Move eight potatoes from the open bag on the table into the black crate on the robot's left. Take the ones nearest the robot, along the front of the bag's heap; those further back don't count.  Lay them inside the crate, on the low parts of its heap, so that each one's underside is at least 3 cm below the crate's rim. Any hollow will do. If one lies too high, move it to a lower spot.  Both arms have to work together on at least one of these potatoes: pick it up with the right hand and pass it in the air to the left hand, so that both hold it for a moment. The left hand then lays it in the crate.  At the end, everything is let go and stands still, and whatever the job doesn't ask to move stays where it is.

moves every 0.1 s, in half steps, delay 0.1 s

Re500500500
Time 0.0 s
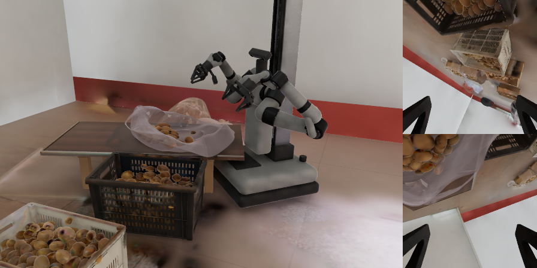C520 R490600747428563471502460408089e565627813 L534602628428565475562543434089e633629628

R496500501e497500501
R492500499498498499500e494500500
R488500498e487500500
R484496498496498499500e483498500
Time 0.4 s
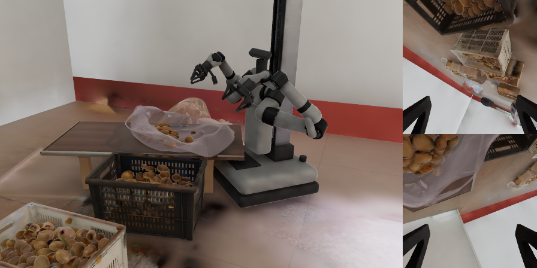C520 R490601747429564470502459409089e564627813 L534602628428565475562543434089e633629628

R480492495494496498500e480496501
R475492493494494498500e476494502
R473492492494494500500e472494501
R472492490494494500500e470494500
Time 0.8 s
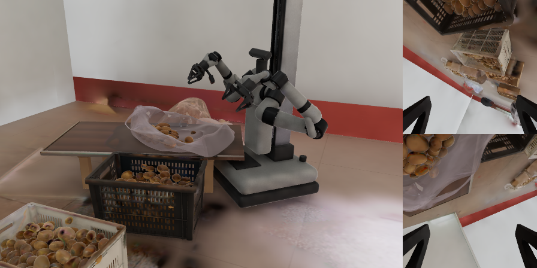C520 R486600746431564466503456410089e560626813 L534602628428565475562543434089e633629628

R468492489494492498500e466492499
R466492488494492498500e464490500
R466492483494492498500e462488499
R464492481494492498500e460484499
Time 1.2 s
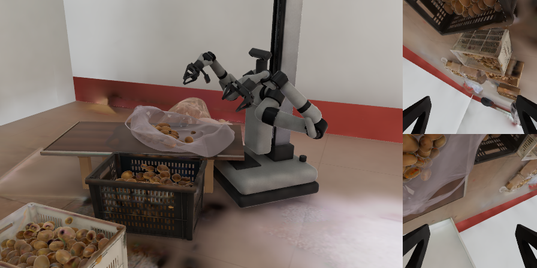C520 R479600744435564460505451413089e554625813 L534602628428565475562543434089e633629628

R461492480495490496500e458482498
R461492478497490497500e456478497
R462494476497490497500e458478498
R463496474497490497500e459476496
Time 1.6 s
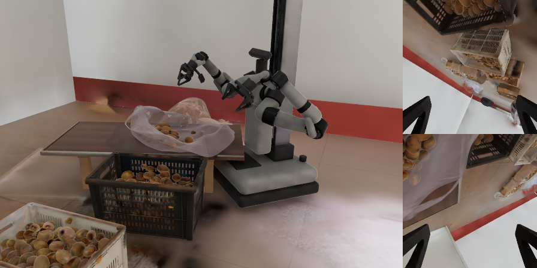C520 R471600740440566454508447415089e546622813 L534602628428565475562543434089e633629628

R463498472498490495500e459472496
R464500470499490496500e460468494
R466500469502490494500e460466494
R468504470502490494500e462464493
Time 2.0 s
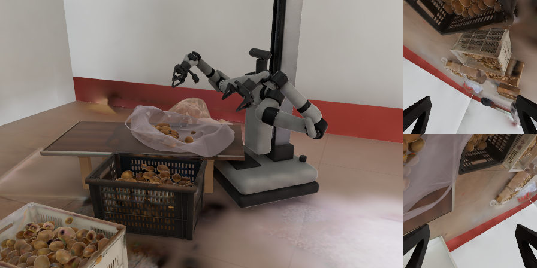C520 R464602734448568449510445417089e539617812 L534602628428565475562543434089e633629628

R471504468504490495500e465460492
R472510471504492495500e467458492
R476512472506492494500e471456492
R480516474506492494500e474454491
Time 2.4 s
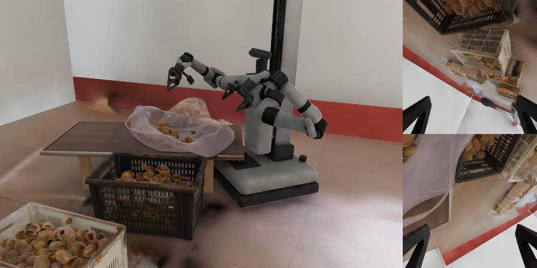C520 R458606728456572447511446417089e532610810 L534602628428565475562543434089e633629628

R483518475509492493500e476454491
R486520480511492493500e480452491
R488522485511494493500e484452490
R493524489512496496500e490450492
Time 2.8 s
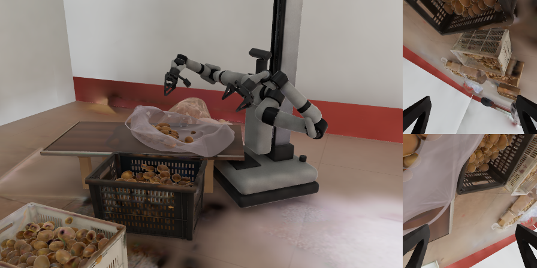C520 R455612723464579450511450414089e527602808 L534602628428565475562543434089e633629628

R498530495513496494500e494452494
R500534500513496494500e498452493
R502534507515496495500e501452492
R509534512515496493500e505452493
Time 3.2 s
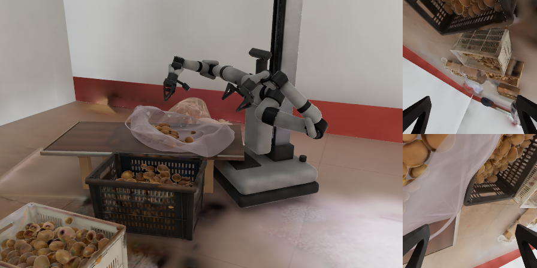C520 R456621722471585456510457410089e526593807 L534602628428565475562543434089e633629628

R510534519515498493500e508454494
R512534526515500495500e514454496
R516536531515500495500e518456498
R521538537517500495500e520460497
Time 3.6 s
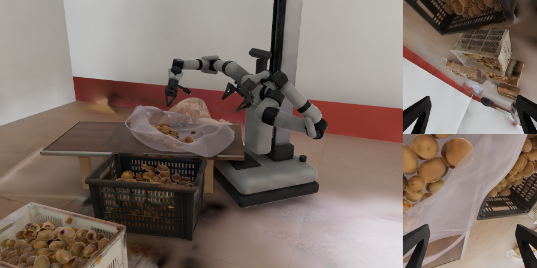C520 R459630725478591464508465407089e528585805 L534602628428565475562543434089e633629628

R524538540517500495500e522462497
R527538544515500495500e524464498
R527536548515502493500e524466498
R529534551515502495500e526470499
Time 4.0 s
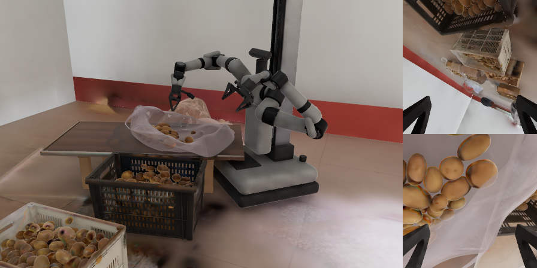C520 R465640733484595475506475403089e532578805 L534602628428565475562543434089e633629628

R531532551515500495500e528472499
R534532554513502494500e530474500
R534532553513502494500e530476500
R532526552510502495500e529480502
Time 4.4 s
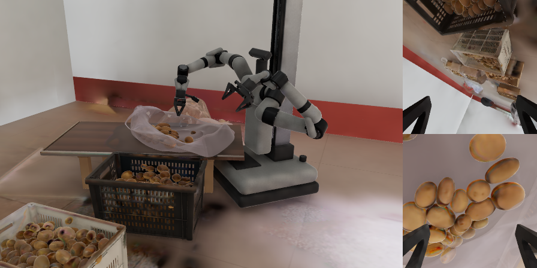C520 R473649742490598484504485401089e537574805 L534602628428565475562543434089e633629628

R532526552510502495500e529482502
R535526551510502495500e529484502
R538526549510502495500e529486502
R533520544508502496500e527488501
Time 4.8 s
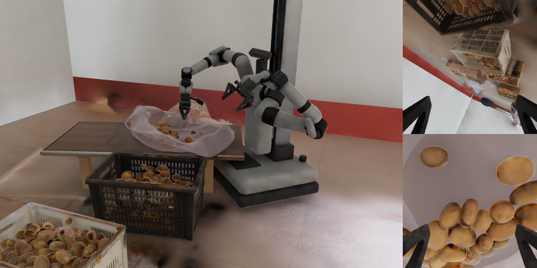C520 R481656752494600492502492400089e542571805 L534602628428565475562543434089e633629628

R529518542508502496500e525490502
R529516538506502496500e523492502
R527514533506502496500e521492501
R525514532506502496500e518494502
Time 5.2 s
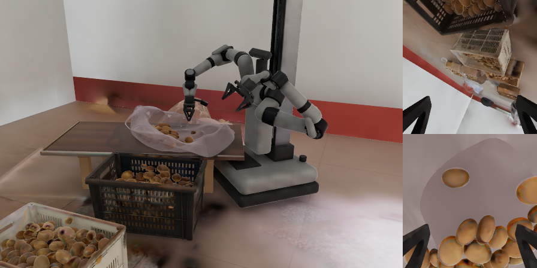C520 R487660759498600497500497400089e546569805 L534602628428565475562543434089e633629628

R518510526e516496502
R516508521503500499500e515496501
R513506517e510498501
R505500510e506498500
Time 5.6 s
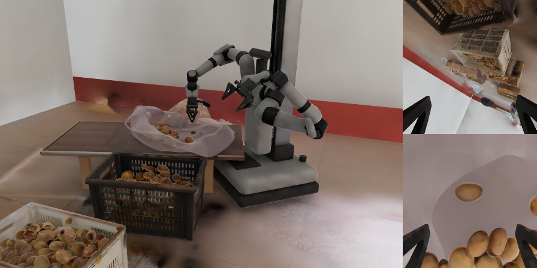C520 R491663764500600499499499400089e549568806 L534602628428565475562543434089e633629628

R504500506e504498501
R503500503
hold
hold
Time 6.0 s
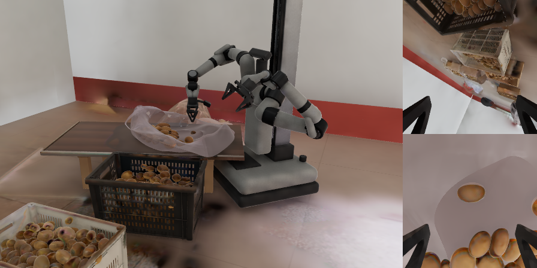C520 R492663764499600500499499400089e549568806 L534602628428565475562543434089e633629628

hold
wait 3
R502524501501500498490
R502548501501500498490
R504564501501502498484
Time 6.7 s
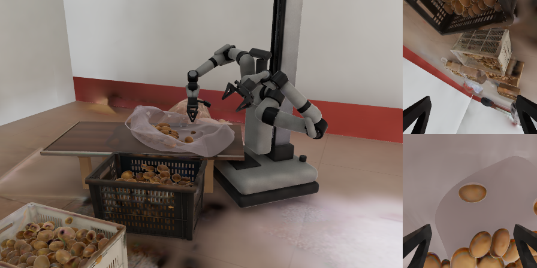C520 R491664765499600500499500400082e549568806 L534602628428565475562543434089e633629628

R508568494501500498491
R504542495501500498495
R504538495501500498495
R499538496500500500495
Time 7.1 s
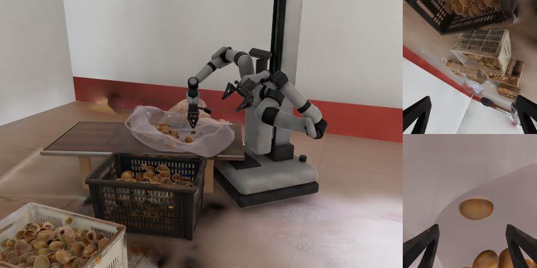C520 R492674766500600500499500400069e545571805 L534602628428565475562543434089e633629628

R504538495
R504532495
R499526496
R501526498
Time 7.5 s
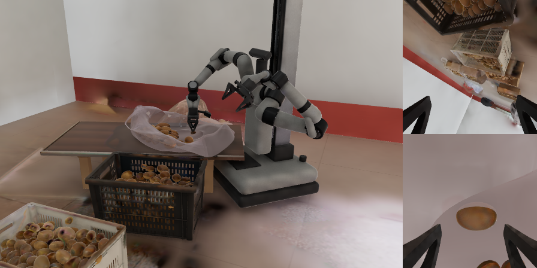C520 R492680765500600500499500400065e542573805 L534602628428565475562543434089e633629628

R501520496
R499518496
R499518496
R501520496
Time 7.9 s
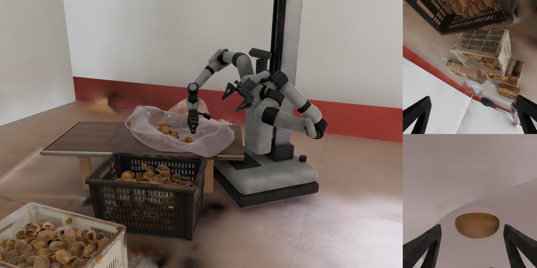C520 R492683765500600500499500400065e540574804 L534602628428565475562543434089e633629628

R503522497
R501518496
R501512496
R499506497
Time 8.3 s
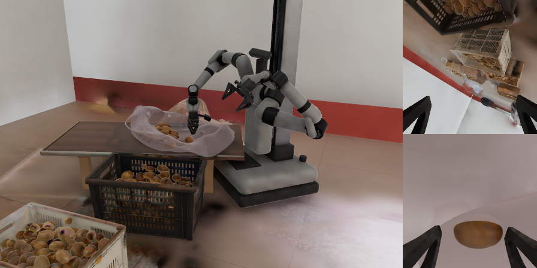C520 R492685766500600501499501400065e539575804 L534602628428565475562543434089e633629628

R499504497
R499506496
R501504496
hold
hold
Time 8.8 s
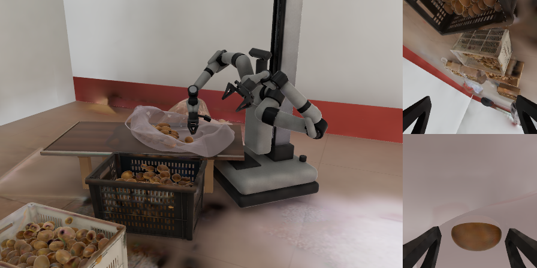C520 R492686765500600500499500400065e539576804 L534602628428565475562543434089e633629628

hold
R500500500500500500460
R500500500500500500460
R500500500500500500460
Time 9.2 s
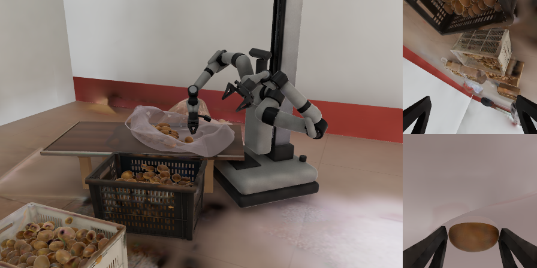C520 R492686765500600500499500400050e539576804 L534602628428565475562543434089e633629628

R500500500500500500460
R500500500500500500460
R500500500500500500460
R499464497
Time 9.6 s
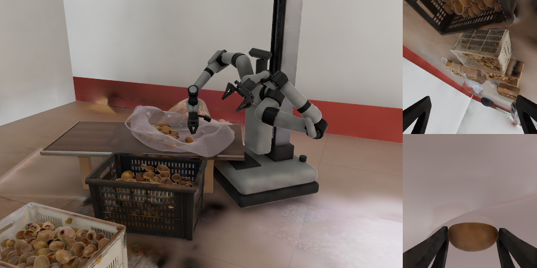C520 R492686765500600500499500400048e540575804 L534602628428565475562543434089e633629628

R499428496
R494404464496510501490
R481402440495522502490
R483416422493526502490
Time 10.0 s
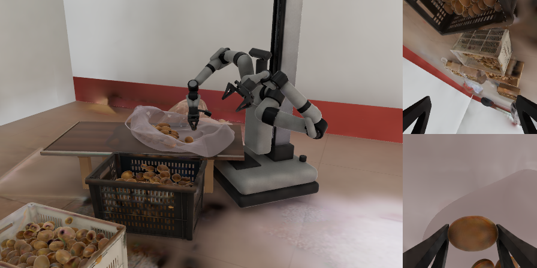C520 R493675761502600499494499400048e543572805 L534602628428565475562543434089e633629628

R485430423495524502490
R486444431496520501490
R488450432494518500490
R488458432496518501490
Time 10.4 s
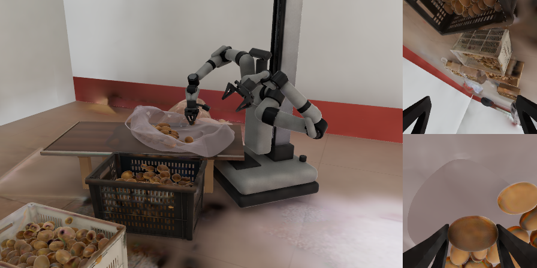C520 R490662745502600494475494403048e543569804 L534602628428565475562543434089e633629628

R491464429496516501490
R491472425496516501490
R491478425494516500490
R491484423494516500490
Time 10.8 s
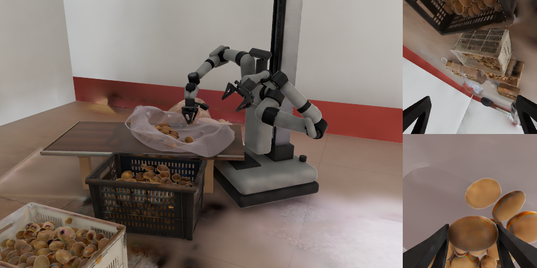C520 R489658734501600491463492407048e539570801 L534602628428565475562543434089e633629628

R493488423496516499490
R496492422496514499490
R497492420494514498490
R497494420494516498490
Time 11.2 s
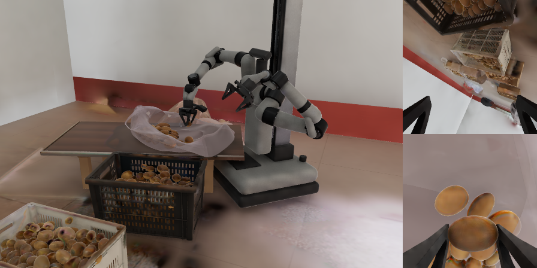C520 R486657720499599488451489413048e531571796 L534602628428565475562543434089e633629628

R497496420494516498490
R497496420492516497490
R495496418492516499490
R492496421494516500490
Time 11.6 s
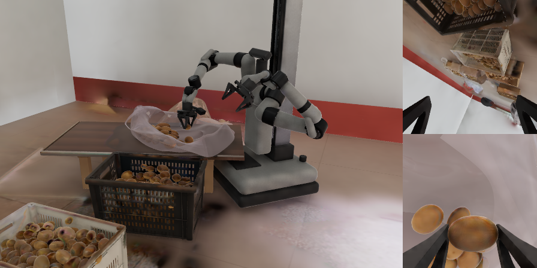C520 R485656705498599485441487420048e522574789 L534602628428565475562543434089e633629628

R496498422494514498490
R495496420492514497490
R494498421492514497490
R495500420494516498490
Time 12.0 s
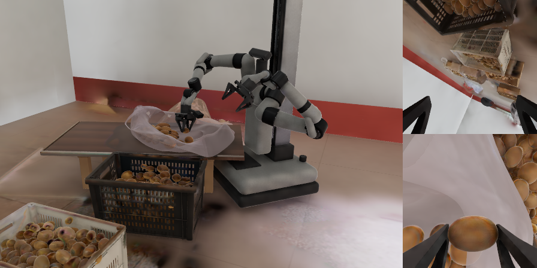C520 R483657691497598482432485428048e513578779 L534602628428565475562543434089e633629628

R497502420494518498490
R497504418492518497490
R498506421491520497490
R498516423492520497490
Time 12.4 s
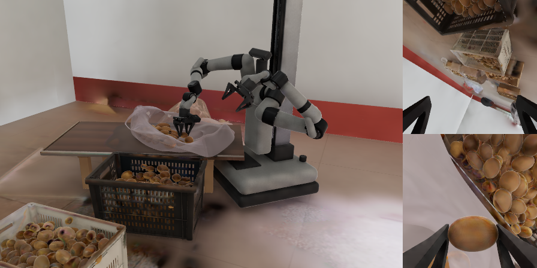C520 R481658676495598479423483439048e507584768 L534602628428565475562543434089e633629628

R499524425492520497490
R500530428492518497490
R501534430492516497490
R500540434492516497490
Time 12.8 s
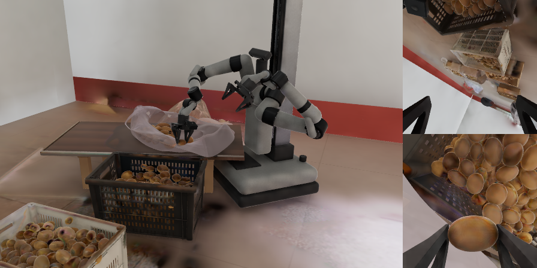C520 R480663663492597476415481451048e503593755 L534602628428565475562543434089e633629628

R499542436492516497490
R501544439492516497490
R500546441492518497490
R499552449494514498490
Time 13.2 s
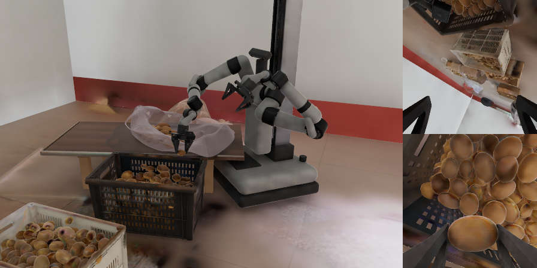C520 R479673652490596473409480463048e502604744 L534602628428565475562543434089e633629628

R498558457494512498490
R500562470496506499490
R501564479
R502538488
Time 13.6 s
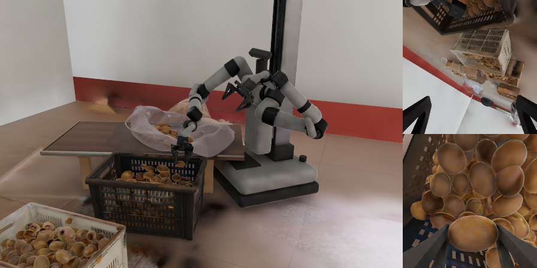C520 R478685646489595472407480470048e504614737 L534602628428565475562543434089e633629628

R505536493
R500538494
R502544494
R503528497
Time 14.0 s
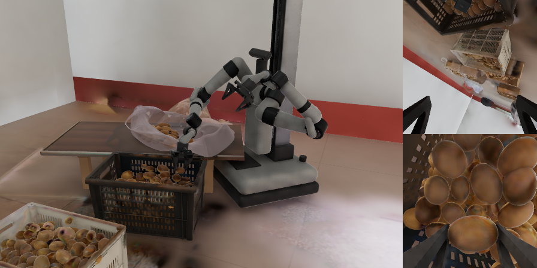C520 R478693645489595472407480470048e506618735 L534602628428565475562543434089e633629628

R503518492
R501516492
R502520494
R501518496
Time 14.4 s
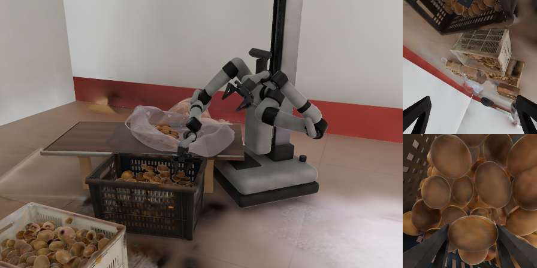C520 R478698645489595472407481470048e506621734 L534602628428565475562543434089e633629628

R500514494
R500512494
R501514496
R501514496
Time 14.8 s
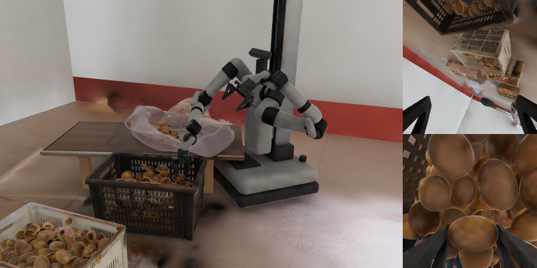C520 R478701645489595472407481470048e507623734 L534602628428565475562543434089e633629628

R502508494
R500500494
R500496494
R500496494
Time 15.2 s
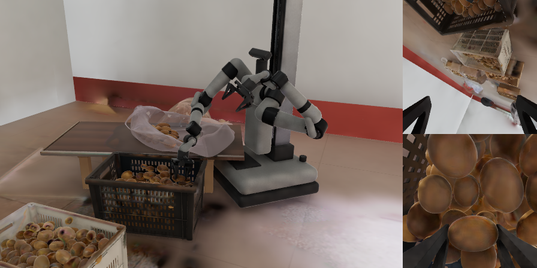C520 R478703645489595472406481470048e508623734 L534602628428565475562543434089e633629628

R499498496
R499498496
R499498496
hold
hold
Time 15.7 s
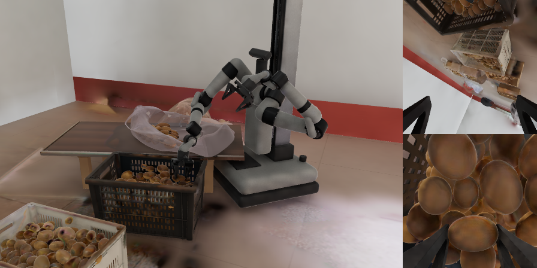C520 R478702645489595472407481470048e508623734 L534602628428565475562543434089e633629628

hold
hold
R499504496
R501508492
R505512491
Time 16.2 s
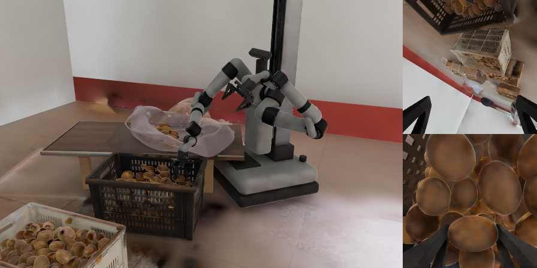C520 R478703644489595472407480470048e508624733 L534602628428565475562543434089e633629628

R507512492
R504508495
R503504499
R502502501500502500514
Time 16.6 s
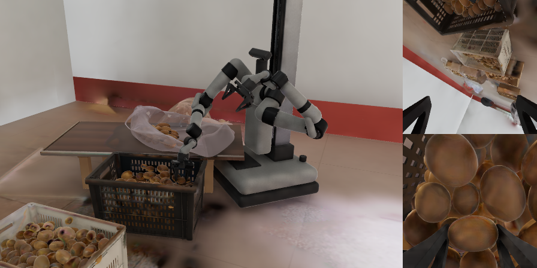C520 R479705643489595472407480470048e508624732 L534602628428565475562543434089e633629628

R503500499500502500511
R502502501501500498510
hold
hold
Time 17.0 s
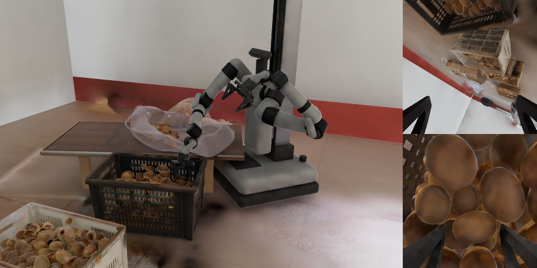C520 R479705643489595471407480470057e509625731 L534602628428565475562543434089e633629628

hold
hold
R500464500
R499428502
R499390497
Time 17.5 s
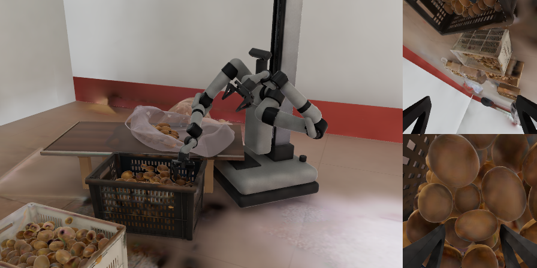C520 R480699642489595471407480469057e507622732 L534602628428565475562543434089e633629628

R492378504
R490388522501494503507
R492402535503484503506
R493422557509472503506
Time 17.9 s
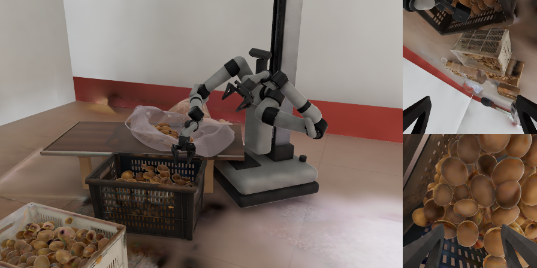C520 R480680643490595470408479465060e504611737 L534602628428565475562543434089e633629628

R494432566511464506500
R498434571509462505500
R497432575509464505500
R494440576509466505505
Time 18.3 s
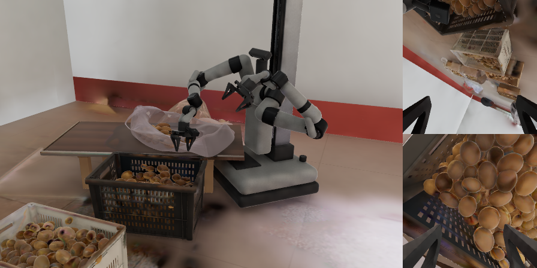C520 R481666654495596473421480443064e502596749 L534602628428565475562543434089e633629628

R497452573509468505505
R498464571509466505505
R499472574509464505500
R498484576509464505500
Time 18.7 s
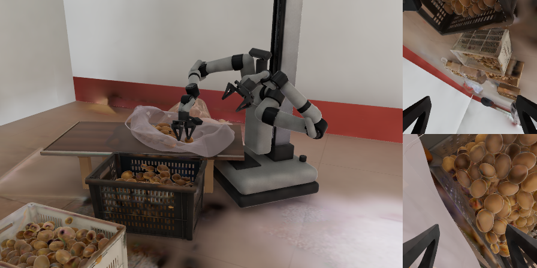C520 R482657667499597477438481424069e505585761 L534602628428565475562543434089e633629628

R500494578511462504500
R503502580511464504505
R503504580509466505505
R503504580508470503505
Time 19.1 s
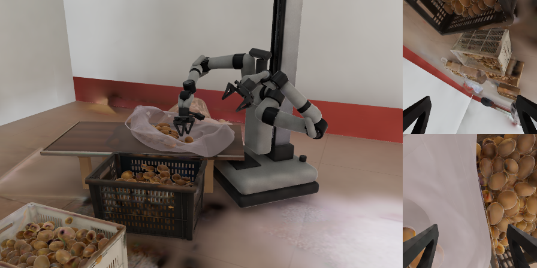C520 R483656681501599483461485409072e510580772 L534602628428565475562543434089e633629628

R503506582508472503500
R503506580507472505500
R506508579508472503500
R505506576508470503500
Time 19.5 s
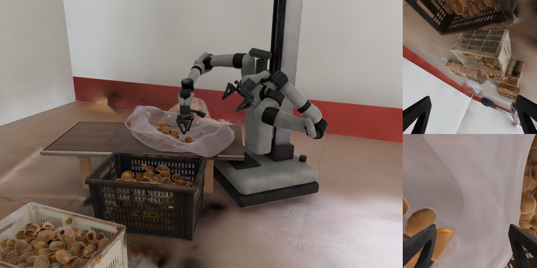C520 R484659697503599489484489402075e515577781 L534602628428565475562543434089e633629628

R502506577507468505500
R502508577507468505506
R503508575505470504506
R500502547502484501500
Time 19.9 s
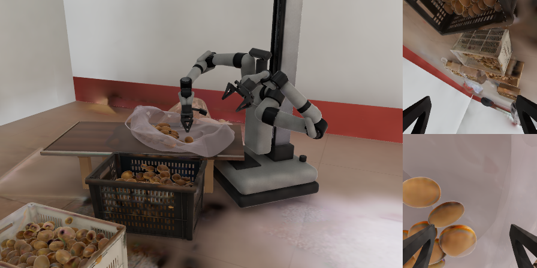C520 R486660710502600494506494400079e519575787 L534602628428565475562543434089e633629628

R499502544504486501500
R504502544503480503500
R503504546503482503500
R502502530502490501500
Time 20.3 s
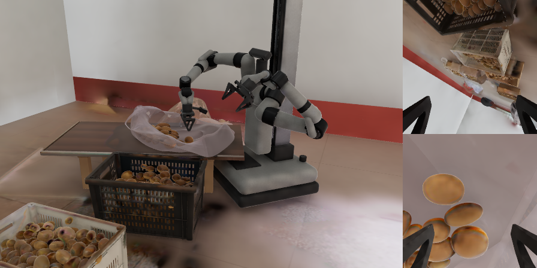C520 R486661719501600497519497402080e522575790 L534602628428565475562543434089e633629628

R503500522500492500500
R503500522500490500500
R501502526502490501500
R503502520500492500500
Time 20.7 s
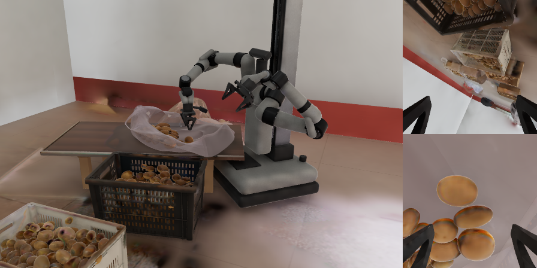C520 R486662724500600499527499404080e524574791 L534602628428565475562543434089e633629628

R502500518500494500500
R502500518500494500500
R503500516500494500500
R503500516500494500500
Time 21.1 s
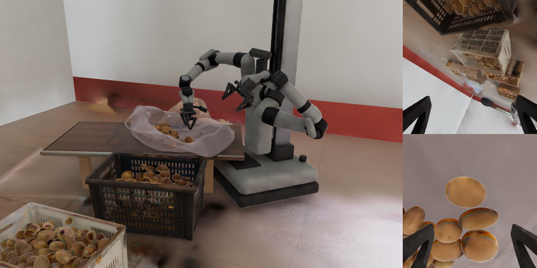C520 R486662726499600499531500405080e524574792 L534602628428565475562543434089e633629628

R502500511
R502498505
hold
hold
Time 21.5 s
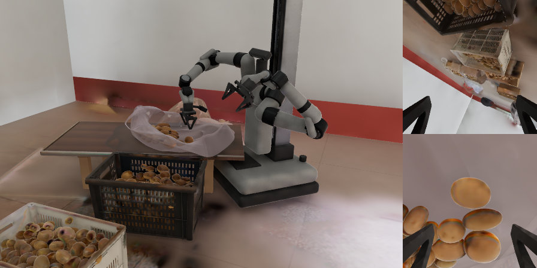C520 R486662728499600500533500406080e525574793 L534602628428565475562543434089e633629628

hold
hold
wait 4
R504524499
R506548502
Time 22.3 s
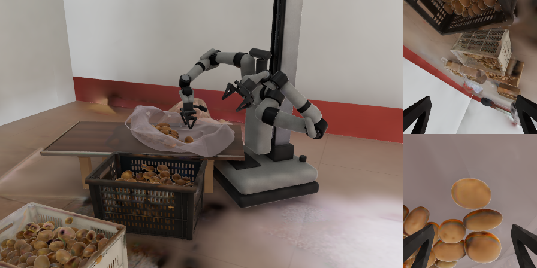C520 R486662728499600499533499406080e525574793 L534602628428565475562543434089e633629628

R509566503
R510568501
R506542496
R505536493
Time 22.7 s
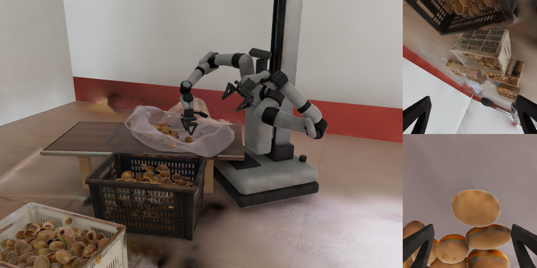C520 R487673730499600500533500405080e523578793 L534602628428565475562543434089e633629628

R500534494
R501530496
R503528497
R498526495
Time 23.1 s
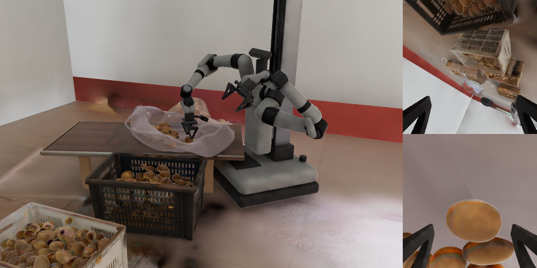C520 R488678730500600499533500406080e522581793 L534602628428565475562543434089e633629628

R499528496
R501520496
R501516496
R499518496
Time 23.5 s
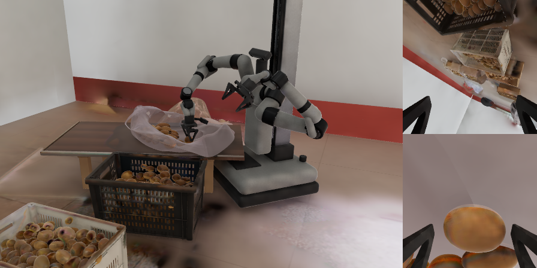C520 R487681730500600499533500406080e521582792 L534602628428565475562543434089e633629628

R499522496
R501522498
R501518496
R501512496
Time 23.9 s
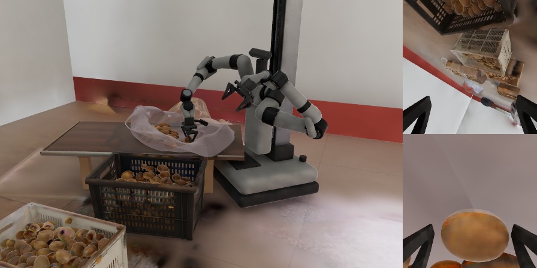C520 R487684730500600499533500406080e520584792 L534602628428565475562543434089e633629628

R499508496
R499506497
R499504496
R499504496
R499504496
R501504498
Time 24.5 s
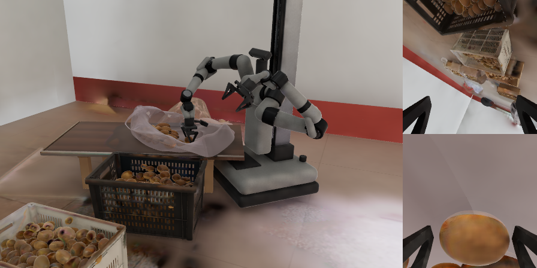C520 R487685729500600499533499406080e519584792 L534602628428565475562543434089e633629628

hold
hold
hold
hold
R498500499501500498460
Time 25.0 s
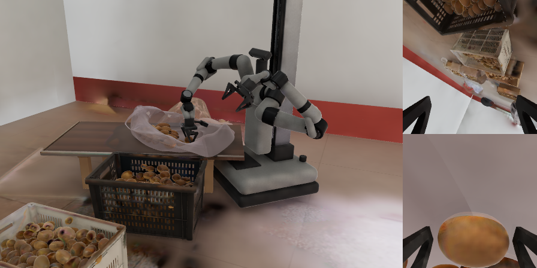C520 R488685729499600499533500406080e519584791 L534602628428565475562543434089e633629628

R500500500501500498460
R500498500500500500460
R500498500500498500460
R502498501501500498460
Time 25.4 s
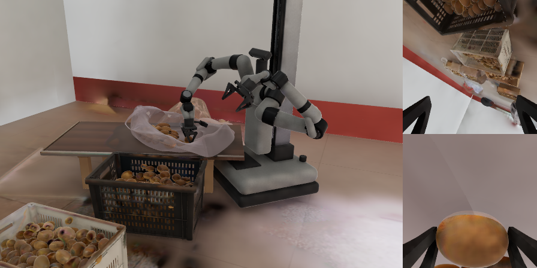C520 R487685729499600500533500405066e519585791 L534602628428565475562543434089e633629628

R502498501501500498460
R501464498
R499428496
R487404464497506503490
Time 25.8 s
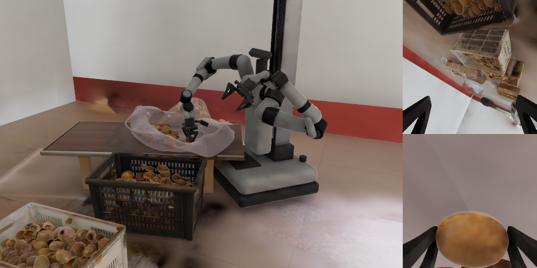C520 R489683729502600500533499406066e519584791 L534602628428565475562543434089e633629628

R473400437493512508490
R477420426492514506490
R482438426492512504490
R485452429492510504490
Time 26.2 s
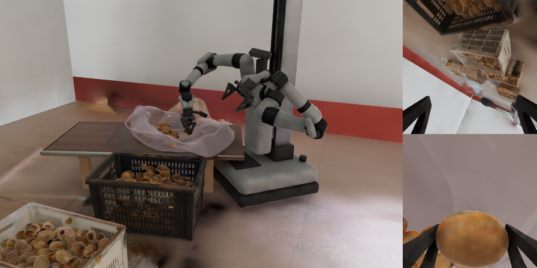C520 R486667719501600496526496403066e520578789 L534602628428565475562543434089e633629628

R484456433494510504490
R482464432494510504490
R481468427494510504490
R482478426493510502490
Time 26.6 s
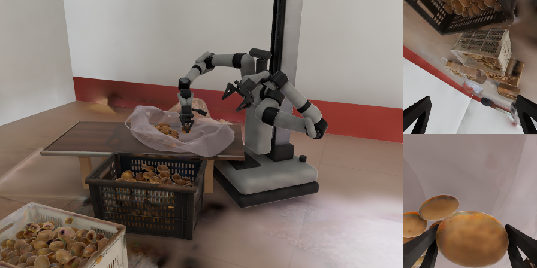C520 R484660706499600491519492402066e517577784 L534602628428565475562543434089e633629628

R483482424493512502490
R484490424493512502490
R489494424496510501490
R488500426496510501490
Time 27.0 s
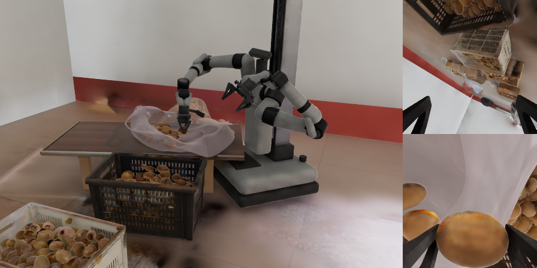C520 R481658691497599487512487402066e512579777 L534602628428565475562543434089e633629628

R487500423494510500490
R489502424494510500490
R489504424494512500490
R491508425494512500490
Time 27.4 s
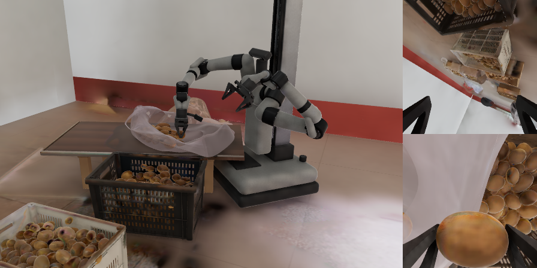C520 R478659677495599483505484401066e507584768 L534602628428565475562543434089e633629628

R488512426491512501490
R487520430493510502490
R489526430493510502490
R491530429491510501490
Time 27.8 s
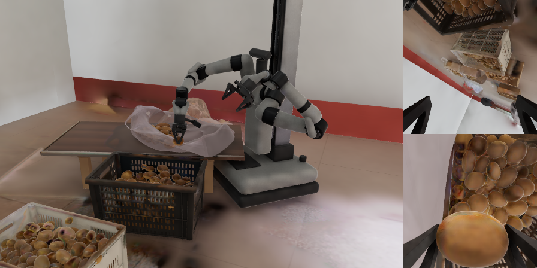C520 R476663664494598480497480402066e504590758 L534602628428565475562543434089e633629628

R491532429491510501490
R490536433492510499490
R489538435492510499490
R493540436491510501490
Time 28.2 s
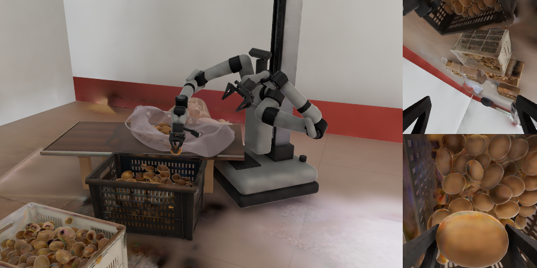C520 R473670652493597477491476403066e502598748 L534602628428565475562543434089e633629628

R492542438491510501490
R494548445491510501490
R493554453493510502490
R499534472496504501490
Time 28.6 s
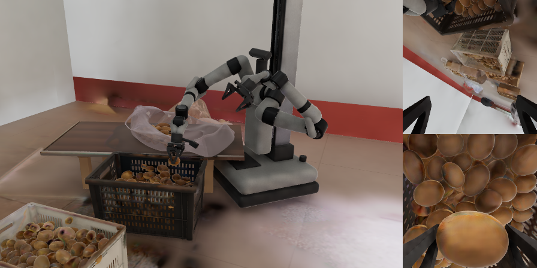C520 R471680642490596473485472405066e503605739 L534602628428565475562543434089e633629628

R502532484
R496534488
R496536486
R504524489
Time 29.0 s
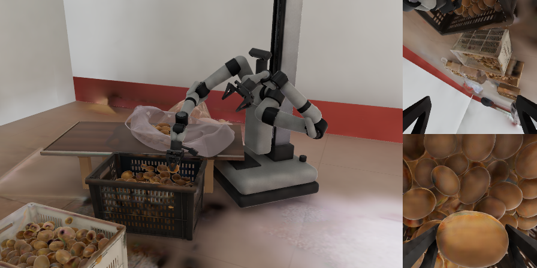C520 R471690640489596473483471406066e504611734 L534602628428565475562543434089e633629628

R503514491
R501514492
R498516495
R501516496
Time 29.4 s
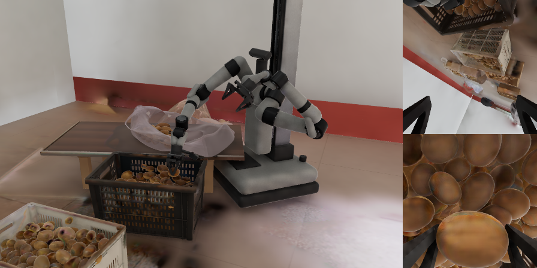C520 R471693639489596473483471406066e505613733 L534602628428565475562543434089e633629628

R500512494
R500510494
R500512494
R499510496
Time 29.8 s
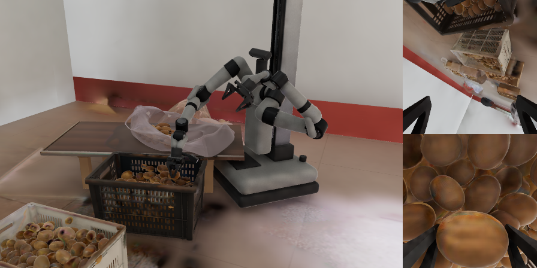C520 R471696640490596473483471406066e506615732 L534602628428565475562543434089e633629628

R500504494
R500496494
R498494493
R498494493
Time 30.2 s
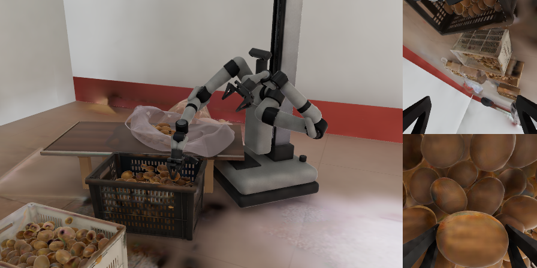C520 R471698640490596473483471406066e506615731 L534602628428565475562543434089e633629628

R498494493
R498494493
R500494494
R500494494
R498494493497500501514
R498496495498502499511
R499496496498500499510
hold
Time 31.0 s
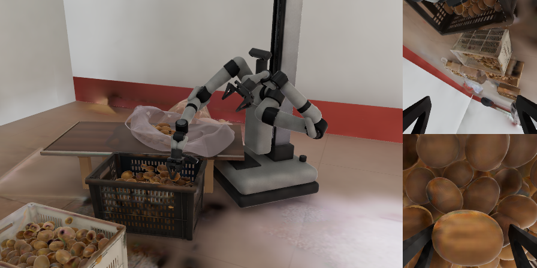C520 R471697638490595471483470406076e506615731 L534602628428565475562543434089e633629628

hold
hold
hold
R499464502
R499428502
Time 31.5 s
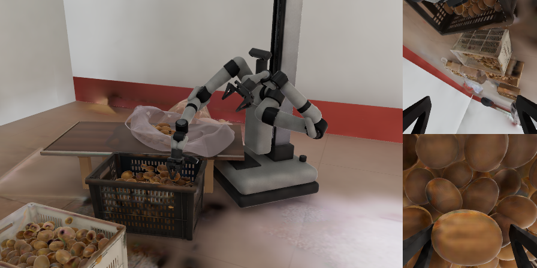C520 R472697638490595471484470406076e506614732 L534602628428565475562543434089e633629628

R497392508500504500500
R487382525502510501500
R484396562506520496495
R487408584506530489495
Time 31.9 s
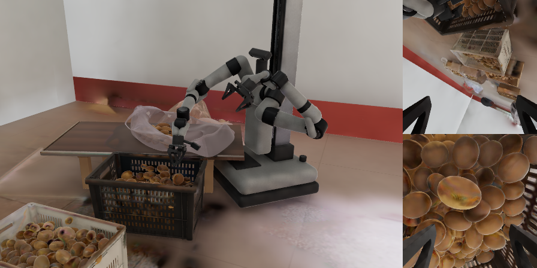C520 R474677639491595470481469407075e503606738 L534602628428565475562543434089e633629628

R488426593507530487494
R487436591506528489500
R491450584506526489500
R494458576506524489500
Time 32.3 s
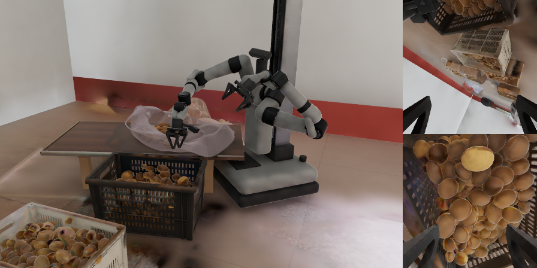C520 R474662653495596473462473411069e502596752 L534602628428565475562543434089e633629628

R495472579506524489500
R496478582505524491500
R498488584504524489495
R497498586504524489495
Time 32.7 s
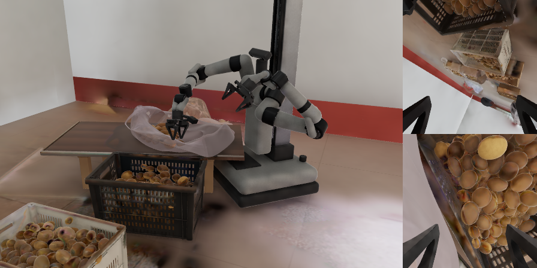C520 R474656667498597476448478417068e504590764 L534602628428565475562543434089e633629628

R499506587504524489495
R499508587506524489500
R500510583503522491500
R502514584503522491500
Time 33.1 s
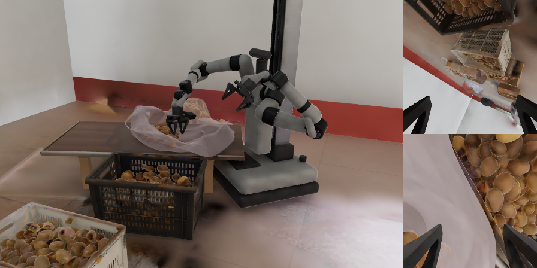C520 R475656681502597477435484425063e508587774 L534602628428565475562543434089e633629628

R502516584503522491500
R501518585506522489500
R504520584504522489495
R505522582504522489495
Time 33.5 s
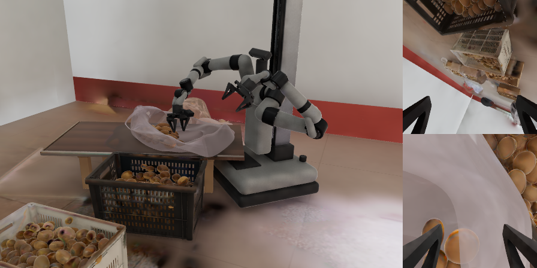C520 R475657697505597478424489435061e513584784 L534602628428565475562543434089e633629628

R506518555503514492500
R506518549503512492500
R509514548503514492500
R508518554503514492500
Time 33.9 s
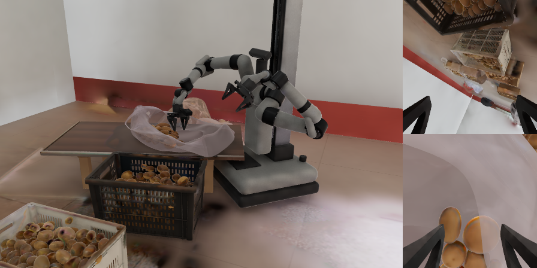C520 R475659706507597479420493441058e517582789 L534602628428565475562543434089e633629628

R504514537502510494500
R506512530502508494500
R507512528502508494500
R508512532502508494500
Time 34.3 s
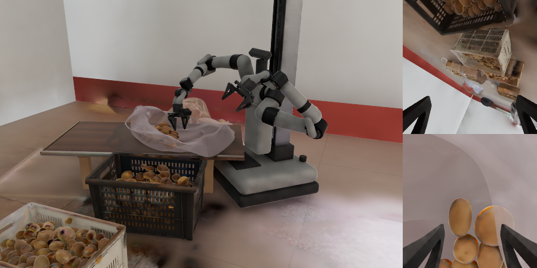C520 R475660712508597479416495446058e520581792 L534602628428565475562543434089e633629628

R508512526501506496500
R507510522501506496500
R510510520500504494500
R509510522500506494500
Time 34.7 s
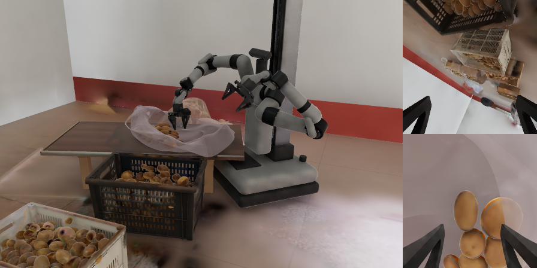C520 R475661715509597479414497449058e521581794 L534602628428565475562543434089e633629628

R507512522501506496500
R507510517
R507508509
R506506506
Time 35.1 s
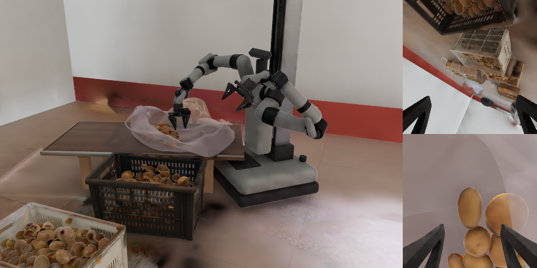C520 R475662718509597479413497451058e522580795 L534602628428565475562543434089e633629628

R506506506
R506506506
R506506506
R504506506
R503504503
hold
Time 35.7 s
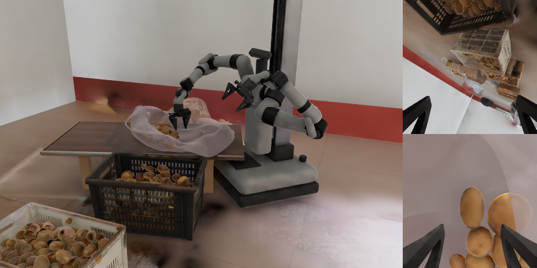C520 R476662718510597479413498451058e523580795 L534602628428565475562543434089e633629628

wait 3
R500524500
R501548498501500498500
R505566498
R502564494
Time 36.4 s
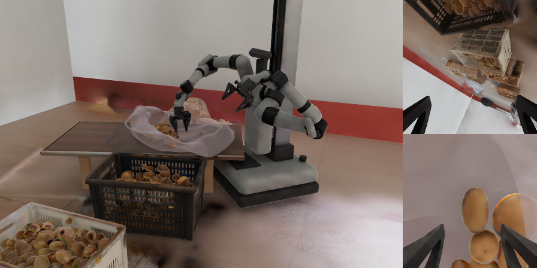C520 R477668719511597479412500453058e522582795 L534602628428565475562543434089e633629628

R501538492
R500532494500496500500
R496532492
R498528493
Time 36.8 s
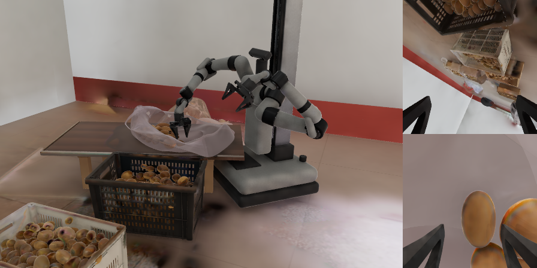C520 R477677719511597480412500453058e519587793 L534602628428565475562543434089e633629628

R505524493
R499520496
R501522496
R503514497
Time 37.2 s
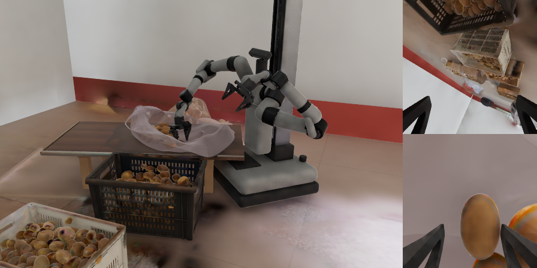C520 R477681719511597480412500453058e518589793 L534602628428565475562543434089e633629628

R506514496
R507516498
R509520499
R510522501
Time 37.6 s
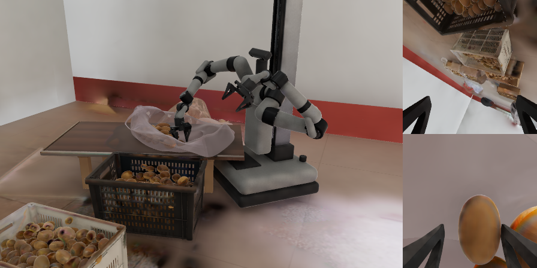C520 R478683719511597479412500452058e518590793 L534602628428565475562543434089e633629628

R505516498
R500506494
R498502493
R496500494
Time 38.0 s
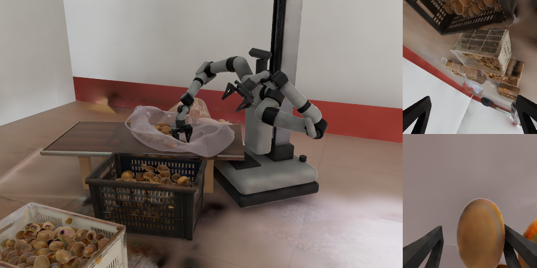C520 R479686720512597480412501452058e518591793 L534602628428565475562543434089e633629628

R496500494
R498500495
R498500493
R498500495
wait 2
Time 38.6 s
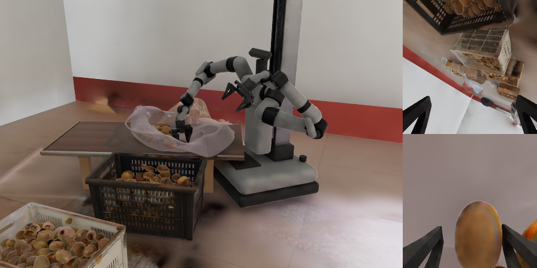C520 R479686719512597480413500451058e518592792 L534602628428565475562543434089e633629628

hold
hold
R500498500500500500460
R500498500500500500460
R500498500500500500460
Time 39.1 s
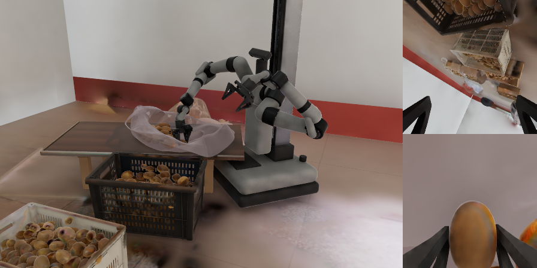C520 R479686719512597480413500451044e518592792 L534602628428565475562543434089e633629628

R500500500500500500460
R500500500501500498460
R500500500501500498460
R500464500
R500428500
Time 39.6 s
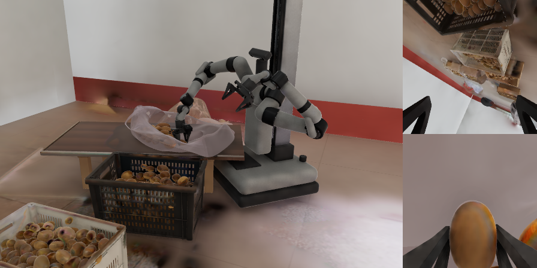C520 R479686719512597480413501451043e518591793 L534602628428565475562543434089e633629628

R498396487499500502490
R486384480500502506490
R488406462500502506490
R492432446498500506490
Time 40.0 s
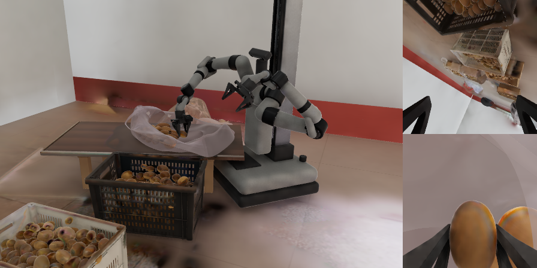C520 R478669715511597479413499450043e520584793 L534602628428565475562543434089e633629628

R495458437498500506490
R500464428498498506490
R496470427498498506490
R493476423496498505490
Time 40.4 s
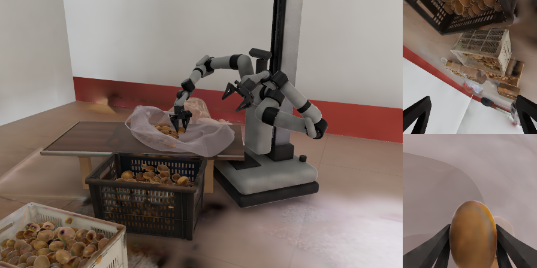C520 R477661704507597478413495450043e516583787 L534602628428565475562543434089e633629628

R493488425498498506490
R495494426498498506490
R493496423498498506490
R490494422497500508490
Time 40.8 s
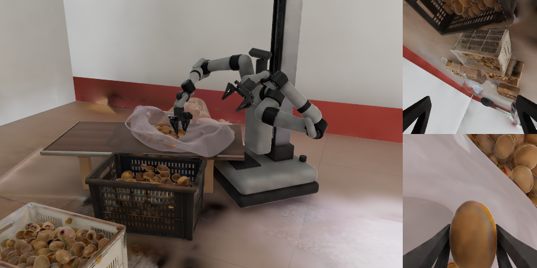C520 R477660690506597477414493449043e510586778 L534602628428565475562543434089e633629628

R489500424497500508490
R491502423497498508490
R491506423497500509490
R495512426495500507490
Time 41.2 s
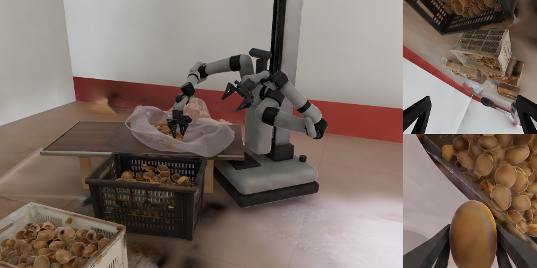C520 R474660674499597476415487448043e505590765 L534602628428565475562543434089e633629628

R496520428496498505490
R493526432497500508490
R494532432497500508490
R498538434498498506490
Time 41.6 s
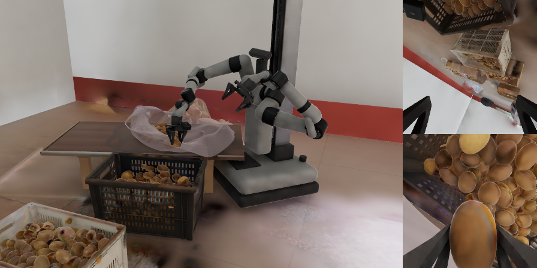C520 R473664662496596474417482448043e502595755 L534602628428565475562543434089e633629628

R497542437499498504490
R500546441499498504490
R504548442496498505490
R504550442496498505490
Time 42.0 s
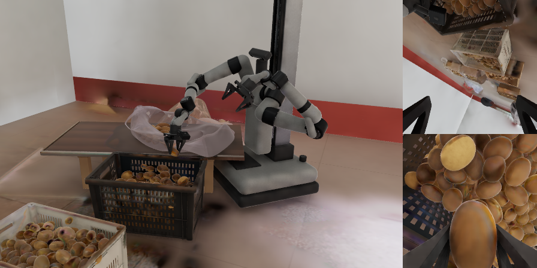C520 R471672650492596473417479448043e502602744 L534602628428565475562543434089e633629628

R502558452499498504490
R503564461499498504490
R508540477
R508538490
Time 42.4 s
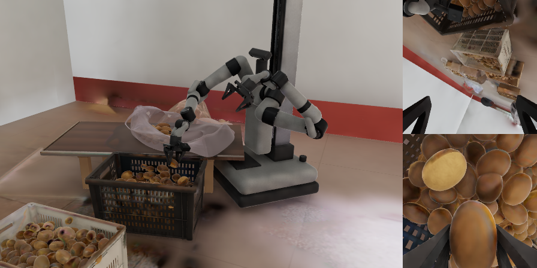C520 R470683642490595472418476448043e504609735 L534602628428565475562543434089e633629628

R500540494
R499542491
R504528495
R503520497
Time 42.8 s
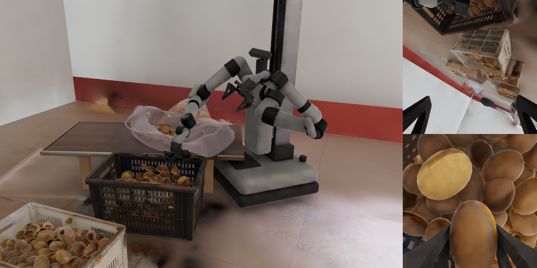C520 R471691642490595472418476448043e505613733 L534602628428565475562543434089e633629628

R501520496
R501524498
R503522499
R501516496
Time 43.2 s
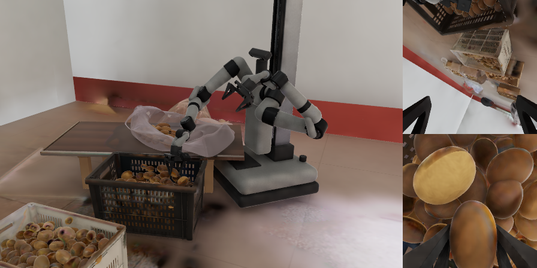C520 R470694641489595472418476448043e506616732 L534602628428565475562543434089e633629628

R503514497
R503514499
R501516498
R501510498
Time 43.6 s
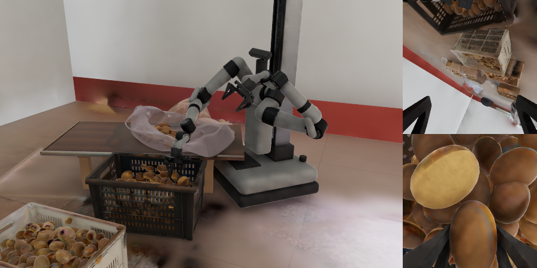C520 R470697641489595472418476448043e506617731 L534602628428565475562543434089e633629628

R503504499
hold
hold
R500500500500500500514
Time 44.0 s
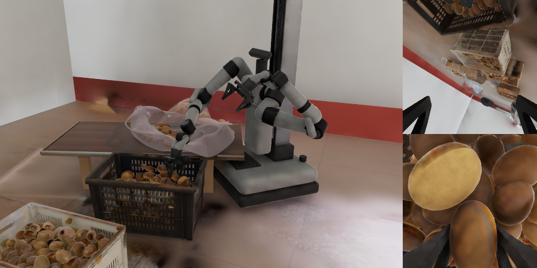C520 R470698641489595472418476448043e507618731 L534602628428565475562543434089e633629628

R498500499500500500511
R501500498500500500510
hold
hold
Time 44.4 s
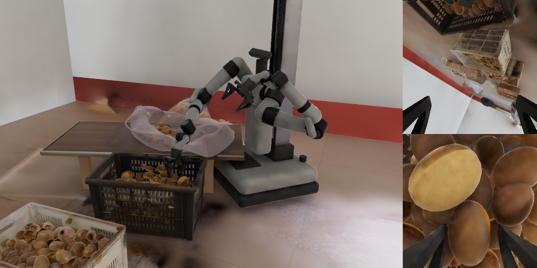C520 R471698641490595472418476448052e507618731 L534602628428565475562543434089e633629628

hold
hold
R500466500
R499430502
R495398509
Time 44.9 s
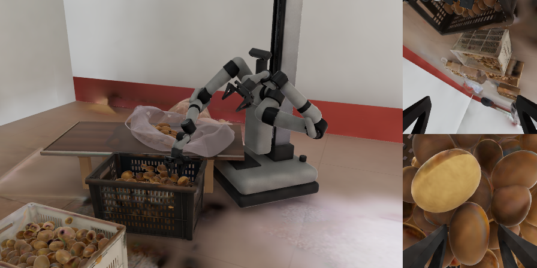C520 R472693639490595471419475447052e506615732 L534602628428565475562543434089e633629628

R488390521502500501500
R482400557506496500500
R482410581511488500500
R479432588513488500500
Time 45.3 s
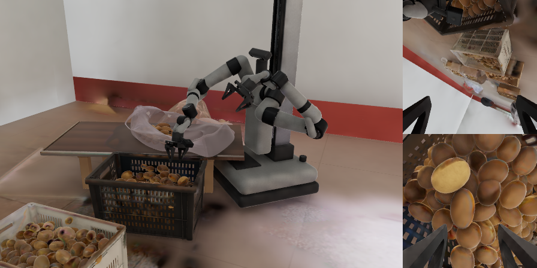C520 R473675644491595471422475443052e503605738 L534602628428565475562543434089e633629628

R481446582511492500500
R495460575510492497505
R496464571510490497505
R492470576509490499500
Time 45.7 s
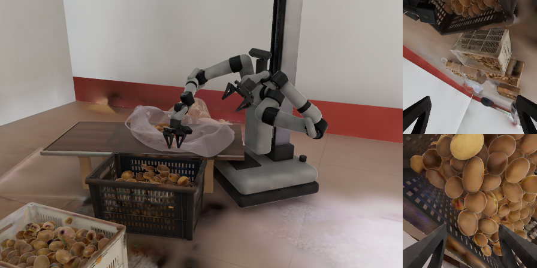C520 R470664658492597476426478436055e502594751 L534602628428565475562543434089e633629628

R491476578509490499500
R493486580510490497500
R493492580510490497500
R494498583510490497500
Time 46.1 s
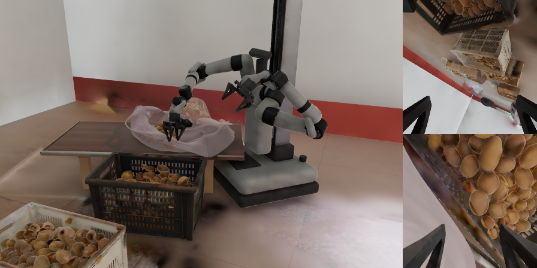C520 R469660671494598480432482429056e504588761 L534602628428565475562543434089e633629628

R494500583509490499500
R492500582509492499500
R493500580509492499500
R490502581509492499500
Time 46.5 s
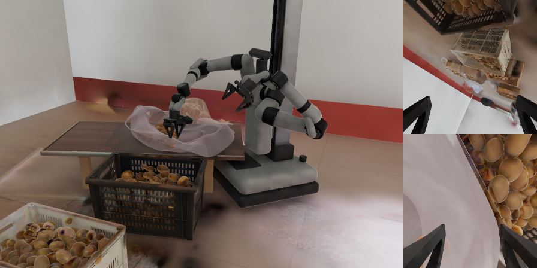C520 R469661685498599484438486423056e508584771 L534602628428565475562543434089e633629628

R494504583509492499500
R494504583508492501505
R495502581508492501505
R493502580509492499500
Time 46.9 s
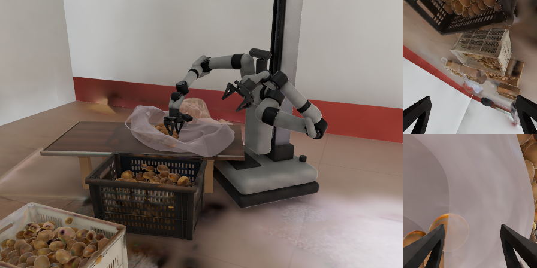C520 R468662700499599489444490418060e512581779 L534602628428565475562543434089e633629628

R493504580511490500500
R493506580511490500500
R492504582509492499500
R493500557506498500500
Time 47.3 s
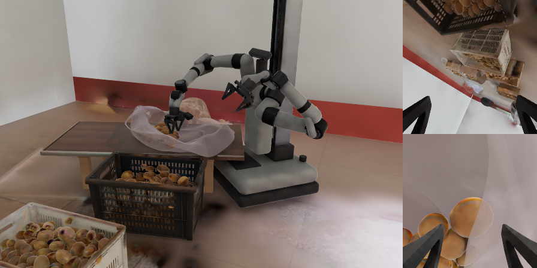C520 R468663713500600493451494413060e516579785 L534602628428565475562543434089e633629628

R492502552506498500500
R495502549506494500500
R496502552506496500500
R493502544
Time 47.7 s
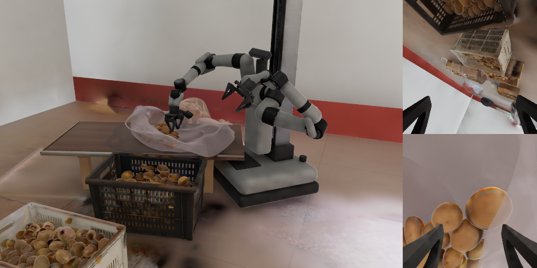C520 R467664721500600496454496411060e519578788 L534602628428565475562543434089e633629628

R495500532504500499500
R496498528504496499500
R497500533
R495500532
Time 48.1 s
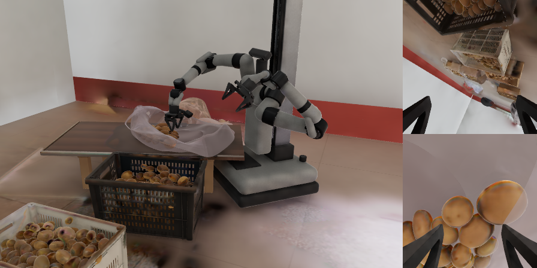C520 R467664724500600497456497410060e520577789 L534602628428565475562543434089e633629628

R496500528504500499500
R497500527
R499502527504498499500
R499502527
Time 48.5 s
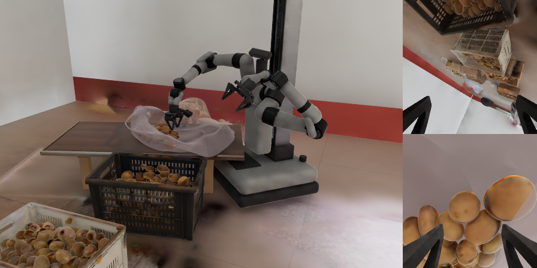C520 R466664727500600498457498410060e521577790 L534602628428565475562543434089e633629628

R499502521
R499500515
R499500510
R499500510
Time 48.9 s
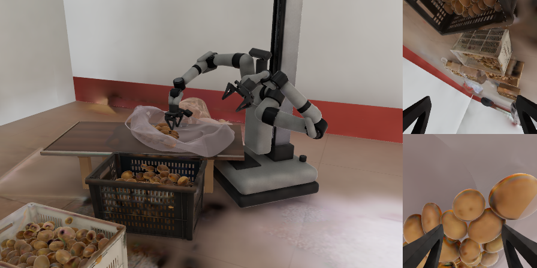C520 R466665729500600498458499409060e522577791 L534602628428565475562543434089e633629628

R499500510
R500500506
hold
hold
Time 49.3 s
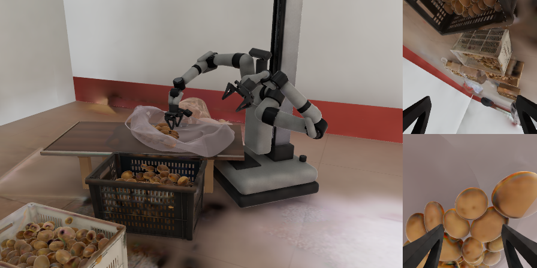C520 R466665730500600499457499410060e522577791 L534602628428565475562543434089e633629628

hold
R499528504
R495556507
R499570504
R506566494
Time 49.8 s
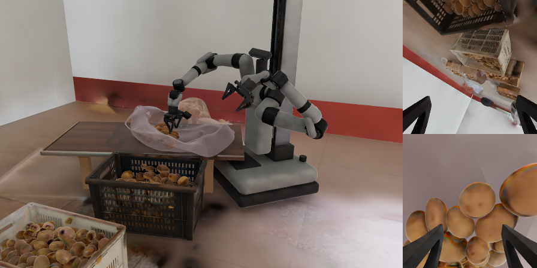C520 R465670734499600501456501410060e521578791 L534602628428565475562543434089e633629628

R502540488
R499530491
R498530493
R502532494
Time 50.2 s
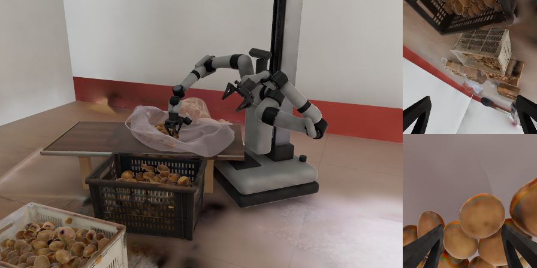C520 R465679734500600501457501410060e519582790 L534602628428565475562543434089e633629628

R503522492
R505522498
R508526503
R509530505
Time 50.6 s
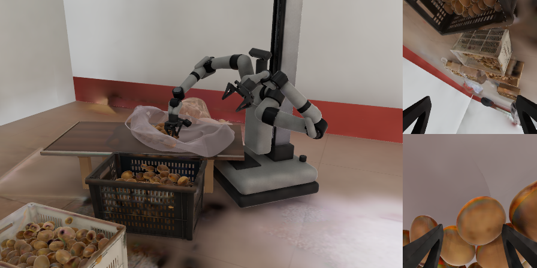C520 R464680733499600499458499409061e518584790 L534602628428565475562543434089e633629628

R510530508
R513534511
R513534511
R514532514504504495500
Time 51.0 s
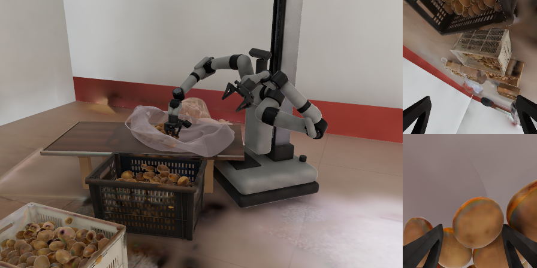C520 R464681732497600497458497409061e518584790 L534602628428565475562543434089e633629628

R516530514504504495500
R517524512504502495500
R516522510504500495500
R516522510504500495500
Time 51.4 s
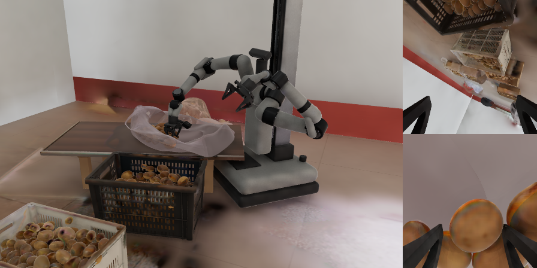C520 R464682732497600498457497410062e517585789 L534602628428565475562543434089e633629628

R517522510504500495500
R517522510504502495500
R517522510504502495500
R517522510504502495460
R517520510504500495460
R517522510504500495460
R517522512504500495460
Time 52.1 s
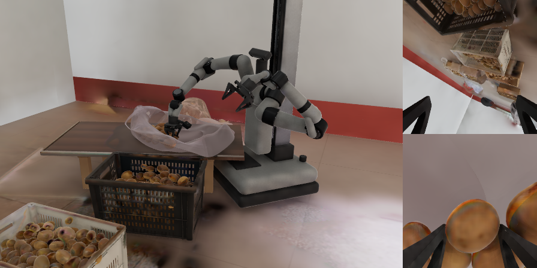C520 R464682732497600498457497410054e517585789 L534602628428565475562543434089e633629628

R517522510504500495460
R517522512504502495490
R517522512504502495490
R517522510504500495490
R517522510504500495490
R517520510504502495490
R517520512504502495490
R517522512504500495490
R517522512504500495490
R518492509504500495490 L482514508506510502500
R516462508504502495490 L465530515511518504500
R512456508 L470528513510516501500
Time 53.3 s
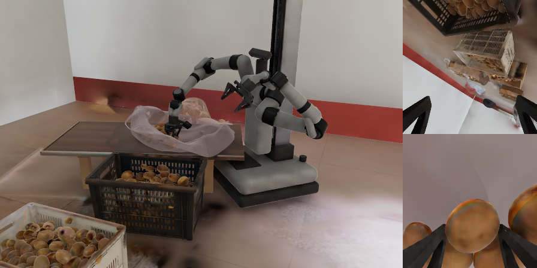C520 R467682734500600501457501410054e518584790 L530604629425564482557547433089e633629627

R499446474491504497490 L469532516510518501500e486510491
R504444446481504493490 L457538521513524505500e483510488
R510450425476504489490 L449542524515528505493
R510462423476504489490 L451532523513528507493
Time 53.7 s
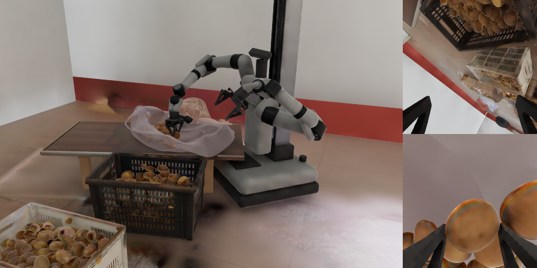C520 R468673728505600492454495412054e519581790 L522612632422563499546555430086e630630625

R512470424476504489490 L451540525514528503493
R515472416474504489490 L451538523515528505500
R515472416475506487490 L451538523515528505495
R513472416472506488490 L450540522515528505500
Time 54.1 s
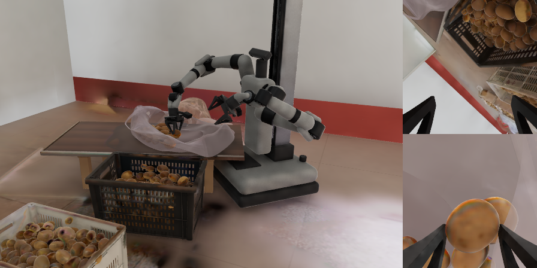C520 R470668717511597480450488414054e518582789 L514619637423560519532563429079e627628621

R513470416472506488490 L449538524513528505495
R512472417474506489490 L451538525513528505500
R513472416474506489490 L452536527513528505495
R512472417474508489490 L452538527513528505500
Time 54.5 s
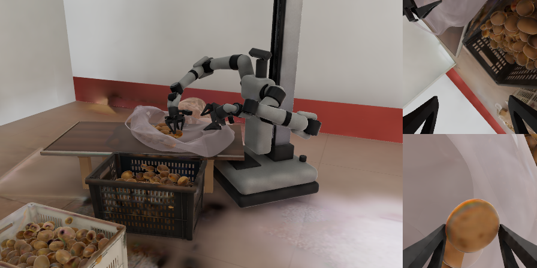C520 R473663703518592465446479418054e515584787 L504628642426554541516572433072e620621615

R511472417475508487490 L451536529508520503500
R511474417475508487490 L449534531504510501500
R511476415473508486490 L450534533500504500494
R514478418473508486490 L450536533498502499494
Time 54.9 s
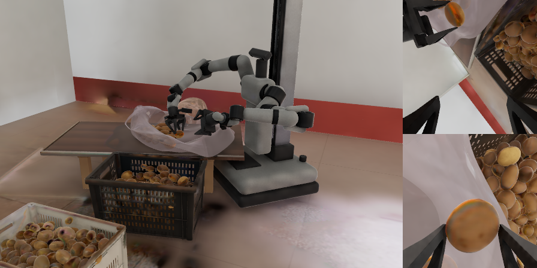C520 R475658689523583450441471425054e512588784 L494635648430549552507577437069e611611609

R512480417475508487490 L471522522
R513480416474508489490 L493512508
R507484443484504492490 L499504497
R507488451486504493490 L499504496
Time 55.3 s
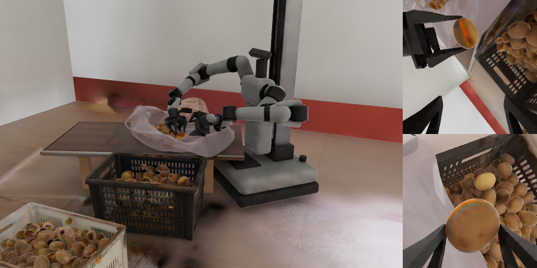C520 R478655675527573437436466432054e509593780 L489638652431550553506576436064e604605607

R503486450484506492490 L499502497
R507486443482506491490 L501502498
R508490460487504493490
R503488469491504495490
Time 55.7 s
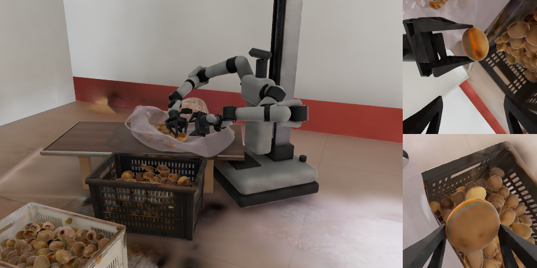C520 R479654667529567431433463436054e507597777 L489638652431550553506576436064e604605607

R498486470491506495490
R502486465489504496490
R503490469491504497490
R501490475491504497490
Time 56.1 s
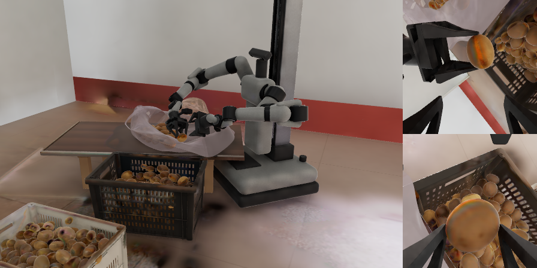C520 R480654663530563428431462438054e506599775 L489638652431550552506576436064e604605607

R501488475491504497490
R501486475491504495490
R501488473491502495490
R499488478492502497490
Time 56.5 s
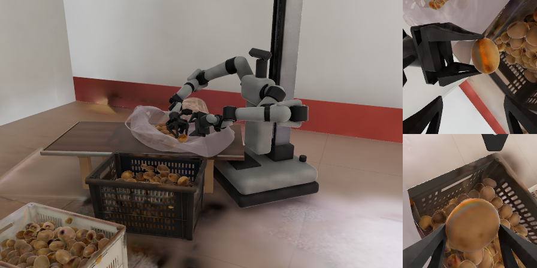C520 R480653660530560426429462440054e506600774 L489638651431550552506576436064e604605607

R498490487
R500490489
R500490489
R500490489
R500490489
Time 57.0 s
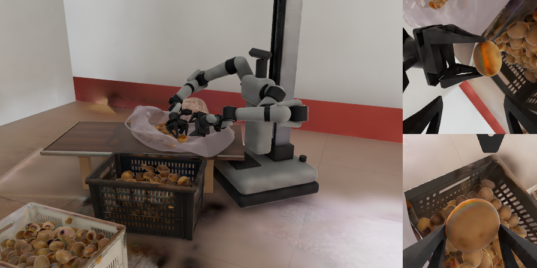C520 R480654660530559425429462441054e505601773 L489638651431550552506576436064e604605607

R501492492
R499494496
hold
hold
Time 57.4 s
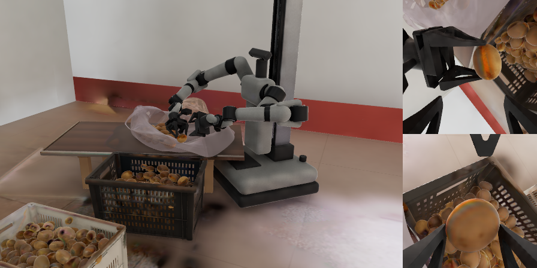C520 R480652659530558424429461442054e505601773 L489638651431550552506576436064e604605607

hold
hold
L499526510
L498548518
L500544517
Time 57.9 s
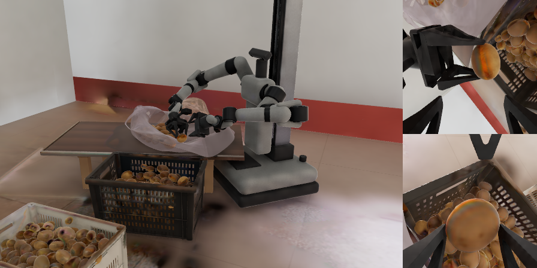C520 R480652659530558424429461442054e505601773 L488642651429549551506577436064e604605607

L496536524
L486528521
L488532523
L494524517e476476496
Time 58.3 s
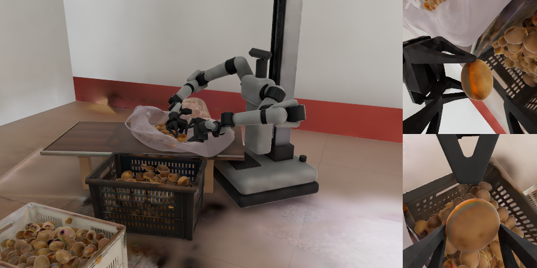C520 R480652659530558424429461442054e505601773 L487647655430549552506577436064e601605607

L491514514e473470497
L486504514
L482494515
L487504512
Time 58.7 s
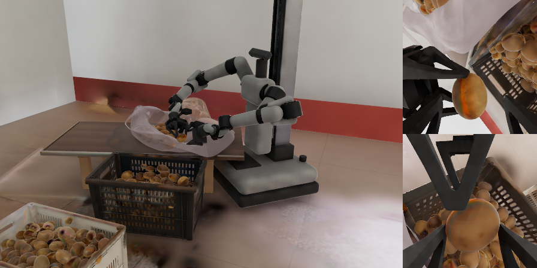C520 R480652659530558424429461442054e505601773 L486651657431550552507577436064e596601607

L488504511
L488506511
L487506508
L491502507e480482501
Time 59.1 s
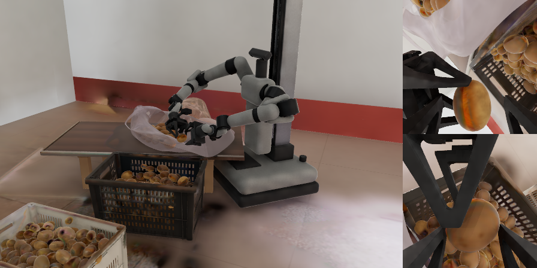C520 R480652659530558424429461442054e505601773 L484653659431550552506576435064e593599607

L494500504e487484502
L496496501500500500460
L497492503500500500460
L497494501500500500460
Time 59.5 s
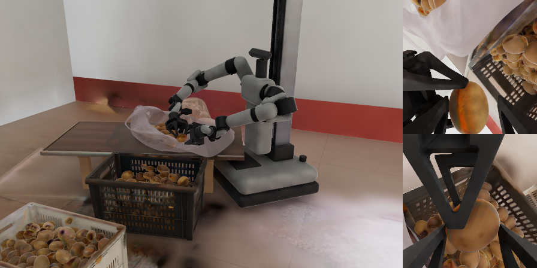C520 R480652659530558424429461442054e505601773 L483653659431550553506577436045e591597607

L497496501500500500462
L497498501500500500462
L499500502500500500462
hold
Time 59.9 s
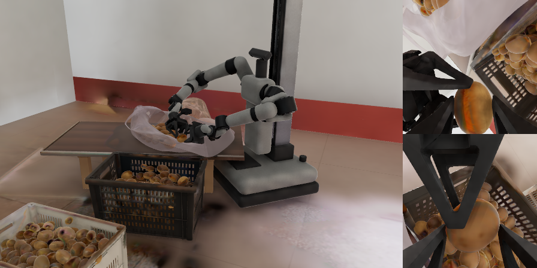C520 R480652659530558424429461442054e505601773 L483653660431549553506577436039e591597607

hold
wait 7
R502502501500500500522
R500502500500500500522
R500500500500500500520
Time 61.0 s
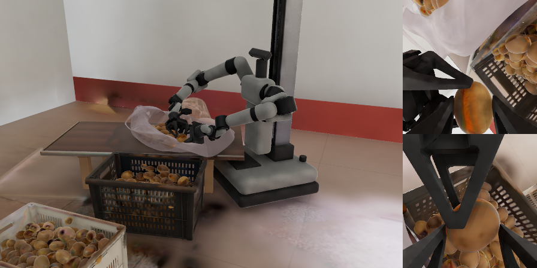C520 R480652659530558424428461442062e505601773 L483653660431549553506577436039e591597607

hold
hold
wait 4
R492482523
R482466545
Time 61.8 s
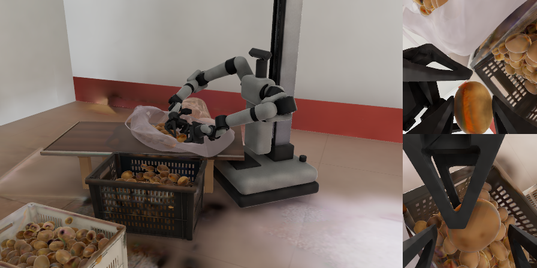C520 R480652659530558424428461442073e506601774 L483653660431549553506577436039e591597607

R475460563 L497512480500490487490
R470458568 L493526461502480475490
R478470568507498505500 L490530452502474471490
R481480572513496507500 L488528451499474472490
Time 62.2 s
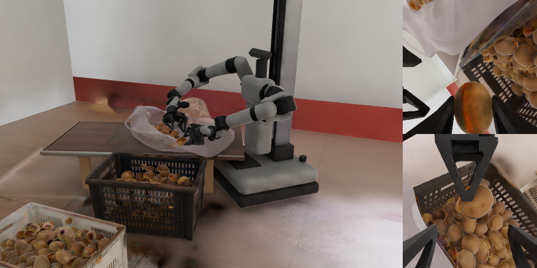C520 R476646669530558424428461442073e508596780 L482657655432556547520576438039e590596607

R484490575517496510496 L489528454500474470490
R488496576519494511500 L488528451502474471490e472468507
R490502577519494513495 L487526448501474473490e468466508
R491512580521494512500 L487526448499474472490
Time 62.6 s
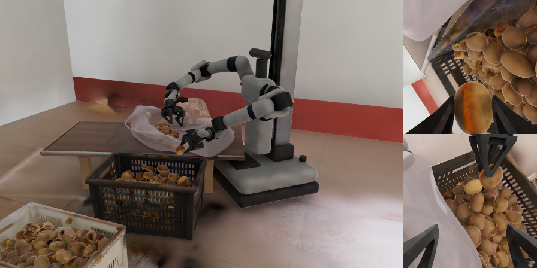C520 R473643683528567431432463437070e513589786 L481663646438570537547570446039e586592608

R493512580522494510500 L486526450500474470490
R491508580521494512500 L486528450500474470490
R491510578521494512500 L488530449500474470490
R493514580521494512500 L492534450500474470490
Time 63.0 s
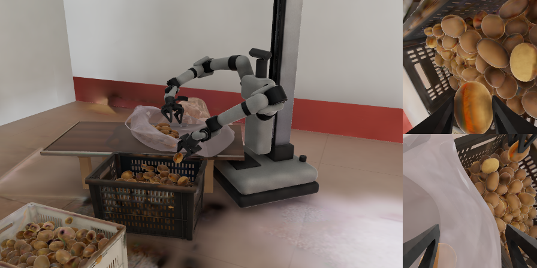C520 R471645697525577441436467430068e517584791 L478668637448581527569559457039e579588610

R493514578520492509500 L494538451500474470490
R491514580522494510500 L493538453501474468490
R491516578521494512494 L494540457501474468490e447492524
R490518581521494512494 L494540462502474471490e445496523
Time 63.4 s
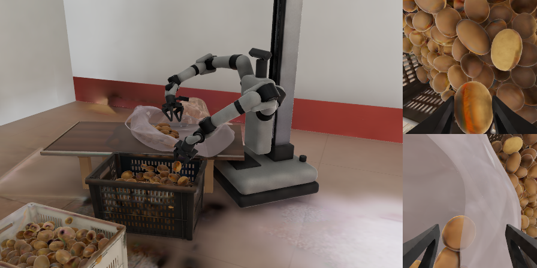C520 R469648711521586453442472423067e521581794 L476675627462590520586543472039e571586613

R491520580522494510495 L497550471500480477490
R489522579522496510500 L497558473500486483490
R489524579522496510500 L502572484501494490490
R490526581522496510500 L503576492
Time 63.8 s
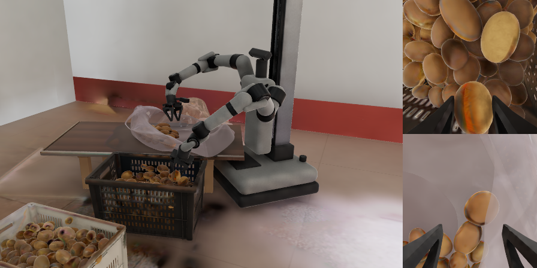C520 R468652725516593466447479418062e525579797 L475684620472595515594530484039e563588616

R491526580522494510500 L505550504
R491526580522494510500 L502520505
R500500500500500500500 L500500500
R500500500500500500500 L500500500
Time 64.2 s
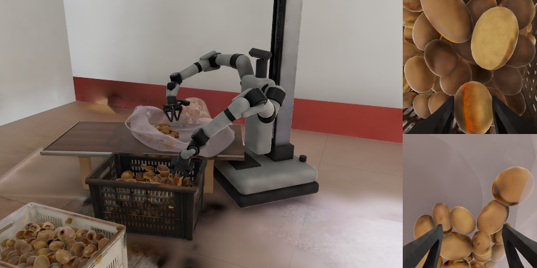C520 R466657738511597478450486414062e527577798 L476691620474595517595529485039e561593616

R499502504
R495504513505498504500
hold
hold
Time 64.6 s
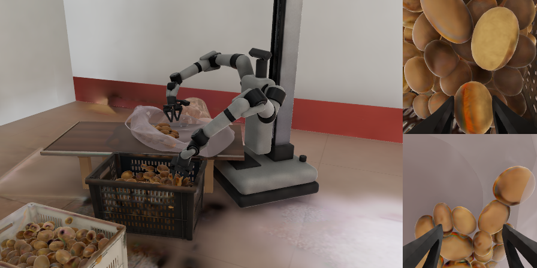C520 R466657738511597478451486414062e527577798 L476691621474595517595529485039e561593616

hold
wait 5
R501506522506514500494 L500500500500500500514
R500512542511530500494 L500500500500500500511
R497514556513538500500 L500500500500500500510
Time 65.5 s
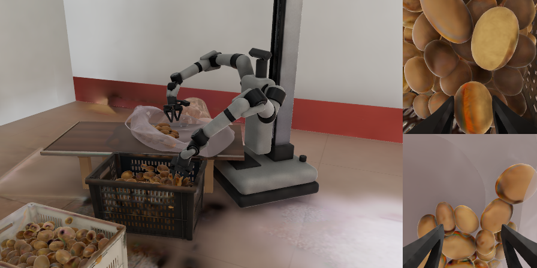C520 R466658740510597480447488416057e528577799 L476691620474595517594529484043e561593616

R494512557512540502500
R496510552512536502500 L500470500
R500512549512532502500 L500440500
R498508535508524501500 L496434499
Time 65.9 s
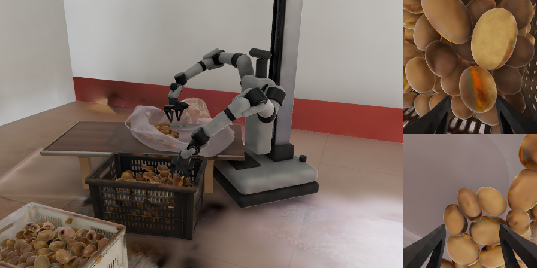C520 R465661751504599488428494431056e533574801 L476688621474595517594528484048e561591616

R499510527506522500500 L496432494
R499512525506524500500 L503432497
R503516527506526500500 L506426494
R502510518504518499500 L499442496
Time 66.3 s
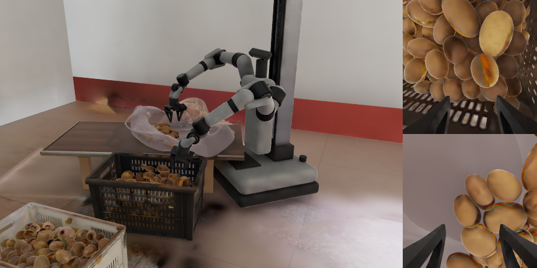C520 R465664757502600493417498444056e535574802 L476673619474595515594529483048e566584615

R501514509504518499500 L512452483
R500520506506522500500 L529456472
R502528505509524499500 L538450460
R503518497504514499500 L515456476
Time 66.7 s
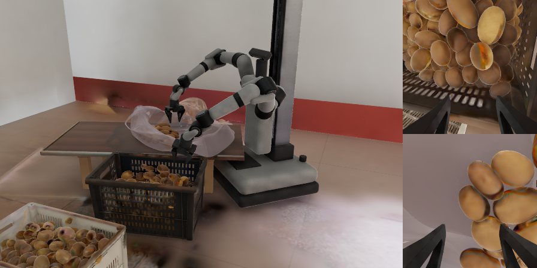C520 R464666761500600498411499455056e535574802 L479666615474595516595528485048e571580614

R504522489503510499500 L519458477
R504532495503514499500 L532460465
R506540496503516497500 L539454450
R510532497501510496500 L518462473
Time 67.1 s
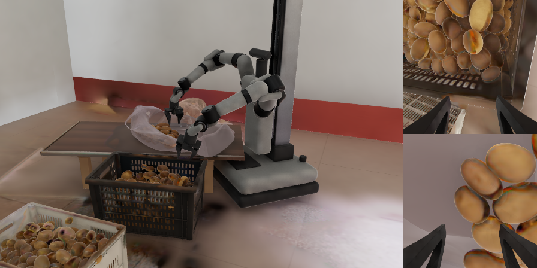C520 R464670760498600501407498463056e533575801 L485659608474595516595528484048e578578612

R508528496 L518460473e536506489
R503528497 L530460464e543508488
R504534499 L535448451
R506528500 L522462468
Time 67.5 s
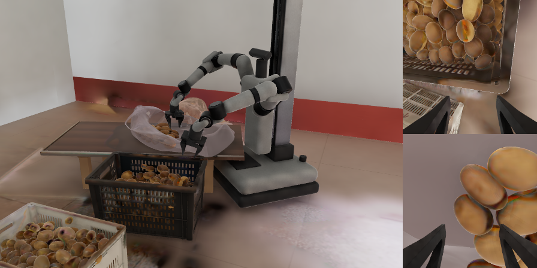C520 R464675759499600500406499465056e530578800 L491651600474595517595528484048e586578610

R506526502 L522462469
R502526501 L530458464
R504530501 L533452455
R506524502 L520462469
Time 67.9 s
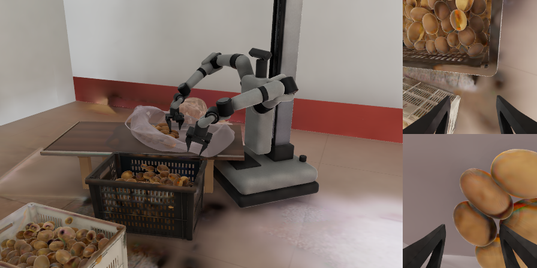C520 R465679759499600500406499465056e529579800 L496645594474595517595528484048e591578610

R506516502 L515468476
R501508503 L519476477
R501506503 L519476477e517512495
R501506503 L514478484e514512496
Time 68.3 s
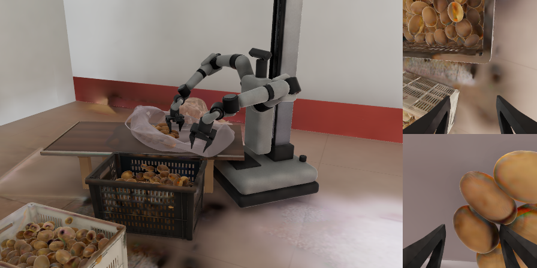C520 R465680759500600500406499465056e528580799 L500639588474595516595529484048e594578609

R504506501 L512484485
R502506501 L508484488
L508484490
L507488492
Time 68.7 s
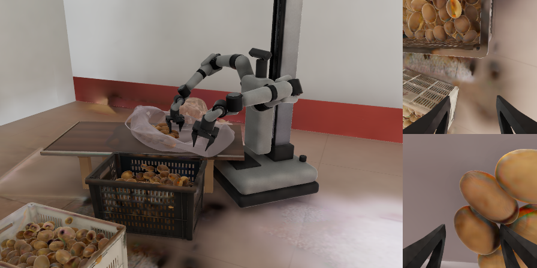C520 R465681759500600500406500466056e528580799 L502636585474595516594529484048e595579609

L507490492
L509490493
L506492494
L503494499
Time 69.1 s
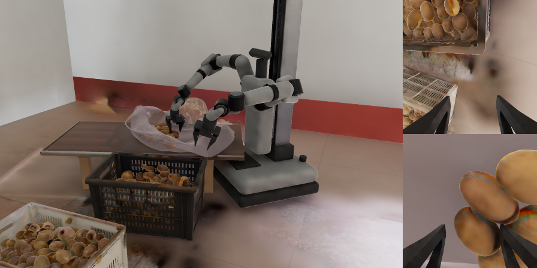C520 R465681759500600500406500466056e528580799 L503634583474595516594529484048e596579609

hold
hold
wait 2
R500500500500500500460
R500500500500500500460
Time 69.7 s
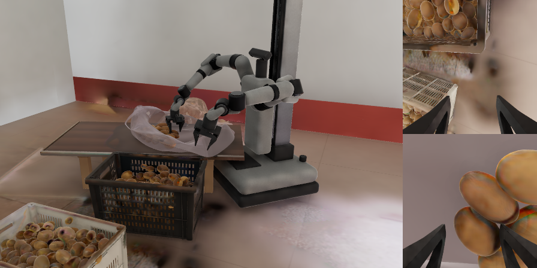C520 R465681759500600500406500466049e528580799 L503634583474595516594529484048e596580609

R502500501501500498460
R507506505503500499476
R508506507503500499495
R511506506
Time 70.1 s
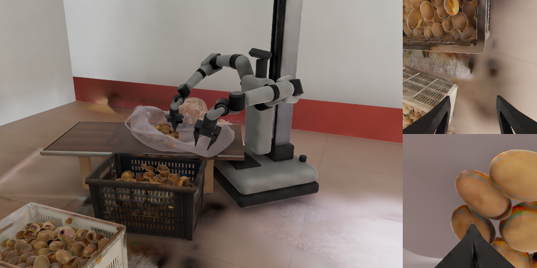C520 R464680759499600500406499467000e528580799 L503634583474595516594529484048e596580609

R511506506
R509506505
R509506503
R509506503
R509508503
R509506503
R509506503
R509506503
R509506503
R509506503
R508506503501500498540
R508506501501500498540
R508506503501500498540
R506504502501500498531
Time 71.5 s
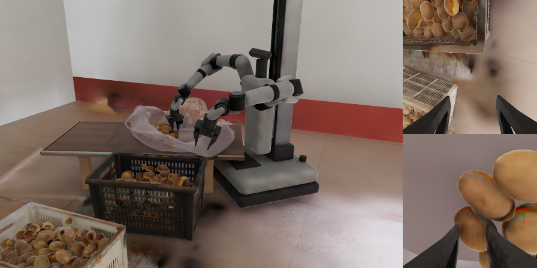C520 R465680759500600501406500467035e528580799 L503634583474595516594529484048e596580609

R500500500500500500518
R500498500500500500508
hold
hold
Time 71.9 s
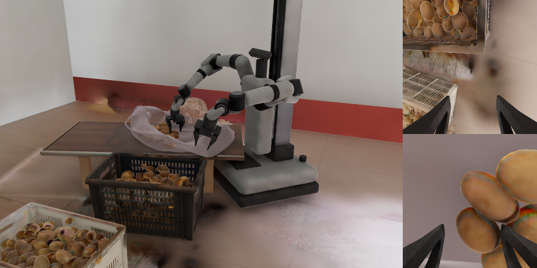C520 R465681759500600501406500467058e529580799 L503634583474595516594529484048e596580609

hold
R499476497
R498452499
R497426501
R494412506
R495418502
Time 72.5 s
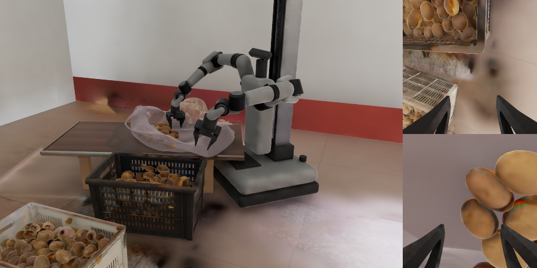C520 R466673759501600502406502466058e531577800 L503634583474595516594529484048e596580609

R494426500
R496456499
R498480499
R501494498
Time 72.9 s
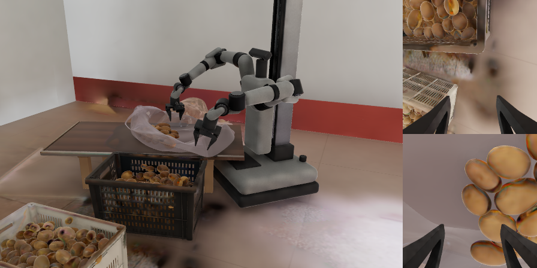C520 R465662760500600502406500467058e535572801 L503634583474595516594529484048e596580609

R501496498
R501496498
R501496498
R500496500
R498496499
hold
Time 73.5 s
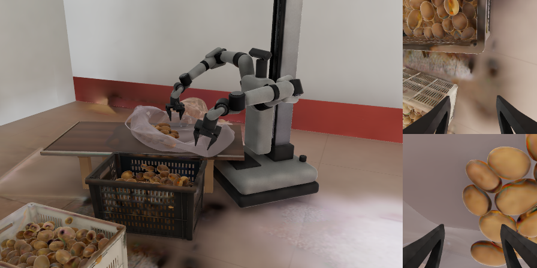C520 R466662759500600502406501466058e535572801 L503634583474595516594529484048e596580609

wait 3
R495516502498486499500
R488536504497472501500
R483552511499468502500
R488562511500470500500
R492540497500480500500
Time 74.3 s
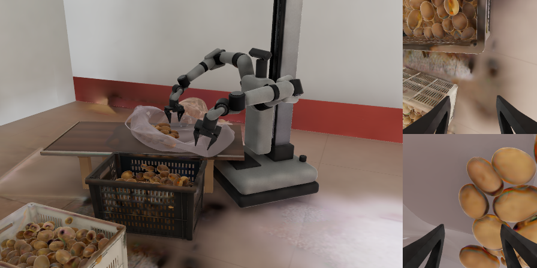C520 R464667761500600500413500451058e534574801 L503634583474595516594529484048e596580609

R493534495499490502500
R495536496499494502500
R496532499
R503530499
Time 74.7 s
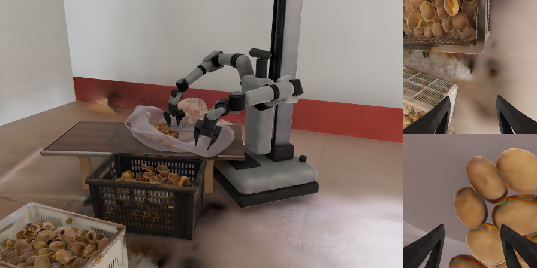C520 R463673761500600500416500445058e531577801 L503634583474595516594529484048e596580609

R503528499
R504530501
R504522501
R506520502
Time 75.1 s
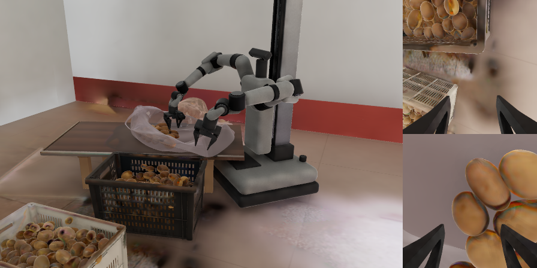C520 R463676761500600499417500445058e530579800 L503634583474595516594529484048e596580609

R506522502
R507526505
R507526505
R505522504
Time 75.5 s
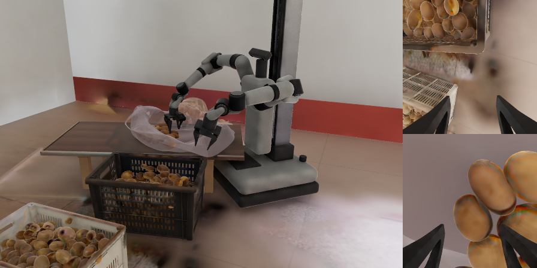C520 R463678761500600499417500444058e530579800 L503634583474595516594529484048e596580609

R504516501
R502512501
R502512501
R502512501
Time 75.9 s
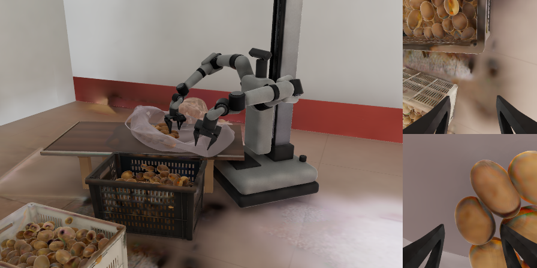C520 R464679761500600499417500444058e529580800 L503634583474595516594529484048e596580609

R504508499
hold
hold
hold
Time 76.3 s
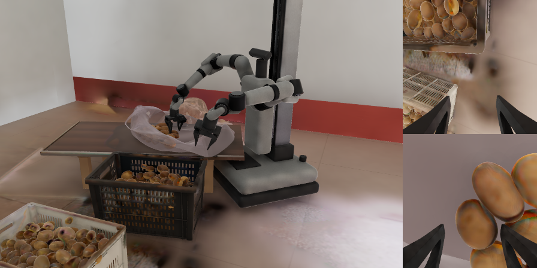C520 R464681761500600500417500444058e529580800 L503634583474595516594529484048e596580609

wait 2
R500500500500498500460
R500500500500498500460
R501500498500500500460
R506504502501500498473
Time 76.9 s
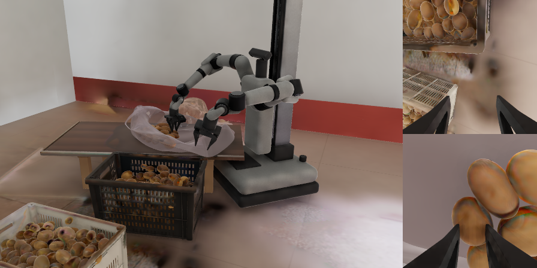C520 R463680761498600500417498444019e529580800 L503634583474595516594529484048e596580609

R508510501499500497489
R509508505
R511508504
R511508504
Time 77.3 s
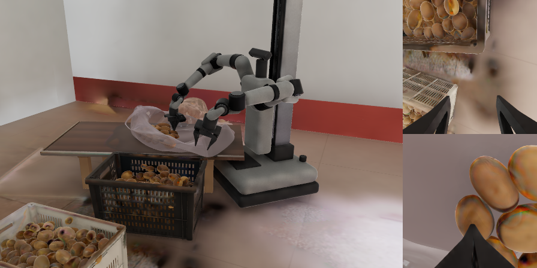C520 R463679761498600500417498444000e530579800 L503634583474595516594529484048e596580609

R510472501
R509434499
R506412470497494501500
R494404445495488509500
R497424431494486506500
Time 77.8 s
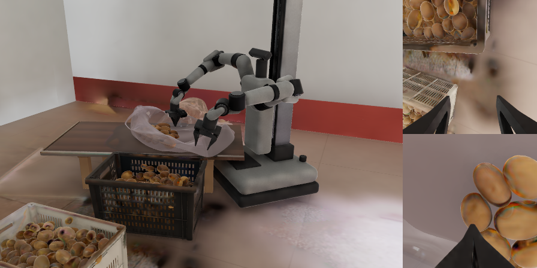C520 R465667756498600498420497440000e533575801 L503634583474595516594529484048e596580609

R499444436494488504500
R500458434496488505500
R503464427495486507500
R500470422494486506500
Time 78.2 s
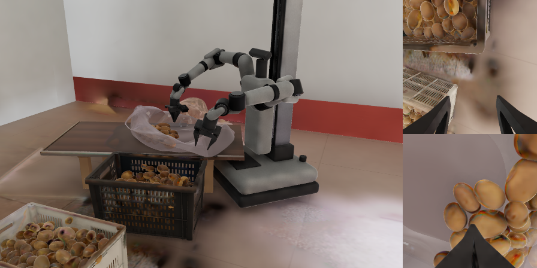C520 R465660746495600495424493435000e533573800 L503634583474595516594529484048e596580609

R500476423494488506500
R498484421495488507500
R500488417494488506500
R500490417494488506500
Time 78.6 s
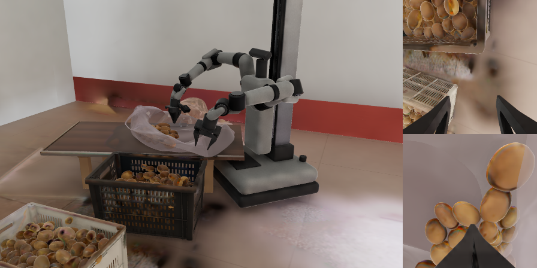C520 R466658731493599492430489430000e528574796 L503634583474595516594529484048e596580609

R499490419494488506500
R501492420494486506500
R500492417493486508500
R501494420495488507500
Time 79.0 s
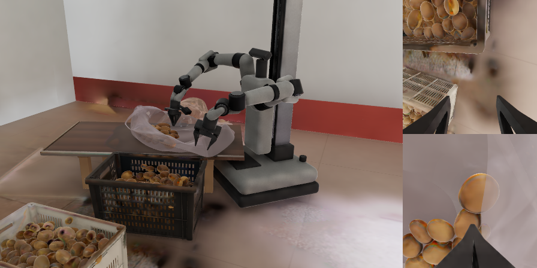C520 R466657716489599487436483425000e522576791 L503634583474595516594529484048e596580609

R501498420496488505500
R501496420494488506500
R497496425494488506500
R499498425494488504500
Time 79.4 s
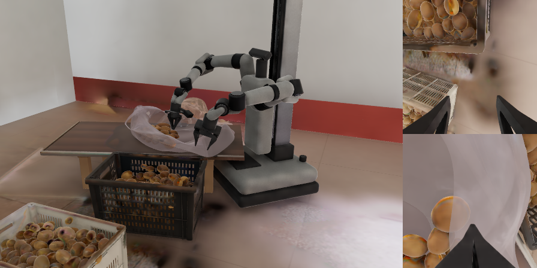C520 R466657701487598483444478420000e516579784 L503634583474595516594529484048e596580609

R498498423496488505500
R501498420495488507500
R503500420494488506500
R500500422494488506500
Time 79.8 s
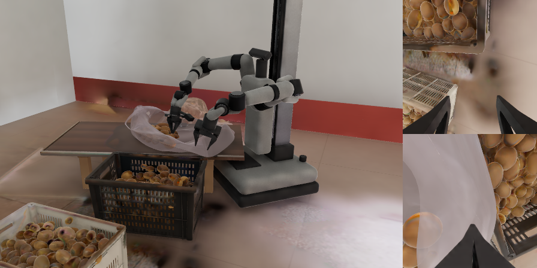C520 R467657684484596478453473416000e509584775 L503634583474595516594529484048e596580609

R500502423494488504500
R500504422494488504500
R503506420494488506500
R505512421494486506500
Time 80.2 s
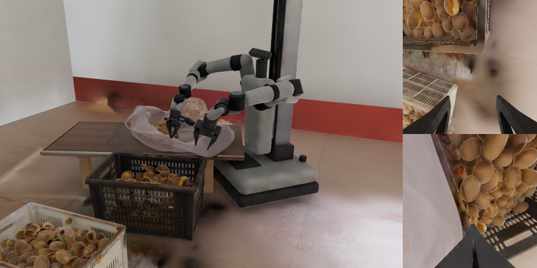C520 R466658672482595475459469414000e506588767 L503634583474595516594529484048e596580609

R507516422492486504500
R503522425492486504500
R505526425494486504500
R507530428494486504500
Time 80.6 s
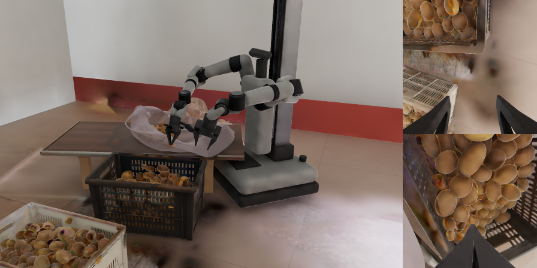C520 R466664656480593469469464412000e503595756 L503634583474595516594529484048e596580609

R508532429494486504500
R506534430494488504500
R507536432494488504500
R508536431492486504500
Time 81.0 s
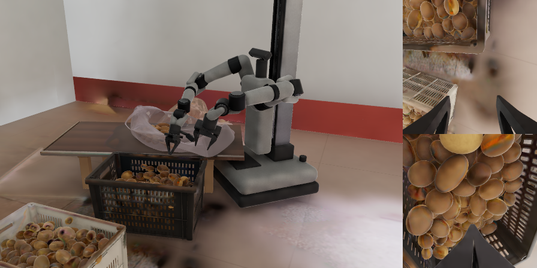C520 R466670645479592466476461411000e502601746 L503634583474595516594529484048e596580609

R508538435492486504500
R506524460496492501500
R508526471498494499500
R501530475497494501500
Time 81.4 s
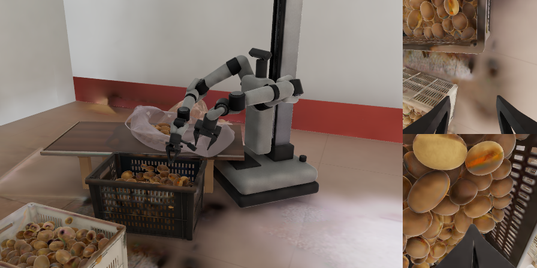C520 R467677635480590461483458411000e503607737 L503634583474595516594529484048e596580609

R501536475
R506524483
R504516489
R501514492
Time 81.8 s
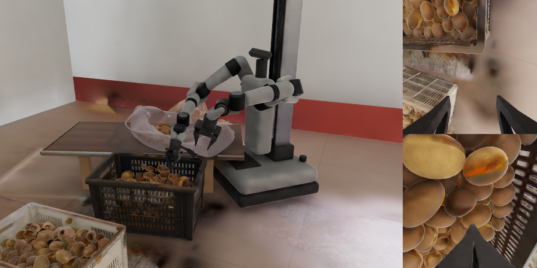C520 R467683632480590460485457411000e505610733 L503634583474595516594529484048e596580609

R499520497
R501516496
R502512494
R502512494
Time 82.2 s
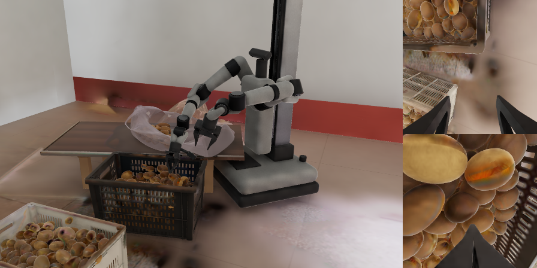C520 R467687632480589460485457411000e505612731 L503634583474595516594529484048e596580609

R501514496
R499514497
R501506498
hold
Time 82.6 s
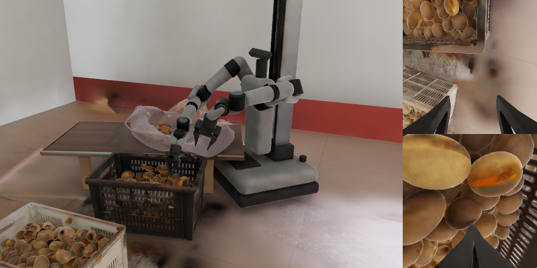C520 R467690631480590460485457411000e506614730 L503634583474595516594529484048e596580609

R501496498
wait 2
R499462502498498499514
R498426506499500502507
R494402536504502499508
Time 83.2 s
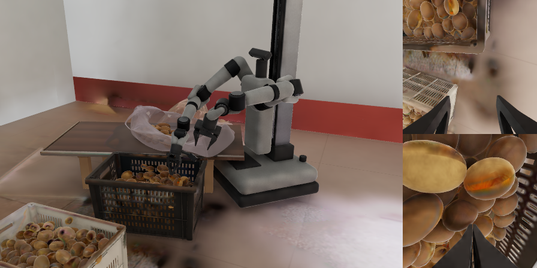C520 R470684629482589458488455411008e505611734 L503634583474595516594529484048e596580609

R481402572509508499500
R474424591511510498505
R474440591511510498500
R484454581510508495505
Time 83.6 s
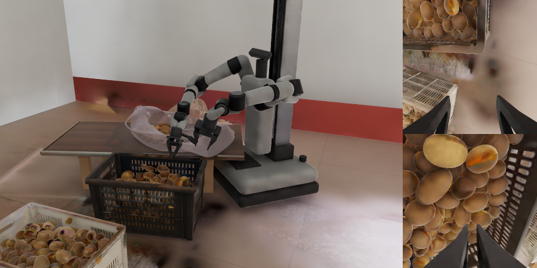C520 R468669640482591462484459410009e502602744 L503634583474595516594529484048e596580609

R488460576510508497500
R487468578510508497505
R486474580510508497500
R487482584510508497506
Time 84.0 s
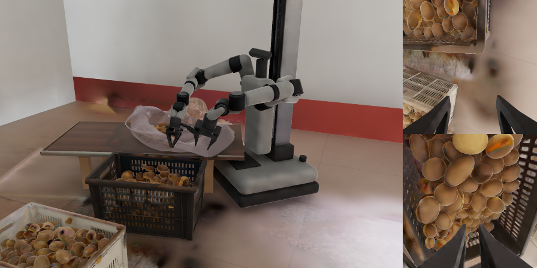C520 R467661653484593466480463409014e502594755 L503634583474595516594529484048e596580609

R491488586510506497500
R494498587510506495506
R494502587510506495500
R494504587510506495505
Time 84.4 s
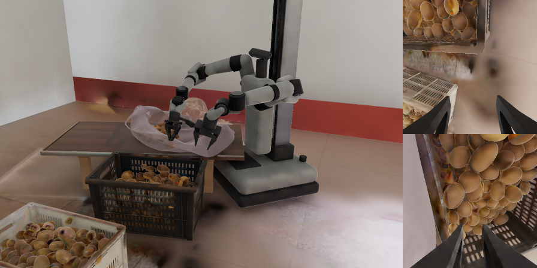C520 R466659668484594471476468409021e505589765 L503634583474595516594529484048e596580609

R495502585510504495500
R495502585510504495505
R497502586508506494500
R500504585508506494506
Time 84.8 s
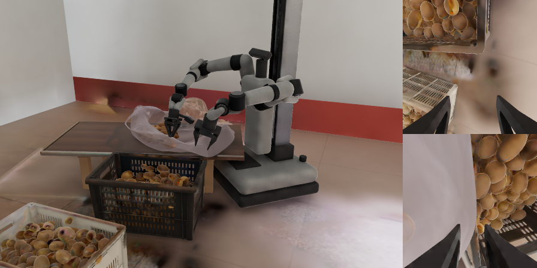C520 R465659683486596475473473408025e508585774 L503634583474595516594529484048e596580609

R498504584508506494500
R498504584508504494505
R498504584510504497500
R498506584510506497505
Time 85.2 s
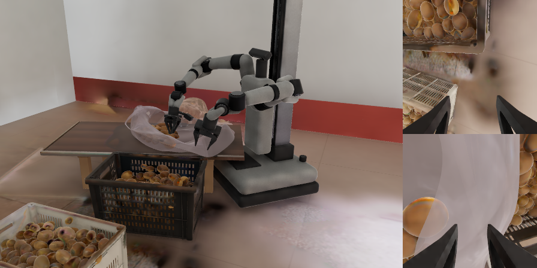C520 R464660698489597480470477407031e513582782 L503634583474595516594529484048e596580609

R498506582508506494500
R498504582508506494506
R498504584508506494500
R499506587508506494505
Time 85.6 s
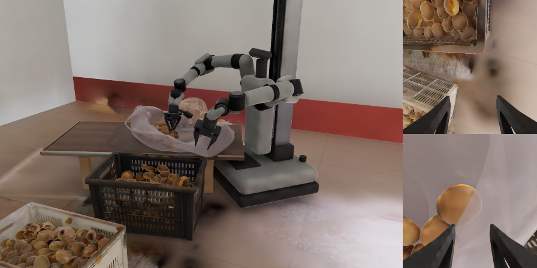C520 R464661712491598484467482407037e518579788 L503634583474595516594529484048e596580609

R500504585508506494500
R496506588510506495505
R497504586510506495500
R497506586510506495506
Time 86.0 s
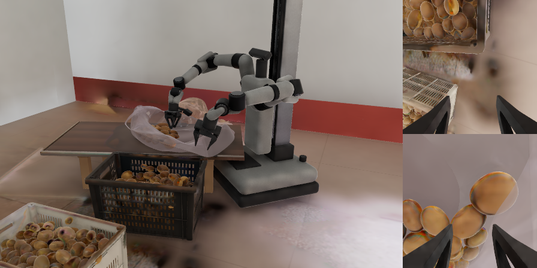C520 R464662726494599488464487408042e523577793 L503634583474595516594529484048e596580609

R497506586508506494500
R496506588508506496505
R498506589510506495500
R501504558508504496500
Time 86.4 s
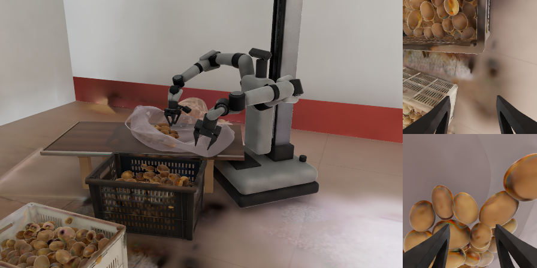C520 R463663741496600492461491408047e527576796 L503634583474595516594529484048e596580609

R501506551506504496500
R503508552506504496500
R500508559508506496500
R500504540505504498500
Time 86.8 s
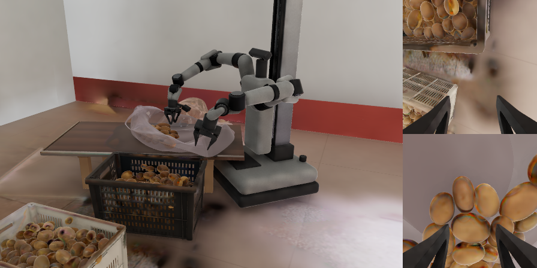C520 R462663749498600495459494409048e529575798 L503634583474595516594529484048e596580609

R504504531505502498507
R504506531505502498507
R500504536
R501504532
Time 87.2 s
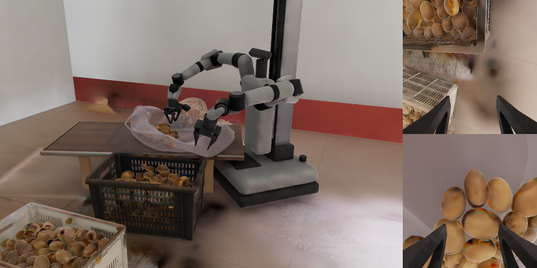C520 R462664754498600496458496409054e530575798 L503634583474595516594529484048e596580609

R503504529
R503504527
R501504528505502498500
R502504524
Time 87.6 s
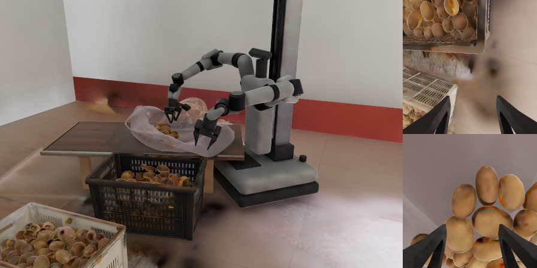C520 R462664759499600498458498409054e530575799 L503634583474595516594529484048e596580609

R500502517
R502502511
R500502511
R501500509
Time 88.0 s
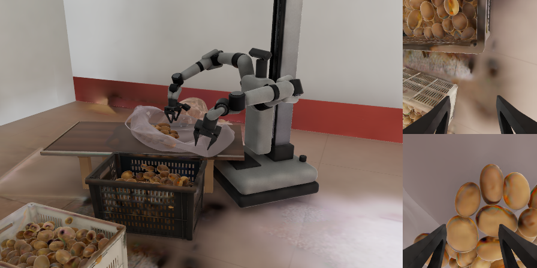C520 R463664760500600498458498409054e530575799 L503634583474595516594529484048e596580609

R501500509
R501500509
R499500508
R500500506
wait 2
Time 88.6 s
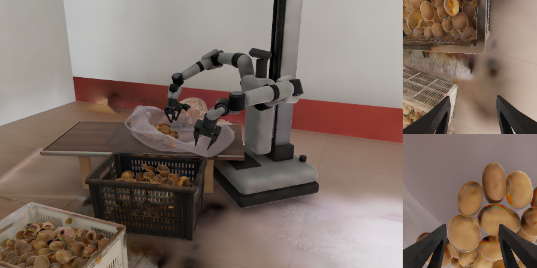C520 R463665760500600499458499409054e531575799 L503634583474595516594529484048e596580609

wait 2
R502524501
R505546504500502500500
R506562500
R506562500
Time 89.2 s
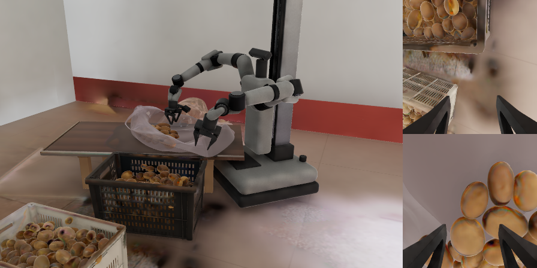C520 R463669762499600500457500410054e530576799 L503634583474595516594529484048e596580609

R505542493501502498500
R503536491
R499534491
R500530494
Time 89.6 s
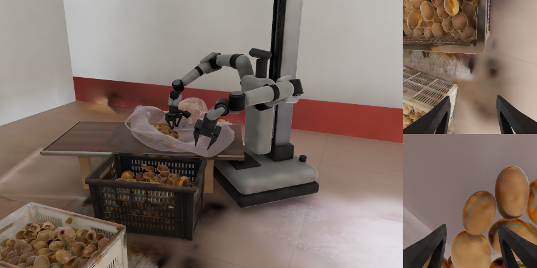C520 R463677763500600501456501410054e528579799 L503634583474595516594529484048e596580609

R504528495
R501524496
R503526499
R504518495
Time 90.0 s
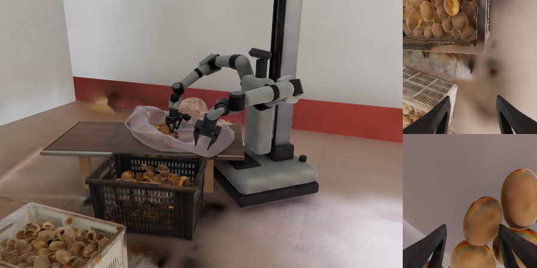C520 R463681763500600501456501410054e527581798 L503634583474595516594529484048e596580609

R505518498
R506522502
R507528505
R510530508
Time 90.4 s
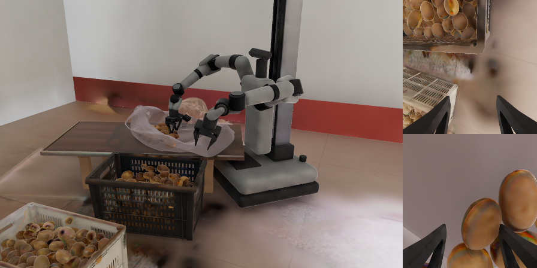C520 R463682763499600499456499410054e526582798 L503634583474595516594529484048e596580609

R510528508
R511524510
R513522511
R509514505
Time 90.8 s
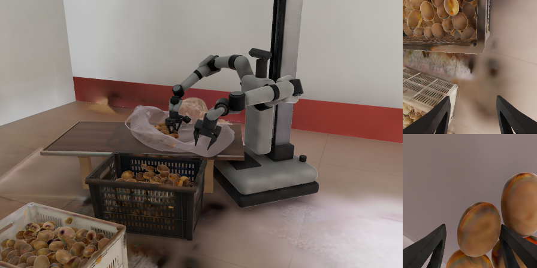C520 R463685763499600499456499410055e526583798 L503634583474595516594529484048e596580609

R500504500
hold
hold
hold
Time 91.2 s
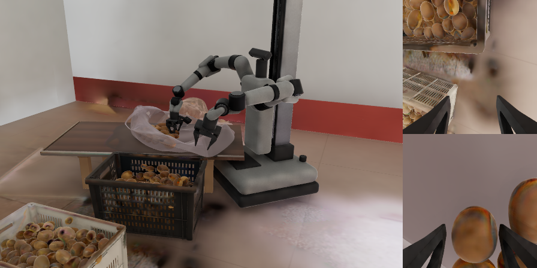C520 R464686764500600500456500410055e525583798 L503634583474595516594529484048e596580609

hold
hold
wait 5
R501500498500500500460
R501500498500500500460
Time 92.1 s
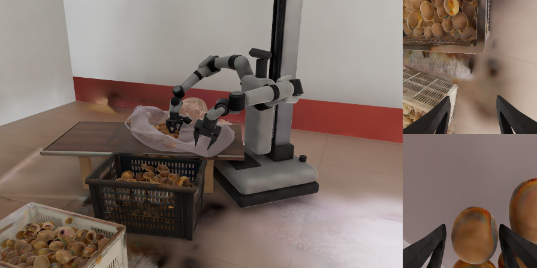C520 R464686764500600500456500410049e525583798 L503634583474595516594529484048e596580609

R503500499500500500460
R502500501500500500460
R502502501500500500460
R501466498
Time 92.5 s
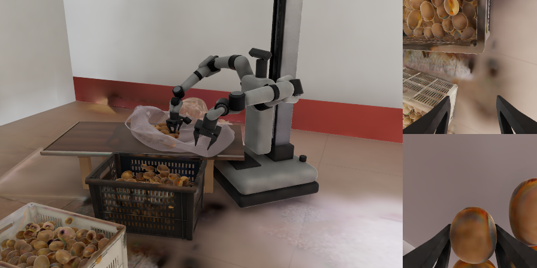C520 R464686764500600500456500410042e526583798 L503634583474595516594529484048e596580609

R501430496
R496404463494498504490
R490398439491500507490
R493416423489500507490
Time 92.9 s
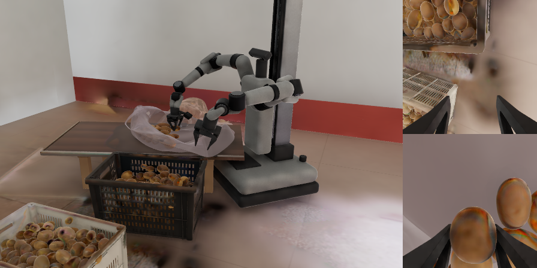C520 R466676760501600500456500410042e528579799 L503634583474595516594529484048e596580609

R491432429491500507490
R494448434494500506490
R496454433494498506490
R495460424492496506490
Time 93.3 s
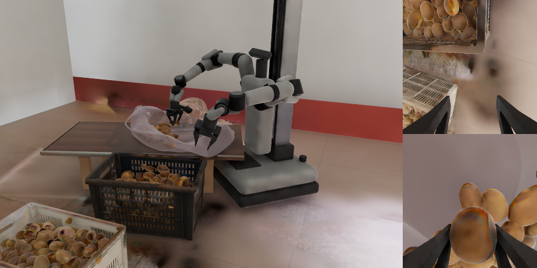C520 R465665748497600495455494411042e530575798 L503634583474595516594529484048e596580609

R496464422492498506490
R497474420492498506490
R499478419492498504490
R500484417492498504490
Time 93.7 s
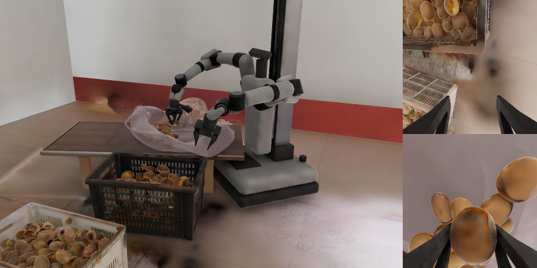C520 R465660734495599491455490411042e527575796 L503634583474595516594529484048e596580609

R500488417492498506490
R500490415492496506490
R500490415490496505490
R499488413490498505490
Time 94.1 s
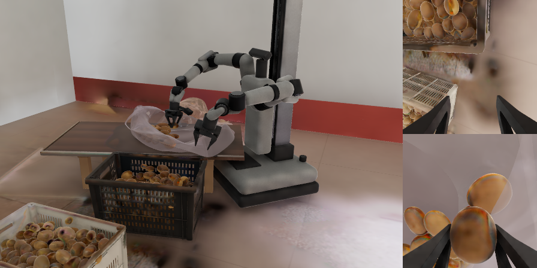C520 R465660721493599488456486411042e522576791 L503634583474595516594529484048e596580609

R501490413490498503490
R501492413490498503490
R502494416490498503490
R502496418490498503490
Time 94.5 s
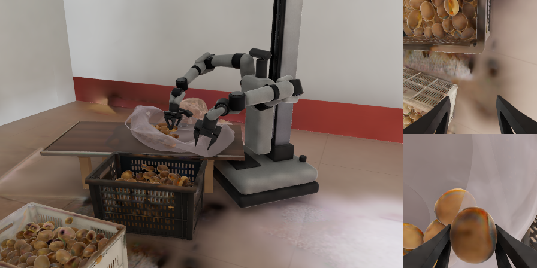C520 R465659705490598484457481412042e517579785 L503634583474595516594529484048e596580609

R500494417490498505490
R498494416490498505490
R500496417490498503490
R500498417490500503490
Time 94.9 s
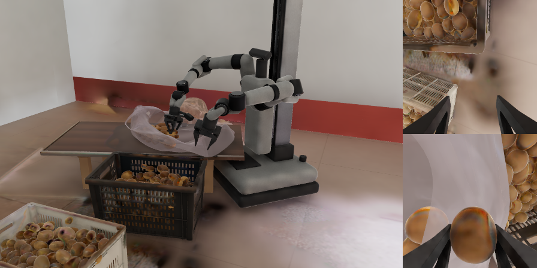C520 R466659691489597480458477412042e511582778 L503634583474595516594529484048e596580609

R500498417490500505490
R500498417490498505490
R498498416490498505490
R498502416490498505490
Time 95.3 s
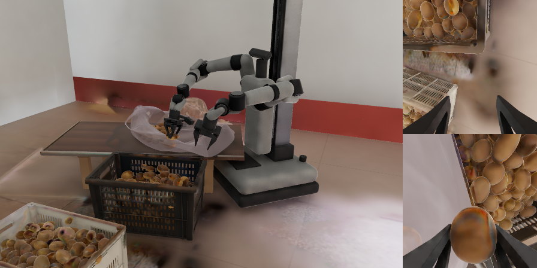C520 R466660675487596475458472414042e506587768 L503634583474595516594529484048e596580609

R500506417488498504490
R501512420488498504490
R500516422490500505490
R502520422490500505490
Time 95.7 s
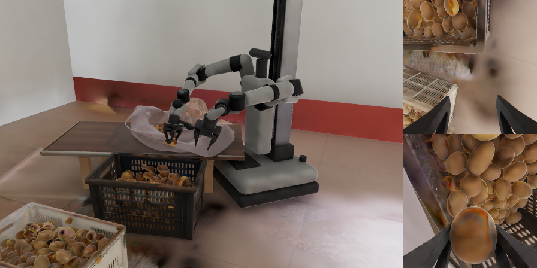C520 R466664661485594471459467415042e503593758 L503634583474595516594529484048e596580609

R503520420490498505490
R502524424490498503490
R501526426490500503490
R503528427490500503490
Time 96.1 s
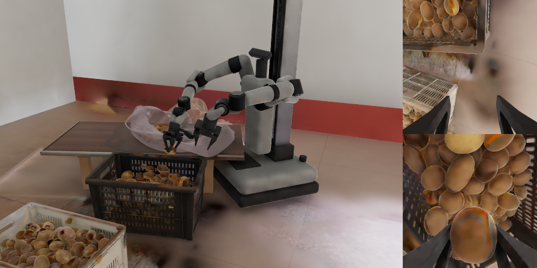C520 R466669650483593468460463416042e502599749 L503634583474595516594529484048e596580609

R505530427488498504490
R502532429488498504490
R503536431490500503490
R506518453493498502490
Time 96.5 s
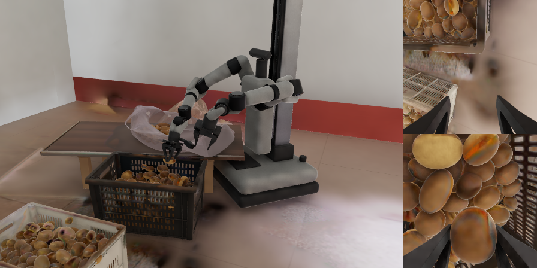C520 R465677638480591464460459418042e503606739 L503634583474595516594529484048e596580609

R510518461491496501490
R503526469493498502490
R500532470
R508520477
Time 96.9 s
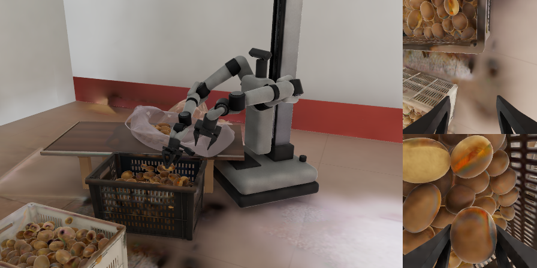C520 R466683633479590462460457419042e505611733 L503634583474595516594529484048e596580609

R505510480494498500490
R501510485494498500490
R500516489
R501514492
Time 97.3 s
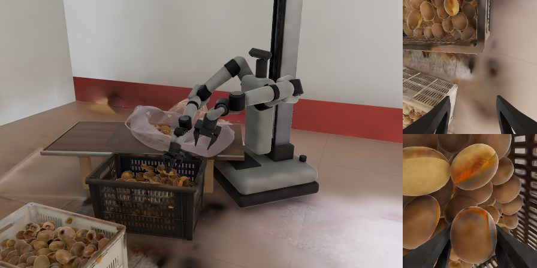C520 R466688631480590461460456419042e506613730 L503634583474595516594529484048e596580609

R500508487
R500506487
R500506487
R501506490
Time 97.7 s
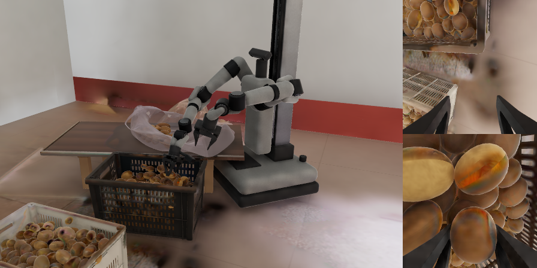C520 R466691631480590461460456419042e507615729 L503634583474595516594529484048e596580609

R501500490
R501496490
R499494491
R499494491
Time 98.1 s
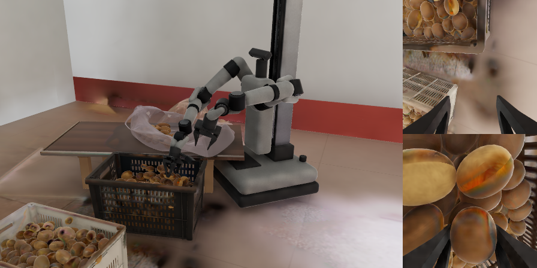C520 R467692631480590461460456419042e507616729 L503634583474595516594529484048e596580609

R499494491
R499494491
R500494494
R501498496
hold
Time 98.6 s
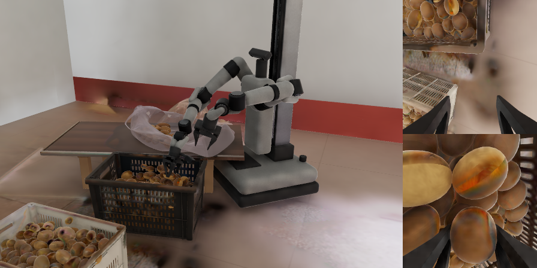C520 R466691630480589460461455420042e507616728 L503634583474595516594529484048e596580609

hold
hold
R500498500499500502514
R500498500500500500511
R499500502502500501510
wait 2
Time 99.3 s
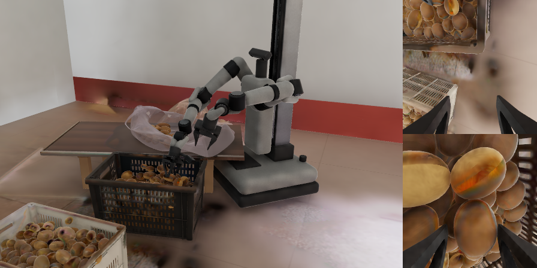C520 R466691629480589459461455420051e507616729 L503634583474595516594529484048e596580609

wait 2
R500464500
R500426500
R494400528505500504500
R486404563511502506500
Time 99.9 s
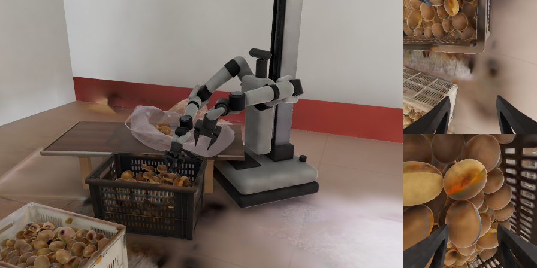C520 R469682627481589458463454419051e506612731 L503634583474595516594529484048e596580609

R477426589514504507500
R481442595516504508500
R488456587515502505500
R489460579513502505500
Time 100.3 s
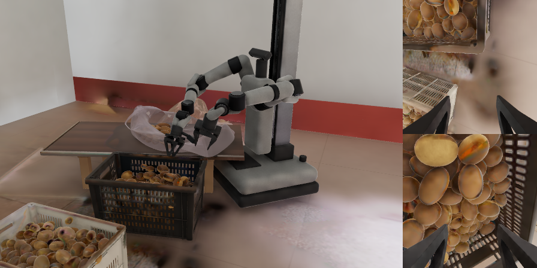C520 R468665642476591466466459415051e503599744 L503634583474595516594529484048e596580609

R488470581513502505500
R490476581513502505500
R491484584513504505500
R491486586511504504500
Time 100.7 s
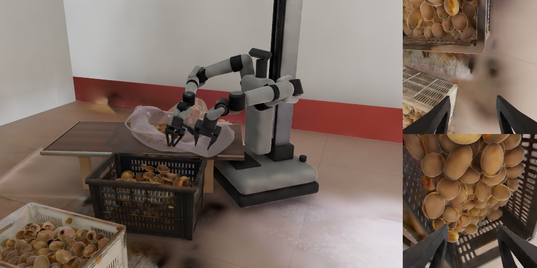C520 R467660656473592472468464412051e503591754 L503634583474595516594529484048e596580609

R493494587511502504500
R490498588511502504500
R495502585511502504500
R496500583511500504500
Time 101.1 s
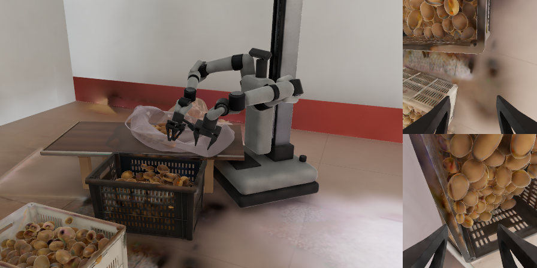C520 R467660669470593478468469411051e506585763 L503634583474595516594529484048e596580609

R496500583511500504500
R494498583511500506500
R494500583511500506500
R495500581511500506500
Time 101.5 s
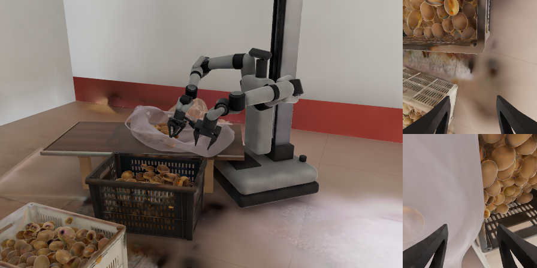C520 R467660684468594485469475408051e510580772 L503634583474595516594529484048e596580609

R493500580511502506500
R495502581509500505500
R495502579509500505500
R495502581511500506500
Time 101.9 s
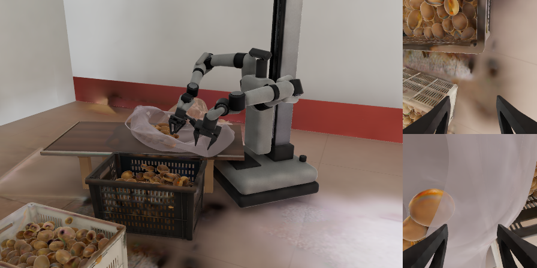C520 R467661699465593492470480407051e515576779 L503634583474595516594529484048e596580609

R495500579511500506500
R498500578509500505500
R497502580509500505500
R497502580509500505500
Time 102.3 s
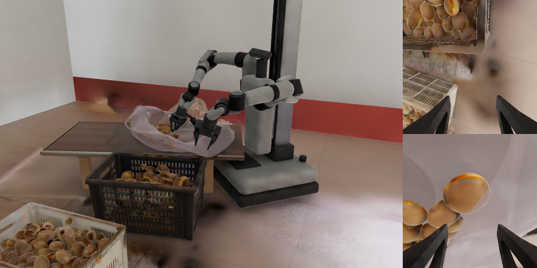C520 R466662714462592498471486405051e521573786 L503634583474595516594529484048e596580609

R498502578509500505500
R498502578509500505500
R500502578509500505500
R500502578509500505500
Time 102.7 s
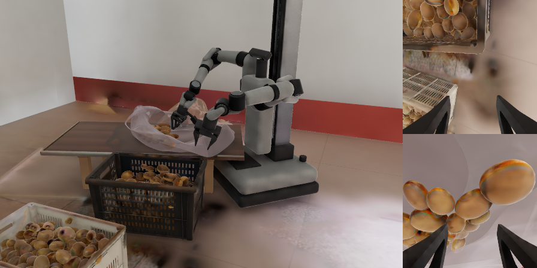C520 R466663729459591504473492404051e528571792 L503634583474595516594529484048e596580609

R500500549
R498498542504502501500
R497498544505500504500
R499502551505500504500
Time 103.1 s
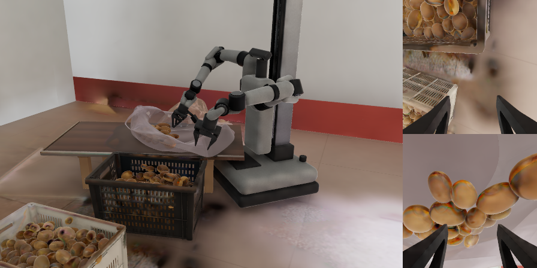C520 R466664738457590508473495404051e532569795 L503634583474595516594529484048e596580609

R502502535
R499500525502502501500
R499498527
R501502528504500501500
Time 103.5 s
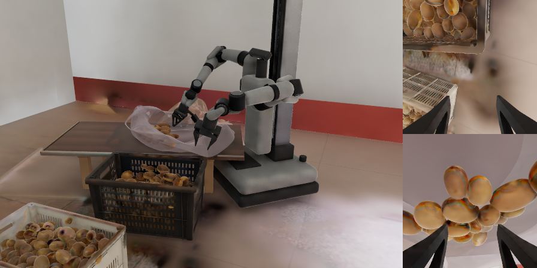C520 R466664744456589510473497404051e535569797 L503634583474595516594529484048e596580609

R499500527
R498500523
R498500523
R499500525502502501500
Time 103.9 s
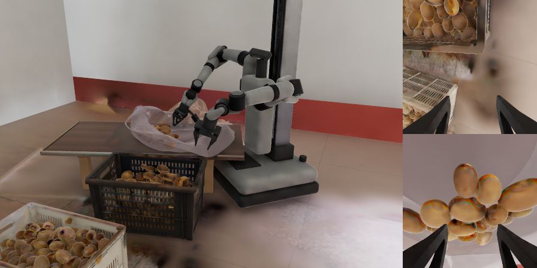C520 R466664747455589511474498403051e537568798 L503634583474595516594529484048e596580609

R500500523
R500500517
R499500510
R500498506
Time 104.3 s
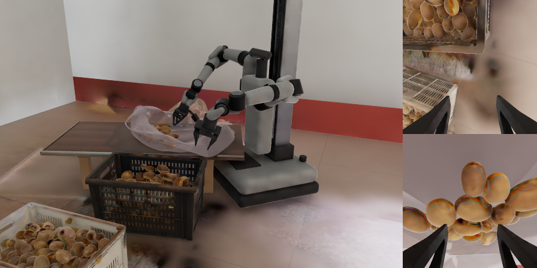C520 R466665750455588512474499404051e538568799 L503634583474595516594529484048e596580609

R500498506
R500498506
R500500506
R501500504
R501500504
hold
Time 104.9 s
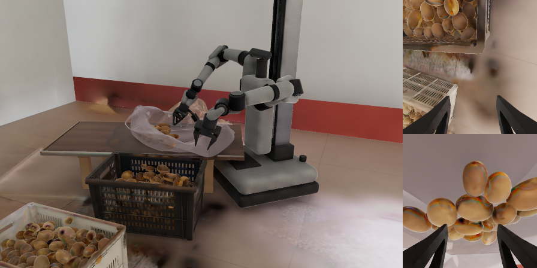C520 R466664751455588512473499404051e539568799 L503634583474595516594529484048e596580609

hold
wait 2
R498528499502494501500
R497556497502488501500
R501574496503488499500
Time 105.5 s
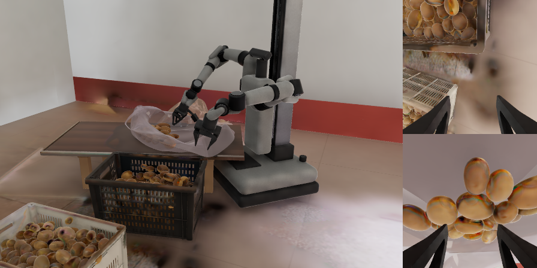C520 R465666752453588511475499403051e538569799 L503634583474595516594529484048e596580609

R508570490501490496500
R503546491500494500500
R499536496
R501534496
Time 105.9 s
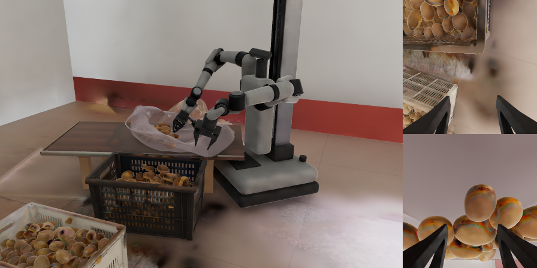C520 R465677752453588510481500402051e533573797 L503634583474595516594529484048e596580609

R503532499
R506522496
R503518497
R501518498
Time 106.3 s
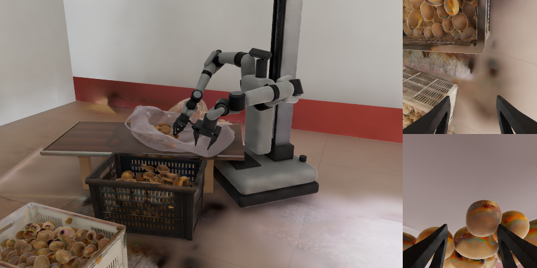C520 R465681752453588509481500402051e530575796 L503634583474595516594529484048e596580609

R502520501
R504524506
R506528506
R509526510
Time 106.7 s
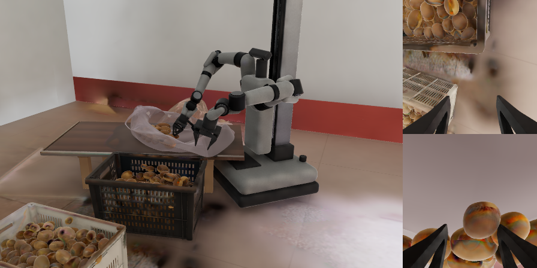C520 R464682751451587508482498402051e530576796 L503634583474595516594529484048e596580609

R511522510504502495500
R513520511504502495500
R511520512504502495500
R512520513504502495500
R512518513504502495500
R513518511504502495500
R514518509504502495500
R514518509504502495500
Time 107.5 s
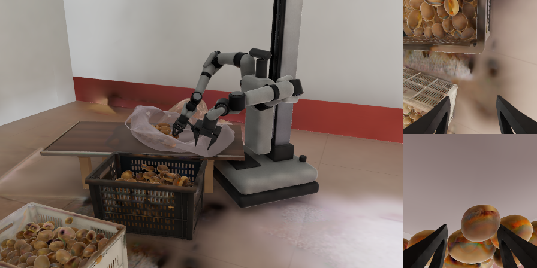C520 R463683751451587507483498402052e529576796 L503634583474595516594529484048e596580609

R511518512504502495500
R507510505
R496496494
R496494492
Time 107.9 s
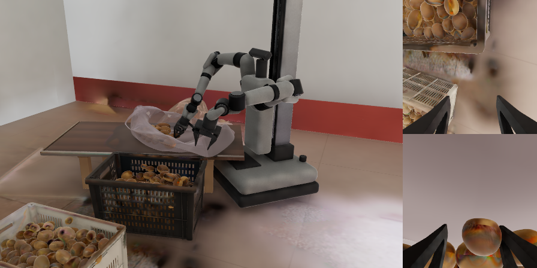C520 R466686754453588510482501402052e529577796 L503634583474595516594529484048e596580609

R496496494
R497496497
R499498497
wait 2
R499498497500500500460
R498498499500500500460
R498498499499500502461
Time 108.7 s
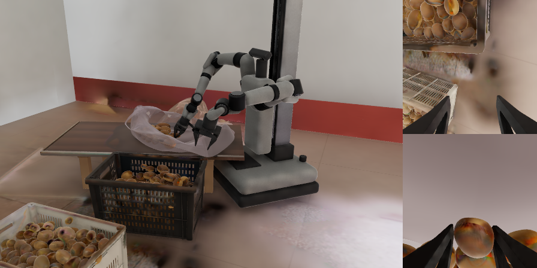C520 R466686754453588510482501402037e529577796 L503634583474595516594529484048e596580609

R498500499499500502465
R501500498498500499465
R501498498498500499465
R499462497
R499426496
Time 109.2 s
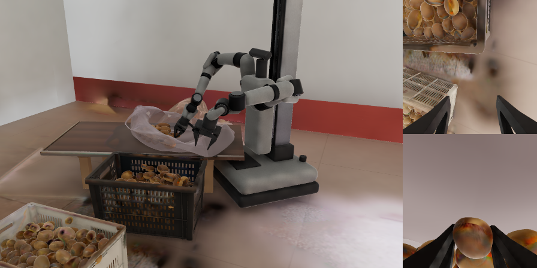C520 R466685752454588509483501401035e530576796 L503634583474595516594529484048e596580609

R491402465496502499490
R487402442492502497490
R496422422492498493490
R500438422493496491490
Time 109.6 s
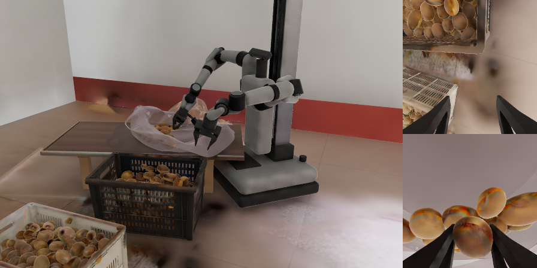C520 R465667743456590506481497402035e533570796 L503634583474595516594529484048e596580609

R501452426494496492490
R501458430494496494490
R503468433494498494490
R503474431494498494490
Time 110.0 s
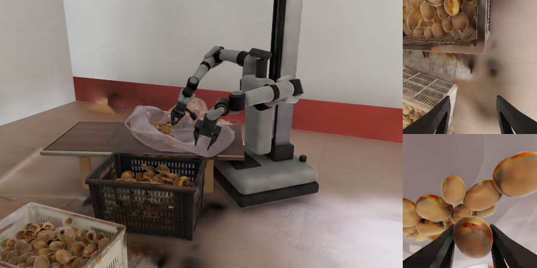C520 R464659729460592501482493402035e530569793 L503634583474595516594529484048e596580609

R500482428494498494490
R501488426494498494490
R496494428494500494490
R500504428494498492490
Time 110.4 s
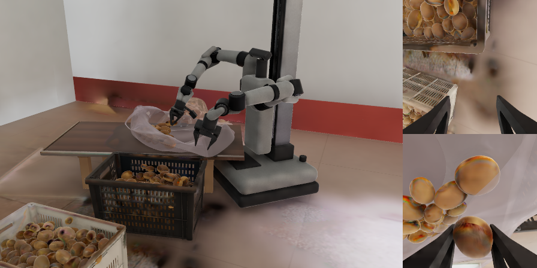C520 R464654716463593496484489402035e525569788 L503634583474595516594529484048e596580609

R500506428494498492490
R501506426494500492490
R501506426494500492490
R501506426494500494490
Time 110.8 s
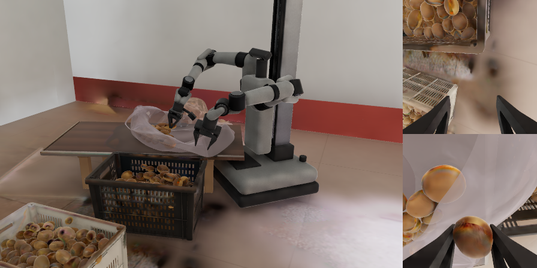C520 R464654702467594492484486402035e517572781 L503634583474595516594529484048e596580609

R501508426494500494490
R501508426494500492490
R501510426494498492490
R503510425494498492490
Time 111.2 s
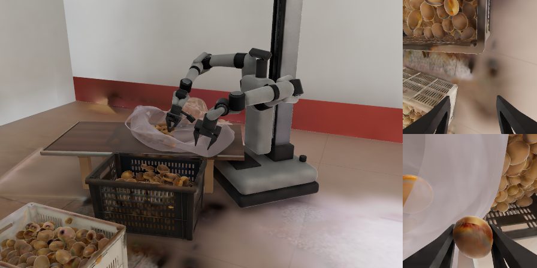C520 R463655687471595488484482403035e511577772 L503634583474595516594529484048e596580609

R503514425493498491490
R503514425493498491490
R505522427493500491490
R506530430493498489490
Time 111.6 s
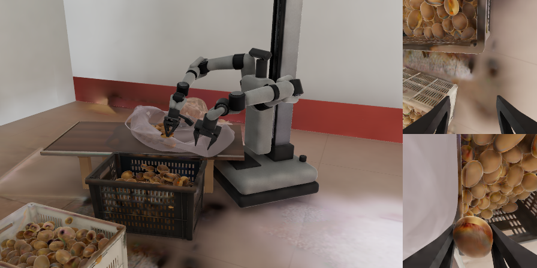C520 R462656673475595483484478404035e506583763 L503634583474595516594529484048e596580609

R506538430493498489490
R505542434494498492490
R508546435494496494490
R508548435494496494490
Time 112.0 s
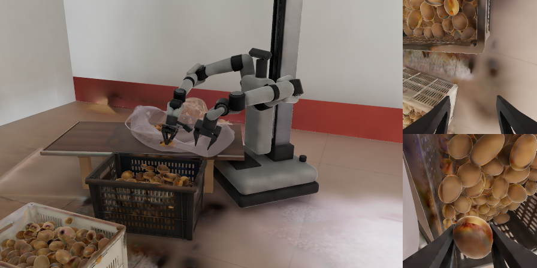C520 R462663661481596479482475405035e503590753 L503634583474595516594529484048e596580609

R505550438492498493490
R506550436492496493490
R506554441492496493490
R507556443492496493490
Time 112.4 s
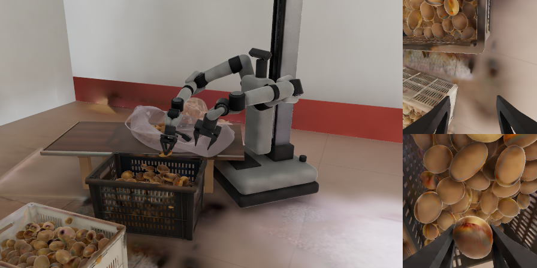C520 R461673650485596475482473406035e502599743 L503634583474595516594529484048e596580609

R509536463494496494490
R509534474
R503538480
R502538477
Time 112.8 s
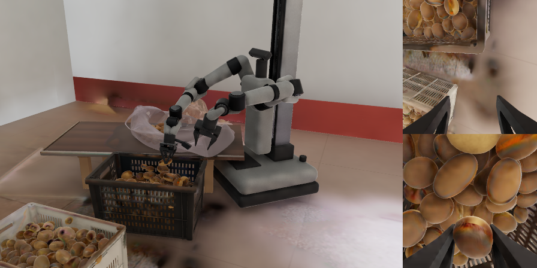C520 R462681644488595473482471406035e503605736 L503634583474595516594529484048e596580609

R509530486
R506522489
R503520492
R502522494
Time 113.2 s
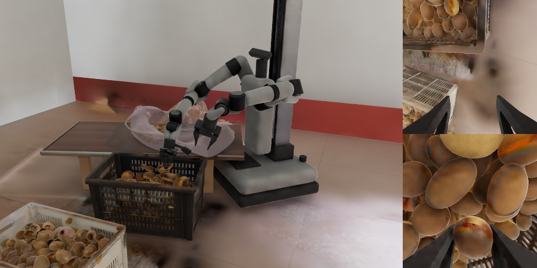C520 R462686642488595473482471406035e504608733 L503634583474595516594529484048e596580609

R506522496
R504518495
R502516494
R502516494
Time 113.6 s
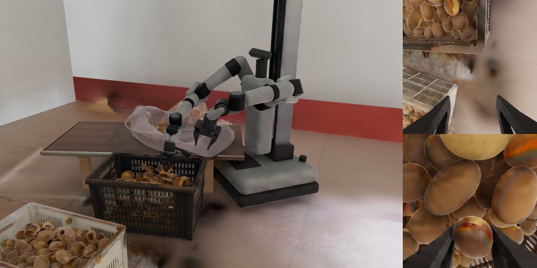C520 R462690642488595473482471406035e505610731 L503634583474595516594529484048e596580609

R504516495
R505510493
R504504495
R504500495
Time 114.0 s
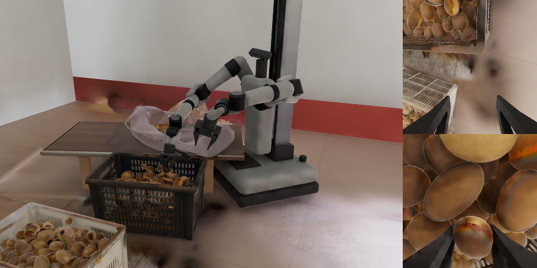C520 R462692641488595473482471406035e505612730 L503634583474595516594529484048e596580609

R503500497
R501500498
R510502495
R518504496
R516502497
R506506502
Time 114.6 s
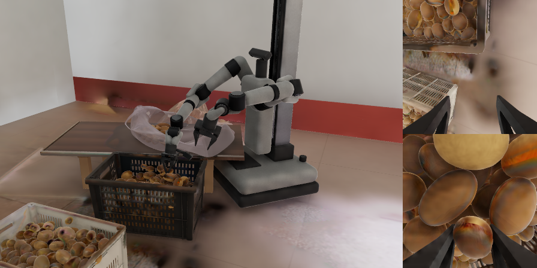C520 R464691639488595471484470406035e505612730 L503634583474595516594529484048e596580609

R500506506499502497514
R500506506499502497511
R500506506500502500510
R501506504
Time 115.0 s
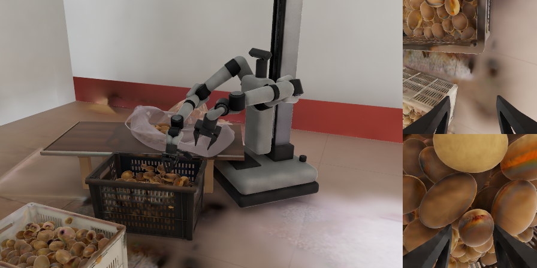C520 R464691639488595471484469406043e505612730 L503634583474595516594529484048e596580609

R501506503
R501506503
R501506503
R501468503
R501430503
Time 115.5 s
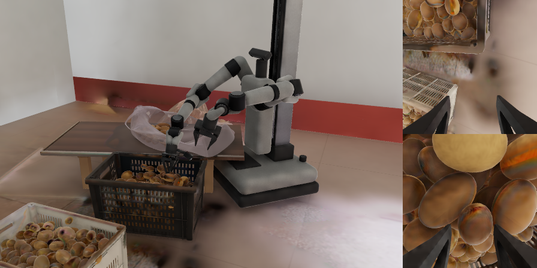C520 R465691639488595470483469406044e505611731 L503634583474595516594529484048e596580609

R494406517501512496507
R482398532499524496507
R481414555501532492509
R480426569501538490505
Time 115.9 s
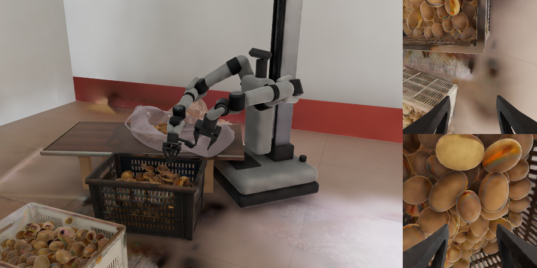C520 R467676642490595470473469409051e503604739 L503634583474595516594529484048e596580609

R480432574501540490507
R485432571501538490505
R486440569501536490507
R487444567501536490505
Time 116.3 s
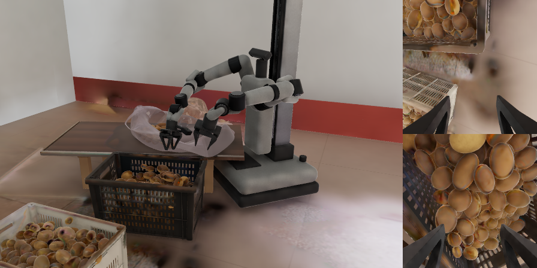C520 R465665655491596473448472420058e502597751 L503634583474595516594529484048e596580609

R486456569500538489507
R488464570500538489505
R486474574500538489508
R488480574500538489506
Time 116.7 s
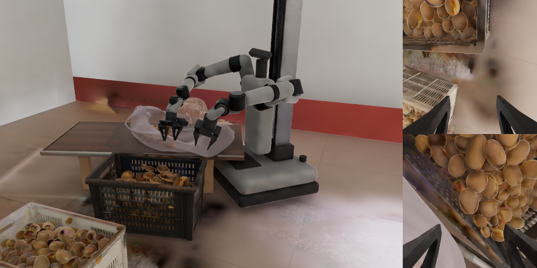C520 R464659669493597475426478436066e503592761 L503634583474595516594529484048e596580609

R486486574500536489507
R486492574498536489505
R486496574497536490507
R490502575499536491505
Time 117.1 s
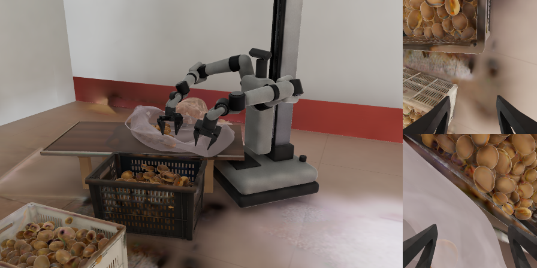C520 R463657685495597476410485459075e506590772 L503634583474595516594529484048e596580609

R492508576500534489506
R491506573500532489500
R492500546499520496500
R494502540499518496505
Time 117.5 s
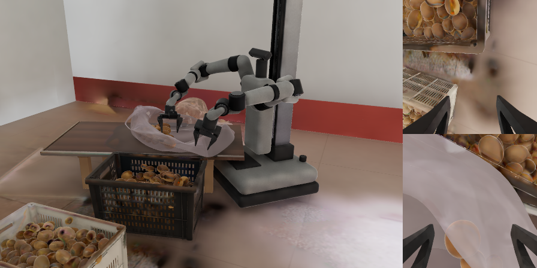C520 R462659697497597477403491477080e509590779 L503634583474595516594529484048e596580609

R495500537498518495500
R495502543498520493500
R492500533499514497500
R495498521499510497500
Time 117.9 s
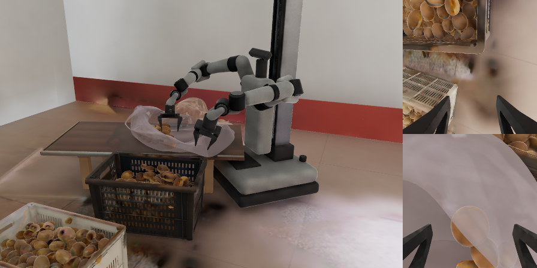C520 R461660705498597476401495489084e511590783 L503634583474595516594529484048e596580609

R496498518499510497500
R495498521499512497500
R495498520501510498500
R497498516501508498500
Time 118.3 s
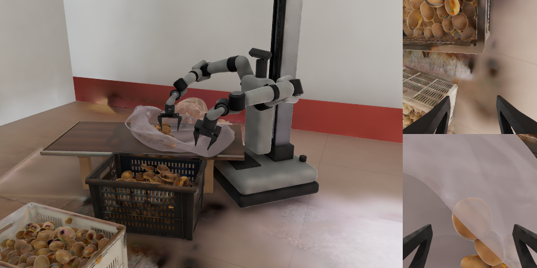C520 R461661708498597476400497495084e512590785 L503634583474595516594529484048e596580609

R495496513498508499500
R495496515498508499500
R497498516499508497500
R497496509
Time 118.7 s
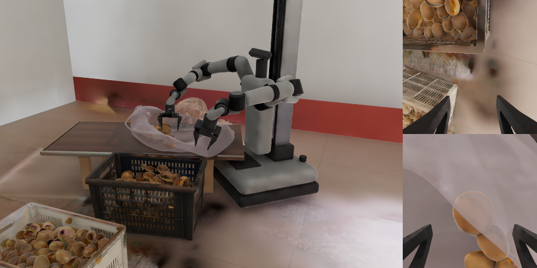C520 R461662711499597476400499500084e512590786 L503634583474595516594529484048e596580609

R497494503
R496492501
R496494499
R496492499
R496492499
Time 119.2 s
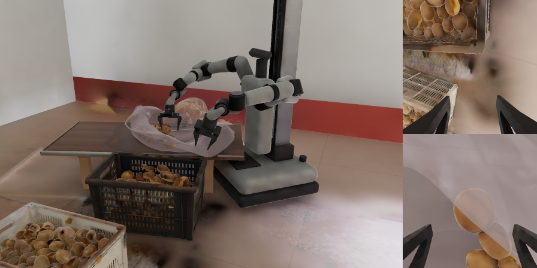C520 R461662712499597476400499501084e513590787 L503634583474595516594529484048e596580609

R496494499
hold
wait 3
R497514501502514501505
R497530501502528501505
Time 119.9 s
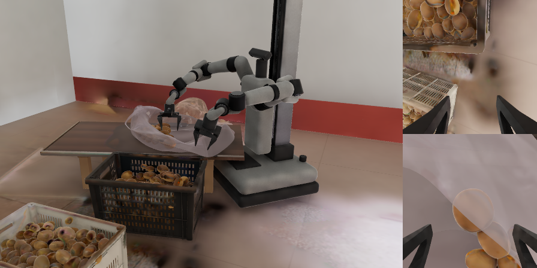C520 R460661712498597476400499504085e512591787 L503634583474595516594529484048e596580609

R500544500501532498500
R509552493499530496500
R504548495499530497500
R504546495499526497500
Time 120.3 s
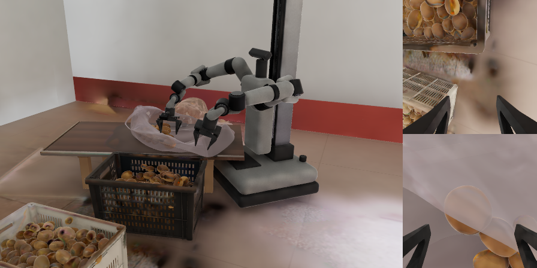C520 R459667714492597478404498526088e510598786 L503634583474595516594529484048e596580609

R506550496499514497500
R508550494
R503532497e498498493
R501524492e497492490
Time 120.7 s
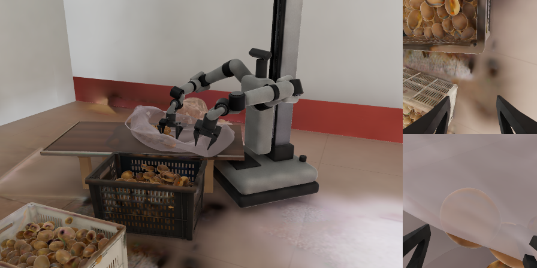C520 R460677714491597479407499535088e510606785 L503634583474595516594529484048e596580609

R501520492
R495514490
R498512493
R500514494
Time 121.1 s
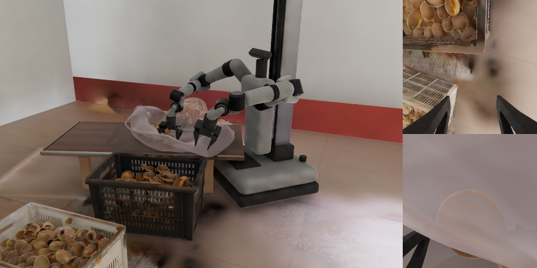C520 R460679713491597478406499535088e510606784 L503634583474595516594529484048e596580609

R505520493
R506524494
R505522493
R502520494e498500493
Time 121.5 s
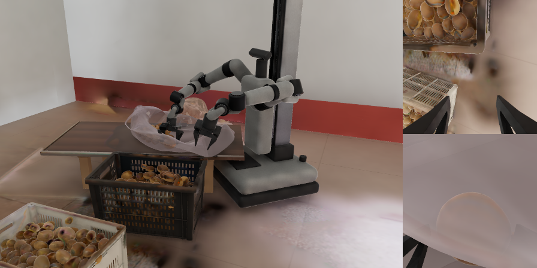C520 R460681713491597478407500535088e510607784 L503634583474595516594529484048e596580609

R501514496
R502508501
R502506501
R502506501
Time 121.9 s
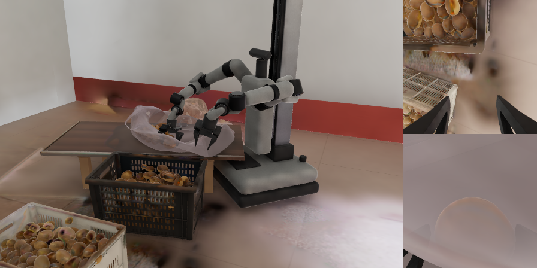C520 R460683712491597477406499535088e510607784 L503634583474595516594529484048e596580609

R502506501
R501506503
R501504503
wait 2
R500500500501500498460
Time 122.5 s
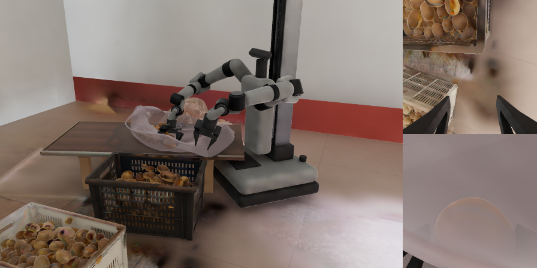C520 R460683712490597478406499535088e509607783 L503634583474595516594529484048e596580609

R500500500501500498460
R503500499500500500460
R503500499500500500460
R501498498500500500460
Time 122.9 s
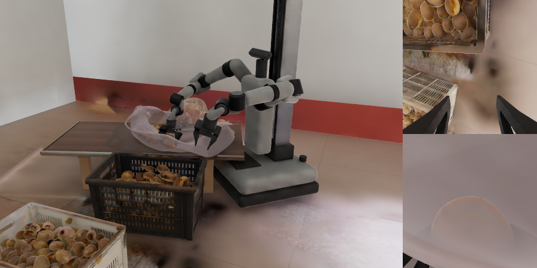C520 R460683713490597478406499535075e509607783 L503634583474595516594529484048e596580609

hold
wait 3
R500462500
R500426500
R496388494
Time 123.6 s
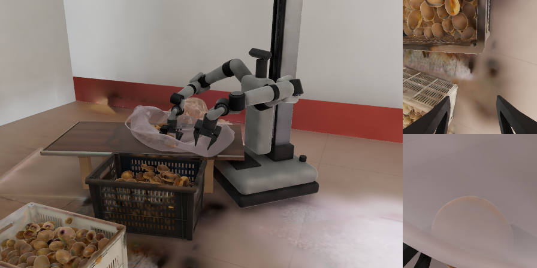C520 R463682713493598479406501535075e509606783 L503634583474595516594529484048e596580609

R479362495497500508490
R485382476502492507490e497420484
R495410456504482508490e493426466
R499440436506478508490
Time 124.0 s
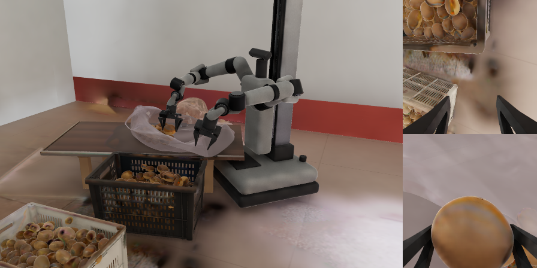C520 R461661711492598480406499533075e509595782 L503634583474595516594529484048e596580609

R498454421505474510490
R499472419506476508490
R501482420506478506490e487468430
R502488416506478508490e490468426
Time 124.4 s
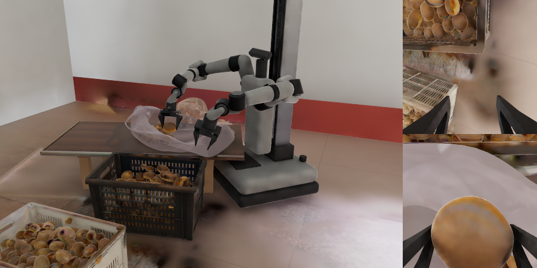C520 R462655698492598484402494518075e506588771 L503634583474595516594529484048e596580609

R502486411503476510490
R501490409503474510490
R501496413506474508490
R504510418506472506490
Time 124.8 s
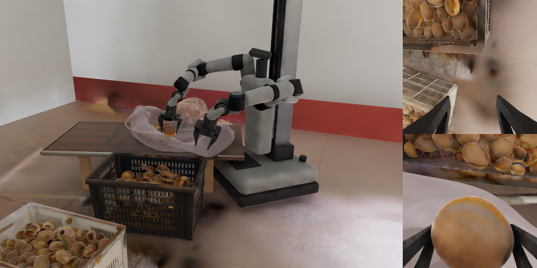C520 R463656682489599489401489502075e504584756 L503634583474595516594529484048e596580609

R505516419506472506490
R503526425506474508490
R505532427504476508490
R507540432504476506490
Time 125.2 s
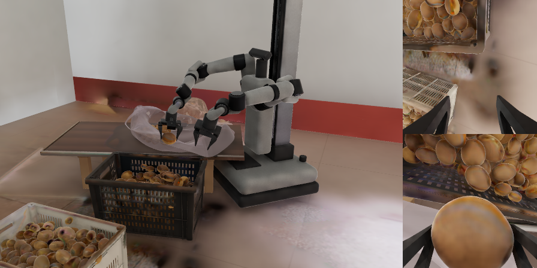C520 R463661671487599492402486487075e504585744 L503634583474595516594529484048e596580609

R508546437505476504490
R509558446508476503490
R509560450507476505490
R508536467503484503490
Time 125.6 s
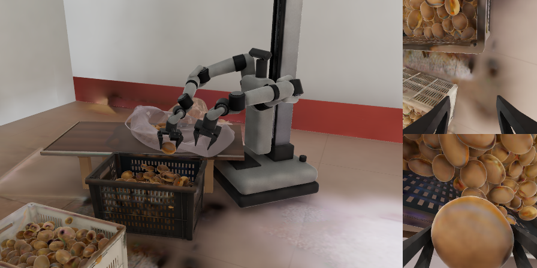C520 R463671661483598495405483473075e505589733 L503634583474595516594529484048e596580609

R509534476500492500490
R502538484
R499540485
R503526484
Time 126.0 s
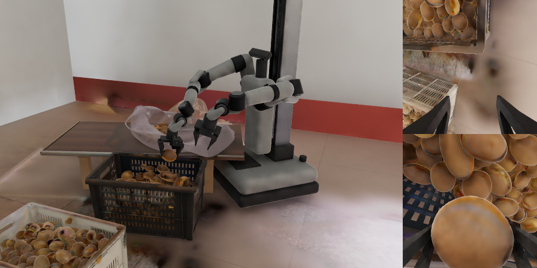C520 R464679658484599496406484469075e506594729 L503634583474595516594529484048e596580609

R500518487
R495516490
R497518490
R501518492
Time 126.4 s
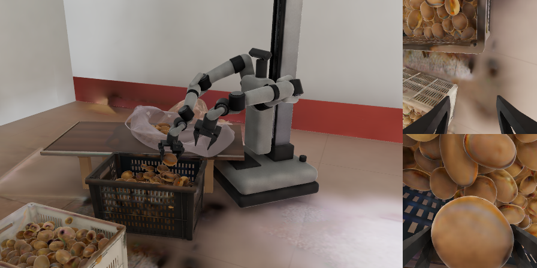C520 R464684657484599496406484469075e506597727 L503634583474595516594529484048e596580609

R499514491
R497512490
R496512492
R499512491
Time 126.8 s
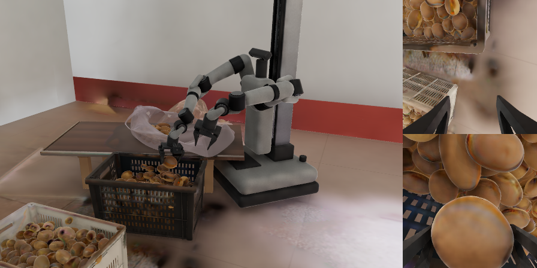C520 R464687657484599496406484469075e507600727 L503634583474595516594529484048e596580609

R499508491
R499502491
R497498490
R496496492
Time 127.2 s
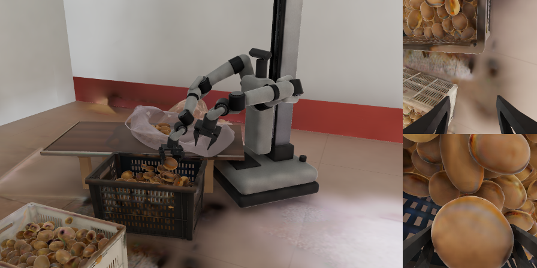C520 R464689657485599496406484469075e507601726 L503634583474595516594529484048e596580609

R496496492
R496496492
R498498495
R499498496
hold
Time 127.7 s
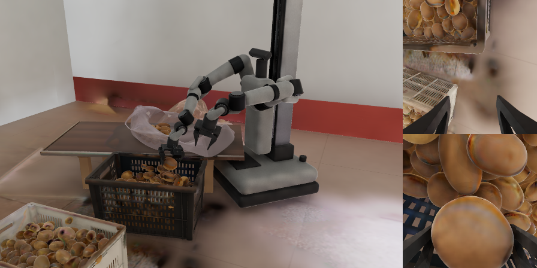C520 R464688657484599495407483468075e507601726 L503634583474595516594529484048e596580609

hold
hold
R500500500500500500514
R500500500500500500511
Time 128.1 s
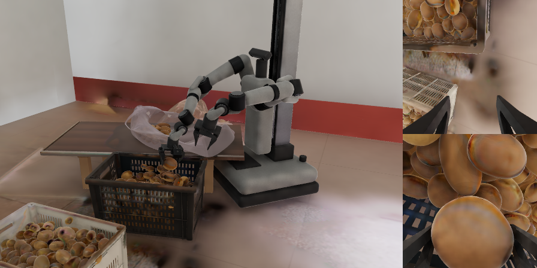C520 R464688656484599495407483468075e507601726 L503634583474595516594529484048e596580609

R500500500500500500510
hold
hold
hold
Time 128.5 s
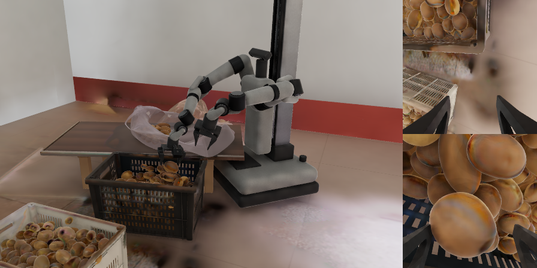C520 R464688656484599495407483468084e507600726 L503634583474595516594529484048e596580609

hold
R499464502
R499428502
R495396521505492504500
R486390552509486505500
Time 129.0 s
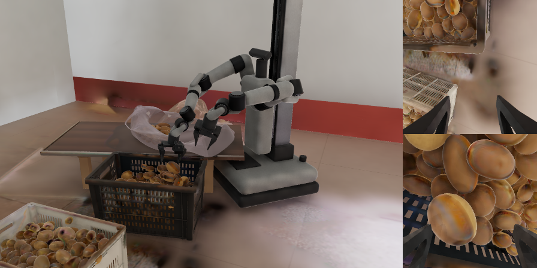C520 R465677655482598494409481463084e507593729 L503634583474595516594529484048e596580609

R481392572513482507500
R479396575513480505500
R485400573511482504500
R485406573511484506500
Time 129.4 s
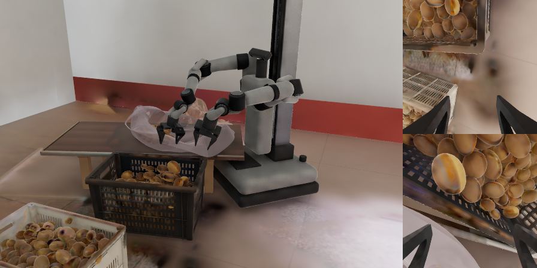C520 R463657667479598498416481449084e509577740 L503634583474595516594529484048e596580609

R486432576511484506496
R488454576511482506500
R488480581511482504500
R487492584511484504500
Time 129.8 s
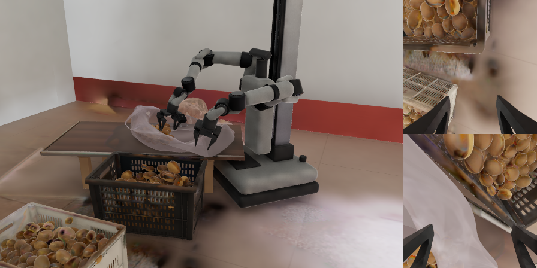C520 R461648678476597501424481438081e512567750 L503634583474595516594529484048e596580609

R487500584511486504500
R488504583509488503500
R487502578507490505500
R489504579505492504500
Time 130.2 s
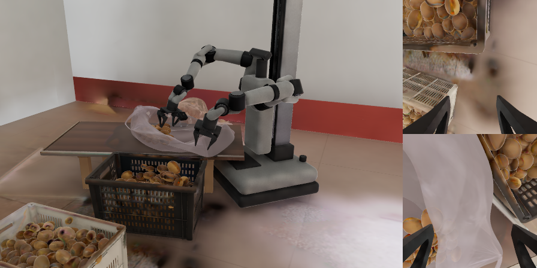C520 R459649693473596505432484429081e516563759 L503634583474595516594529484048e596580609

R487504578505490504500
R487504578507488505500
R487504578507488505500
R490504577507486505500
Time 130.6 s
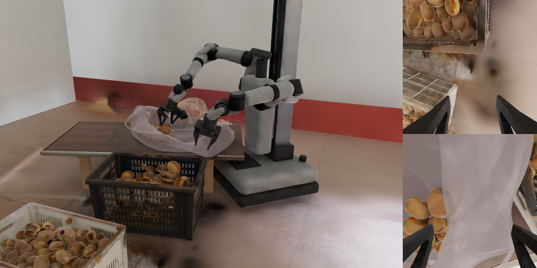C520 R457651707470595506439486422081e520561768 L503634583474595516594529484048e596580609

R490504577507486505495
R490506577507488505495
R488506574504488506500e524502547
R490504575504488506500e524504545
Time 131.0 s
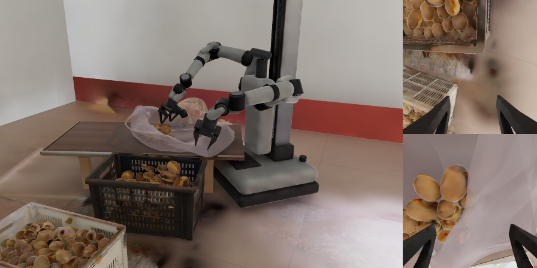C520 R455652721466594508448488415076e524560776 L503634583474595516594529484048e596580609

R491508580505488504500
R495514581508488503500
R491510578508488503500
R487504578507490505500
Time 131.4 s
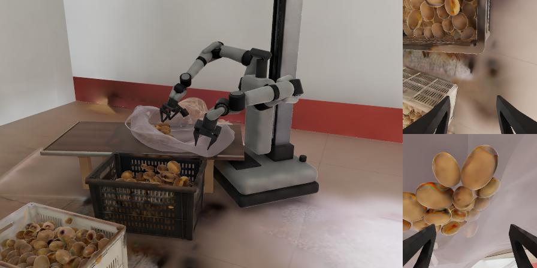C520 R454655735463593508458491410076e529561783 L503634583474595516594529484048e596580609

R484502579506490506500
R487506578507488505500
R488506581507488505500
R489506579505488504500
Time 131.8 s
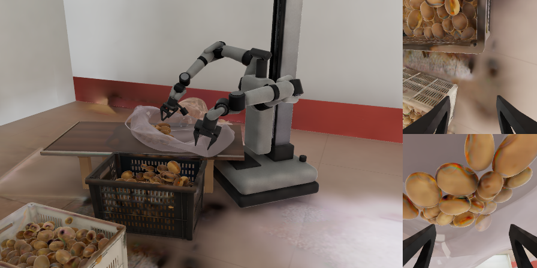C520 R451657751459591508469495405076e532561787 L503634583474595516594529484048e596580609

R493502550503494503500
R493500544503496503495
R495504543503492503495
R497506550504494501500
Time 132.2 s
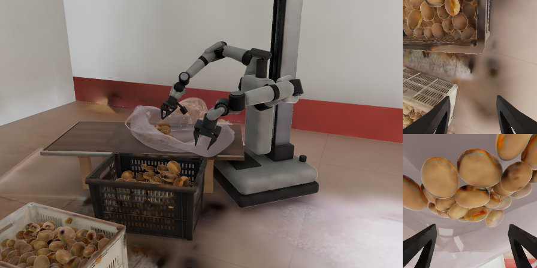C520 R449657759457590508475496403073e534562789 L503634583474595516594529484048e596580609

R497502539
R497502527501498503500e507508515
R498504523501496503500e507510517
R501506528502498501500
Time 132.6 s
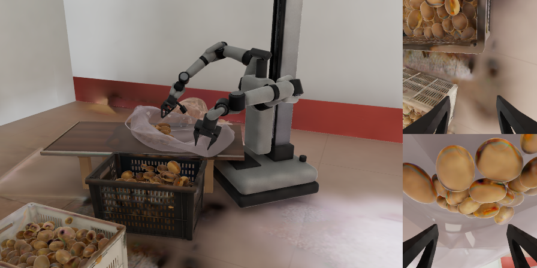C520 R448657766454589509478498402071e535562791 L503634583474595516594529484048e596580609

R503508520
R500504517500498500500
R499502521502498501500
R501504522
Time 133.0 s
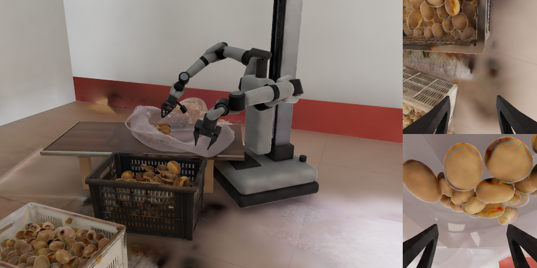C520 R448658768454588508481499402071e536563792 L503634583474595516594529484048e596580609

R499504521500498500500
R500504517
R504504514
R506504508
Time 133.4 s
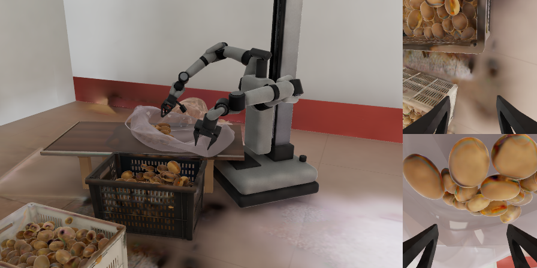C520 R447657770453588507483499401071e536563792 L503634583474595516594529484048e596580609

R504504506
R504504506
R504504506
R504504506
R503504503
hold
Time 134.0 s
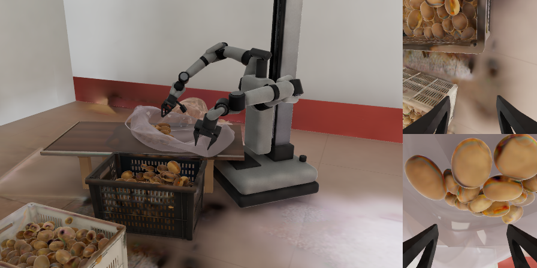C520 R447658771454588508482499402071e536563793 L503634583474595516594529484048e596580609

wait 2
R497528501501506503500
R497554503501512503500
R500574500501512498494
R500574494503510499494
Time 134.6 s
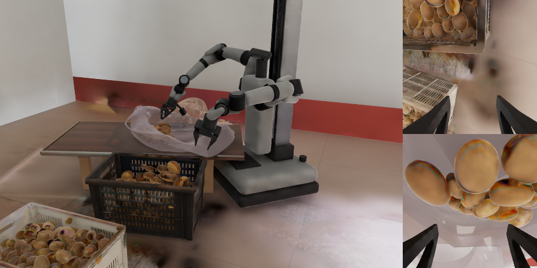C520 R447666773453588511477499403069e534566792 L503634583474595516594529484048e596580609

R496542492502508501500
R497534497
R494534498
R493526495
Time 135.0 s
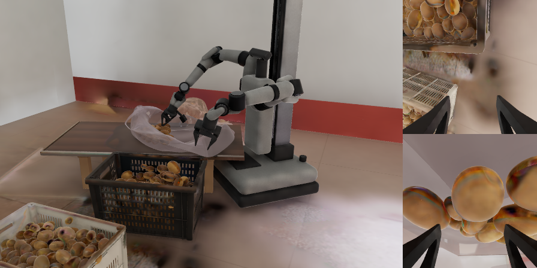C520 R447674773454588514472501404066e529570791 L503634583474595516594529484048e596580609

R498524493
R493518495
R495522496
R497518497
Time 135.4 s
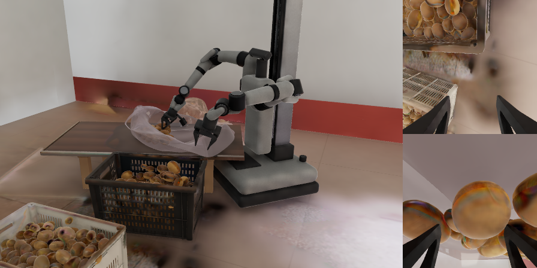C520 R447678773454588513472500404066e527572790 L503634583474595516594529484048e596580609

R499518502
R502520505
R504524506
R507526509
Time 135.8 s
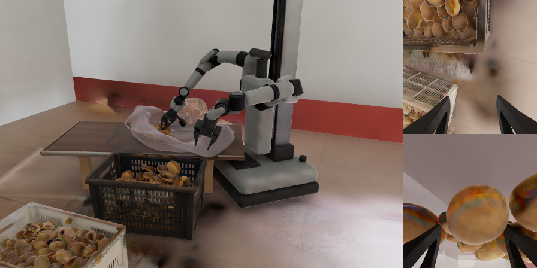C520 R446679772453587512473498404066e526573790 L503634583474595516594529484048e596580609

R510528514e495518507
R512526515e497514508
R511518512
R502504501
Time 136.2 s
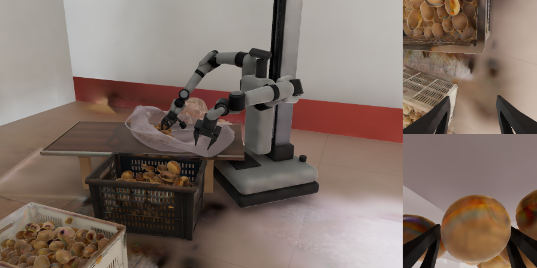C520 R447683773453588512473499404066e525575790 L503634583474595516594529484048e596580609

R496496499
R496496499
R497496497
hold
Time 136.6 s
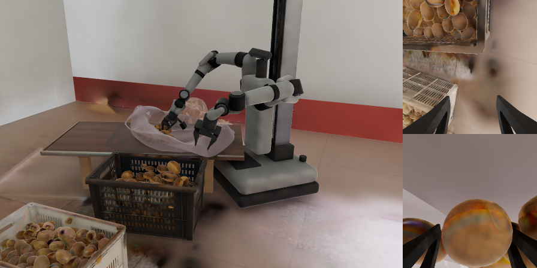C520 R447684774454588513473499404066e525575791 L503634583474595516594529484048e596580609

hold
hold
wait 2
R499500502500500500460
R499500502500500500460
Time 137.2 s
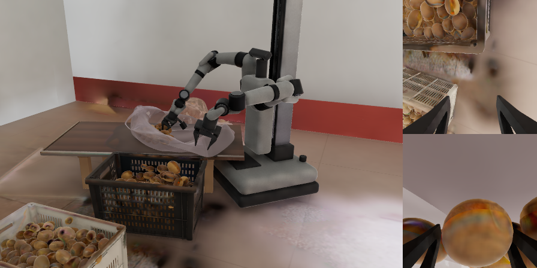C520 R447684774454588513473500404063e525575791 L503634583474595516594529484048e596580609

R501500498498500499460
R501500498498500499460
R501500498500500500460
R501464496
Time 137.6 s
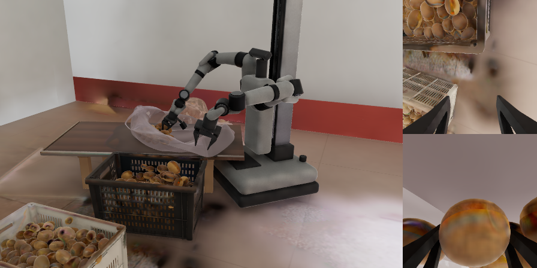C520 R447684774454588513473500404060e525575791 L503634583474595516594529484048e596580609

R501428496
R503400467498498499490
R507398443499498497490
R514418424498494495490
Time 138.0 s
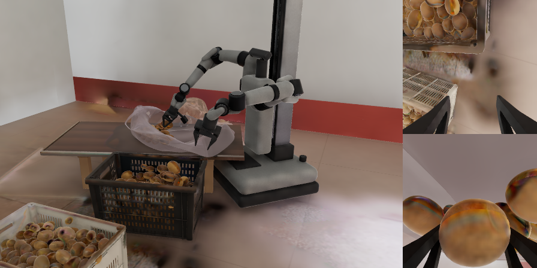C520 R450673771457589514474502404060e530569792 L503634583474595516594529484048e596580609

R511432427497494497490
R513446434498494495490
R515454433498494495490
R515460429497494497490
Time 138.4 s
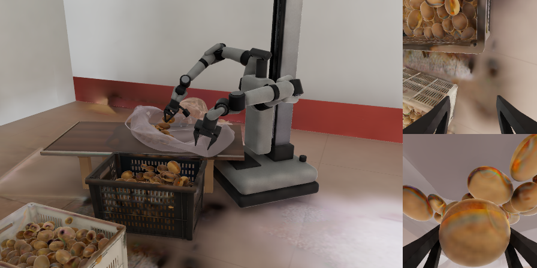C520 R454662758461591511477502403060e533564791 L503634583474595516594529484048e596580609

R516468425498494495490
R519476424498494493490
R519480422499494496490
R521488423499494496490
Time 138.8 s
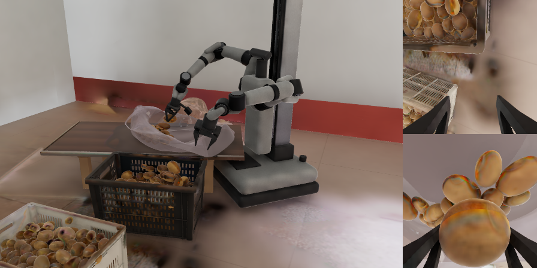C520 R458657745465593509480502402060e532562788 L503634583474595516594529484048e596580609

R519492424498494495490
R515492422497496497490
R519496424498496495490
R523498423498494493490
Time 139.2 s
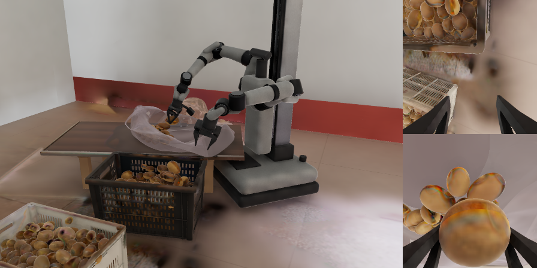C520 R462656731469595507484502401060e529561784 L503634583474595516594529484048e596580609

R521498425498496495490
R522500425499496496490
R523500423500496494490e471514473
R524500421498494493490e470516472
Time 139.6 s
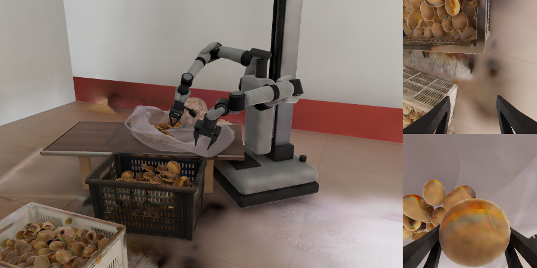C520 R466655718472596506488503401060e524562778 L503634583474595516594529484048e596580609

R525502424496496492490
R525504430498496493490
R522500425498496493490
R521498425498498495490
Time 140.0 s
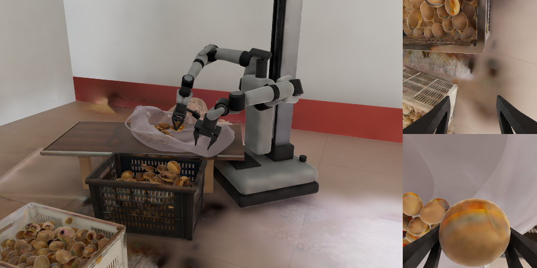C520 R471656703478597504492503400060e519564772 L503634583474595516594529484048e596580609

R520500426499498496490
R522502425500496494490
R522500425498496493490
R524502426498496493490
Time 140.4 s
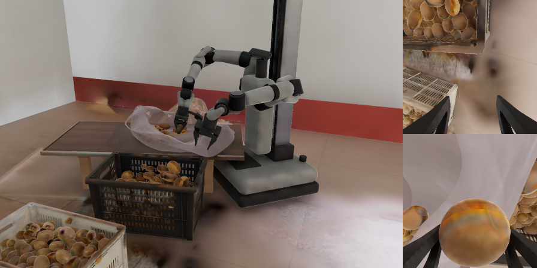C520 R476656690481598504496503400060e514567764 L503634583474595516594529484048e596580609

R524506428498498493490
R522510425498496493490
R524514426497496490490
R525522430497496490490
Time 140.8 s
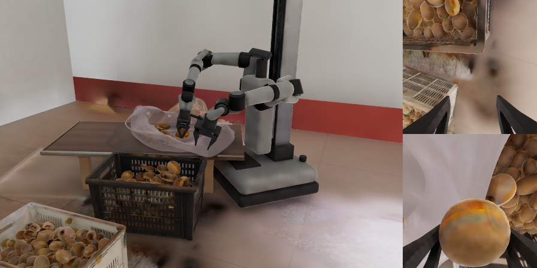C520 R480657676486599502499502400060e510571754 L503634583474595516594529484048e596580609

R526532433499496491490
R525540437499494491490
R523542436499494491490
R521546442498496493490
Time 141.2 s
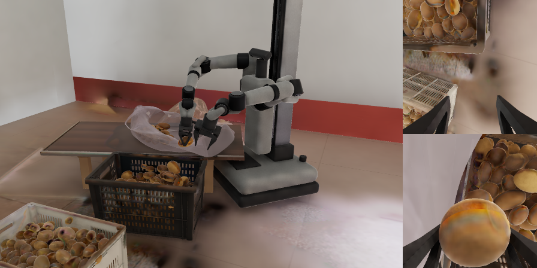C520 R484664664492600501501501400060e507578745 L503634583474595516594529484048e596580609

R522550444498496493490
R524552445498494493490
R520552443498494493490
R519556452498494493490
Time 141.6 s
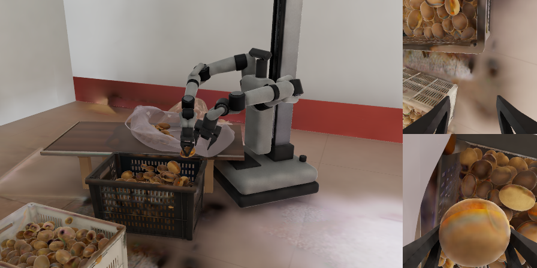C520 R487675653497600501505502400060e506588734 L503634583474595516594529484048e596580609

R519562458498496493490
R513540475
R510536483
R503536484
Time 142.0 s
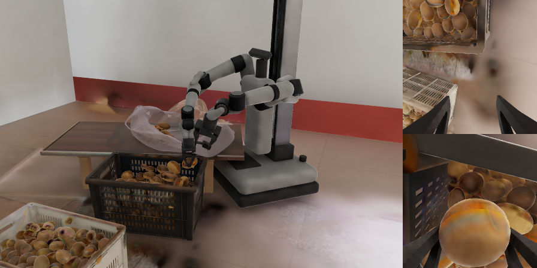C520 R489684650500600503506503400060e506596728 L503634583474595516594529484048e596580609

R505542485
R508528490
R507522492
R503522492
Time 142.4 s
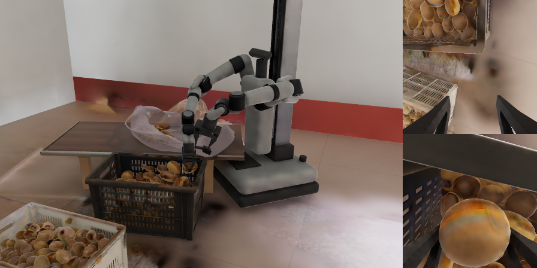C520 R489690648500600502506502400060e507600726 L503634583474595516594529484048e596580609

R502522494
R505520498
R504516495
R502516494
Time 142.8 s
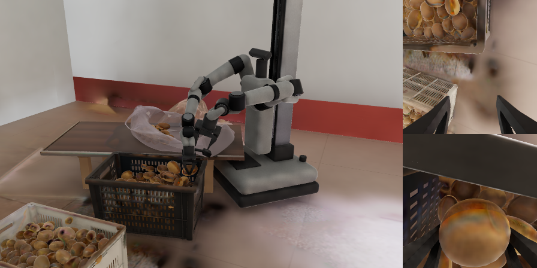C520 R489694648500600502506502400060e507602725 L503634583474595516594529484048e596580609

R502518494
R504516495
R505510493
R505504493
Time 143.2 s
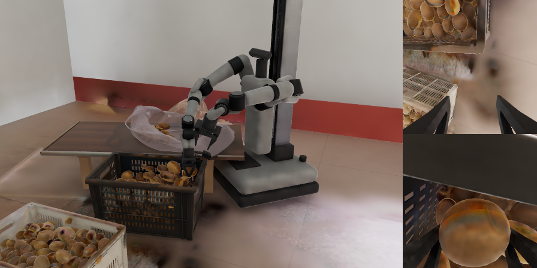C520 R489696648500600502506502400060e508603725 L503634583474595516594529484048e596580609

R503500492
R502500494
R502500494
R502500494
R501500496
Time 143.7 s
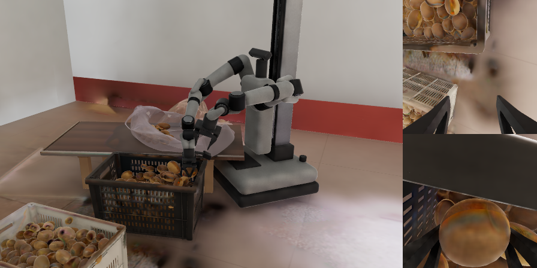C520 R489697647500600501506501400060e508604724 L503634583474595516594529484048e596580609

hold
hold
hold
R500502500500500500514
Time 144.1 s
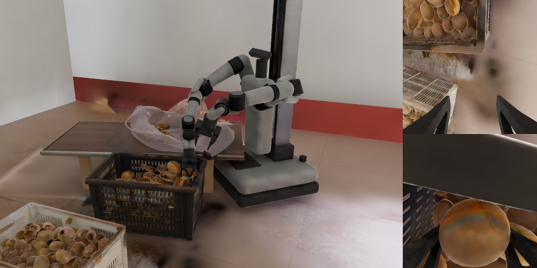C520 R489697647500600501506501400060e508604724 L503634583474595516594529484048e596580609

R500502500500500500511
R500500500500500500510
hold
hold
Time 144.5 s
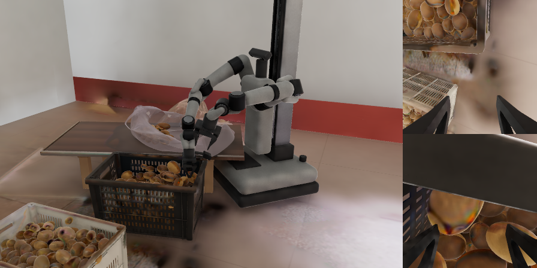C520 R489697647500600501507501400069e508604724 L503634583474595516594529484048e596580609

hold
hold
R502464501
R500426500
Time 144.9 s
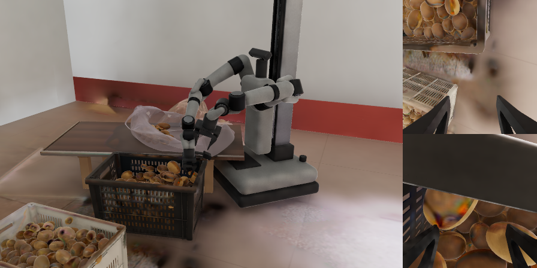C520 R490696647500600501507501400069e508602725 L503634583474595516594529484048e596580609

R496390499499498504500
R479376505500502506500
R477376522500498511500
R476380532497492514500
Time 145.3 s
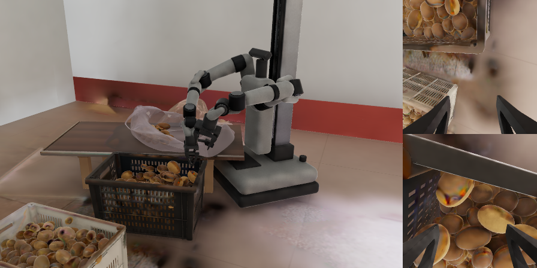C520 R492677646499600499511499401069e507592729 L503634583474595516594529484048e596580609

R470394559499492515500
R462404582499492515500
R461412597499492515500
R463414597497492514500
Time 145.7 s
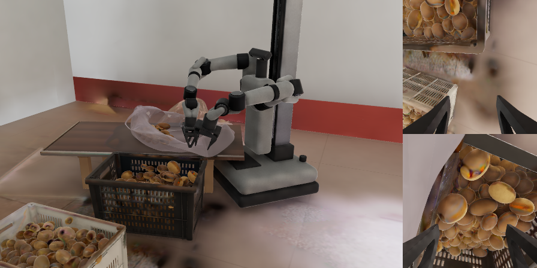C520 R488658657490600497519499402069e508577742 L503634583474595516594529484048e596580609

R466418596498492512500
R466418594498492512500
R468416595495492513500
R470416596495492513500
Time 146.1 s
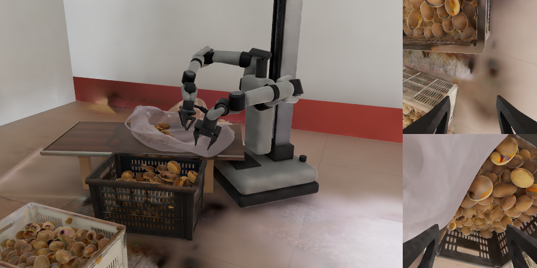C520 R483643675484599494527499404069e514565759 L503634583474595516594529484048e596580609

R468418597497492514500
R466416596497492516500
R477444558499496510500
R488472521e511498523
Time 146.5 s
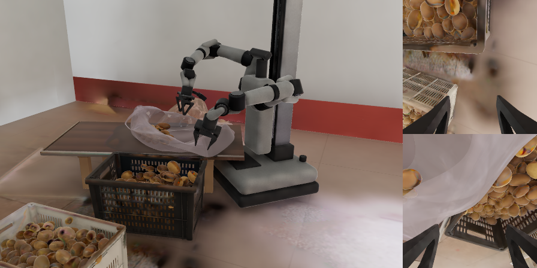C520 R478627694476597492532500405069e523558773 L503634583474595516594529484048e596580609

R501492498e498506506
hold
R497500503
R496500505
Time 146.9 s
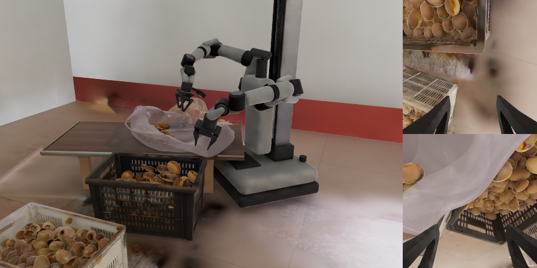C520 R478626693476597490534499406069e524557775 L503634583474595516594529484048e596580609

R497498503
hold
hold
hold
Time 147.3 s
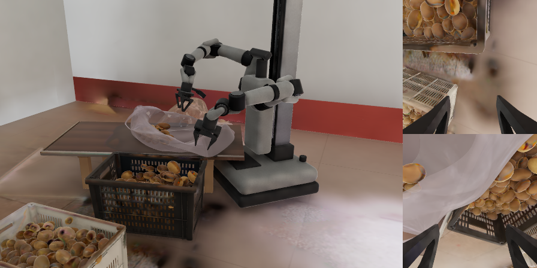C520 R478626693476597491533499406069e524558775 L503634583474595516594529484048e596580609

hold
hold
hold
hold
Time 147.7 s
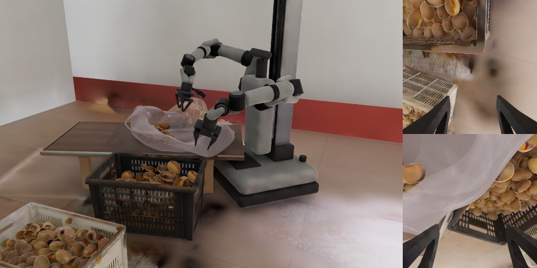C520 R478626693476597491533500406069e524558775 L503634583474595516594529484048e596580609

hold
hold
hold
hold
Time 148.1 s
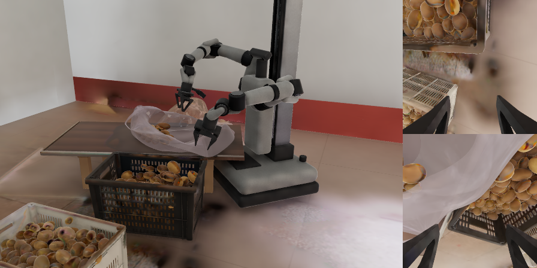C520 R478626693476597491533500406069e524558775 L503634583474595516594529484048e596580609

hold
hold
hold
hold
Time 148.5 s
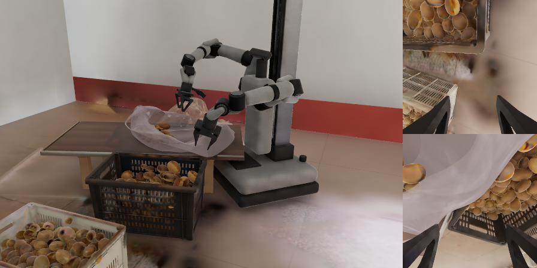C520 R478626693476597491533500406069e524558775 L503634583474595516594529484048e596580609

done
